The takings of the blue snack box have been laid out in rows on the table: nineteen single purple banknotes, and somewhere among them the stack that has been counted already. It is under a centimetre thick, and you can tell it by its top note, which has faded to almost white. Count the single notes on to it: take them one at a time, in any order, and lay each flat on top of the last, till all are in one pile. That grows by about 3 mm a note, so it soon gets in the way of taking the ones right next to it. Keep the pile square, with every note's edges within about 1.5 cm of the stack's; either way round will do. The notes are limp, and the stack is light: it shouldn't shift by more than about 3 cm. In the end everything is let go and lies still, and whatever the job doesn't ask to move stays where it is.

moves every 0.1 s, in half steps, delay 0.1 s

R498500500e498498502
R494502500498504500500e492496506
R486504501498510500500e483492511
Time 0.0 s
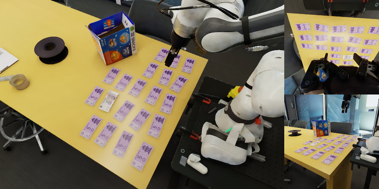C559 R531645381488599510456504410084e638544319

R474508501496518502500e471486519
R460510502496524502500e457480528
R446514502494530502500e440474537
R432520499492536502500e426470545
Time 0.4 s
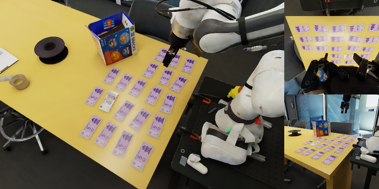C559 R528647381488599510447502415084e635543321

R422526498490542502500e410468552
R414534498490546500500e397470555
R408542496488550499500e385472557
R402550493488554499500e375478558
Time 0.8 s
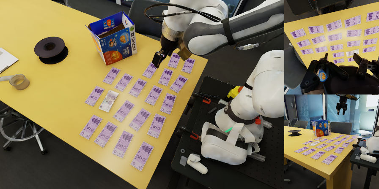C559 R520650381489599509433499426084e626540326

R396560489488558499500e367484558
R392568487488560499500e359492558
R391578483488562499500e353500555
R391586479488564499500e349510551
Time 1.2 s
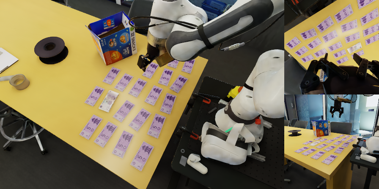C559 R507659379491599507413496451084e608538334

R393594475488566497500e348520547
R395602471488566497500e348530543
R399608467488566497500e350540539
R405614466490566498500e354548533
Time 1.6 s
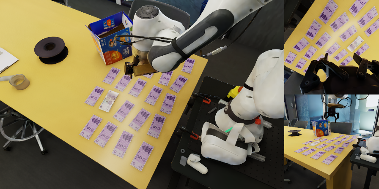C559 R495671375494600505403495477084e591539339

R412618464490566498500e359556527
R420620464492564498500e365562520
R425618467494562498500e373566514
R433618467494560496500e381570511
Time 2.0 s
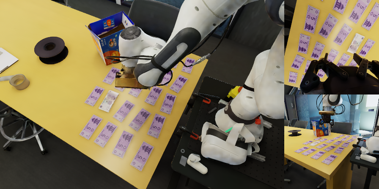C559 R484690368496600502401496512084e571547343

R442614465496556496500e392572505
R449608468496552498500e404570502
R455600468498548498500e414568498
R463590470498544498500e426562497
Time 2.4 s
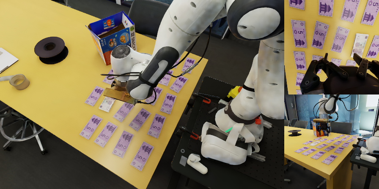C559 R478706362499600501407499537084e557556344

R469578473498538498500e438556495
R473566479498532500500e450548494
R477550483498526500500e462538494
R480534489500520500500e474528495
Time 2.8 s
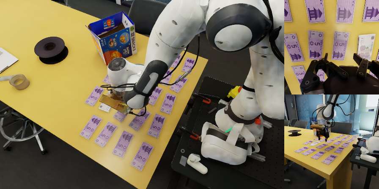C559 R475716358501600500414500551084e550563344

R484518493500514502500e484516495
R488508497500508502500
R490502500500506502500
R492500500
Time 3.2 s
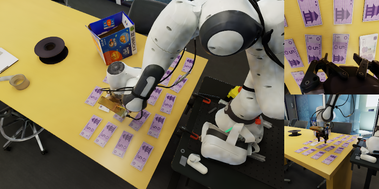C559 R474719358501600500416500554084e547565344

R492500500
R494500500
R494500498
R496502498
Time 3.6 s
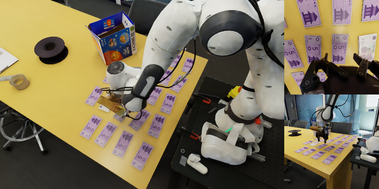C559 R474718358500600500417500555084e547565344

hold
hold
hold
hold
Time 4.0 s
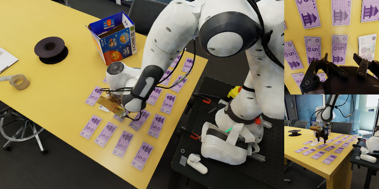C559 R473719357500600500417500556084e547566344

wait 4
R502510500500500500492
R502520500500500500492
R502528500500500500494
R500532500
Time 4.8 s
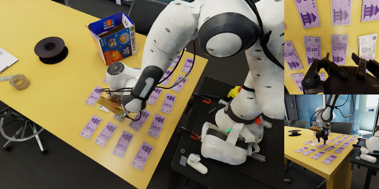C559 R474720357500600500417500556076e546567344

R500530502
R498524502
R498520502
R498518502
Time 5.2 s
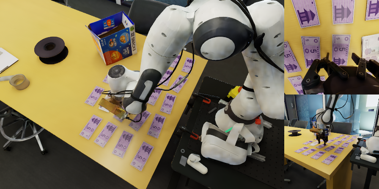C559 R474724358500600500417500556076e544569344

R498516502
R498514500
R498510500
R498506500
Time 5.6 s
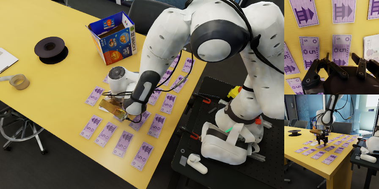C559 R474726358500600500417500556076e543570344

R498504500
hold
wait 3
R500500500500500500491
R500502500500500500491
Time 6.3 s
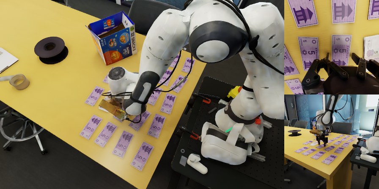C559 R474727358500600500417500556074e543571344

R498502500500500500484
R498502500500500500491
R498500500500500500485
R500502500500500500489
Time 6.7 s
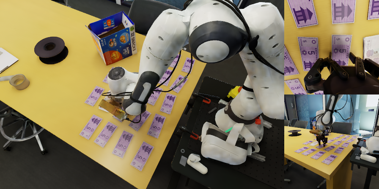C559 R473727358500600500417500556061e543571344

R500486500500500500484
R500472500500498500484
R492446506500496500484
R485422511
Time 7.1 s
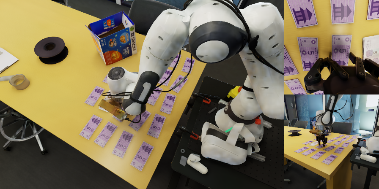C559 R472726358499600500417499556061e543570344

R473412525500490498490
R464410536498484496490
R454426548498480494490
R445444558498478494490
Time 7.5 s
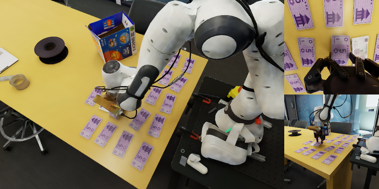C559 R465716361498600500415498553061e545568345

R439466559498476494490
R435486557498474496490
R454500540500478496490
R460526532500482494490
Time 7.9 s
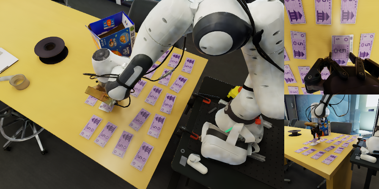C559 R456711369497600500411498546061e544570348

R469538527500484494490
R471542525500484494490
R481530521500486494490
R489528518498488494490
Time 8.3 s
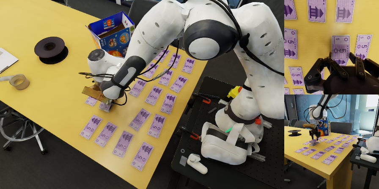C559 R451716372498600500409498542061e541575350

R495524512498490496490
R500522510498490496490
R502518508500492496490
R502514508500492496490
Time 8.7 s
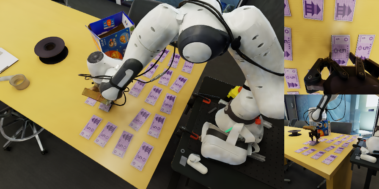C559 R451721373499600500409499541061e539579351

R500514508500492498490
R500514508500492498490
R500514508500492498490
R500512508500492498490
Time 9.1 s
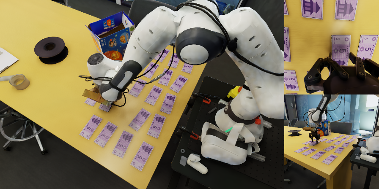C559 R451723373499600500409500541061e538581351

R500506508500492498490
R500500508500492500490
R500498508500492500490
R500496508500492500490
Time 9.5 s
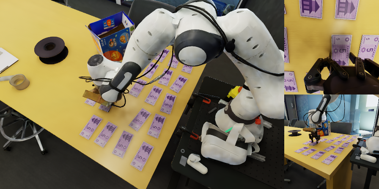C559 R451725373500600500409500541061e537582351

R500496508500492500490
R502496508500494500490
R502496506
R502498502
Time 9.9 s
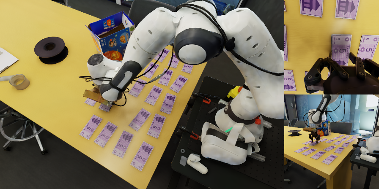C559 R450724374500600500408500539061e537582352

hold
R502498496
R502498496
hold
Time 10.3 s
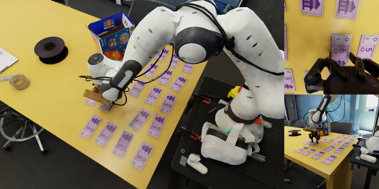C559 R450724374499600499407500538061e538582353

hold
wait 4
R504498500500500498516
R504498500500500498516
R500482502500500498516
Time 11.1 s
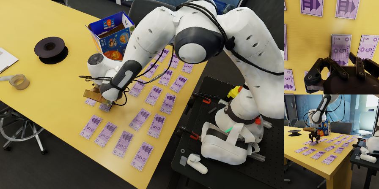C559 R450724373500600499407500538068e538582353

R496468504502500498508
R469458513502502500500
R447454524
R425464531500504500500
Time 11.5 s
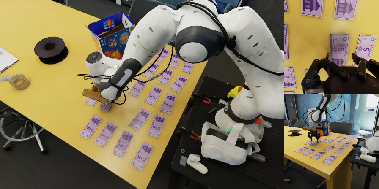C559 R448720374500600500407500538077e538582353

R412480538
R408506538500506500500
R412530536500506500500
R423544530500506500500
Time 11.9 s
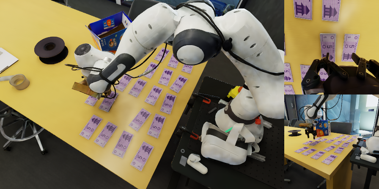C559 R439714378500600500408500538077e536585353

R439554523498506500500
R453554518
R463550512
R469542511
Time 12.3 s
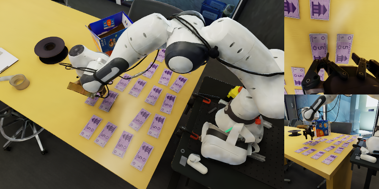C559 R431720382501600500408501539077e533596354

R476532507
R482528505
R486526503
R488528503
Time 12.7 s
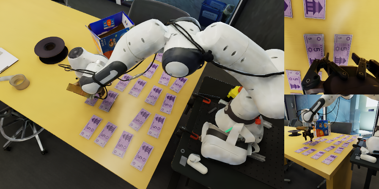C559 R430723382501600500408501539077e531601355

R490526504
R492524502
R492522502
R492518502
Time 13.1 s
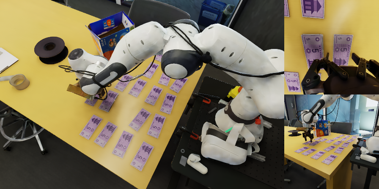C559 R429725382501600500408501539077e531603355

R492514502
R492512502
R494512502
R494510502
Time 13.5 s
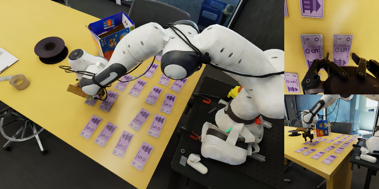C559 R429726382501600500408500539077e531604355

R496508500
R496504498
R498502498
hold
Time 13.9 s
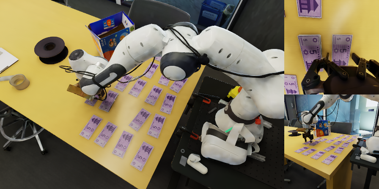C559 R428727383500600500409500541077e531606355

hold
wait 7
R500498500502500500490
R498498500502500500490
R498498500502500500484
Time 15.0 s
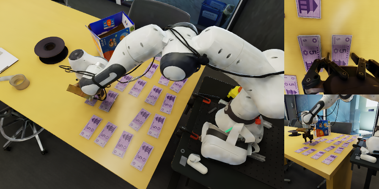C559 R428727383500600499409500541066e530606355

R500498500502500500492
R500498502502500500486
R502500500500500500490
R502486500500500500485
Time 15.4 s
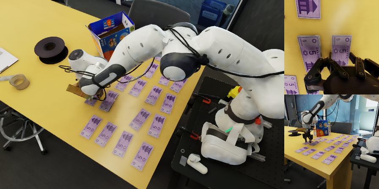C559 R428727383500600500409500541060e530606355

R502472500500500500485
R508446498500500500485
R514424495
R537414486
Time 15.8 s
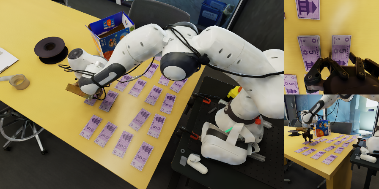C559 R427724383499600500409499541060e531604355

R559414479500498498490
R586430468
R600446463500496498490
R608468461
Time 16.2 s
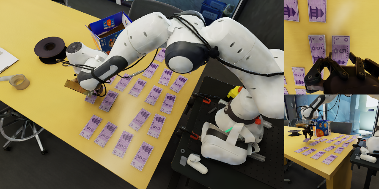C559 R433714380500600499409501541060e534591354

R612484459500494500490
R588490468
R571506473
R555514479502494504490
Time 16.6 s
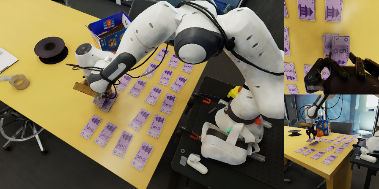C559 R444714376502600499408502540060e538582353

R545522482502494504490
R533514485502494504490
R520514491502494504490
R510510494504496506490
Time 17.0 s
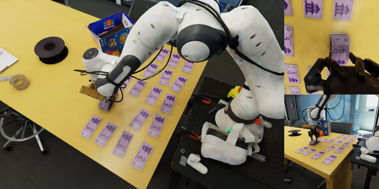C559 R450718374503600499408503540060e539580352

R504510496504496506490
R502512496504496506490
R500512496502496504490
R498516498502496504490
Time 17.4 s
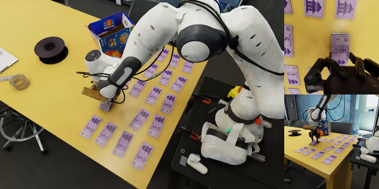C559 R451720374502600499408503540060e539580352

R494518498502496504490
R492522498502496506490
R492518500502496506490
R490514500502496506490
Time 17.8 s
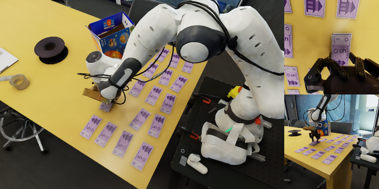C559 R452722374502600499408503540060e538581352

R490508500502496506490
R490504500502496506490
R488502499502496506490
R490502500502496506490
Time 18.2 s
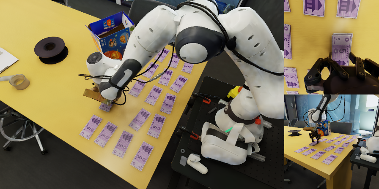C559 R452723374502600499408502540060e538581352

R492502500502496504490
R496502498
R500502498
hold
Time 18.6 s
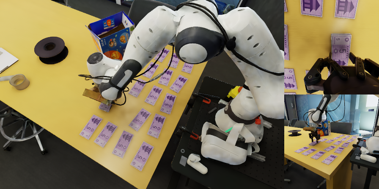C559 R451723374500600500408500539060e538582352

hold
hold
hold
hold
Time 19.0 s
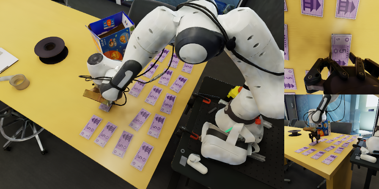C559 R451723373500600500408500538060e538582352

R500498500500498500516
R500498500500498500516
R504484504500500500516
R506470508500500500508
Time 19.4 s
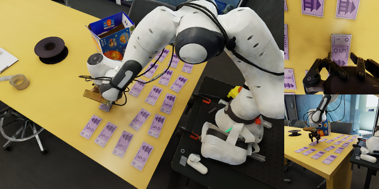C559 R451723373500600500407500538076e538581352

R519464531500504500500
R534460554
R551468574500508498500
R560476585498510498500
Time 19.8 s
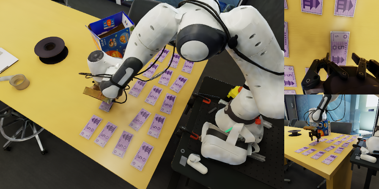C559 R452720379499600500408499539077e540580354

R562486585498510498500
R560492581498510498500
R557496577498510500500
R555498575498510500500
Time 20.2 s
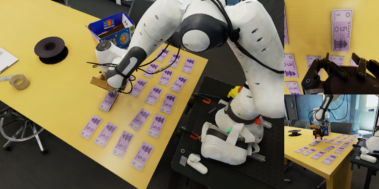C559 R460720392500600500410500543077e543578360

R551500568498508502500
R545500560498508502500
R538500550498508502500
R525496527498506500500
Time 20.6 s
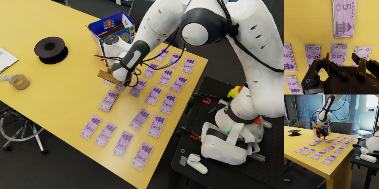C559 R466722402500600501411500546077e545578364

R517502519
R511506513
R511510515498504502500
R511512517498506502500
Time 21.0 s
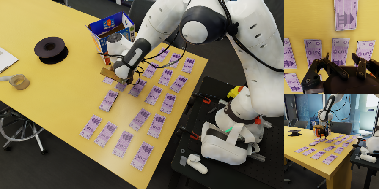C559 R469722405501600501412500547077e545578366

R509512516498506502500
R505516512
R502518508
R500522504
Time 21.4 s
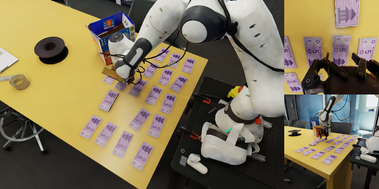C559 R471724407501600501412500548077e546578366

R498520504
R496516504
R496512506
R494508506
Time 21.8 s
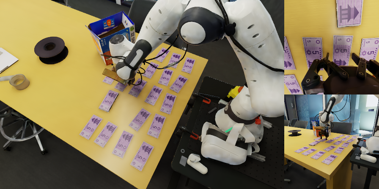C559 R471726407501600501412500548077e545579367

R494506506
R494506508
R494506508
R494506508
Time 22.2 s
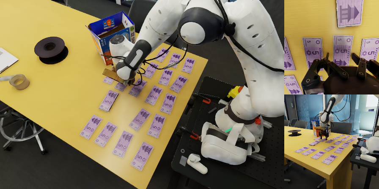C559 R471726407501600501412500548077e545579367

R494504506
R494502504
R494502502
hold
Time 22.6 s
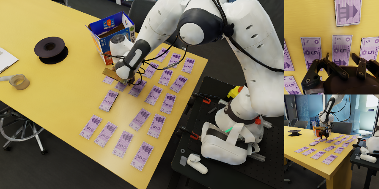C559 R471727408500600500413500549077e545580367

hold
hold
hold
hold
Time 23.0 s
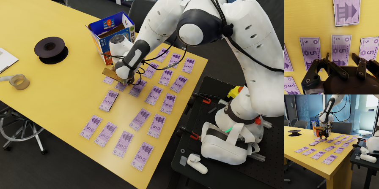C559 R470727408500600500413500549077e544581367

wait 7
R502498500500500500490
R500498498500500500490
R500498498500500500484
R500498498500500500492
R500498500500500500486
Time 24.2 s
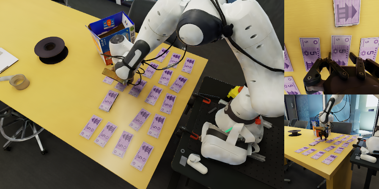C559 R470727407500600500413500549061e544581367

R502500500500500500489
R502486500500500500484
R502470500500500500484
R498442496500500500484
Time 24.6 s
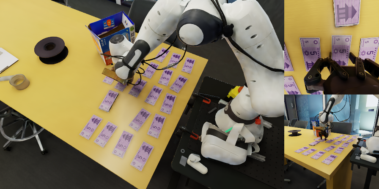C559 R470727408500600500413500549061e545580367

R498414492
R491402474498498498490
R488400455498496498490
R483420433498494498490
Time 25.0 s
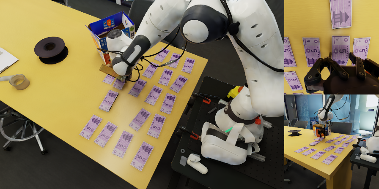C559 R467716407500600500412500548061e546575364

R478440417500494500490
R474462409500494500490
R472478407500496498490
R470486409498496498490
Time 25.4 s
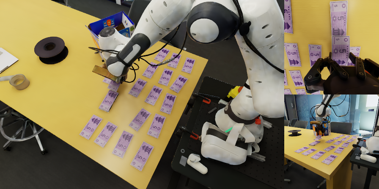C559 R461709397499600500410499543061e547571359

R468490412500496498490
R464498418
R462504422502498498490
R470506449
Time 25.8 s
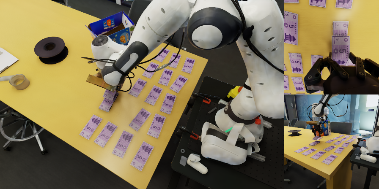C559 R456709382500600499408500540061e545571354

R474524463502498498490
R475538477
R477546481
R478538489
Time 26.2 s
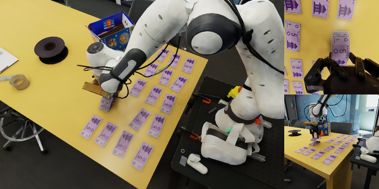C559 R453712374501600499407501537061e543573351

R480538495
R482534501
R484532505
R484530505
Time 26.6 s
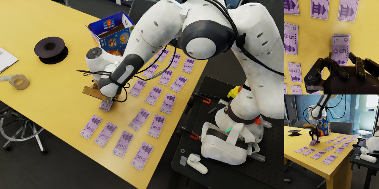C559 R453717373502600498407503537061e540576351

R482528505
R482526505504502504490
R482526505504502504490
R484526505504502504490
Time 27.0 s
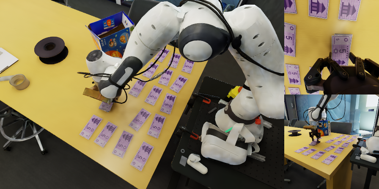C559 R453720373502600498407503537061e539579351

R484522505504502504490
R484516505504502504490
R484510505504502504490
R484506505504502504490
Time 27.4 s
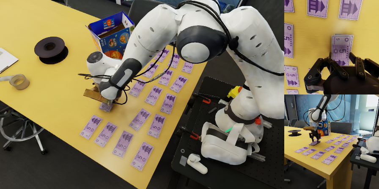C559 R453722373502600498407503537061e538580351

R486506505504502504490
R488506503
R492506502
R496504502
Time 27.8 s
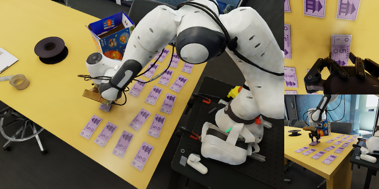C559 R451722373501600500407501538061e538581352

hold
hold
hold
hold
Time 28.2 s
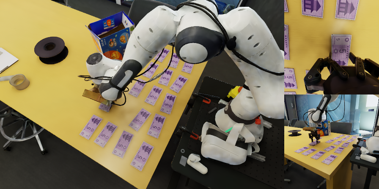C559 R450723373500600500408500539061e538581352

hold
hold
hold
hold
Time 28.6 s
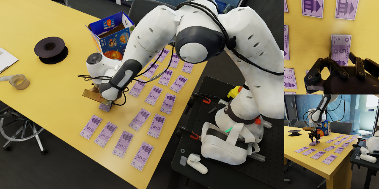C559 R450723373500600500408500538061e538581352

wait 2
R502498500500498500516
R502498500500498500516
R502486496500498500516
R500472494500500500508
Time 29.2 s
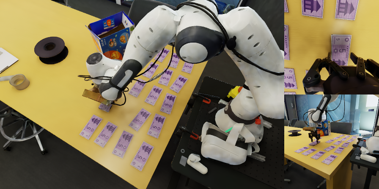C559 R450723373500600500408500538072e538581352

R487466471
R478460449
R471468429500504498500
R468478416500506496500
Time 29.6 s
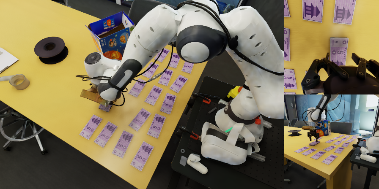C559 R447719368498600499408499538077e538580350

R468488412500508496500
R466496416500508496500
R464504420500508496500
R462510422500508496500
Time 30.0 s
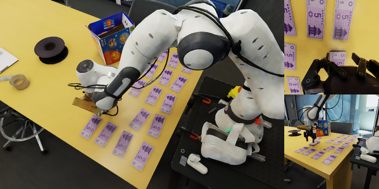C559 R442717357498600499408499540077e537581345

R457516424500508496500
R457520424500508496500
R466518446502506496500
R470520451502506496500
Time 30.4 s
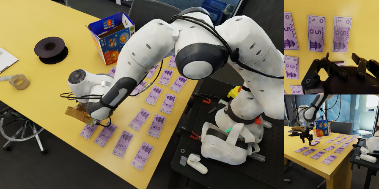C559 R436718343498600499409499542077e534584340

R472522459502506496500
R474520461502506496500
R479516473502504496500
R483520477502504496500
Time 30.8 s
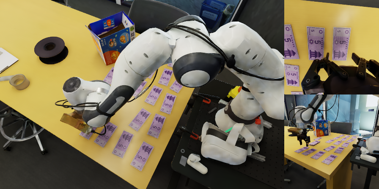C559 R433720337498600499410499543077e532588337

R487522483
R487524485502504496500
R489522485
R490518490
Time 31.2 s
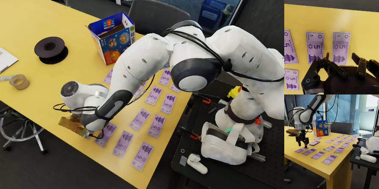C559 R431723335498600499410499544077e531591336

R494518494
R496520496
R498522498
R498518498
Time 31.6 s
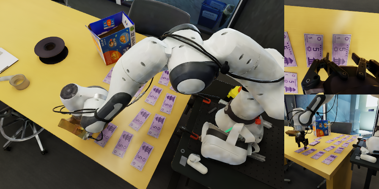C559 R431724334499600499410499544077e531593335

R498514498
R498512500
R498508498
R498506500
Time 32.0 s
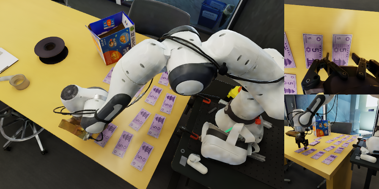C559 R431726334499600499410499544077e530594335

R498506500
R500506498
R500506498
R500504498
hold
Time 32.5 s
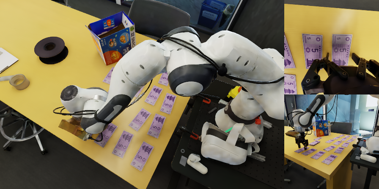C559 R431727334500600500410500545077e530595335

hold
hold
hold
hold
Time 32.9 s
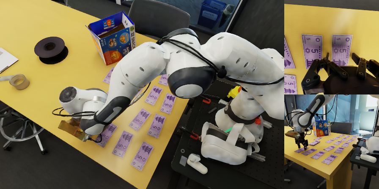C559 R430727334500600501411500545077e530596334

hold
hold
R500500500498500500490
R498500500498500500490
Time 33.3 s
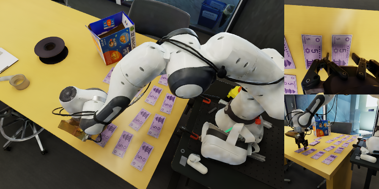C559 R430727334500600500411500546074e530596334

R498500500498500500484
R498500500500500500492
R498500500500498500494
hold
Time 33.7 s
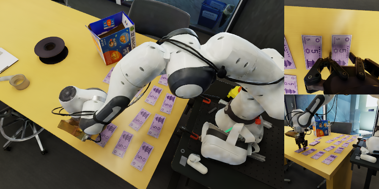C559 R430727334500600500411500546060e530596334

hold
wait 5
R500500500500498500490
R500500500500500500490
R502486500500500500485
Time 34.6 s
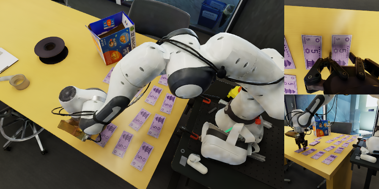C559 R430727334500600500411500545060e530596334

R502472500500500500485
R506448506500500500485
R509424514
R523410531500498500490
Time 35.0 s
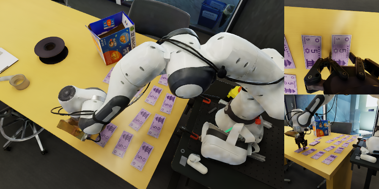C559 R429724334500600500411500545060e530594335

R536408548
R553420567498496498490
R567436577
R574452582498496496490
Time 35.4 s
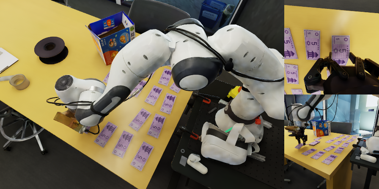C559 R429715340499600500410499544060e532588337

R576462578
R577468574498496498490
R573470571500496500490
R569474571500494502490
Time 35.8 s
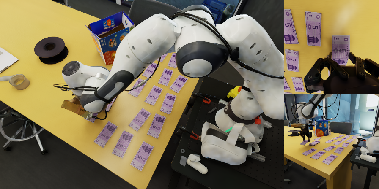C559 R437712353502600500409501542060e536582342

R567476573500494504490
R565484573500494504490
R565492573500496504490
R550492550
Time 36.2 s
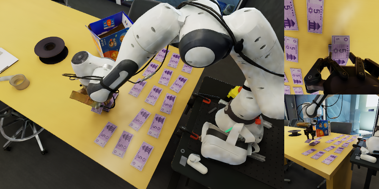C559 R444711367502600500408502539060e539578348

R542508536
R535516524
R531522519500498506490
R523516515
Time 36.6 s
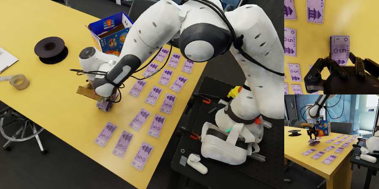C559 R448713372502600500408502539060e540578350

R518520511
R512520507
R508522500
R506522500
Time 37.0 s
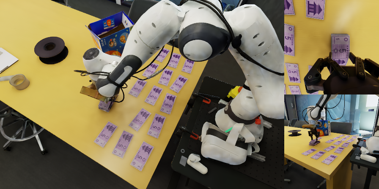C559 R450717373502600499408502538060e539579352

R504518500
R504516500
R502514502
R500514502
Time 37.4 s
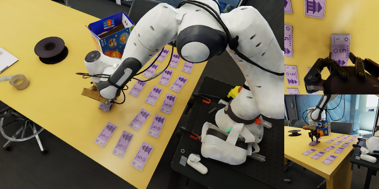C559 R451720373502600499408502538060e539580352

R500510502
R498506504
R498500504
R496498504
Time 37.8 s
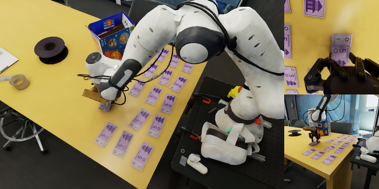C559 R451722373502600499408502538060e538581352

R496496504
R496496504
R500498504
hold
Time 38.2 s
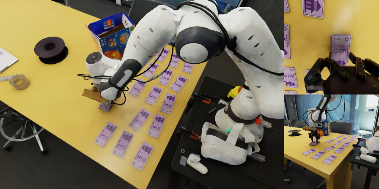C559 R450722374500600500408500538060e538581352

R506500498
R506500496
R506498494
R504496494
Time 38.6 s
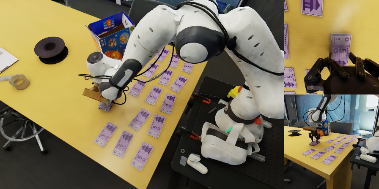C559 R450722374500600500408500538061e538581352

R502496496
R502494496
R502494498
R502494500
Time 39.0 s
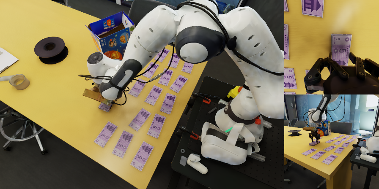C559 R450722373500600500408500538061e538581352

R502494500
R502494500
R502496500500500498516
R502498500500500498516
R502486504500500498516
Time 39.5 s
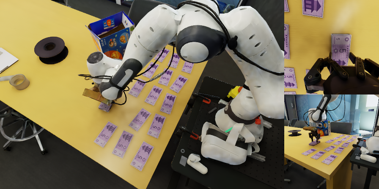C559 R450722374499600500408500538068e539580352

R504474508500500498508
R504468536
R505468560
R506478582
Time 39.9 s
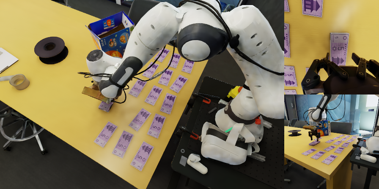C559 R450719376499600500408499538077e539579353

R504490594500502496500
R497502598
R492510596
R486518595
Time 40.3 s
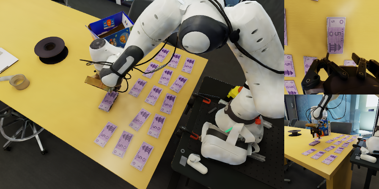C559 R453715391499600500408499540077e542579359

R482526595500502498500
R479532597
R479536597
R480538593
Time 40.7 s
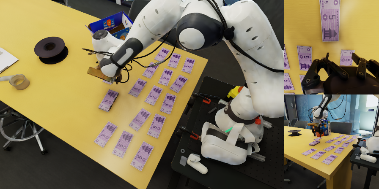C559 R453715403499600500409499540077e542581364

R478538583498502498500
R477538569
R478540553
R478542541
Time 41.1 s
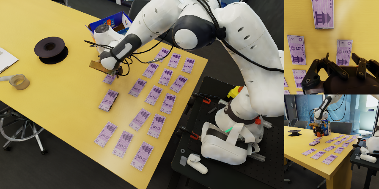C559 R453718416499600500409499541077e542588369

R479540531
R481538525
R481532519
R483532513
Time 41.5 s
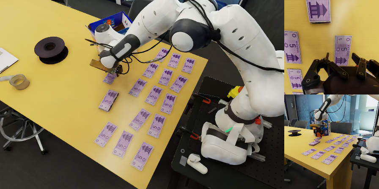C559 R452721419499600500409499541077e541591371

R486534509
R486536507
R488532505
R488530505
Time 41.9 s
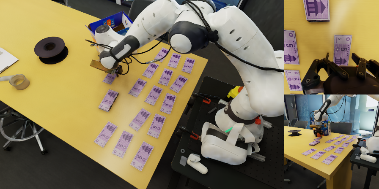C559 R452724420499600500409499541077e541594372

R488526505
R486524505
R486520505
R486520505
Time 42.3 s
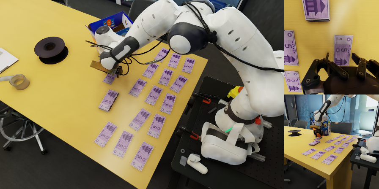C559 R452724420499600500409499541077e540595372

R488520505
R488520505
R488516505
R488508507
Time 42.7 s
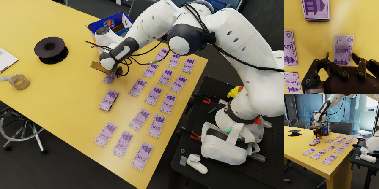C559 R452726420500600499409500541077e540596372

R488500507
R492494506
R496492504
R500494500
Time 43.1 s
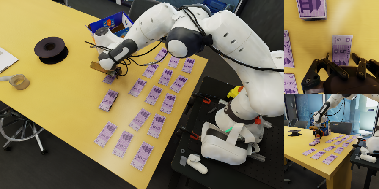C559 R450727421499600499409500541077e539599372

R502496498
R504498498
R506498498
R506498498
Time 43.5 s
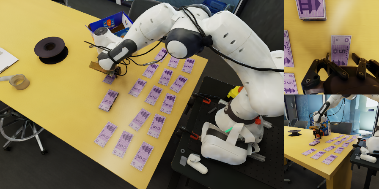C559 R450727421500600500409500541077e539599372

R506498498
R504498498
R504498496
R504498496
R504498496
R504498498500502500490
R502498500500502500490
R500498500500502500484
R500496502500502500492
R500498502500502500485
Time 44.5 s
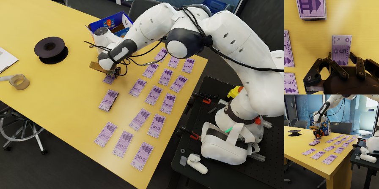C559 R450727421500600499409500541060e539599372

R502502500500502500490
R502486502500502500485
R500470502500500500485
R500442496500500500485
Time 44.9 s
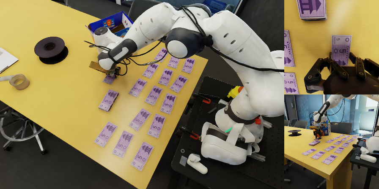C559 R450726421500600499409500541060e539598372

R503418488
R506410464
R507410442
R510426418
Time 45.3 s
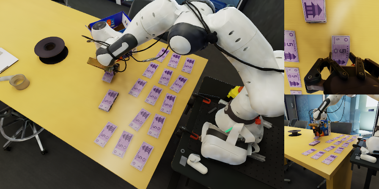C559 R449718420499600500409499541060e540593370

R513444402500500498490
R513462396
R513472396
R511480400502500502490
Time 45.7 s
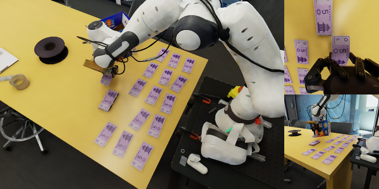C559 R450709405501600499408502540060e542582364

R507482402
R504484404502498504490
R502482404
R500490406
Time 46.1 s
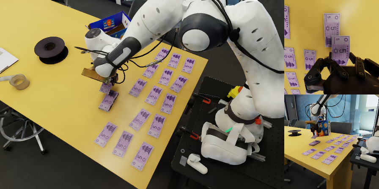C559 R451708390502600498408503539060e542577358

R500498408
R499500436504500504490
R498516450504500504490
R496526464504500504490
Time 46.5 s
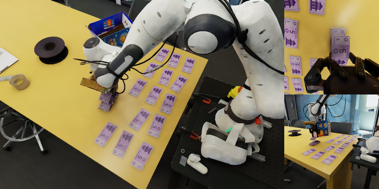C559 R452709378502600498408503538060e543574353

R493534472506500506490
R489526481506500506490
R484530489506500506490
R482532497504500504490
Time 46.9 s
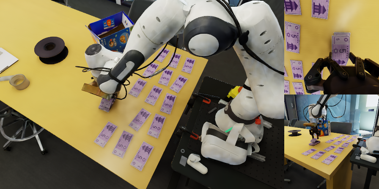C559 R453713374502600498408503538060e542574352

R480534501504500504490
R478534503506500504490
R474530505506500506490
R472528505506500506490
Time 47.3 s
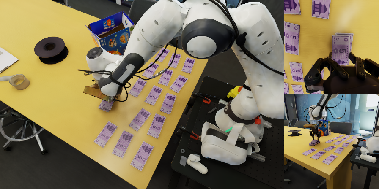C559 R454717373503600498408503538060e541576352

R472526505506498506490
R472526505506498506490
R472522507506498506490
R470518507506498506490
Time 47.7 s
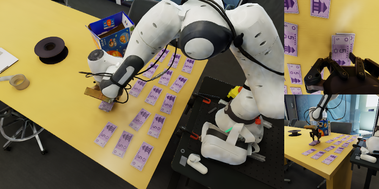C559 R454719373502600498408503538060e540577352

R470514507506498504490
R470510507506498504490
R470508507506498504490
R470508507506498504490
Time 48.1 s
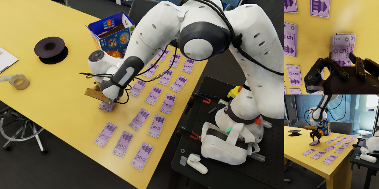C559 R454720373502600498408503538060e540578352

R472508505
R480508503
R488506501
R496504500
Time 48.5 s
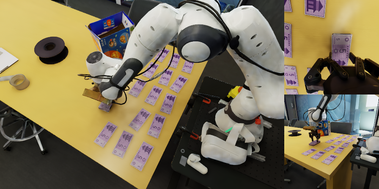C559 R451721373501600500407500537060e539580352

hold
R502496498
R502496498
R504496498
R504496498
R504496500
R504496500
R504496500
R504496500
R504496500498500500516
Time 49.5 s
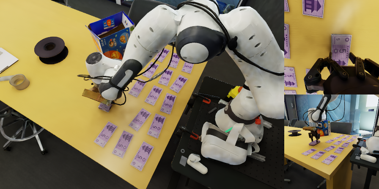C559 R450721373500600501407500538060e538581352

R504496500498500500516
R508482502498502500516
R514468505498502500508
R537464516
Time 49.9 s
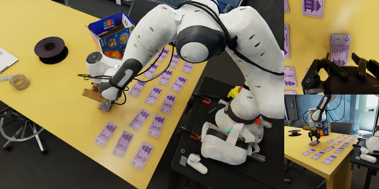C559 R450720374500600500408500538076e539580353

R565466527498504500500
R588476536498506498500
R600486541
R604496543500504500500
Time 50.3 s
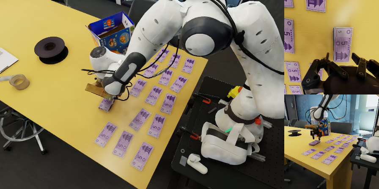C559 R458717380500600500409500542076e543575354

R602500541500504500500
R602502541
R600502543500502500500
R598502545500502502500
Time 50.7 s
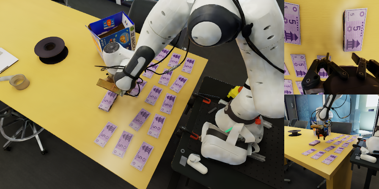C559 R470718385501600500411501545076e547571357

R596502546500502502500
R590504542500502502500
R580506538
R567506529500500502500
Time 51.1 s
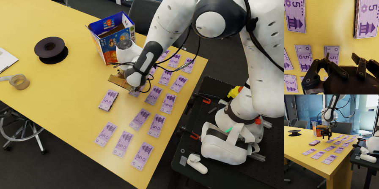C559 R484721393501600500412501548076e551568361

R553508522
R541510518500500502500
R533510516
R525510513
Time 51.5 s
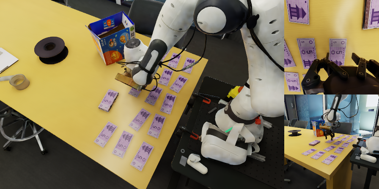C559 R490723396500600500413500550076e553567363

R520508511
R514510509
R510514508
R506520508
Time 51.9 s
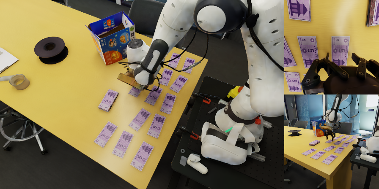C559 R492724396500600500413500550076e553567364

R504520508
R504520510
R504520510
R502516510
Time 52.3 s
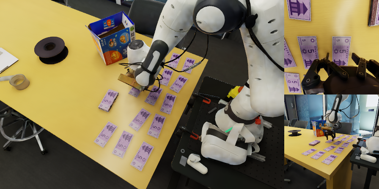C559 R493725396500600500413500550076e553568364

R502514510
R499512512
R499510512
R499510512
R499510512
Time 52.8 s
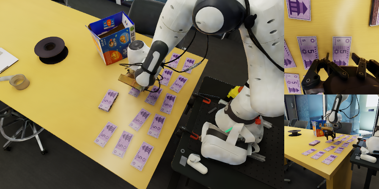C559 R493725396500600500413500549076e552568365

R500510510
R498508506
R496506504
R494502502
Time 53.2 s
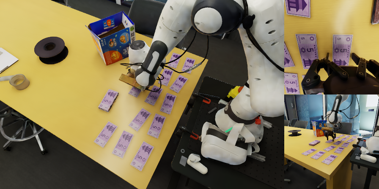C559 R494727397500600500413500549076e552569365

R494500500
R496498500
hold
hold
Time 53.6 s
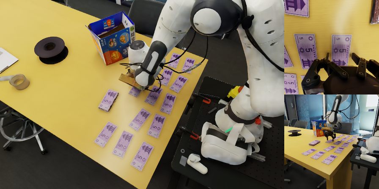C559 R493727398499600500413499549076e552569365

hold
hold
hold
hold
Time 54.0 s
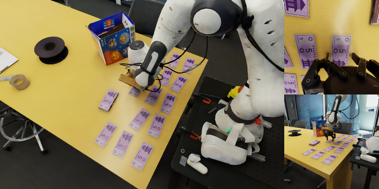C559 R493727398499600500412499548076e551569365

R502500500500502498491
R502500500500502498491
R500500498500502498484
R500500498498502498491
R500500498498502498485
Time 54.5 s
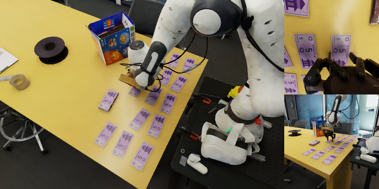C559 R493727398500600500412499548060e551569364

R500500498498502500490
R500486498500502500485
R500470498500500500485
R490446492500500500485
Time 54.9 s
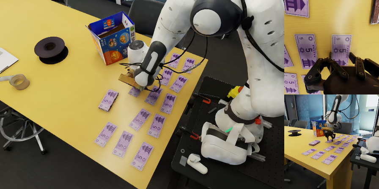C559 R493727398500600500413500549060e551569364

R481422487
R461412474500498500490
R450412464500496500490
R438426455
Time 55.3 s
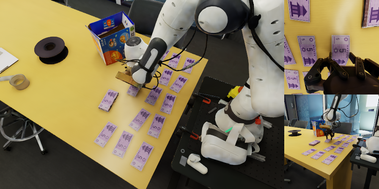C559 R488718396500600500412500548060e553565361

R432442451500494500490
R428458451500494500490
R426468455500494500490
R424472456500494500490
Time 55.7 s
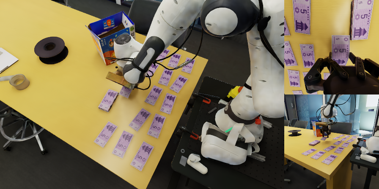C559 R478711389500600500411500545060e553563357

R422478460500494500490
R420484460500494500490
R416490462502494500490
R416502462502494500490
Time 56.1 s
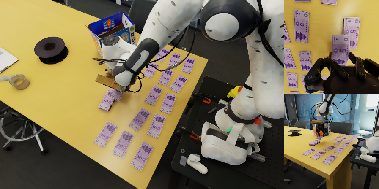C559 R467707381500600499409500542060e551564353

R414510464502494500490
R437514479
R449532488
R460542496502498498490
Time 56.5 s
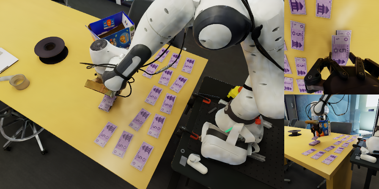C559 R456707374499600499408500539060e546569351

R464546496
R472536501
R480534503
R486530505
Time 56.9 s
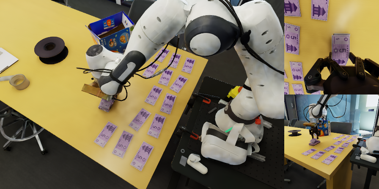C559 R452713373500600498408501539060e542574351

R490528508
R492524508
R492520508
R492520508
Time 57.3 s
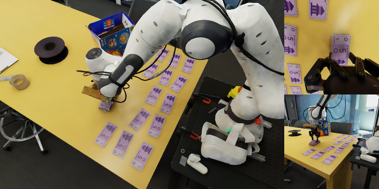C559 R452717372501600498408502539060e540577352

R492520508
R492522510504498504490
R490518510504498504490
R490512510504498504490
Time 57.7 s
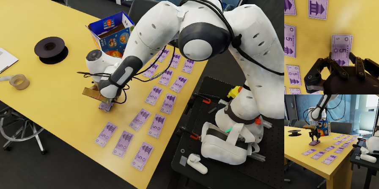C559 R452719372502600498408503539060e539578352

R488506509506498504490
R488504509506498504490
R490502510506498504490
R490502510504498504490
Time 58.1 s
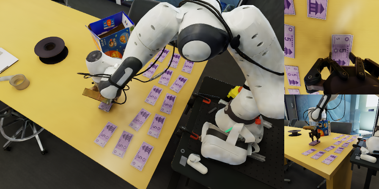C559 R452720372502600498408502538060e539579352

R494504508
R496504506
R498502504
hold
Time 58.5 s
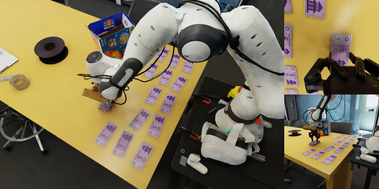C559 R451720373500600500407500538060e539580352

hold
hold
hold
hold
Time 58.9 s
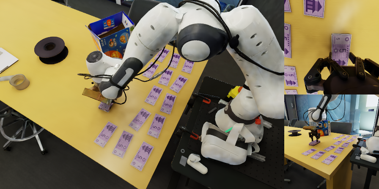C559 R451720374500600500408500538060e539580352

hold
R502500498500500500516
R502498500500500500516
R502486496500500500516
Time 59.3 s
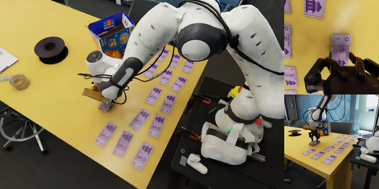C559 R451720373500600500407500538068e539580353

R502474494500500500508
R501468468500502500500
R505462444500504500500
R510468422502506498500
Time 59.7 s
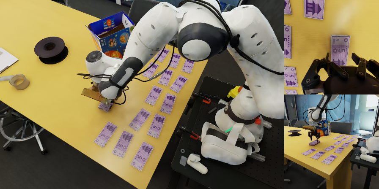C559 R449719371499600499408499539076e539579351

R518476407502508496500
R525486403502508496500
R526492405502508496500
R526496411502508498500
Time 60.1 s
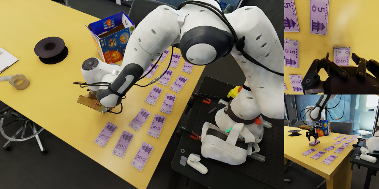C559 R448718359499600499409500541076e539578347

R526496415502508498500
R524496417502508498500
R524496417502508500500
R522496417504510500500
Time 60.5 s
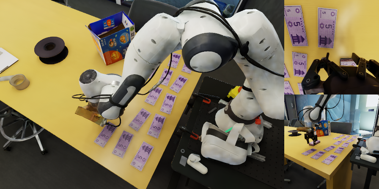C559 R449719345500600499410501544076e538577341

R520498417504510500500
R521496445504508500500
R518500453504506500500
R518504463504506500500
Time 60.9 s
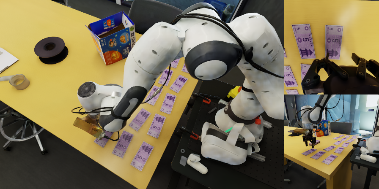C559 R450720331500600499412501547076e538577335

R516506465502506500500
R513506477
R511512480
R511516484
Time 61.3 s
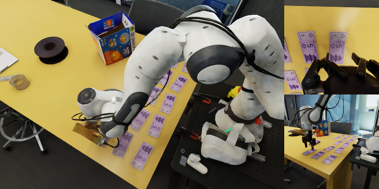C559 R450721326500600499412501548076e538577333

R511520486
R509520486502504500500
R508514490
R504514494
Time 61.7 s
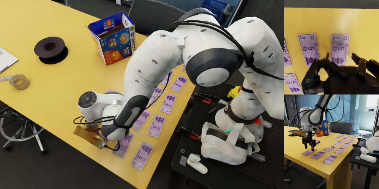C559 R451723324500600499413501549076e537579332

R502514498
R502518502
R502516502
R500514502
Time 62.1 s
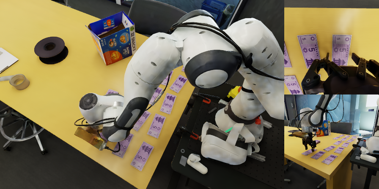C559 R452725323501600498413501549076e536579331

R498510502
R498506502
R496504502
R496502504
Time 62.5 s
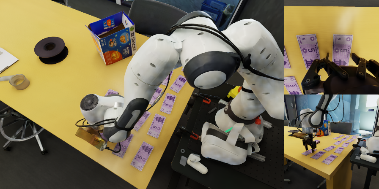C559 R452727323501600498413501549076e536580331

R496502504
hold
hold
hold
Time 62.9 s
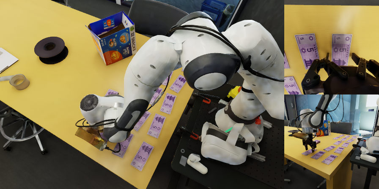C559 R452727324500600500413500550076e536580330

hold
hold
hold
hold
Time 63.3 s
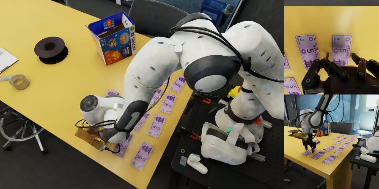C559 R452727324500600500414500550076e536581329

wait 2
R500500498500500500491
R500500498500500500491
R500500498500500500484
R498500498500500500491
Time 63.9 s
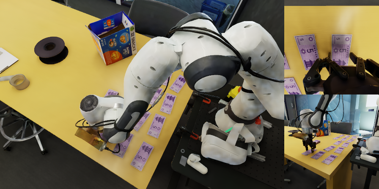C559 R452727324500600500414500550066e536581329

R500500498500500500493
R500500498
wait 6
R500500500500500500489
R500500500500500500489
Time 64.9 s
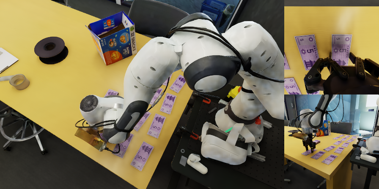C559 R451727323500600500413500550061e536581329

R500486500500500500484
R500472500500500500484
R500446506500500500484
R503422512
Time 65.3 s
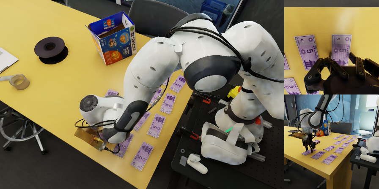C559 R451726323499600500413500550061e536580329

R509408532500498498490
R518404551500496496490
R525416571500494496490
R530432585500490494490
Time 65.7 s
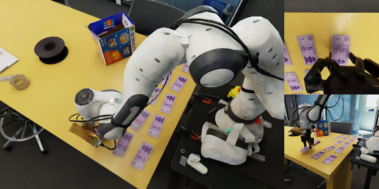C559 R447715328497600500414498550061e539575331

R534450594498490494490
R534462596498488494490
R534468596498488494490
R532472592498488496490
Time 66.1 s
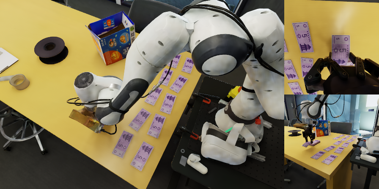C559 R447710340498600501412498548061e541572336

R530472589498488496490
R528470587498488496490
R528472587498488494490
R524474587498488494490
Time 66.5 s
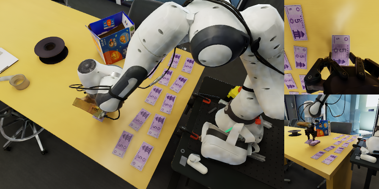C559 R448709354498600501411498545061e542571342

R520484587498488496490
R516494587498488496490
R515498561498490496490
R512516547498492496490
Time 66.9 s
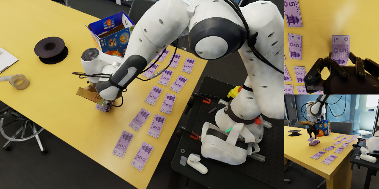C559 R450707368498600501409498542061e543571347

R509532532498492496490
R505540526498492496490
R503534520498492498490
R499532518498494498490
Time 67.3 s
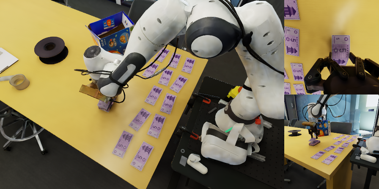C559 R451712372500600501408500540061e542574349

R497528514
R497524512
R498524510
R498518510
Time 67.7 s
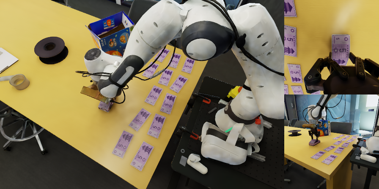C559 R451715372501600500408501540061e540576350

R498518510
R498518510
R498518510
R498514510
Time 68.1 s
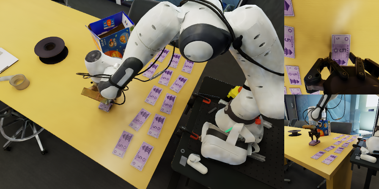C559 R451718372501600500408501540061e539578351

R500510510
R500504510
R500500510
R500500510
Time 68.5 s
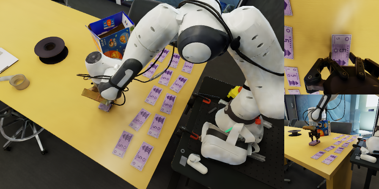C559 R451720372501600500408501540061e539579351

R500500510
R500500508
R500500504
hold
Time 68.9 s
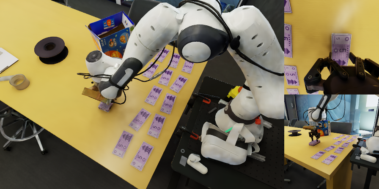C559 R451719374500600500408500539061e539579351

hold
R500500496
hold
hold
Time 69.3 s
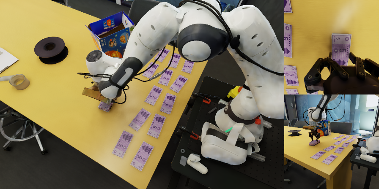C559 R451719373500600500408500538061e539579352

hold
hold
R502500502500500500516
R500500502500500500516
R504486498500500500516
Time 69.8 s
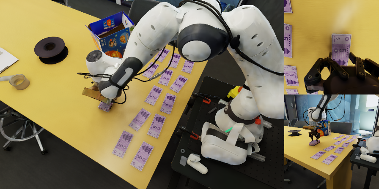C559 R451719374500600500408500538064e539579352

R508474494500500500508
R531468479500504500500
R556464467500508500500
R580468452500510500500
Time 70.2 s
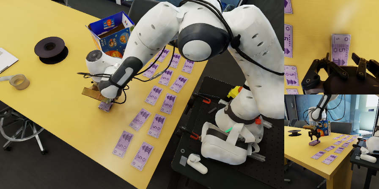C559 R451718373500600499408500538077e540577351

R599474443502514498500
R609480437502516498500
R611484435502518498500
R611486439502518498500
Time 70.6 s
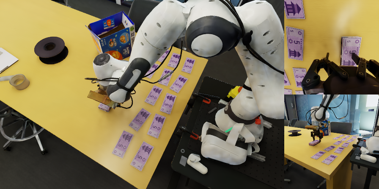C559 R462719365500600499409500542077e543572349

R611486443502518498500
R611486447502518498500
R608486449504520500500
R608486449504520500500
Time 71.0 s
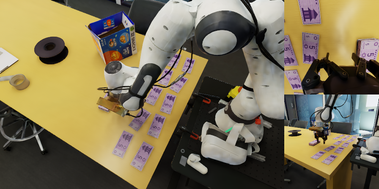C559 R473720357500600499411501547077e546567346

R606488449502520500500
R600490453502518500500
R590492460502518500500
R578492468502516500500
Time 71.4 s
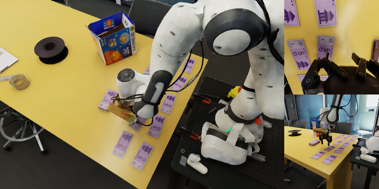C559 R486723349500600499415501552077e549563342

R563494475502516500500
R551496482502514500500
R541496488502512500500
R532496491502512500500
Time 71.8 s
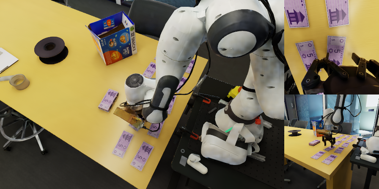C559 R493725345500600499416501555077e549562340

R526492495504510500500
R520496497504510500500
R516500499502508500500
R514506499502508500500
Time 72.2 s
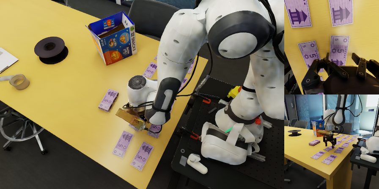C559 R495725345500600499417501556077e549562339

R512506501502508500500
R512508501502508500500
R512506503502508500500
R510502502502508500500
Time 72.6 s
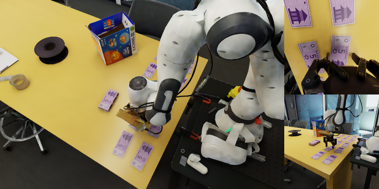C559 R495727344500600499417501556077e549563339

R508500502502508500500
R508498502502508500500
R508496502502508500500
R508496502502508500500
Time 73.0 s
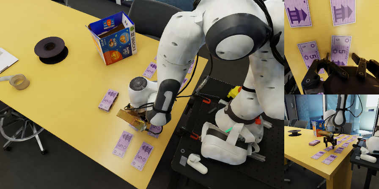C559 R495727344500600499417501556077e548563339

R508498500502506500500
R506496498
R506496498
R504496500
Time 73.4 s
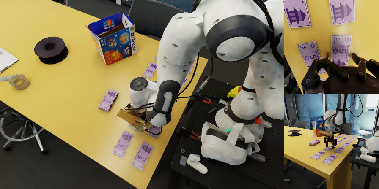C559 R496727344500600500419500558077e548563338

R502496502
R500494502
R500494500
R500494500
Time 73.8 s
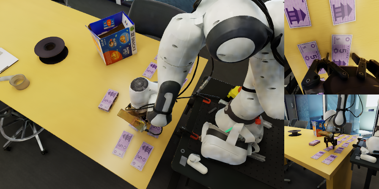C559 R496727345500600500419500559077e548563338

R500494500
R500496500
hold
hold
hold
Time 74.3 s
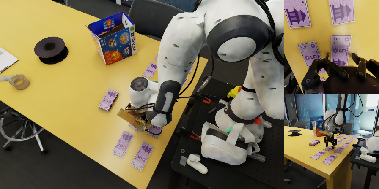C559 R496727345500600500419500559077e548563338

hold
R500500500500500500490
R500500500500500500490
R500500500500500500484
R500500500500500500492
R500500500500500500486
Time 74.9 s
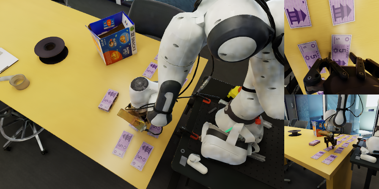C559 R496727345500600500419500559061e549563338

R500502498500500498489
R500486500500500498484
R500472500500500500484
R490448506500498498484
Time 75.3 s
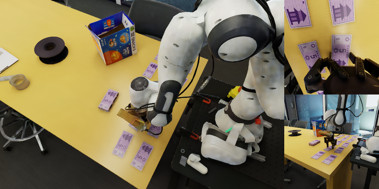C559 R496726345499600500419499559061e550562338

R481430511500496498490
R465424524500494498490
R452428536500490498490
R438442547500486498490
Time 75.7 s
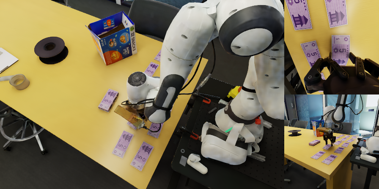C559 R492716346499600500419499558061e554558338

R427458555500486498490
R421472560500484498490
R417482560500484498490
R413488558500484496490
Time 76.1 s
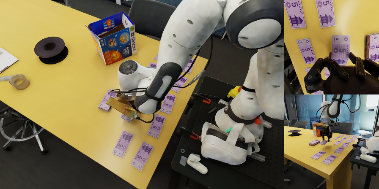C559 R483709353498600500416499554061e557556340

R411496556500482496490
R407502554500482496490
R407506554500482496490
R405510556500482496490
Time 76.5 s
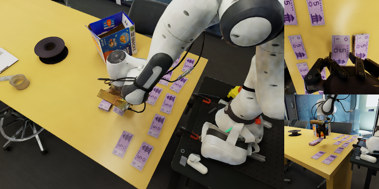C559 R472704361499600500413499549061e555558343

R405512558500484496490
R405520558500484496490
R405530558500484496490
R428534543500486498490
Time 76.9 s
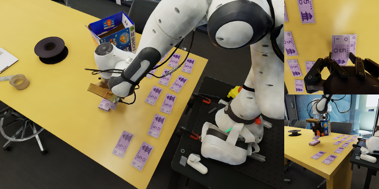C559 R462702367499600499411499545061e551562346

R438552535500488498490
R451564530500488496490
R457568526500490496490
R465556520500492496490
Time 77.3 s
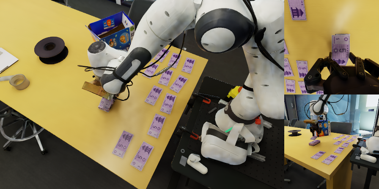C559 R455706371498600499409499541061e546568348

R473554517500492496490
R479550513500494498490
R483546511500494498490
R485546511500494498490
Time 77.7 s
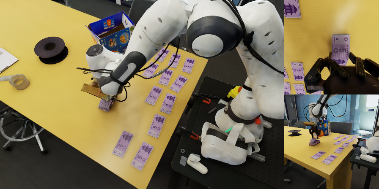C559 R453711372499600499409500540061e543573349

R485540511500494498490
R486540509502494500490
R486540509
R486542509
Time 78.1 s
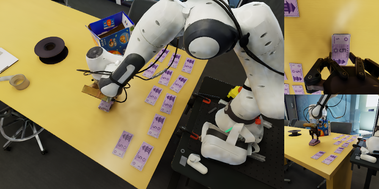C559 R453714372500600499408501540061e542574350

R484538509
R484534509
R484530509
R484526509
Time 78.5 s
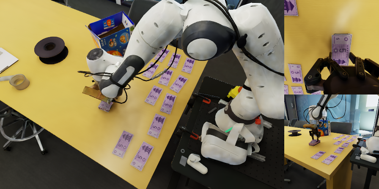C559 R453716372501600499408501540061e541576350

R484524509
R484524509
R486522507
R490518508
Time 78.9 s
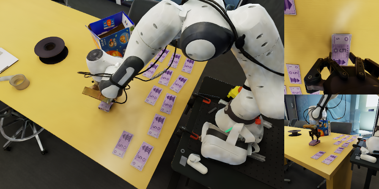C559 R452717373500600500408500539061e540577350

R494510506
R496502502
R500496500
R502494498
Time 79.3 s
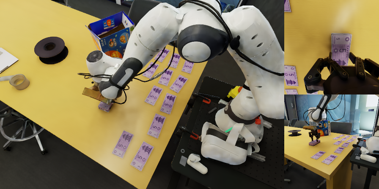C559 R450720374499600500408499538061e539579351

R504494496
R504496498
R506496498
R506496498
R506496498
R506496498
R506496498
R506494498500500498516
R506494498500500498516
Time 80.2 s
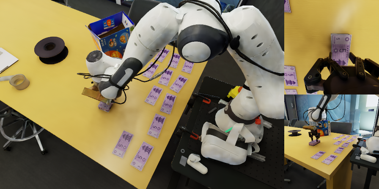C559 R450719374499600500407499538061e539579351

R506480498500500498516
R506468498500500498508
R514444499
R522426499
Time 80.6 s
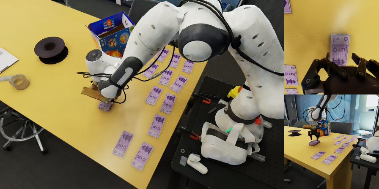C559 R450716374499600500407499538077e540577351

R544424502
R566428505498502496500
R590452510498504496500
R604472513
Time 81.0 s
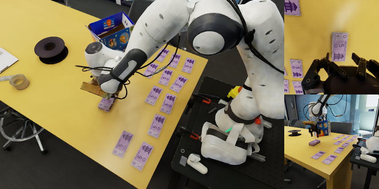C559 R454706375499600500408499538077e546569351

R610492513498506498500
R606504513
R604510513
R600512513500504504500
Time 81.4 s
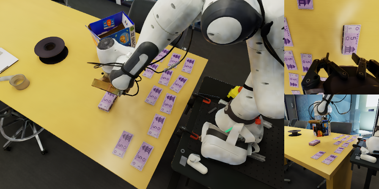C559 R470706377502600500408502540077e552562351

R598510513500506504500
R593508514502506504500
R593506514502506504500
R591504516500506504500
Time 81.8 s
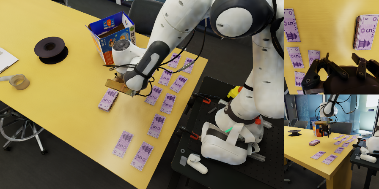C559 R484709378502600500409502542077e556558352

R591504516500506504500
R589504518500506504500
R589506518500506504500
R587508518502506504500
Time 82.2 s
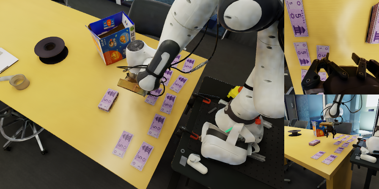C559 R496711380502600499410502543077e560556353

R585512518502506504500
R583518518502506504500
R571528517502506506500
R555532517502506506500
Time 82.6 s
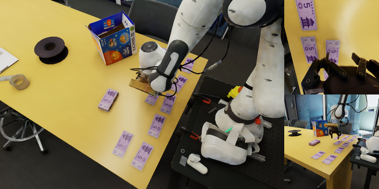C559 R510715381502600500411502545077e563554354

R541532516502504504500
R521536515
R507540514
R497540516
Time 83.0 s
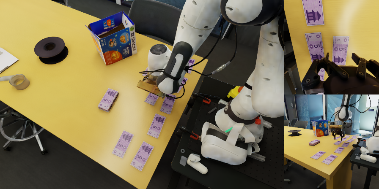C559 R518719382501600500411501546077e563555357

R495538516
R491530518
R489528520
R487528519
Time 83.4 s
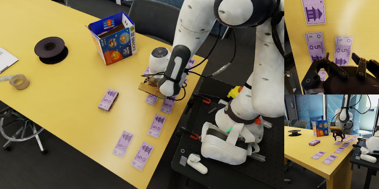C559 R519722381501600499411502546077e561557358

R485530521
R483526521
R481524521
R481522521
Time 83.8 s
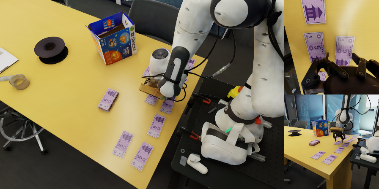C559 R519724381501600500411502546077e559558359

R481518521
R481516521
R483514519
R483514519
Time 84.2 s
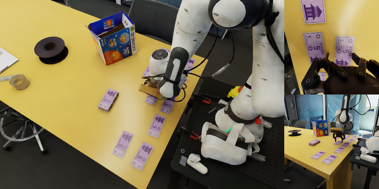C559 R519725381501600500411501546077e558559359

R485514517
R489512512
R494508506
R498502502
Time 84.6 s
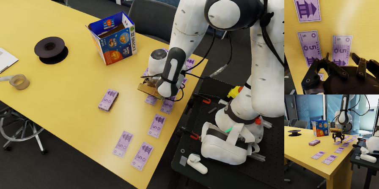C559 R517727384500600500412500547077e557561360

hold
R502496498
R502494498
R502494498
R502494498
R502494498
R502494498
R502494498
R502494498
R502496498
R502496498
R504498498498502500490
R504498498498502500490
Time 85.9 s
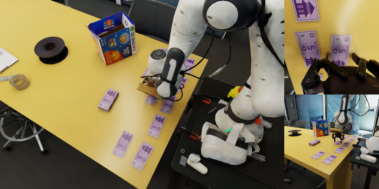C559 R516727384500600500412500547075e557562360

R504500496498500500484
R502500496498500500492
R502500496498500500486
R498502498500500500489
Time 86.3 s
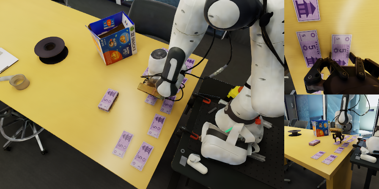C559 R517727384500600500412500547061e557561360

R500504500500500500489
R500504500500500500489
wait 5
R498488500
R498474500
R488450497
R478426497
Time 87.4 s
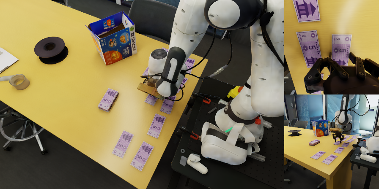C559 R516726384499600500412499547061e558560360

R460416490
R445414487500498498490
R429428483
R415444480500498498490
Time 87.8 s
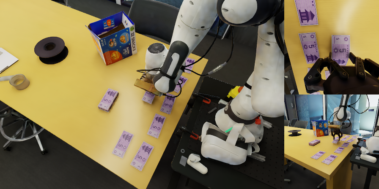C559 R510716383499600500411499545061e562555357

R407460480
R405472482500500496490
R403478483
R401482485500502496490
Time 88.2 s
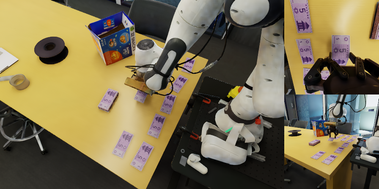C559 R498710380498600500409499542061e563554353

R398488487500502496490
R398494487500500496490
R398496487
R396496487
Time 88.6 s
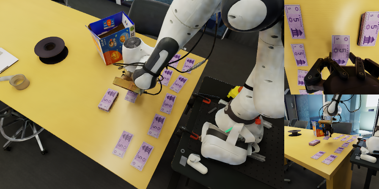C559 R486706378498600499409499541061e560555352

R396496487502502496490
R394496487
R394498489502500496490
R394500489
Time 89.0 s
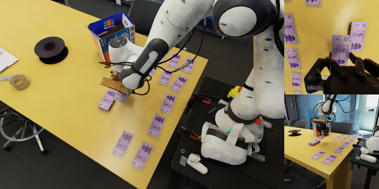C559 R471704376498600499408499539061e555560351

R396510491
R396520491502502494490
R422522494502502494490
R436540495504502494490
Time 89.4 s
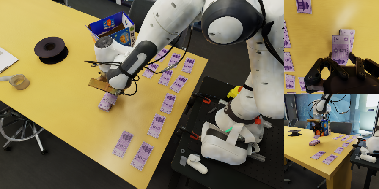C559 R460703374498600498407499537061e550564351

R448550498504502496490
R456554498504504496490
R466542500504504496490
R472538503504504496490
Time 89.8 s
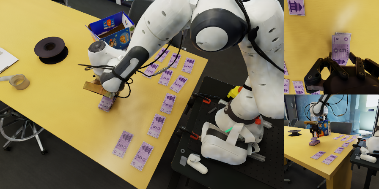C559 R454709373499600498407500536061e545570351

R478534503504504496490
R482532501504504496490
R484530501506504498490
R486526501506504498490
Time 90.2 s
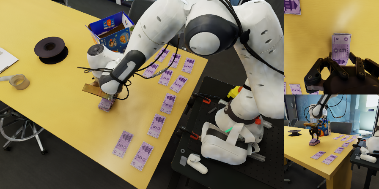C559 R453713373499600497407500536061e543574352

R486524501506504498490
R484524501506504500490
R484526501506504500490
R484522503506504500490
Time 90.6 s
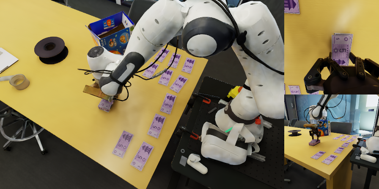C559 R453715373500600497407501536061e541575352

R484518503506504500490
R484514503506504500490
R484510503506504500490
R484508503506504500490
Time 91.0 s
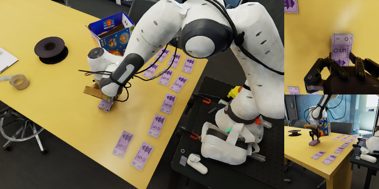C559 R452717373500600497407501537061e541577352

R486508503506502500490
R492506504
R496504506
R500502506
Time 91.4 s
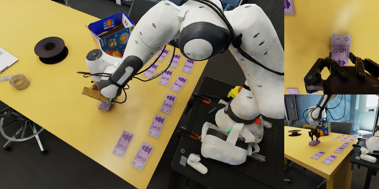C559 R451718373500600499407500538061e540578352

R502500504
R502498502
hold
hold
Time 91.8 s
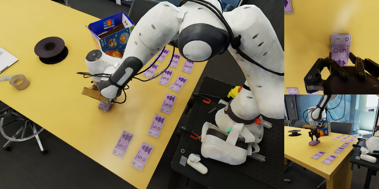C559 R450718374500600500407500538061e539579351

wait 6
R502498500500500500516
R502496500500500500516
R504482496500500500516
R504470492500500500507
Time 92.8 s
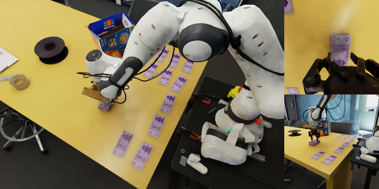C559 R450718374500600500407500538077e540578351

R515462469
R529460443
R544470420
R552480408500502498500
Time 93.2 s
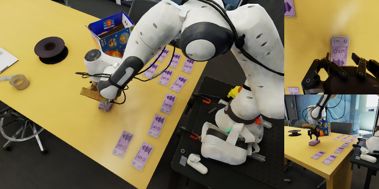C559 R450715370499600500407499537076e540576349

R556492405
R556498409500504498500
R556502412
R554502416
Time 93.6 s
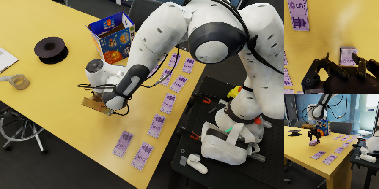C559 R455715355500600500407500538076e542572343

R554502416
R554500416
R552500416500504500500
R552498416
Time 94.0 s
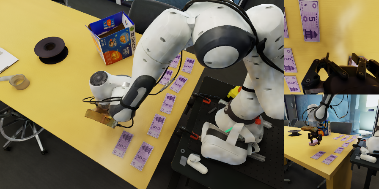C559 R461717341500600500408500538076e543569337

R550498416
R550500416
R548500416
R548502418
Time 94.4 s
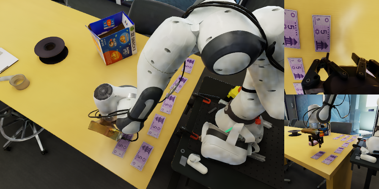C559 R467719327501600500408501539076e544568331

R546504424500504502500
R541506434
R537506446
R530508461
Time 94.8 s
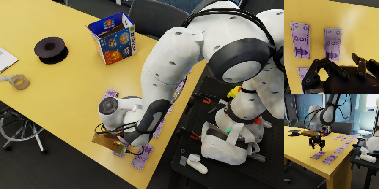C559 R472721315500600500408500540076e545567326

R523510473
R517512483
R515514489
R510512492
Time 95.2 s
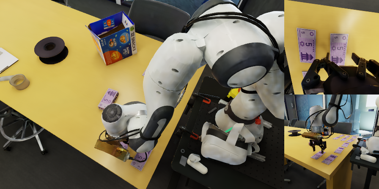C559 R474722311500600500408500540076e545568324

R508516496
R506520500
R504524500
R504522502
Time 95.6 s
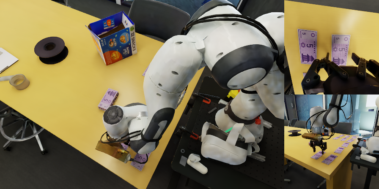C559 R475724310500600500408500540076e545568323

R502520502
R500516502
R498512502
R498508502
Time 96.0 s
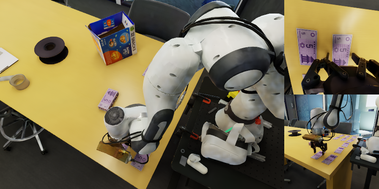C559 R475726310500600500408500540076e544569323

R496508502
R496506502
R498506502
R498506500
R498504500
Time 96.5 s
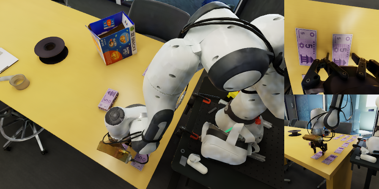C559 R475726311500600500409500541076e543570323

hold
hold
hold
hold
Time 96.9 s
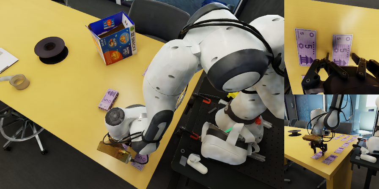C559 R475727311500600500409500541076e543570323

hold
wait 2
R500500500500500498491
R498500500500500498491
R498500500500500498484
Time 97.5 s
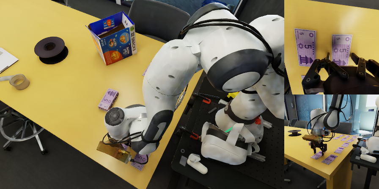C559 R475727311499600500409499541070e543570323

R500500500500500498491
R502500500500500498485
R504500500500500498489
R504500500500500498489
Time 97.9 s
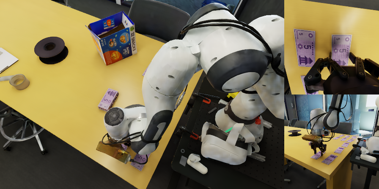C559 R474727311499600500409499541061e543570323

R504500500500500498489
hold
hold
hold
hold
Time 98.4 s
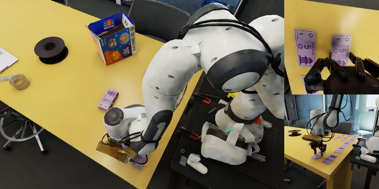C559 R474727311500600500409500541061e543570323

hold
R502486500
R502472500
R500448510
R493424520
R486412541
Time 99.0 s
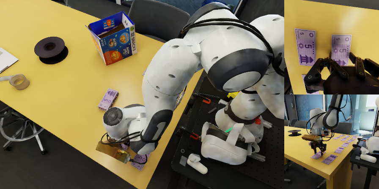C559 R474724311501600501409501541061e544568324

R481410561
R478422579
R478438587
R478452589498494502490
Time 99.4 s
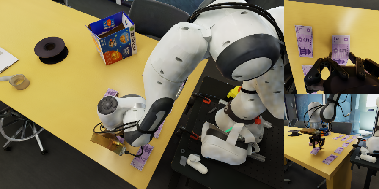C559 R471715319501600501410500543061e548564327

R474462587498494502490
R470468585498492502490
R468468585498492502490
R466470585498492502490
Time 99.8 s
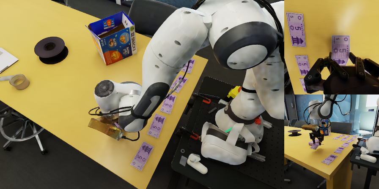C559 R467711332501600501409500542061e549563333

R464470584498494502490
R462472584498494502490
R462474582496494502490
R460478582496494502490
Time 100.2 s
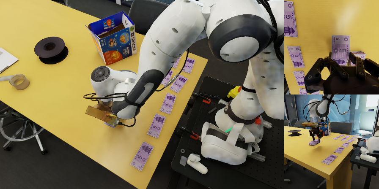C559 R462707347500600501409500541061e549563339

R458480582496494502490
R456486582496494502490
R456490582496494502490
R456500580496494502490
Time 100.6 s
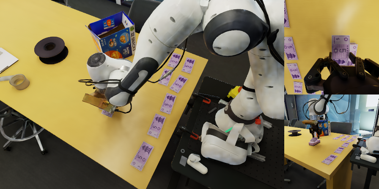C559 R458704360501600502408500540061e548564343

R454510580496494502490
R463512554496496502490
R468528543496496502490
R473538531494496502490
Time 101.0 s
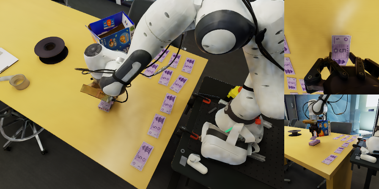C559 R455705370501600502408500540061e546568347

R475544525494494502490
R477534519494496502490
R479530511496496504490
R482526505496496504490
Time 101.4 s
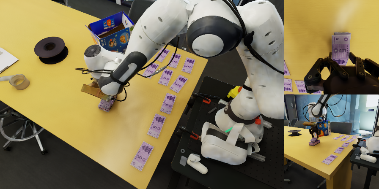C559 R453711374502600502408501540061e543573349

R482524501496496504490
R484522501496496506490
R482518501496496506490
R482518501496496506490
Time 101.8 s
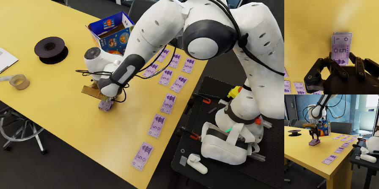C559 R453714374503600502408502539061e541575350

R482518503496496508490
R482520501496496508490
R482516501496496508490
R482510503496496508490
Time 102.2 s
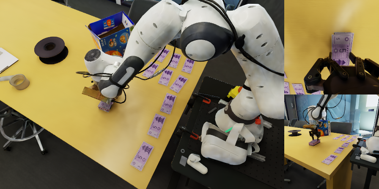C559 R453717374504600502408503539061e540577350

R482504503496498508490
R482500503496498508490
R482500503496498508490
R484500501496498508490
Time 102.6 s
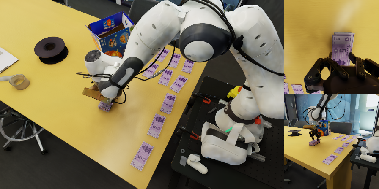C559 R453717374503600501408503539061e540577350

R486500501496498508490
R492502500498498506490
R496502498
R498500496
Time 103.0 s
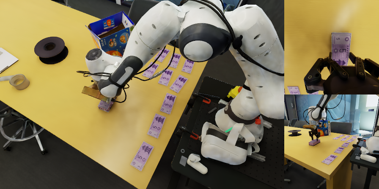C559 R451717375500600500408500538061e540578351

R500500494
R502498496
hold
hold
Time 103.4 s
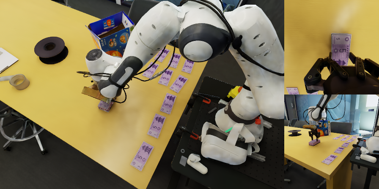C559 R451718374500600500407500538061e540578351

hold
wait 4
R502498498500500498516
R502498498500500498516
R502482498500500498516
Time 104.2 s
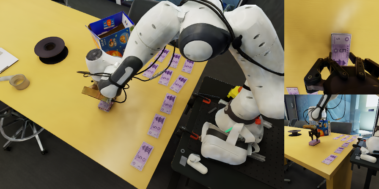C559 R451718374500600500407500538065e540578351

R504468500500500498507
R510440496
R518418493
R545414478
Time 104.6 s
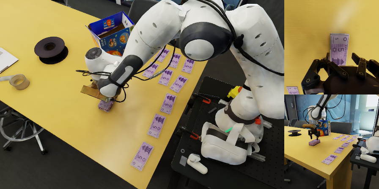C559 R449713374498600500407498538076e542575350

R568420467
R590444454
R604466449
R609484447
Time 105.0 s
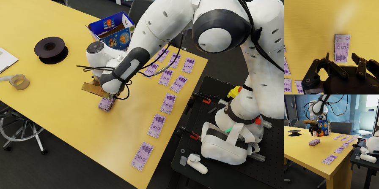C559 R456705370499600499407500537076e547567349

R605496447
R601502447
R598502448502506500500
R594500448502506502500
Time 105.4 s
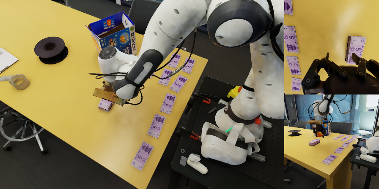C559 R471707362501600498407501536076e553560346

R594498450504506502500
R592498450504506502500
R590498450504506502500
R590496452504506502500
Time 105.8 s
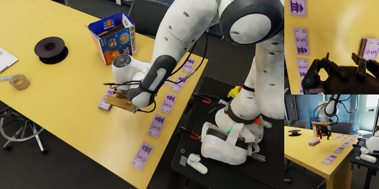C559 R484710355501600498407501537076e557556343

R588496454504506500500
R588496454504506500500
R586496456504504502500
R584498456504504502500
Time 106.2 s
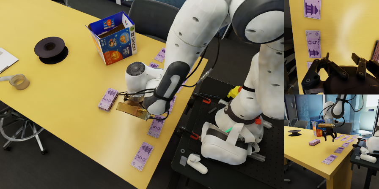C559 R496712348501600498407502538076e560553341

R584500458504504502500
R582504458504504502500
R580510460504504502500
R570520463504504502500
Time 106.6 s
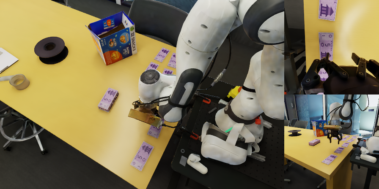C559 R509714341501600498408502538076e562551338

R555524471
R539526478
R521532487
R508536492
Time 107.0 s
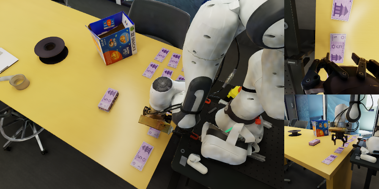C559 R519718336501600499408501538076e561552336

R500538498
R496534500
R492528500
R488524499
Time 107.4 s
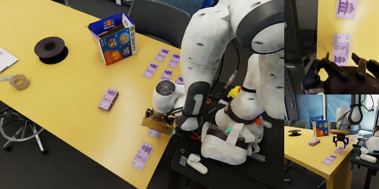C559 R521722336501600499408501539076e558554335

R484524499
R480524499
R480522501
R480520501
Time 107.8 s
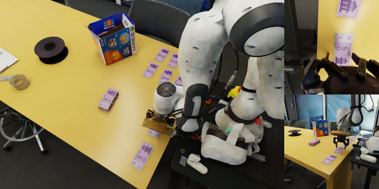C559 R522724335501600499408501539076e556556335

R480518501
R480514501
R480512501
R480510501
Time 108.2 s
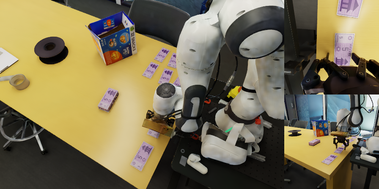C559 R522725335501600499408501539076e554557335

R480508501
R482508499
R488506499
R496504500
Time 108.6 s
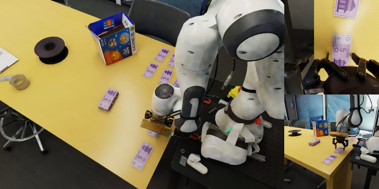C559 R520726335500600500408500539076e553558334

hold
hold
hold
hold
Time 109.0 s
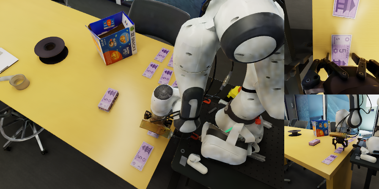C559 R519727336500600500408500540076e552559334

hold
R500498500500500500491
R500498498500500500491
R500498498500500500484
R500498498500500500491
R500498498500500500485
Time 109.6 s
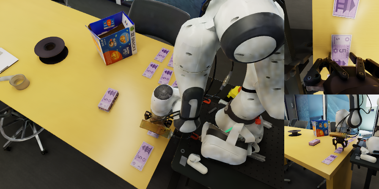C559 R519727335500600500408500540061e552559334

R500500500500500500489
R500484500500500500484
R500470500500500500484
R490444506500500500484
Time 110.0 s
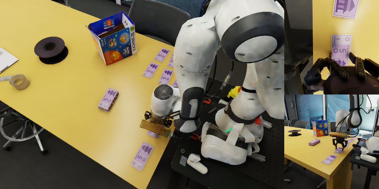C559 R519726335500600500408500540061e553558334

R481422511
R467414524
R452414534
R440428545
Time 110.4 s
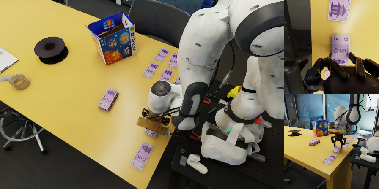C559 R515719336499600500408499540061e559554334

R431444553
R425462555498494498490
R423474553498494496490
R422480550498494496490
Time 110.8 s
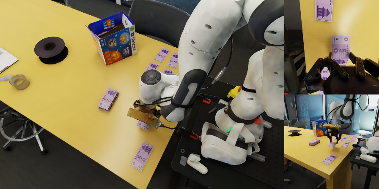C559 R504711343498600501409498541061e564550337

R418486548498494496490
R416490546498494496490
R416496544496494496490
R416498546496494496490
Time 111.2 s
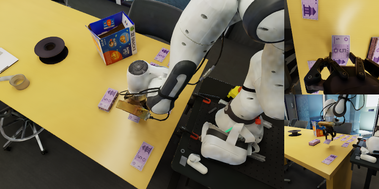C559 R492707351498600502409497541061e563551340

R414498546496494496490
R414498546496494496490
R412498544494494496490
R412498544494494496490
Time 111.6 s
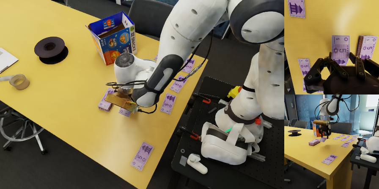C559 R479704359498600503408497540061e558555342

R410498544494496496490
R410500542494496496490
R410502542492496496490
R410512540492496496490
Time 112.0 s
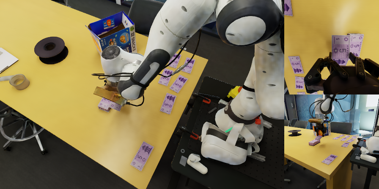C559 R466701366498600503408497540061e554559345

R410522542492496496490
R433524527492496496490
R443542519492496496490
R453552512490496498490
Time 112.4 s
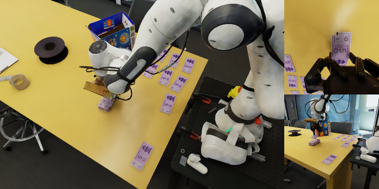C559 R456702372499600504408497540061e548565347

R459556510490496498490
R472544505490496498490
R480542501490496498490
R486538495490496498490
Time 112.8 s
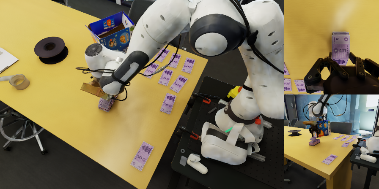C559 R452708374499600504408498539061e544570349

R490536494490496498490
R492534494490496500490
R492530494490496500490
R492528494490496500490
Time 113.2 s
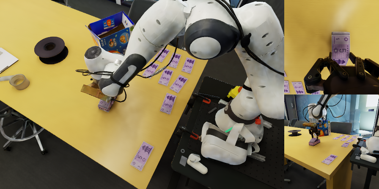C559 R452712374500600504408499539061e542574349

R492528494492498502490
R492530494492498502490
R492526494492498502490
R490522494492498502490
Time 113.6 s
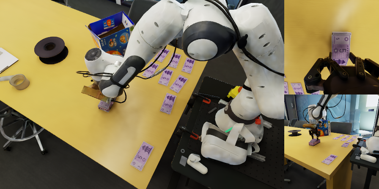C559 R452714374501600504408499539061e541575349

R490516494492498502490
R490512494492498502490
R490510494492498502490
R492510494492498502490
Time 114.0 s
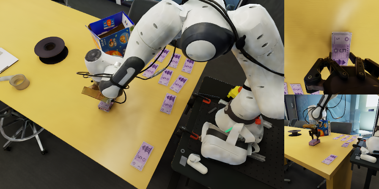C559 R452715374501600503408500539061e540576350

R494510496492498502490
R496508498494498502490
R498504500
hold
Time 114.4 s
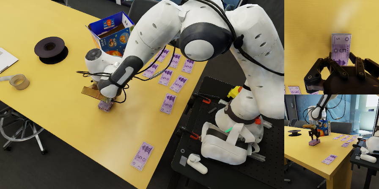C559 R451717374500600500408500538061e540577351

hold
hold
hold
hold
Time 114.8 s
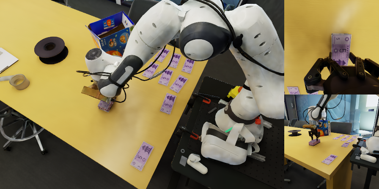C559 R451717374500600499407500538061e540577351

hold
R502498500502500500516
R502498500502500500516
R508484504500500500516
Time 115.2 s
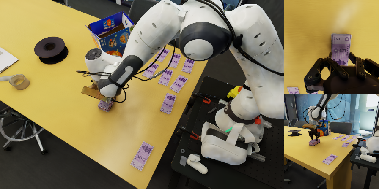C559 R450717374500600499407500538068e540577351

R512470507500500500508
R533466528500502500500
R554462545
R577472560500504498500
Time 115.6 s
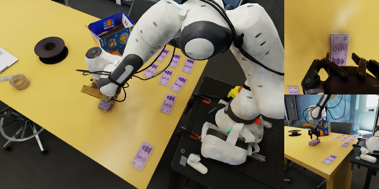C559 R451715376499600500408499538077e541576352

R593480566
R597488567
R597494563500502498500
R595496558
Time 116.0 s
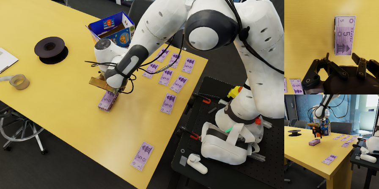C559 R462714387500600500408500540077e545572356

R593496556500504500500
R592496554
R591494556
R590494556500502500500
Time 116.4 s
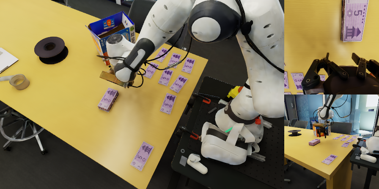C559 R473716397500600500409500542077e549570361

R590494556
R588494556500504500500
R588494556
R588494556
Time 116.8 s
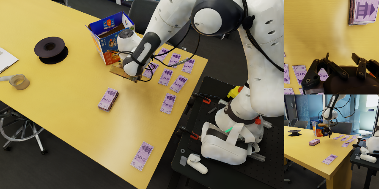C559 R482718406500600500410500543077e552569365

R588494556500502500500
R586494554
R586494554500504500500
R584496554
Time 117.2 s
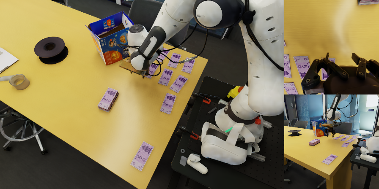C559 R494719416500600500411500545077e556568370

R584498554
R578500550500502500500
R570502543
R558504535
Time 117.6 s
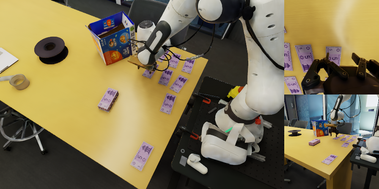C559 R506721427500600500412500547077e560568375

R545508524500502500500
R535512518
R528516511
R524518509
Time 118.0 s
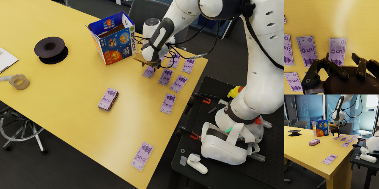C559 R511722431500600500412500548077e562568378

R518516505
R514516503
R510518500
R506520500
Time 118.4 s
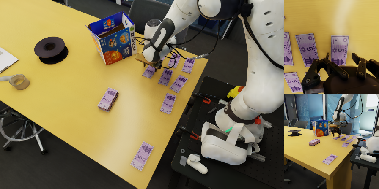C559 R513724432500600500412500548077e562569379

R506518500
R504516502
R504512502
R502508504
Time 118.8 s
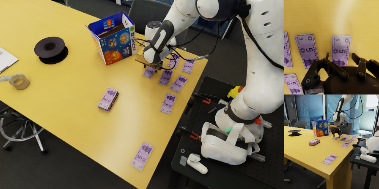C559 R513726431500600500412500548077e562570380

R502506504
R502504504
R502504504
R502504504
R500504504
R500504504
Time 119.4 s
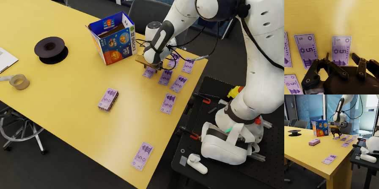C559 R514727432500600500412500547077e562571380

hold
hold
hold
hold
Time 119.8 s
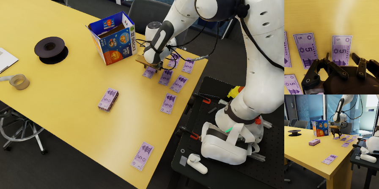C559 R514727432500600500412500547077e561571380

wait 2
R500498498500500500490
R500500500500500500490
R500500500500500500484
R500500500500500500492
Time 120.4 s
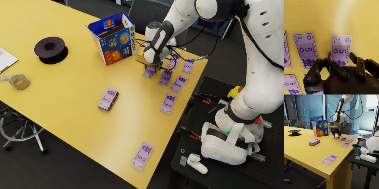C559 R514727432500600500412500547064e561571380

R500500500500500500494
hold
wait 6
R500500498500500500490
R500500500500500500489
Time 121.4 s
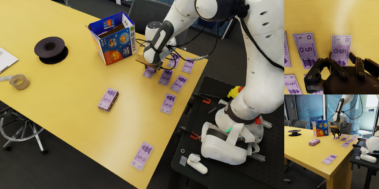C559 R514727432500600500412500547060e561571380

R500484498500500500485
R500470498500500500485
R490444490500500500484
R483420481
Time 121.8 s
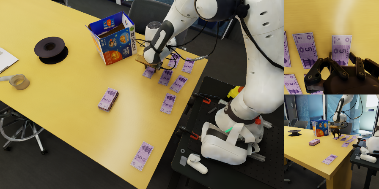C559 R513726433499600500412499547060e562570379

R468410462
R461410442496498496490
R453422424
R450438416
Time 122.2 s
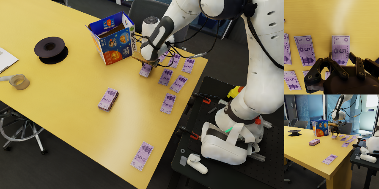C559 R506718430498600501411498545060e562567376

R450452414498502496490
R452460416
R454464418498502494490
R456464422498502494490
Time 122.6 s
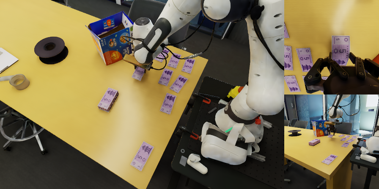C559 R494713418497600500410497543061e560564369

R453464426498502494490
R449462430500502494490
R445462433500502494490
R443462433500502494490
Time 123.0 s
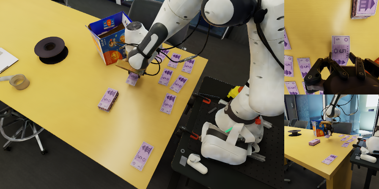C559 R485711407497600499409498542061e557563364

R443464435500502494490
R443464437502502492490
R443466437502500492490
R441468439502500492490
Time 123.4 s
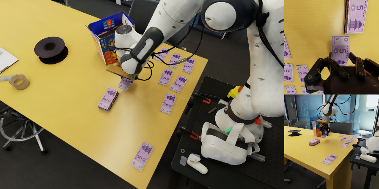C559 R475707396497600499409498540061e555563360

R441472439502500492490
R441476443504500492490
R438480445504502492490
R436484445504502492490
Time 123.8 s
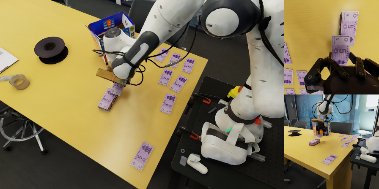C559 R465703386497600498408498538061e552564355

R434494445504502492490
R434502445504500494490
R456506466504502494490
R465524476504502492490
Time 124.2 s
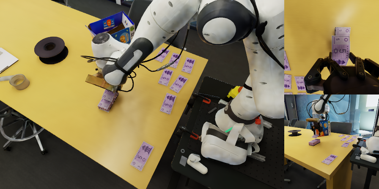C559 R455703376497600497407498537061e548567353

R475534487506502492490
R476538489506504492490
R482540493506504492490
R486534497506504494490
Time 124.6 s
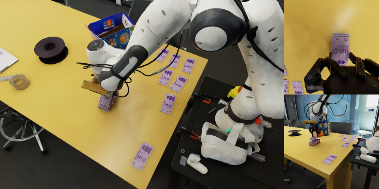C559 R452709373498600497407499537061e544571352

R492528504506504494490
R494522508506504496490
R496516510506504496490
R496514510506504498490
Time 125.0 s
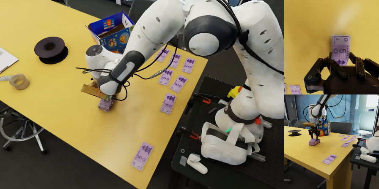C559 R451713372499600497407500537061e542574352

R496512510508504498490
R496514510508504498490
R496510510508502498490
R496506510506502498490
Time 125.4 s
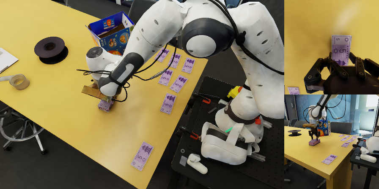C559 R451716372499600497407501537061e541576352

R496500510506502498490
R496496508506504498490
R496496508506504498490
R498496508506504498490
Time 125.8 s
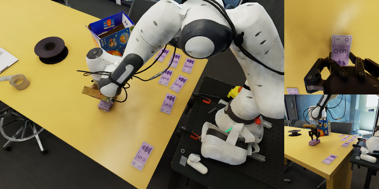C559 R451716372499600497407500537061e541577352

R500496508506502498490
R500498504
hold
hold
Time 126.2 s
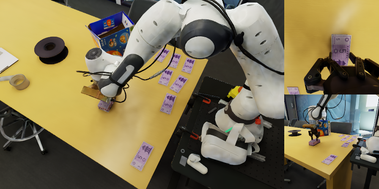C559 R450716373499600499407500538061e541577352

hold
R504500502
R504500502
hold
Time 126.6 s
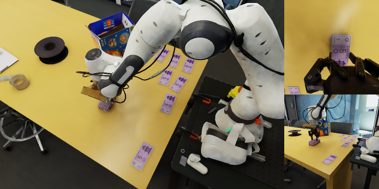C559 R450716373500600500407500538061e540577352

hold
hold
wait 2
R500498500500500500516
R500498500500500500516
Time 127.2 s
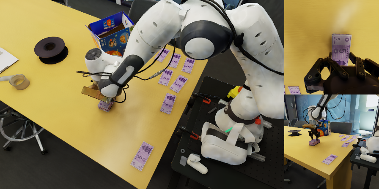C559 R451716373500600500408500538061e540577352

R500482500500500500516
R500466498500500500508
R508440498
R518416497
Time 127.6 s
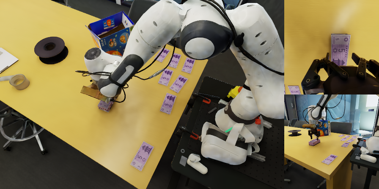C559 R450714374500600500408500538077e541575351

R546414494
R576420492
R607446491
R625466490
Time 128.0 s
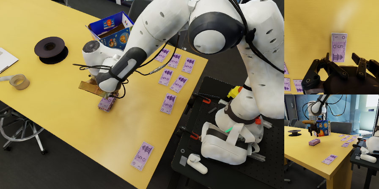C559 R454704374501600501408500538077e546569350

R631484490
R629496492
R625500492
R623502492500496506500
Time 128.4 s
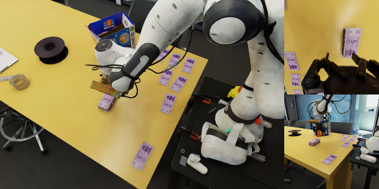C559 R467705373503600500408502540077e552562350

R620500494500496506500
R620498494500496506500
R618496493500494506500
R616494493500494506500
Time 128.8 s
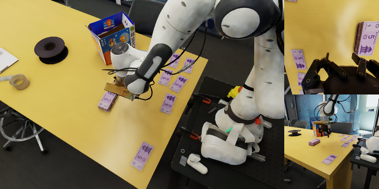C559 R482708372503600500408503540077e557557349

R616494493500494508500
R616494495500496508500
R616494495502496508500
R616494495502496506500
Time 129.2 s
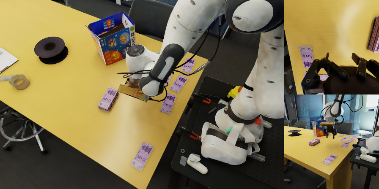C559 R497710371503600499408503540077e562554350

R614494495502496506500
R612494493500496506500
R610494495500496508500
R610496497502496508500
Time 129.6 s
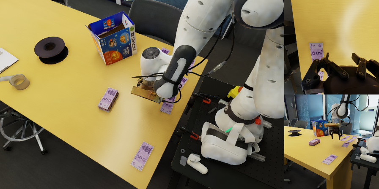C559 R514713371503600499408503540077e566551350

R608500497502496508500
R608504495502494506500
R596514494502494506500
R582520498502496508500
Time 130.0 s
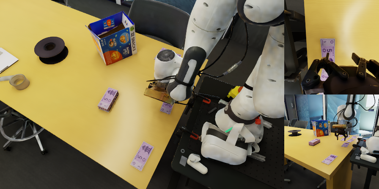C559 R527716370503600499408503539077e568550351

R564522499502496508500
R544528500502496506500
R530532501500496506500
R518530503500496506500
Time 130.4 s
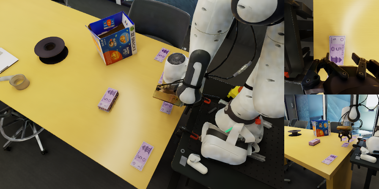C559 R536720369502600500408502539077e566552353

R514528503500496506500
R508518504502496506500
R502516504502496506500
R500514504502496504500
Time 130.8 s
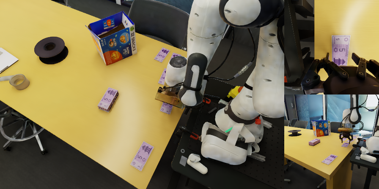C559 R538724369502600499408502539077e562555355

R498516506502496504500
R498514506502496504500
R496512506502496506500
R498508504502496506500
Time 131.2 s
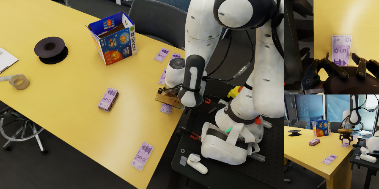C559 R538726369502600499408502539077e560557356

R498504504502496506500
R498502504502496504500
R498498504502496504500
R496498504502496506500
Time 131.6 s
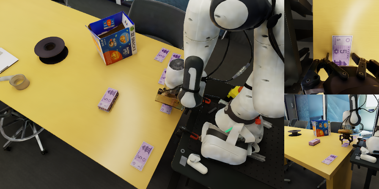C559 R538727369502600499408502539077e559558357

R498496504
R502498502
R506498500
R508498500
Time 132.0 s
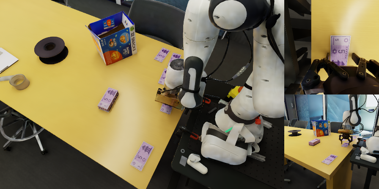C559 R537727370500600500407500537077e558559357

R508498500
R506498500
hold
hold
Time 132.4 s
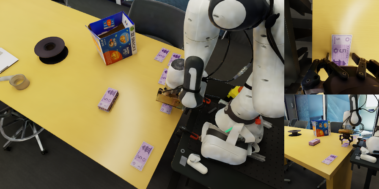C559 R538727370500600500407500538077e558559358

R498498498
R498498498
R498498498500500500490
R498498500500500500490
R498498500500500500484
R498498500500500500492
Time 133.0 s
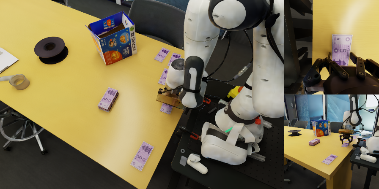C559 R538727370500600500407500538065e559559358

R498498500500500500485
R494502502500500500490
R494486504500500500484
R494470504500502500484
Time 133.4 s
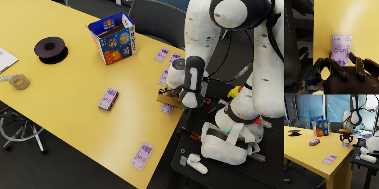C559 R538726370499600500407499537060e560557357

R484446503500502498484
R476424501
R456418500
R438418499
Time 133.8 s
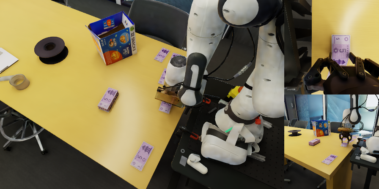C559 R534720371499600500407499537060e564553355

R424432498
R414448496
R410466496
R406476494498504496490
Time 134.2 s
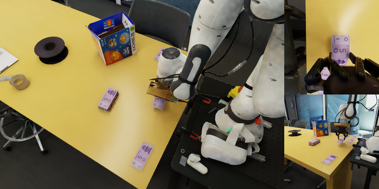C559 R522711372498600501407498536060e571548351

R406484496498504496490
R404488496498506496490
R404492498498506494490
R402498497498506494490
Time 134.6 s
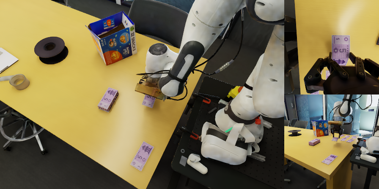C559 R508707372497600500407497536061e570548349

R400500497498506494490
R400502497498506494490
R400504497498506494490
R400504499498506492490
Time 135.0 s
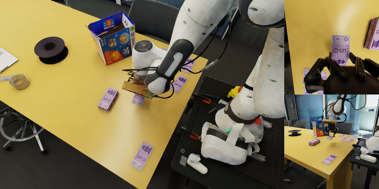C559 R494704373497600500407497535061e566551349

R400504499498506492490
R400504499498506494490
R398504499498506494490
R398504499500506494490
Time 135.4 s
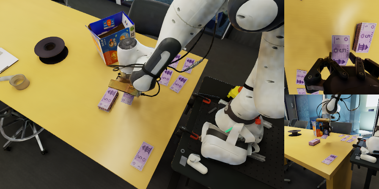C559 R480701373497600500407497535061e561554349

R398506499500506492490
R398508499500506492490
R398516501500506494490
R398526501500506494490
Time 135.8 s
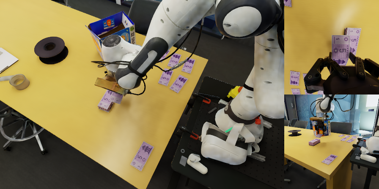C559 R467699373497600500407497535061e556558350

R426530501500506494490
R440548501500506492490
R452558500500506492490
R456562500500506492490
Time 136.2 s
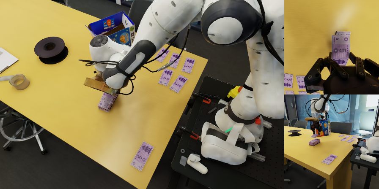C559 R455701374497600500407497535061e549565351

R468562499500506494490
R478560497500506494490
R488552497500506494490
R490546496500506494490
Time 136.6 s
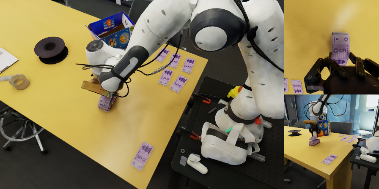C559 R452708374498600499407499535061e545571352

R492538496502506496490
R492536496502506496490
R494534496502506496490
R494536496502506498490
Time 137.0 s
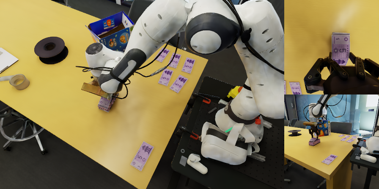C559 R451711374499600499407499536061e543573352

R496534498502506498490
R496528498502506498490
R494524498502506498490
R494520498502506498490
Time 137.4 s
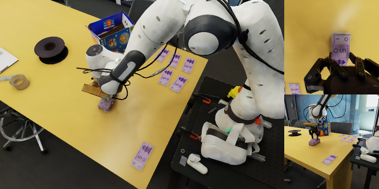C559 R452713374499600499407500536061e542575353

R494518498502506498490
R496518498502506498490
R496518498
R498514500
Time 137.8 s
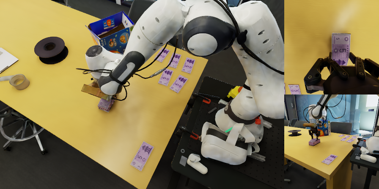C559 R451714373500600499407500538061e541576352

R498508502
R500500504
R500496504
R502494504
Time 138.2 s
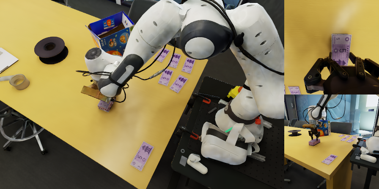C559 R450716374500600500408500538061e540577352

R504496502
R504496500
R504498498
R504498498
R504498498
R504498498
R504498498
R504496498500498500516
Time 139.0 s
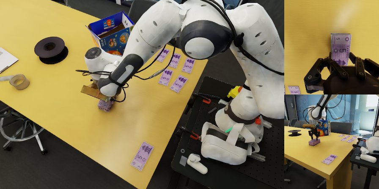C559 R450716374500600500408500539061e540577352

R504496498500498500516
R506482494500498500516
R510470490500498500508
R526464465500500500500
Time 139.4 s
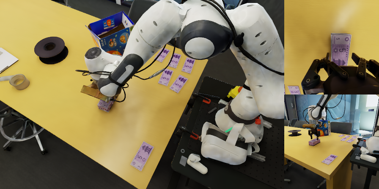C559 R450715374499600500408500538077e541576351

R543464444
R558474423500504498500
R564484413
R566494411500506500500
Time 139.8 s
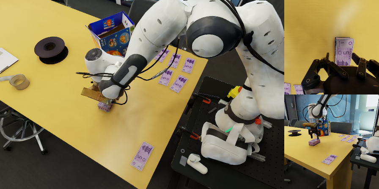C559 R454712367501600500408501538077e543572349

R566500415500506502500
R566504419500506502500
R564502421502506502500
R564502421502506502500
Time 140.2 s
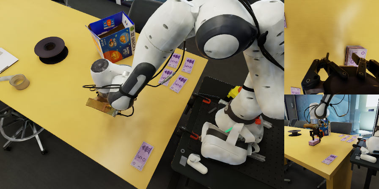C559 R462713354501600499408501540077e546567343

R562500421502506504500
R560498423502506504500
R560498425502506504500
R559498427502506502500
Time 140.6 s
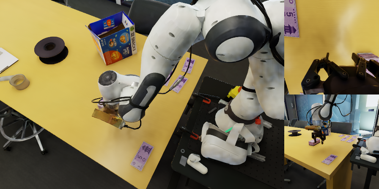C559 R471715339501600499409501542077e548564337

R557498427502506502500
R555498426502506502500
R553500426502506504500
R553500426502506504500
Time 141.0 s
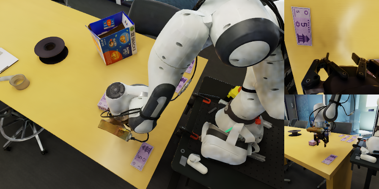C559 R479717327502600499410502544077e550561332

R553500426502506504500
R553500426502506504500
R554498424502506504500
R552500424502506504500
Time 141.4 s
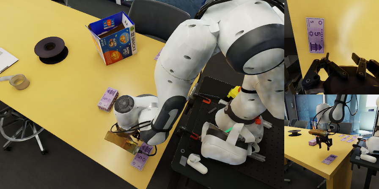C559 R488719315502600499411502546077e552560326

R552500424502504504500
R547504430500504504500
R541504440500504504500
R532504451500506504500
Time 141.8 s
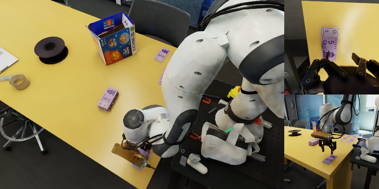C559 R495720304502600500412502547077e553560320

R522508463500506504500
R515512473
R509514478
R505516484
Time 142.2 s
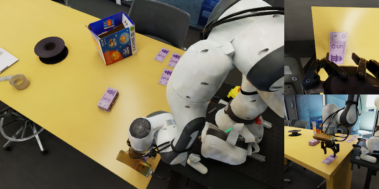C559 R499722298501600500413501548077e554560316

R501516488
R498520492
R496522494
R494526496
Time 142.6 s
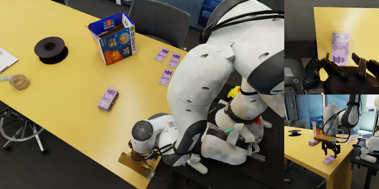C559 R501723297501600500413501549077e553561315

R494524496
R492520494
R490518494
R488514493
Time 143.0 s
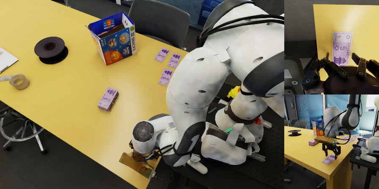C559 R501725297501600500413501549077e552562315

R486510493
R486508493
R486508493
R488508493
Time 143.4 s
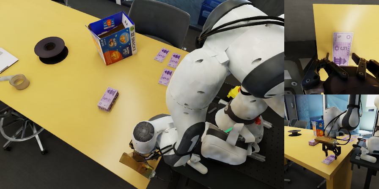C559 R501726297500600500413500549077e552562314

R490508494
R492506496
R496502498
hold
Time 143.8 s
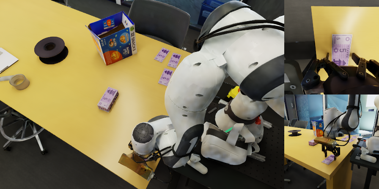C559 R500727296500600500413500550077e551563314

hold
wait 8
R502498500500500500490
R500498498500500500490
R500498498500500500484
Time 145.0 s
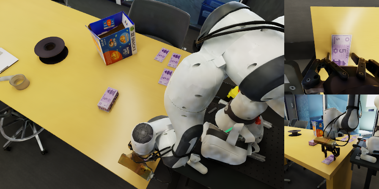C559 R500727296500600500413500550066e551564314

R500498498500500500492
R500498500500500500494
hold
hold
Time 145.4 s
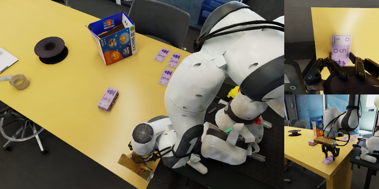C559 R499727296500600500413500550060e551563313

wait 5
R500500500500500500490
R500500500500500500490
R500486500500500500485
R500470500500500500485
R494446510500500500485
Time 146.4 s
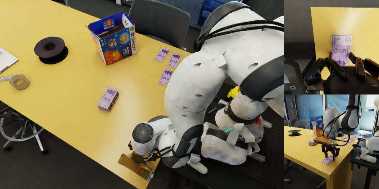C559 R499726296499600500413500550060e552563314

R489422522
R482416543500498498490
R477416561
R472432577500492496490
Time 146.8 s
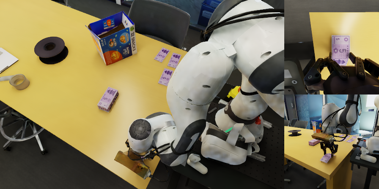C559 R495718299499600500414499551060e555559317

R468446585500490496490
R466462585500490496490
R460470582500490498490
R454476580500490498490
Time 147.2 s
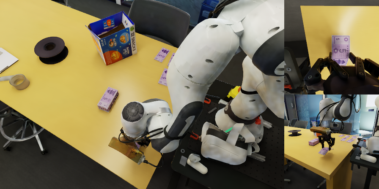C559 R490711312499600500413499550060e558555324

R450478578500488498490
R448478580500488496490
R446478580500488496490
R446480582500490496490
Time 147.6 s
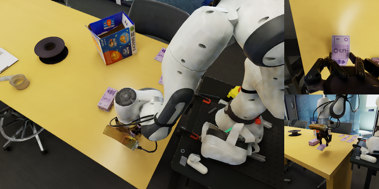C559 R483708323499600500412499548060e557555329

R444482582500490496490
R444486582498490496490
R444490582498490496490
R442494579498490498490
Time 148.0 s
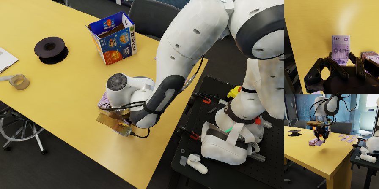C559 R476705334499600501412499547060e557555333

R442496579498490498490
R442496577498490496490
R440496577498490496490
R440494579498490496490
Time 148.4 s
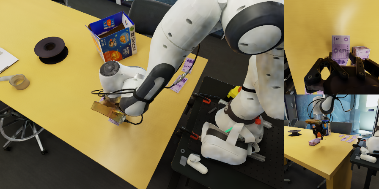C559 R469702346498600501411498545060e555557338

R438496581498490496490
R440498581498490496490
R440500583498490496490
R440510583498490496490
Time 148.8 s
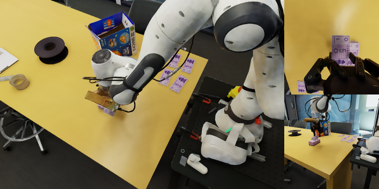C559 R461700359499600501410498543060e552560343

R440518583496490496490
R453520558496490496490
R460538546496492498490
R466548534498492498490
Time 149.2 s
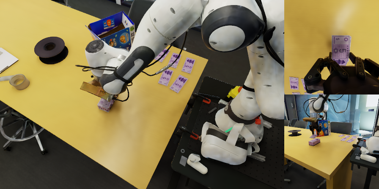C559 R455700369499600501409498541060e549564346

R471554531498492498490
R477544523498492498490
R481542519498494498490
R483538513498494498490
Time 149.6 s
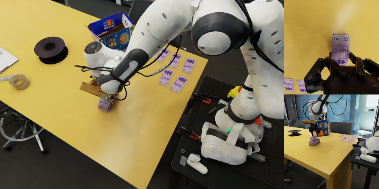C559 R453706372500600501409499540061e545570348

R485536511498494500490
R488534509498494500490
R488530509498494500490
R488528509498494502490
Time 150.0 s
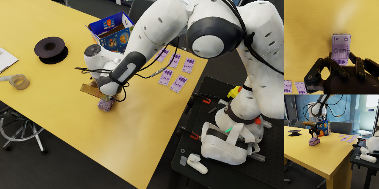C559 R452710372501600501408500540061e543572349

R488528509498494502490
R488530509498494502490
R488526509498494502490
R488520509498494502490
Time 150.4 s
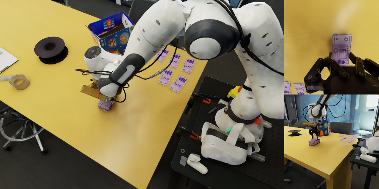C559 R452712372501600501408501540061e542574349

R488516509498494502490
R488512509498494502490
R488510509498494502490
R490510508
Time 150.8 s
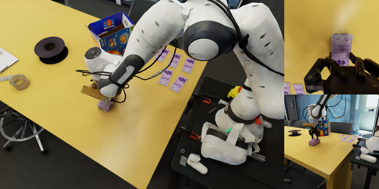C559 R452713373501600501408501539061e541575349

R492510506
R494508502
R494506500
R496502498
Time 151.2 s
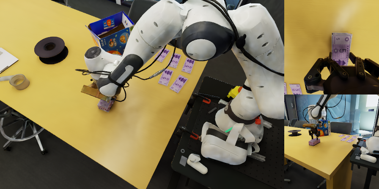C559 R451714374501600500407501538061e541576350

hold
R500498498
R502496498
hold
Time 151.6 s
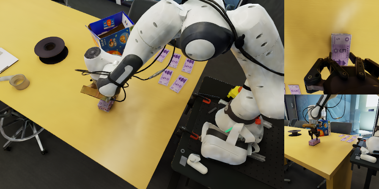C559 R450715374500600500407500537061e540576350

R504498500
R504498500
R504498500
R504498500
R504498500
R504498500500502500516
R504496500500502500516
R504482500500502500516
R504466500500500500508
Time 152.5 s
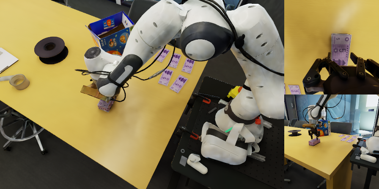C559 R450715374500600499407500538076e541576350

R510440502
R518420505
R545418512
R571424521
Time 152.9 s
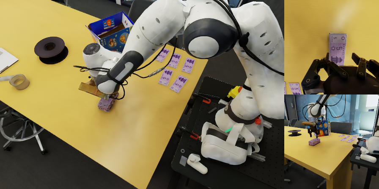C559 R449707375498600500408498538077e543572350

R595446528
R609466533
R612486535
R608498535
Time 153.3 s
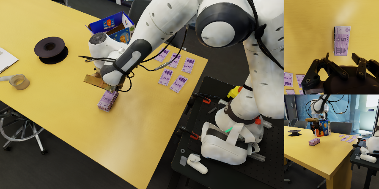C559 R458702380499600500408500538077e549565351

R605504535
R601506535
R599506535
R596504536
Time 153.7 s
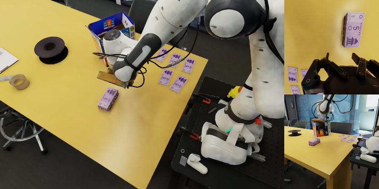C559 R472704386501600499408501538077e554561354

R596502536502500502500
R594500536
R595500534
R595500534
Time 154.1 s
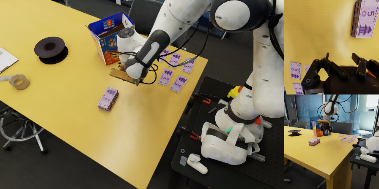C559 R487707393500600500408500539077e559558357

R593500534
R592502536
R590502536
R590502536
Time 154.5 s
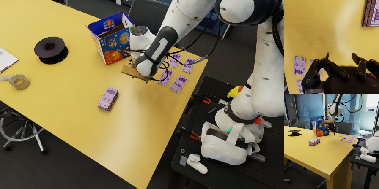C559 R500709400500600500408500539077e563556359

R588502536
R588500536
R588500538
R586500538
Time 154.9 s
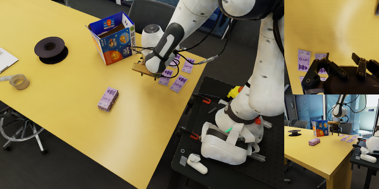C559 R511711405500600500408500539077e566555362

R586502538
R586504538
R584510536
R582514536
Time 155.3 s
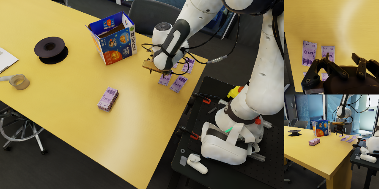C559 R524713411500600500408500539077e570555366

R571524531
R557532525
R541538520
R524544511
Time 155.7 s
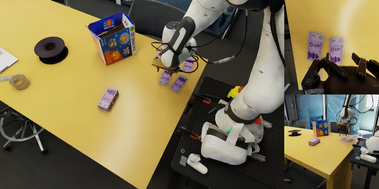C559 R536717417500600500408500539077e573556371

R510544506
R500540502
R496534504
R492526506
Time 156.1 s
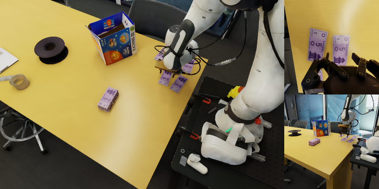C559 R538721417500600500408500539077e572558374

R492524510
R490524510
R490526510
R490522510
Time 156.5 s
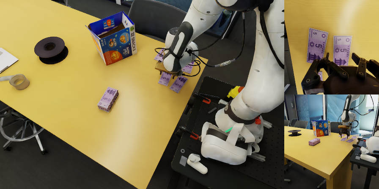C559 R539724417500600500408500539077e571560376

R490520510
R490518510
R490514510
R490512510
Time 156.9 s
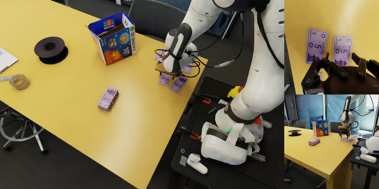C559 R539725417500600500408500539077e570561377

R490510510
R490508510
R492508508
R494506506
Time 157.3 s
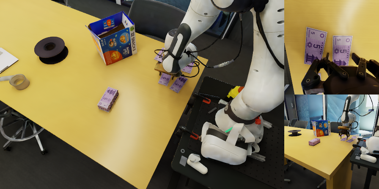C559 R538726418500600500408500539077e569562378

R498504502
hold
hold
hold
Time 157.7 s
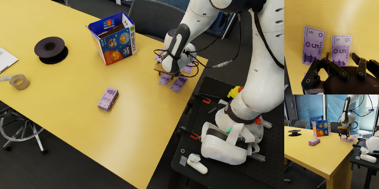C559 R537727418500600500408500538077e569563378

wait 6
R500498500500502500490
R500498500500502500490
R500498500500502500484
R500498500500500500492
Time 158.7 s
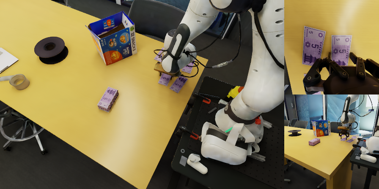C559 R537727418500600500408500539065e569563378

R500496500500500500485
R502496496500500498489
R502482496500500498484
R502468496500500498484
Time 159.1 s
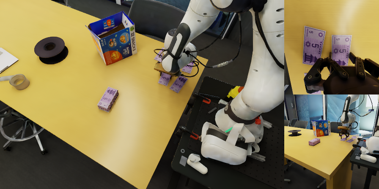C559 R538726418499600500408499539061e570562378

R490442492498500498484
R483422483
R465416468
R452418456
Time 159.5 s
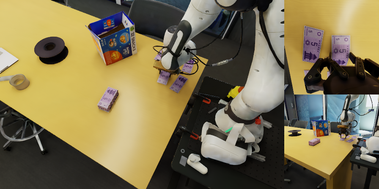C559 R535721419499600500408499538061e571560375

R441432443
R435448439
R433462439498504496490
R432470445498504496490
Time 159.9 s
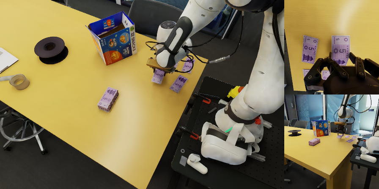C559 R524712413498600500407498537061e572554367

R430476451500506496490
R426478455500506494490
R424478456500506494490
R422478458500504494490
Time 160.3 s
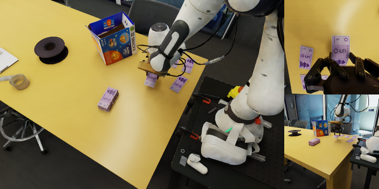C559 R511709404497600500407498537061e569553362

R424478462500504494490
R424482462500504494490
R424484462500504494490
R422488462500504492490
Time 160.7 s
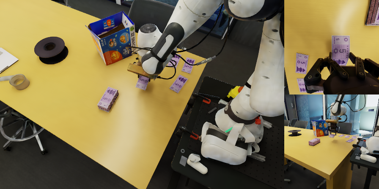C559 R501706399497600500407497537061e566553358

R420490462500504492490
R418494462500504492490
R416496462502504492490
R416498464502502492490
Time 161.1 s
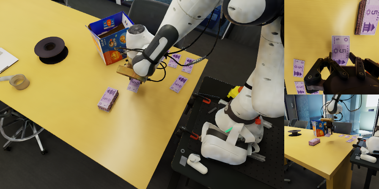C559 R489702392497600499407497537061e563554355

R416498464502502492490
R416498464502502492490
R417498466504504492490
R417498466504504492490
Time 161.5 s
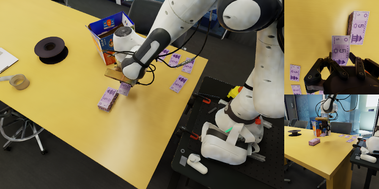C559 R475700384497600498407498537061e558557353

R415500466504504492490
R415500466504504492490
R415510468504504492490
R415520468504504492490
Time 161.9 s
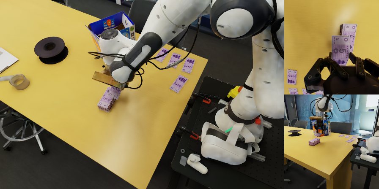C559 R464698378497600498407498537061e554560351

R439524481504504492490
R451542488506502492490
R462552494506504492490
R468556495506504492490
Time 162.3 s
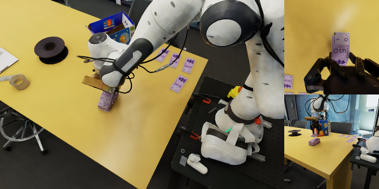C559 R454700373497600497407498537061e549565350

R476544499506504492490
R482542501506502492490
R488538503506502494490
R494536506506504494490
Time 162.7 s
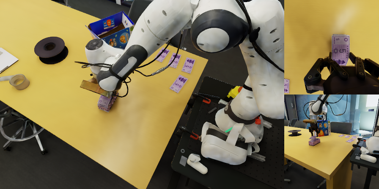C559 R452705372498600497407499537061e545569350

R496534506506504494490
R494530506506504496490
R494528506506504496490
R494528506508502496490
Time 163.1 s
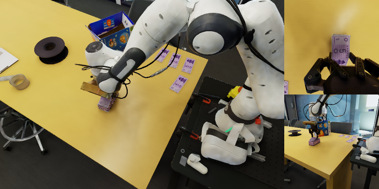C559 R452709372499600497407500537061e543572351

R494530506508502496490
R494528506508502498490
R492522506508504498490
R494518506508504498490
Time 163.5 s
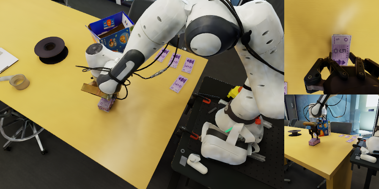C559 R452711372499600497407500537061e543573351

R494514506506504498490
R494512506506502498490
R494510506506502498490
R494510504506502498490
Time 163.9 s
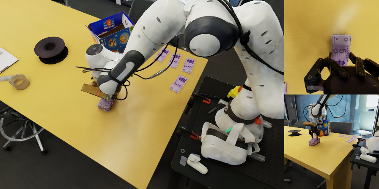C559 R451712373499600498407500537061e542574351

R496508502
R498506502
R500502504
R502498506
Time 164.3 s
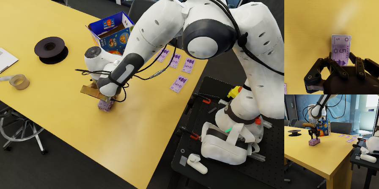C559 R451713372500600499407500538061e541575350

R502498506
R502498502
hold
hold
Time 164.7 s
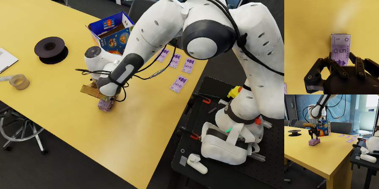C559 R451713373500600500407500538061e541575350

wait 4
R502498500500500500516
R502498500500500500516
R502482500500500500516
R502466500500500500508
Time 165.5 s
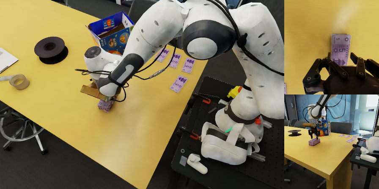C559 R451713373500600500407500538072e541575350

R512438503
R524416505
R556416511498504496500
R585424514498504496500
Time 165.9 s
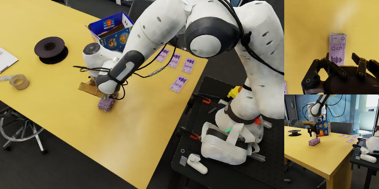C559 R449706374498600501408498538077e544571350

R609448517498506496500
R623470520496506496500
R625488520496506498500
R623498520
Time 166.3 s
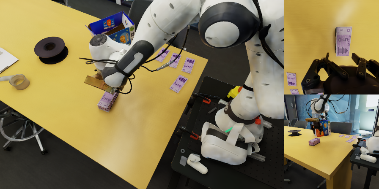C559 R462701378500600501409500542077e551563350

R619502520498504500500
R617502519
R613500519498502502500
R611498519498502504500
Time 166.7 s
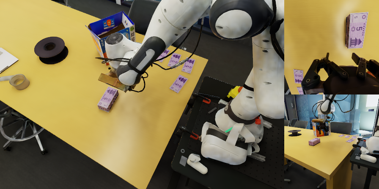C559 R476703382501600501411501545077e556559351

R611498519498504504500
R611496519
R609496519496504502500
R609496519
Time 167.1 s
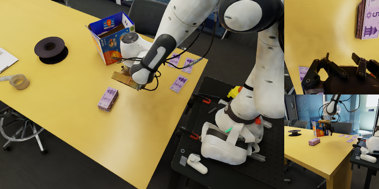C559 R490706386501600501412501547077e561555352

R607496519496504504500
R605498519498504504500
R605498519498504504500
R603498519498504504500
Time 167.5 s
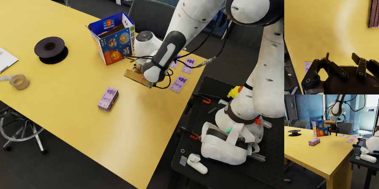C559 R506708391502600501413501550077e566552355

R603498519498504504500
R603496521498504504500
R603496521498506504500
R601496521498506504500
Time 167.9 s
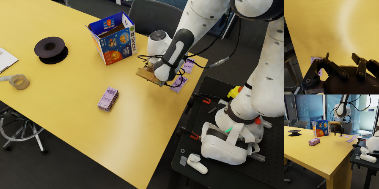C559 R521710395502600501415501552077e570551357

R601498521498504504500
R599498523498504504500
R599498523500504504500
R599500523500504504500
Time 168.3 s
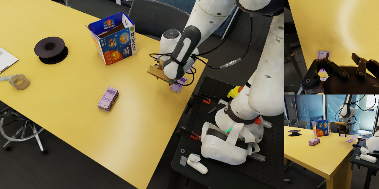C559 R533712398502600500416502555077e573550360

R599504523500504504500
R597508523500504504500
R587520520500504504500
R571528515
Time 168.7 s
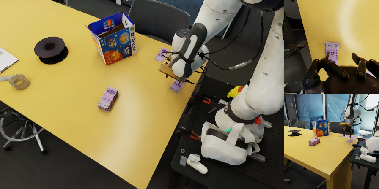C559 R549715403502600500418501557077e577550365

R554532510500502504500
R534538506
R520540501
R510538500
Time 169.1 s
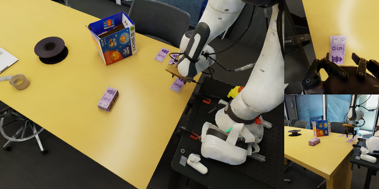C559 R556719405501600500419500559077e578552370

R506534500
R502526504
R500524508
R498522510
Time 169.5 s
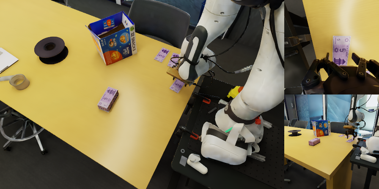C559 R557723403501600500419501559077e576555374

R498524510
R498522508
R498518508
R498516508
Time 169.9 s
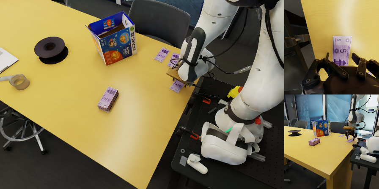C559 R557725404501600500419501559077e575557375

R498510508
R498508508
R498506508
R498504508
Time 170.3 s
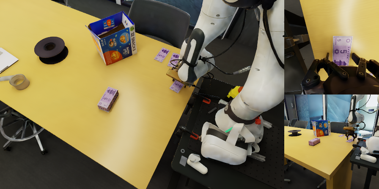C559 R557726404501600500419500558077e575558377

R498504508
R500502506
hold
hold
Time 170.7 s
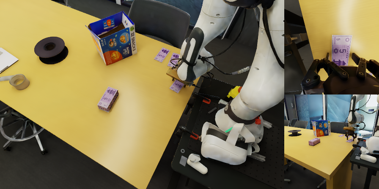C559 R557727405500600500419500558077e575559377

hold
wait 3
R502500500500502500490
R502500500500502500490
R502500500500502500484
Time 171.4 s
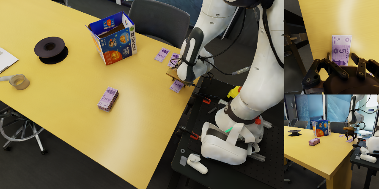C559 R557727405500600500419500558066e575559378

R502500500500500500492
R502500500500500500486
R502502500500500500490
R502502500500500500490
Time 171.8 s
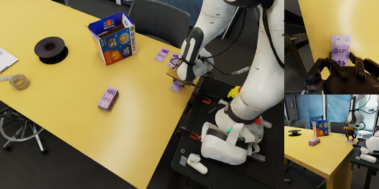C559 R557727405500600500419500558060e575559377

R502502500500500500490
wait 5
R500486498
R500472498
R490448496
R478422491
R459410482498498500490
R439406471498496498490
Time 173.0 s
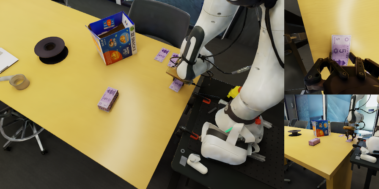C559 R555723406499600500418499558060e576556374

R426418463
R418432456498498498490
R414446456498498498490
R414458462498498498490
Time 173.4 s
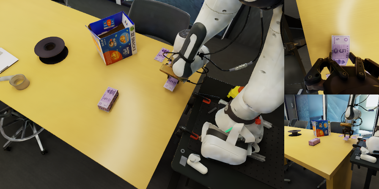C559 R545715402499600501416499555060e577551365

R413464468
R411466470498498498490
R409468472
R409468472498498496490
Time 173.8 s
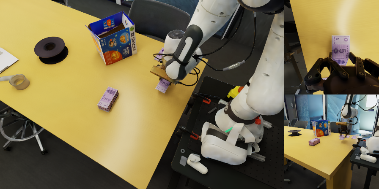C559 R530711397498600500415498552060e574550360

R407468470498498496490
R407470470500496496490
R407474470
R407476470500498496490
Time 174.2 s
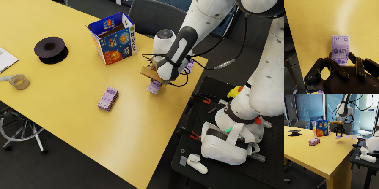C559 R517708393498600500413498550060e571550356

R407480472498498494490
R407482472498496494490
R405482472500496494490
R403484471500496494490
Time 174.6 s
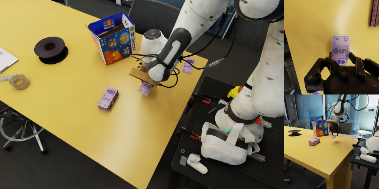C559 R504705389498600500412498547060e568551354

R403484470500496494490
R403482468500498494490
R403482470500498494490
R403482470500498494490
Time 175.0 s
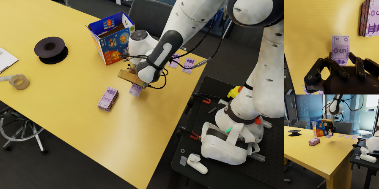C559 R490704385498600500411498545060e563553353

R403482470500496494490
R403482470500496494490
R403482470502496494490
R403482470502496494490
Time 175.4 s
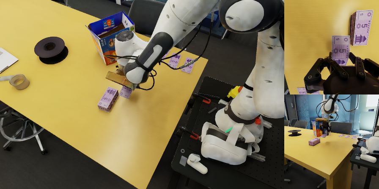C559 R477701381498600499409498542060e559557352

R403484468502498494490
R403486468502498494490
R403494470502498494490
R403504470502496494490
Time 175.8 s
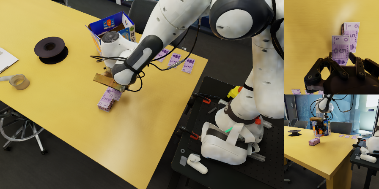C559 R466700378498600499408498540060e554560351

R429506477502498494490
R443522481502500494490
R455532484502500494490
R461534486504500494490
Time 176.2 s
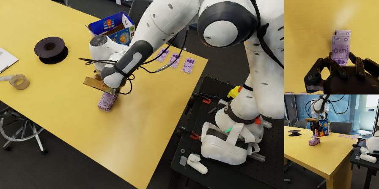C559 R456702375498600498407498538060e548566351

R469524487504500494490
R477520487504502494490
R482516489
R486514491
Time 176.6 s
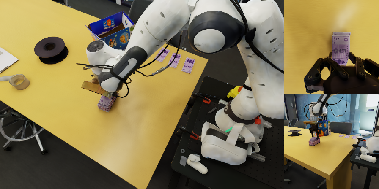C559 R452709374499600498407499537060e544571351

R488512491
R490508492
R490506492
R488506491
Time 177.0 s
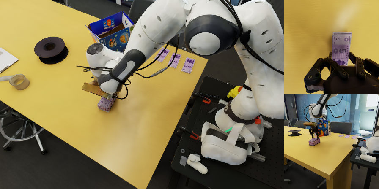C559 R452712374499600498407500537060e543573352

R488506493
R488504493
R486500493
R486494493
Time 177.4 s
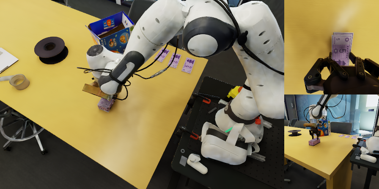C559 R452714374500600498407501537060e542575352

R488494493
R488494491
R490492492
R490494492
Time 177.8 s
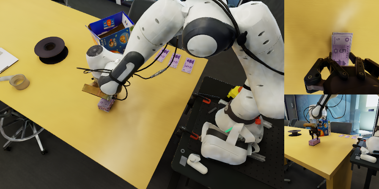C559 R452714374500600499407500538060e542575351

R494494496
R498496500
R504498504
R506498506
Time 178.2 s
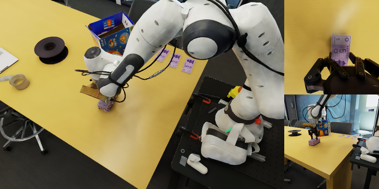C559 R450713373499600500408499538060e541575350

R506500504
R504498500
R504498498
hold
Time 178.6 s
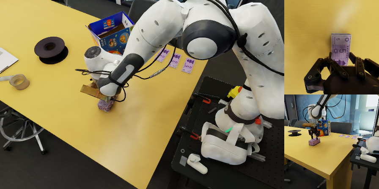C559 R451713374500600501408500539060e541575350

hold
hold
hold
R500498498498498500516
R500498498498498500516
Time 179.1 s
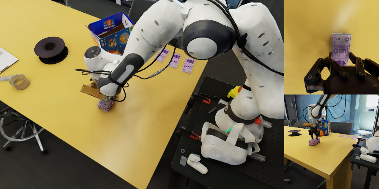C559 R451713374501600500408500539060e541575350

R502484500498498502516
R506472504498498502507
R525466523
R544464544498500500500
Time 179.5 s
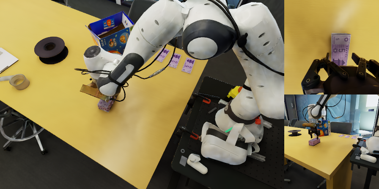C559 R451712374500600501408500539076e542575351

R565472561
R581480570498502500500
R587490570
R587496566
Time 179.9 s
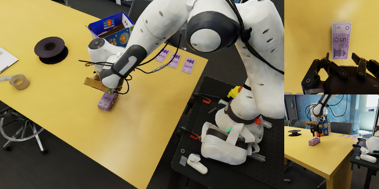C559 R458710385502600500408501540076e545572354

R581498564500502504500
R579500562
R577500562
R577500562500502506500
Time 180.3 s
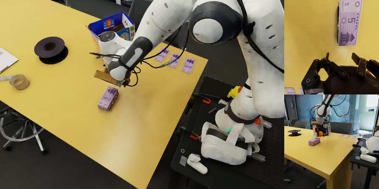C559 R467711394502600500409502542076e548569358

R575500562500502506500
R575498562500502506500
R573498561500502506500
R573498561498502506500
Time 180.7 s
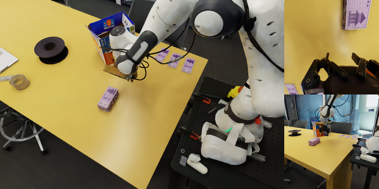C559 R478713406503600500410502543076e552568363

R573498561498502506500
R573498561500502506500
R571498561500502508500
R569500559500502508500
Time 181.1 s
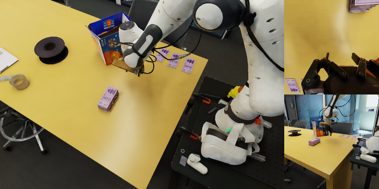C559 R488714417503600500410503544076e555568368

R569500559500504508500
R569500559500504508500
R569500559500504506500
R569500561500502506500
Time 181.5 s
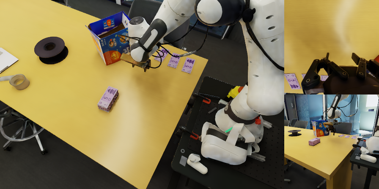C559 R498715427503600500411503546076e559568373

R567502561500502506500
R565504561500502508500
R565506563500504508500
R565510563500504508500
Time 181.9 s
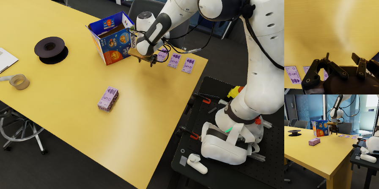C559 R508716437503600499412503547076e562568377

R563512565500504506500
R561514567502502506500
R559516569502502506500
R555518573502502506500
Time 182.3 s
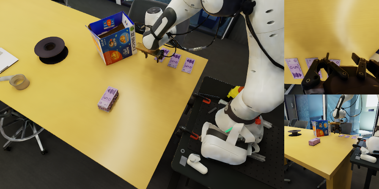C559 R517716445503600499413503549076e566568381

R555520575502504506500
R555522577502504506500
R551526572502504506500
R543526566502502506500
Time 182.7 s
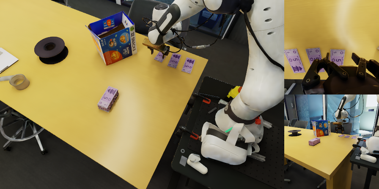C559 R527718455503600499414503550076e570570386

R533526556502502506500
R524528545502502506500
R516528535500500506500
R511528529
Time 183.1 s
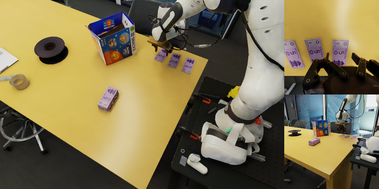C559 R533721463502600499414502552076e572573390

R507526524
R501520518502500506500
R497522514502502506500
R496522510502500506500
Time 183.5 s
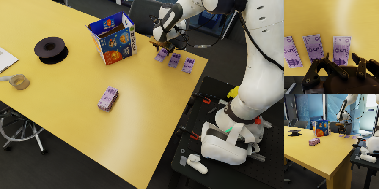C559 R535723465503600499414503551076e572576392

R496526510502500506500
R496522510502500506500
R496520510502500506500
R493516512502500506500
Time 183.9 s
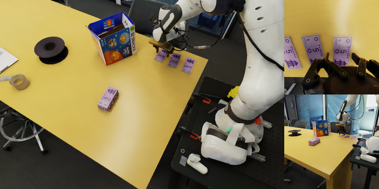C559 R535725465503600499414503551076e572577393

R493512512504500508500
R496510510504500508500
R496510510502500506500
R496508508502502506500
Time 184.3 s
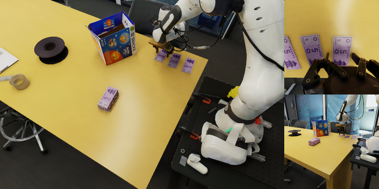C559 R535726465503600499414503551076e571578393

R496508508502502506500
R498508508502500506500
R500506504
R498504502
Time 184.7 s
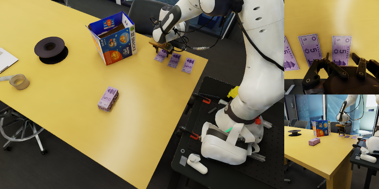C559 R535727466501600500414501552076e572578394

hold
R496498498
R496498498
R500498500
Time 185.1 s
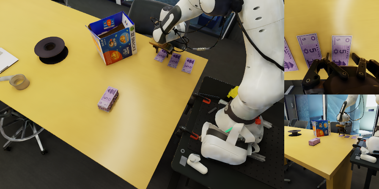C559 R534727466500600500414500551076e572579394

hold
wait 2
R502498498500500500490
R502498498500500500490
R502498498500500500484
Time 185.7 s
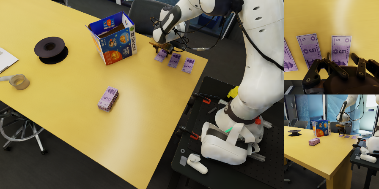C559 R534727466500600500414500551070e572579394

R502498498500500500492
R500498498500500500494
R500502496
R500502496
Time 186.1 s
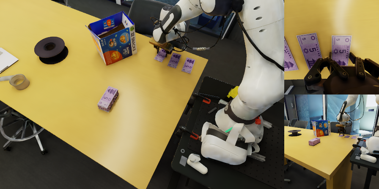C559 R534727467500600500414500551061e572579394

R500502496
R500502496
R500502496
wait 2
R500500498500500500489
R500500498500500500489
R500484498500500500484
R500468498500500500484
R491444488500500500484
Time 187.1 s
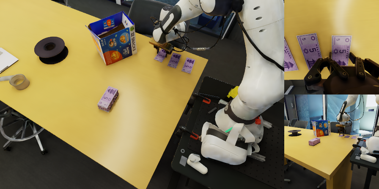C559 R534727467500600500414500551061e572578394

R483418477
R468412454
R459412436498498498490
R450428420
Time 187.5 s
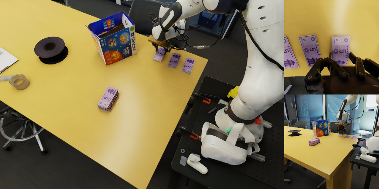C559 R531720465498600501413498550061e572574391

R446442411
R448456412496502496490
R450464414496502494490
R450466418498502494490
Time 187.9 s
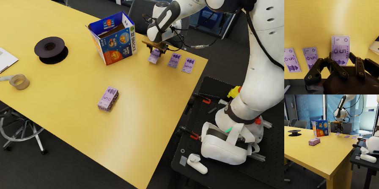C559 R519714452498600500412498547061e569568384

R450466420498502494490
R450466422
R449466424
R451464424500502494490
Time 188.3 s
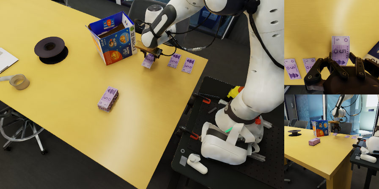C559 R509712441498600499411498546061e566565378

R451464426
R451464426500500494490
R453464428500500494490
R453466428502500494490
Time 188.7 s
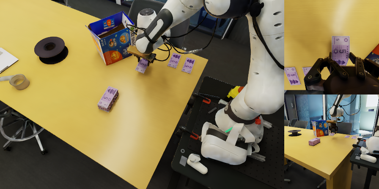C559 R499710429497600499411498545061e563564373

R453466430502502494490
R451466428502502494490
R451466428502502492490
R451466430502500492490
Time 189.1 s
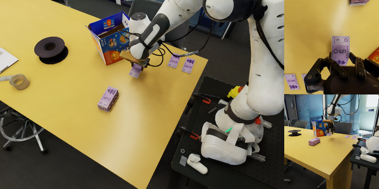C559 R491708420497600499410498544061e561563368

R451466432502500492490
R447466435502500494490
R445466437502502494490
R443466441502502494490
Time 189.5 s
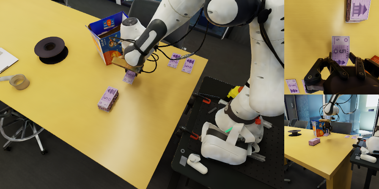C559 R482706407497600499409498541061e558562363

R441466441502502494490
R439466441504500492490
R437468441504500492490
R435470443504502492490
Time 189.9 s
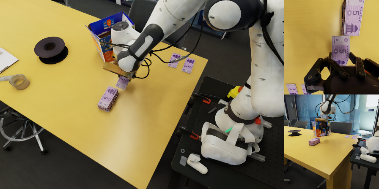C559 R472702395497600498408498539061e556561359

R435474443504502494490
R432478445504502494490
R432482445504502494490
R430494447504502494490
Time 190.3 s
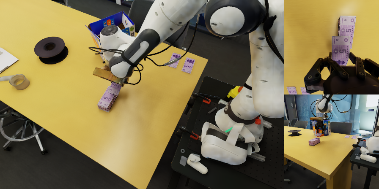C559 R464699385497600498408498538061e554562355

R428504447506502494490
R436526457506502492490
R447538470506502492490
R457544482506502494490
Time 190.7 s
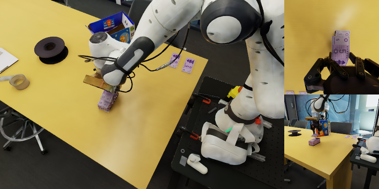C559 R455700374497600497407498537061e550565352

R470546499506504494490
R476540509506504496490
R479532515506506496490
R479524515506504498490
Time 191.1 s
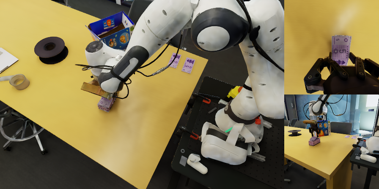C559 R453707371500600497407501536061e545570351

R479518515506504498490
R481516515506504500490
R483516515506504500490
R483518515506504500490
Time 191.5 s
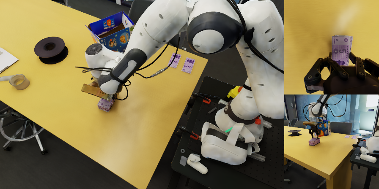C559 R453710371500600497407501536061e544572351

R483516515506504500490
R483510515506504500490
R483504515506504498490
R485500515506504498490
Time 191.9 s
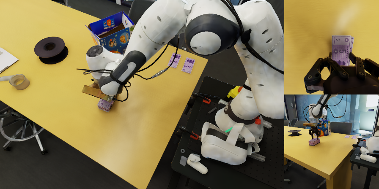C559 R453712371500600497407501536061e543573352

R485498515506504498490
R487498515506504498490
R489500514506504498490
R496500510
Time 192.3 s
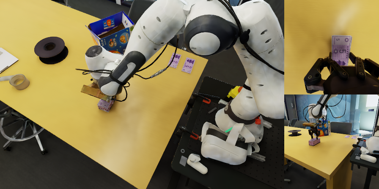C559 R451712372499600499407500537061e542574352

R500502506
hold
hold
hold
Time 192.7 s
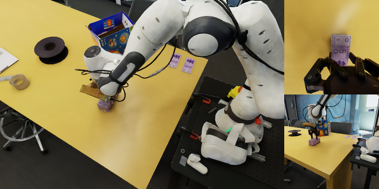C559 R450713373500600500408500538061e542575352

R502498498
R502498498
hold
hold
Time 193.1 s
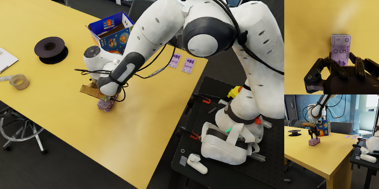C559 R450713373500600500407500538061e542575352

hold
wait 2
R502498498500500500516
R502496498500500500516
R506484500500500500516
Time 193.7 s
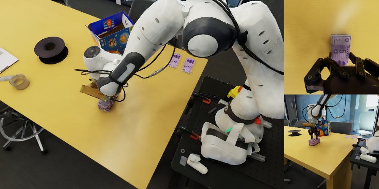C559 R450713373500600500407500538064e542575352

R510470504500500500508
R531464521
R552462534
R576472548
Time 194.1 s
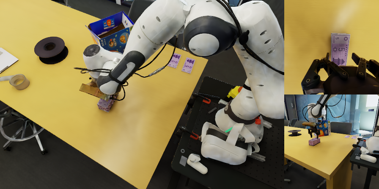C559 R451710375500600501408500539077e543573352

R590482552
R596490554
R592496554498494504500
R590500552498494506500
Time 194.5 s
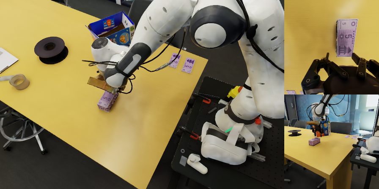C559 R463709384503600501409502540077e547569355

R588500550498494506500
R586500548498494506500
R584498548498494506500
R584498548498494506500
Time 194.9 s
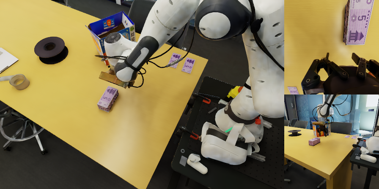C559 R475711393503600500409503540077e552566359

R582498550498494506500
R582498550500494508500
R582498550500494508500
R582498548500494508500
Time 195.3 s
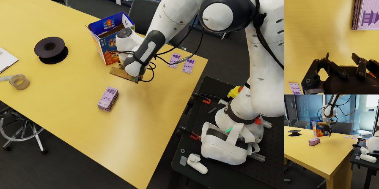C559 R486712402503600500408502540077e556564363

R582496548498494506500
R580496548498496506500
R578496550500496506500
R576498550500496508500
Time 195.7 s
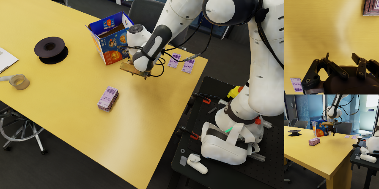C559 R496714409503600500408503540077e559562366

R576498548500494508500
R578498548500494508500
R578498550500496508500
R576498550500496506500
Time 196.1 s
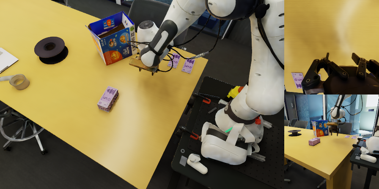C559 R509715419503600500408503540077e564562371

R576498550500496506500
R574498549500496508500
R574498549502496508500
R574498549502496508500
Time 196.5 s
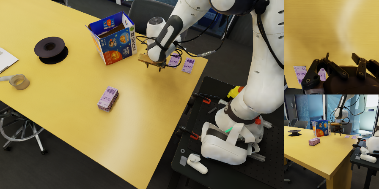C559 R521717428503600499408503540077e568562375

R572500549502496508500
R572500549500494506500
R572502551500494506500
R572504551502496506500
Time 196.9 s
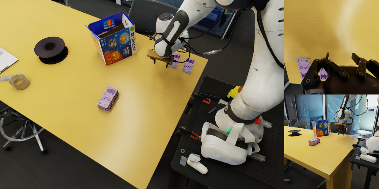C559 R531717435503600499408503540077e572562379

R570506551502496506500
R570510553502496508500
R568514555502496508500
R564520553502496508500
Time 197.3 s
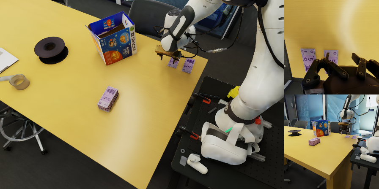C559 R544718444503600499408503540077e578562383

R552524548502496506500
R536524544502496506500
R522528537502496508500
R513530533502494508500
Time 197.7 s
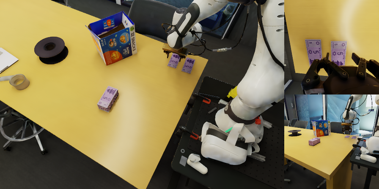C559 R553720449503600499408503540077e582563387

R507530528502496508500
R503528524502496508500
R497522520502496508500
R491520516502496508500
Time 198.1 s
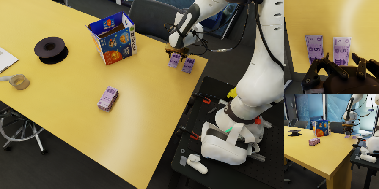C559 R556723452503600498408503540077e582566389

R489522514504496508500
R487524511504496508500
R487522511504496506500
R489520512502496506500
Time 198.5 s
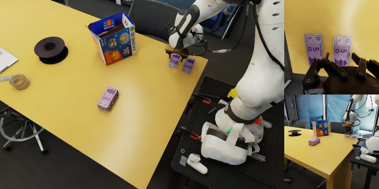C559 R556725452503600499408503540077e582567391

R489516512502496506500
R489512512502496506500
R489510512502496506500
R490508510502496506500
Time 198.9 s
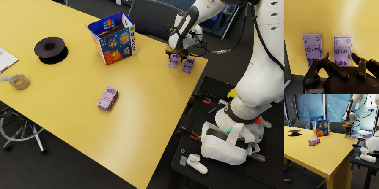C559 R556726452503600499408503540077e582568391

R490508510502496506500
R490508508502496506500
R492508508502498506500
R494506506
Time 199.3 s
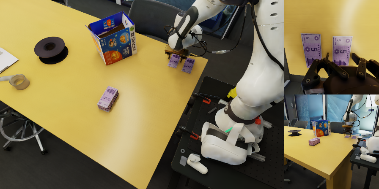C559 R555726453501600499408502538077e582569392

R498504504
hold
hold
hold
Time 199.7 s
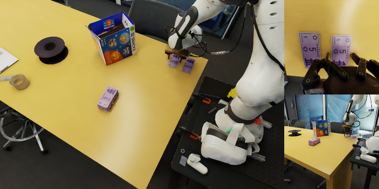C559 R555727453500600499408500538077e582569393

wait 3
R502498500500500500490
R502498500500500500490
R502498500500500500484
R502498500500500500492
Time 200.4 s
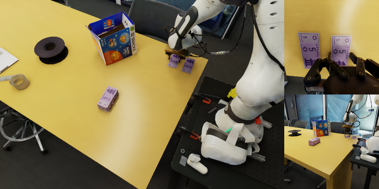C559 R555727453500600499408500538065e582569393

R502498500500500500486
R502502498500500500490
R502486496500500500485
R502470496500500500485
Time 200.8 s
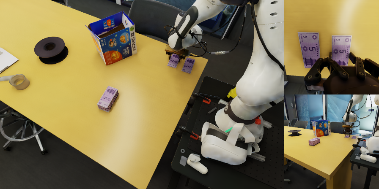C559 R555727454500600500408500538060e583569392

R491444488500500500485
R481420479
R464414458
R451416440
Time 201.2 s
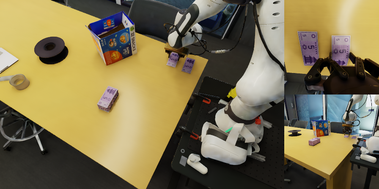C559 R552721455499600501407498537060e583566390

R439430425
R434446417496504496490
R432460415496504496490
R434468417496506496490
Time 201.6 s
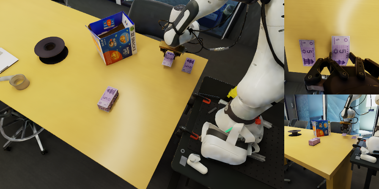C559 R541714446498600501407498536060e581561383

R436470419498506496490
R437472423498506496490
R437470423498506496490
R437470425498506496490
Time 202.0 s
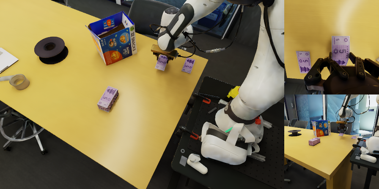C559 R529712437498600500407498536060e576559378

R437468425498506496490
R437468427498506494490
R437470427498506494490
R437470429500504494490
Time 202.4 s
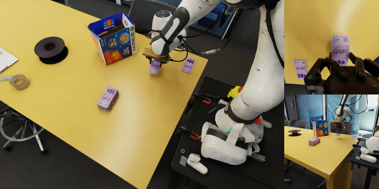C559 R519710428498600500407498536060e573558374

R437470431500504494490
R435470435500504494490
R435472437500504494490
R433472441500504494490
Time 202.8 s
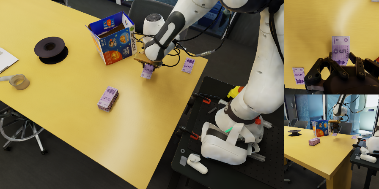C559 R507707417498600499407498536060e569557369

R433472441500504494490
R433472443502504494490
R431474443502504494490
R431476443502504494490
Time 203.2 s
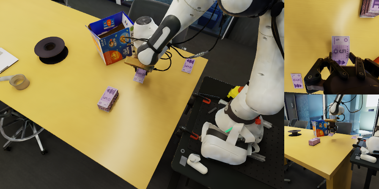C559 R497705409497600499407498536060e566556365

R431478443502504494490
R430480445502504492490
R428482447502504492490
R426486449502504492490
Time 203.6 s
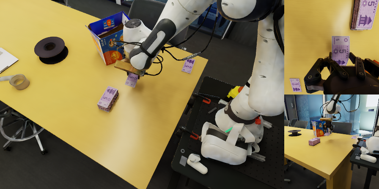C559 R484701398497600498407498536060e563557361

R426488451504504494490
R426492451504504494490
R426494451504504492490
R424494448504504492490
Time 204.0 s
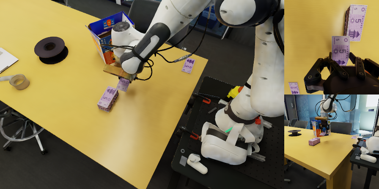C559 R474699390497600498407498536060e560558358

R422494450504504492490
R420494450504504492490
R422504450504504494490
R422512452504504494490
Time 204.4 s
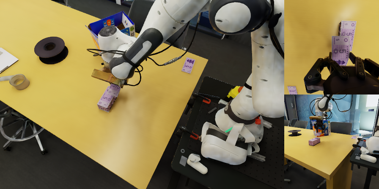C559 R462697380497600497407498536060e554561355

R445514469506504494490
R455532478506504492490
R465542486506506492490
R468548491506506492490
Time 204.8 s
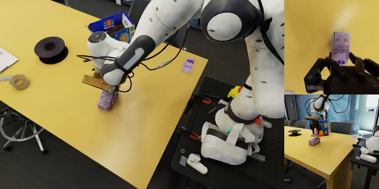C559 R454699374497600497407498536060e550565353

R476548495506504492490
R482544501506504494490
R488538505506504494490
R492530508508504496490
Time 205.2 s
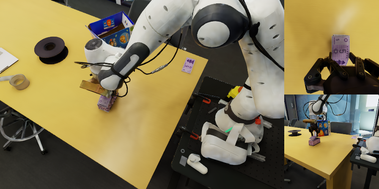C559 R452706372499600496407500536061e546570354

R492524508508504496490
R492522508508504498490
R492522508508504498490
R492524510508504498490
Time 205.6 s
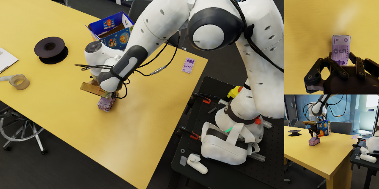C559 R452709372499600496407501537061e544572354

R494520510508504498490
R494516510508504498490
R494510510508504498490
R494506510508504498490
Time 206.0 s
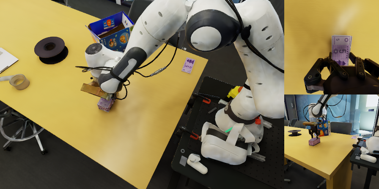C559 R452711372500600496407501537061e544573354

R494504510508504498490
R494504510508504498490
R496504508508502498490
R496504504506502498490
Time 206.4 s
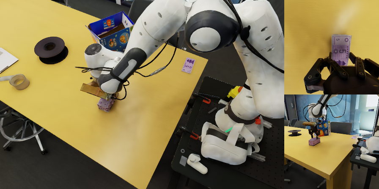C559 R451711373500600498407501537061e543574354

R498504502
hold
hold
hold
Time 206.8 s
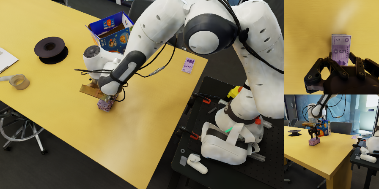C559 R450712373500600500408500538061e542575353

hold
hold
hold
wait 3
R502498498498498500516
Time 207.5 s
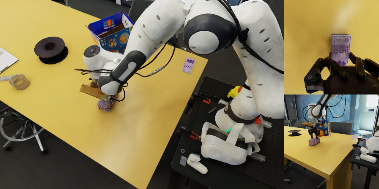C559 R450712373500600500408500538061e542575353

R502498498498498500516
R502482498498498500516
R502466498498498500508
R510440502
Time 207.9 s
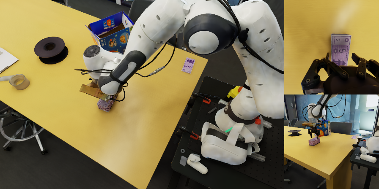C559 R450712373500600500408500538076e543574353

R518416505
R541412514
R565416523
R591442528
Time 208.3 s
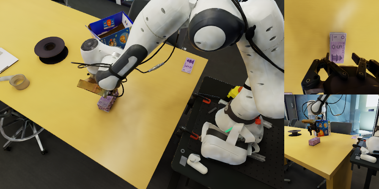C559 R450703376500600501408499539077e546570353

R609464533
R615484531
R611494531
R607500529
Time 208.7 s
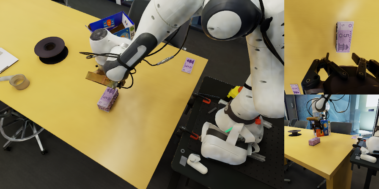C559 R464699383502600501408502539077e553563355

R603502531
R601500531498500506500
R601498533498500506500
R601496535
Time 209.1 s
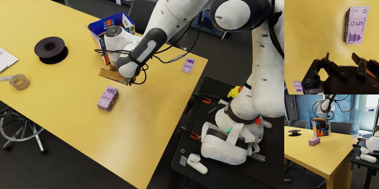C559 R475701389503600500408502539077e558559357

R601496535498498506500
R599496535498498506500
R597496534498498506500
R597496534500500506500
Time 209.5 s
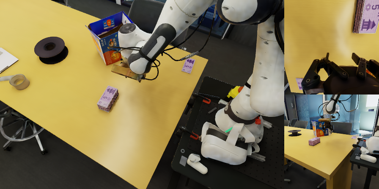C559 R489703396503600500408502539077e563556359

R595496534500500506500
R595496532500500506500
R595496532498498506500
R595496534498498506500
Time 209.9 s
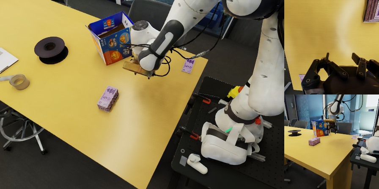C559 R501705403503600500408503539077e567554361

R594496536500500508500
R592498536500500508500
R592498536500500506500
R593498534500498506500
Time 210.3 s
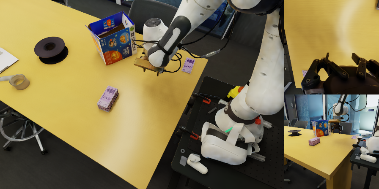C559 R516707410503600499408503539077e572553365

R590496536500498506500
R590496536502500506500
R590496538502500506500
R588496536502500506500
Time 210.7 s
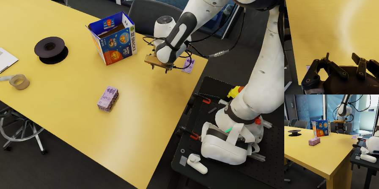C559 R527708416503600499408503539077e575552367

R588498536502500506500
R588498538502500506500
R588498538502498506500
R588498538502498506500
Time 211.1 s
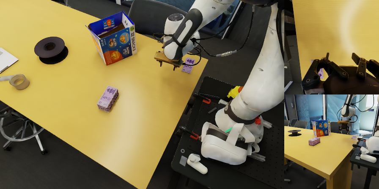C559 R542710424502600499408503540077e580552371

R588500540502500506500
R588502540
R586504540
R586506540
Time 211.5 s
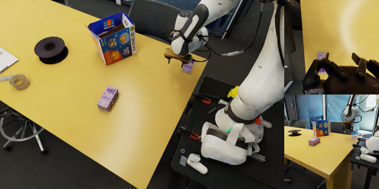C559 R553711430502600499408502540077e585552374

R584510540
R584518540
R582526542
R572538539
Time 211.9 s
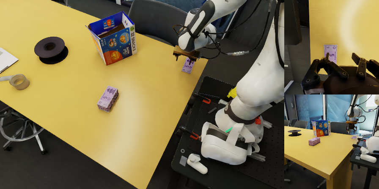C559 R566712436502600498408502540077e589553378

R558544537
R543544532
R525546525
R511542521
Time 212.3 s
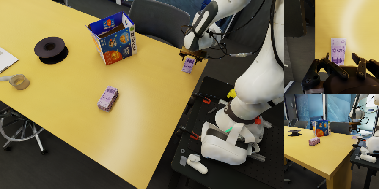C559 R576717440501600498408502540077e592556383

R503538516
R499532514
R499524512
R499520512
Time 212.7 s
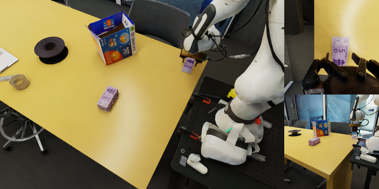C559 R577723441502600498408502540077e592560387

R499520512
R500520510
R500518510
R500516510
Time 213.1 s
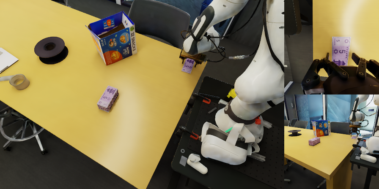C559 R577725441502600498408502540077e591562389

R500512510
R500508510
R500504508
R500502508
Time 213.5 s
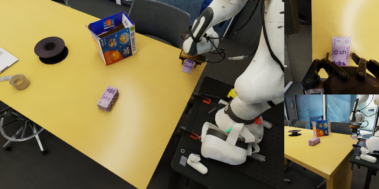C559 R577727441502600498408502540077e591563390

R500502508
R500502506
hold
hold
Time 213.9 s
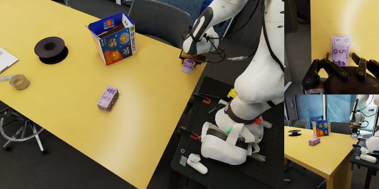C559 R577727442500600500408500540077e592563391

hold
hold
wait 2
R502498500500500500490
R502500500500500500490
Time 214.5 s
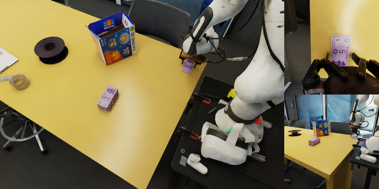C559 R577727442500600500408500539075e592564391

R502500500500500500484
R502500500500500500492
R502500500500500500486
R500500498500500500489
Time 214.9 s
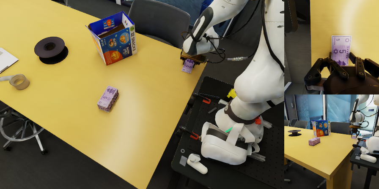C559 R577727442500600500408500540061e592564391

R500500498500500500489
R500500498500500500489
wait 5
R500484500
R500468498
R488444493
R477420485
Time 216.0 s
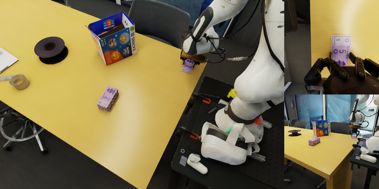C559 R577726443499600500408499539061e592562390

R457412468
R442412451
R429426441
R421442432496504498490
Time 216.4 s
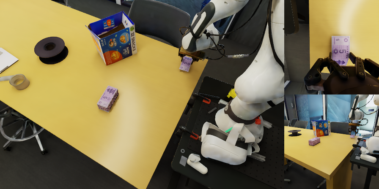C559 R570717441498600501407498537061e591557384

R419456430496504496490
R421464432496506496490
R423468436496506496490
R427468441496506496490
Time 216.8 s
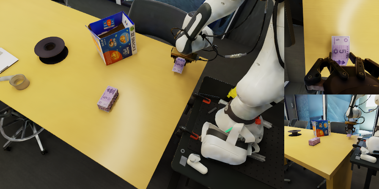C559 R558713434498600501407498537061e587554378

R429468443498506496490
R429468443498506496490
R427468441498504496490
R427468441498504496490
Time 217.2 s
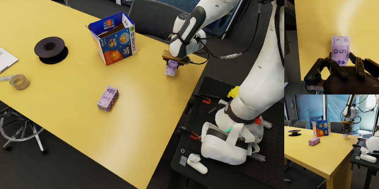C559 R545711427498600501407498537061e582553373

R427468443498504496490
R426468445498504494490
R424468448498504494490
R422468450498504494490
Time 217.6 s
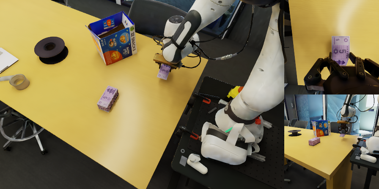C559 R533709418498600500407498537061e578552369

R420470454498504494490
R422470454498504494490
R422472456500504494490
R422472456500504494490
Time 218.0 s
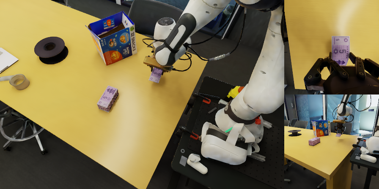C559 R519707410497600500407498537061e574551364

R420474456500504494490
R420476456500504494490
R420478458500504494490
R420482458500504492490
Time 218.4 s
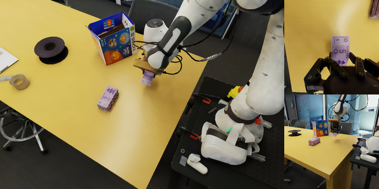C559 R508704404497600499407497537061e571552361

R420484460500502492490
R418488460502502492490
R416490460502504492490
R416490460502504492490
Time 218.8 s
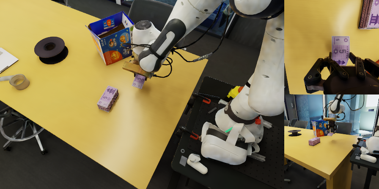C559 R496701397497600499407497537061e568552358

R416490462502504492490
R416490464502504492490
R416490464502504492490
R414490464502504492490
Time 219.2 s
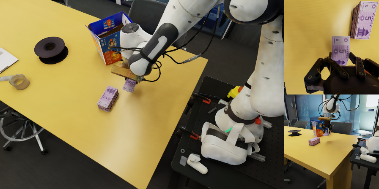C559 R481699389497600498407498537061e563555356

R414490464502504492490
R414490464504504492490
R414492464504504492490
R414494464504504492490
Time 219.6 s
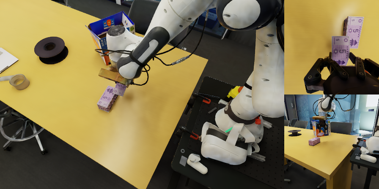C559 R470697382497600498407498537061e559557354

R414504464504504492490
R414512464504504492490
R439514479504504492490
R449530486506504492490
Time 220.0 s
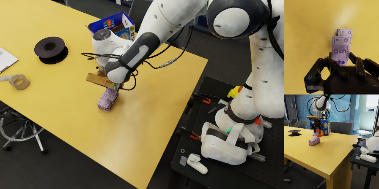C559 R458697375497600497407498536061e553562353

R460540494506504492490
R466544494506504492490
R476532499506504492490
R482530503506504494490
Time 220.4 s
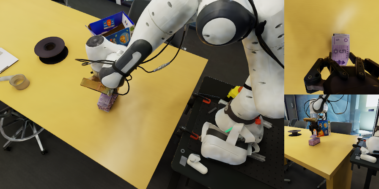C559 R453702373497600497407499536061e548567353

R488526505506504494490
R492526508506504494490
R494524508506504496490
R494522508508504496490
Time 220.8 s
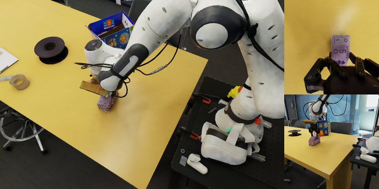C559 R452707372499600496407500536061e545571353

R492520508508504496490
R492518508508504496490
R492518510508504498490
R492516510508504498490
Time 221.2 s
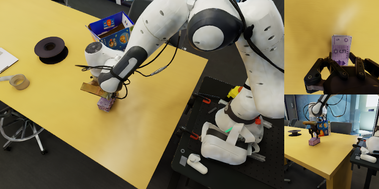C559 R452709372499600496407501536061e544572354

R492510510508504498490
R494506510508504498490
R492502510508504498490
R494500510508504498490
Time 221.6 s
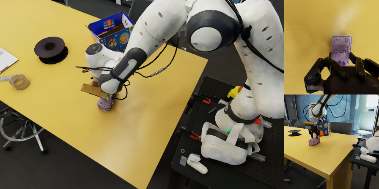C559 R451711372499600496407500536061e544573354

R494500510508504498490
R496502508506504498490
R498502506
hold
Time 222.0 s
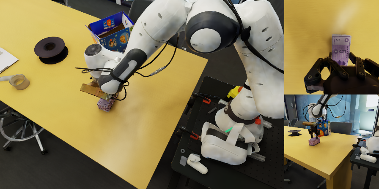C559 R451711373499600499407500538061e543573353

hold
hold
hold
hold
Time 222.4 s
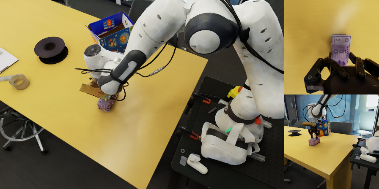C559 R450711373499600500408499538061e543574353

hold
hold
hold
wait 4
R500498498500498500516
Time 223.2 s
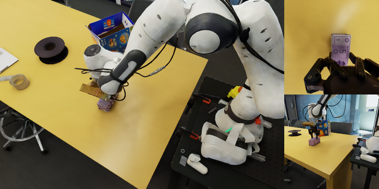C559 R451711373500600500408500538061e543574353

R500498498500498500516
R500482498500498500524
R500468498500498500515
R500440498500498500507
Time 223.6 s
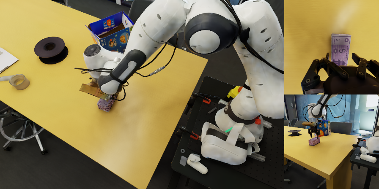C559 R450710373500600500408500538085e543573353

R502414496
R504394496
R508386494
R510400494
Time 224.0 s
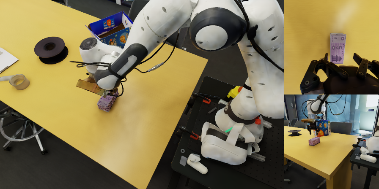C559 R449698374500600501408500538084e546569352

R514420493
R516454491
R516480491
R516496491
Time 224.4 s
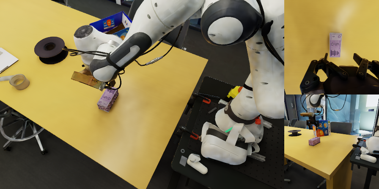C559 R448688374500600501408499538084e550564351

R516502491
R516500491
R514500491
R512498493
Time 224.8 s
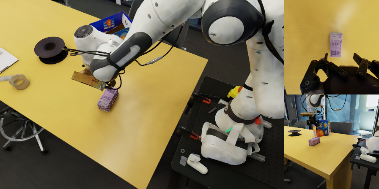C559 R449689374501600501408500538084e550564350

R508494494
R504494496
R500496498
hold
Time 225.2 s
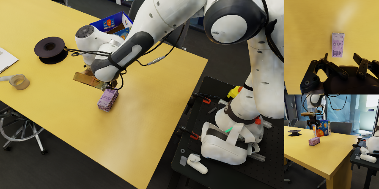C559 R451688373501600500407501538084e551563350

R496502500
R496504500
R496504500
R496502500
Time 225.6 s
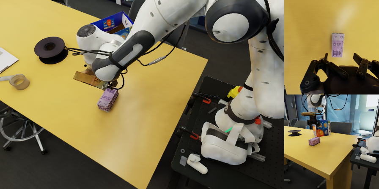C559 R451688373500600500407500538084e552562350

R496502500
R496502502
R496502502
R496502502
R496502502
R496502502
R496502502
R496502502
R496502502
R496502502
R496502502
R496502502
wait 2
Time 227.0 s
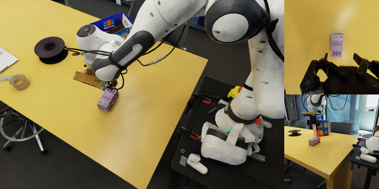C559 R451688373500600500407500538084e552562350

done
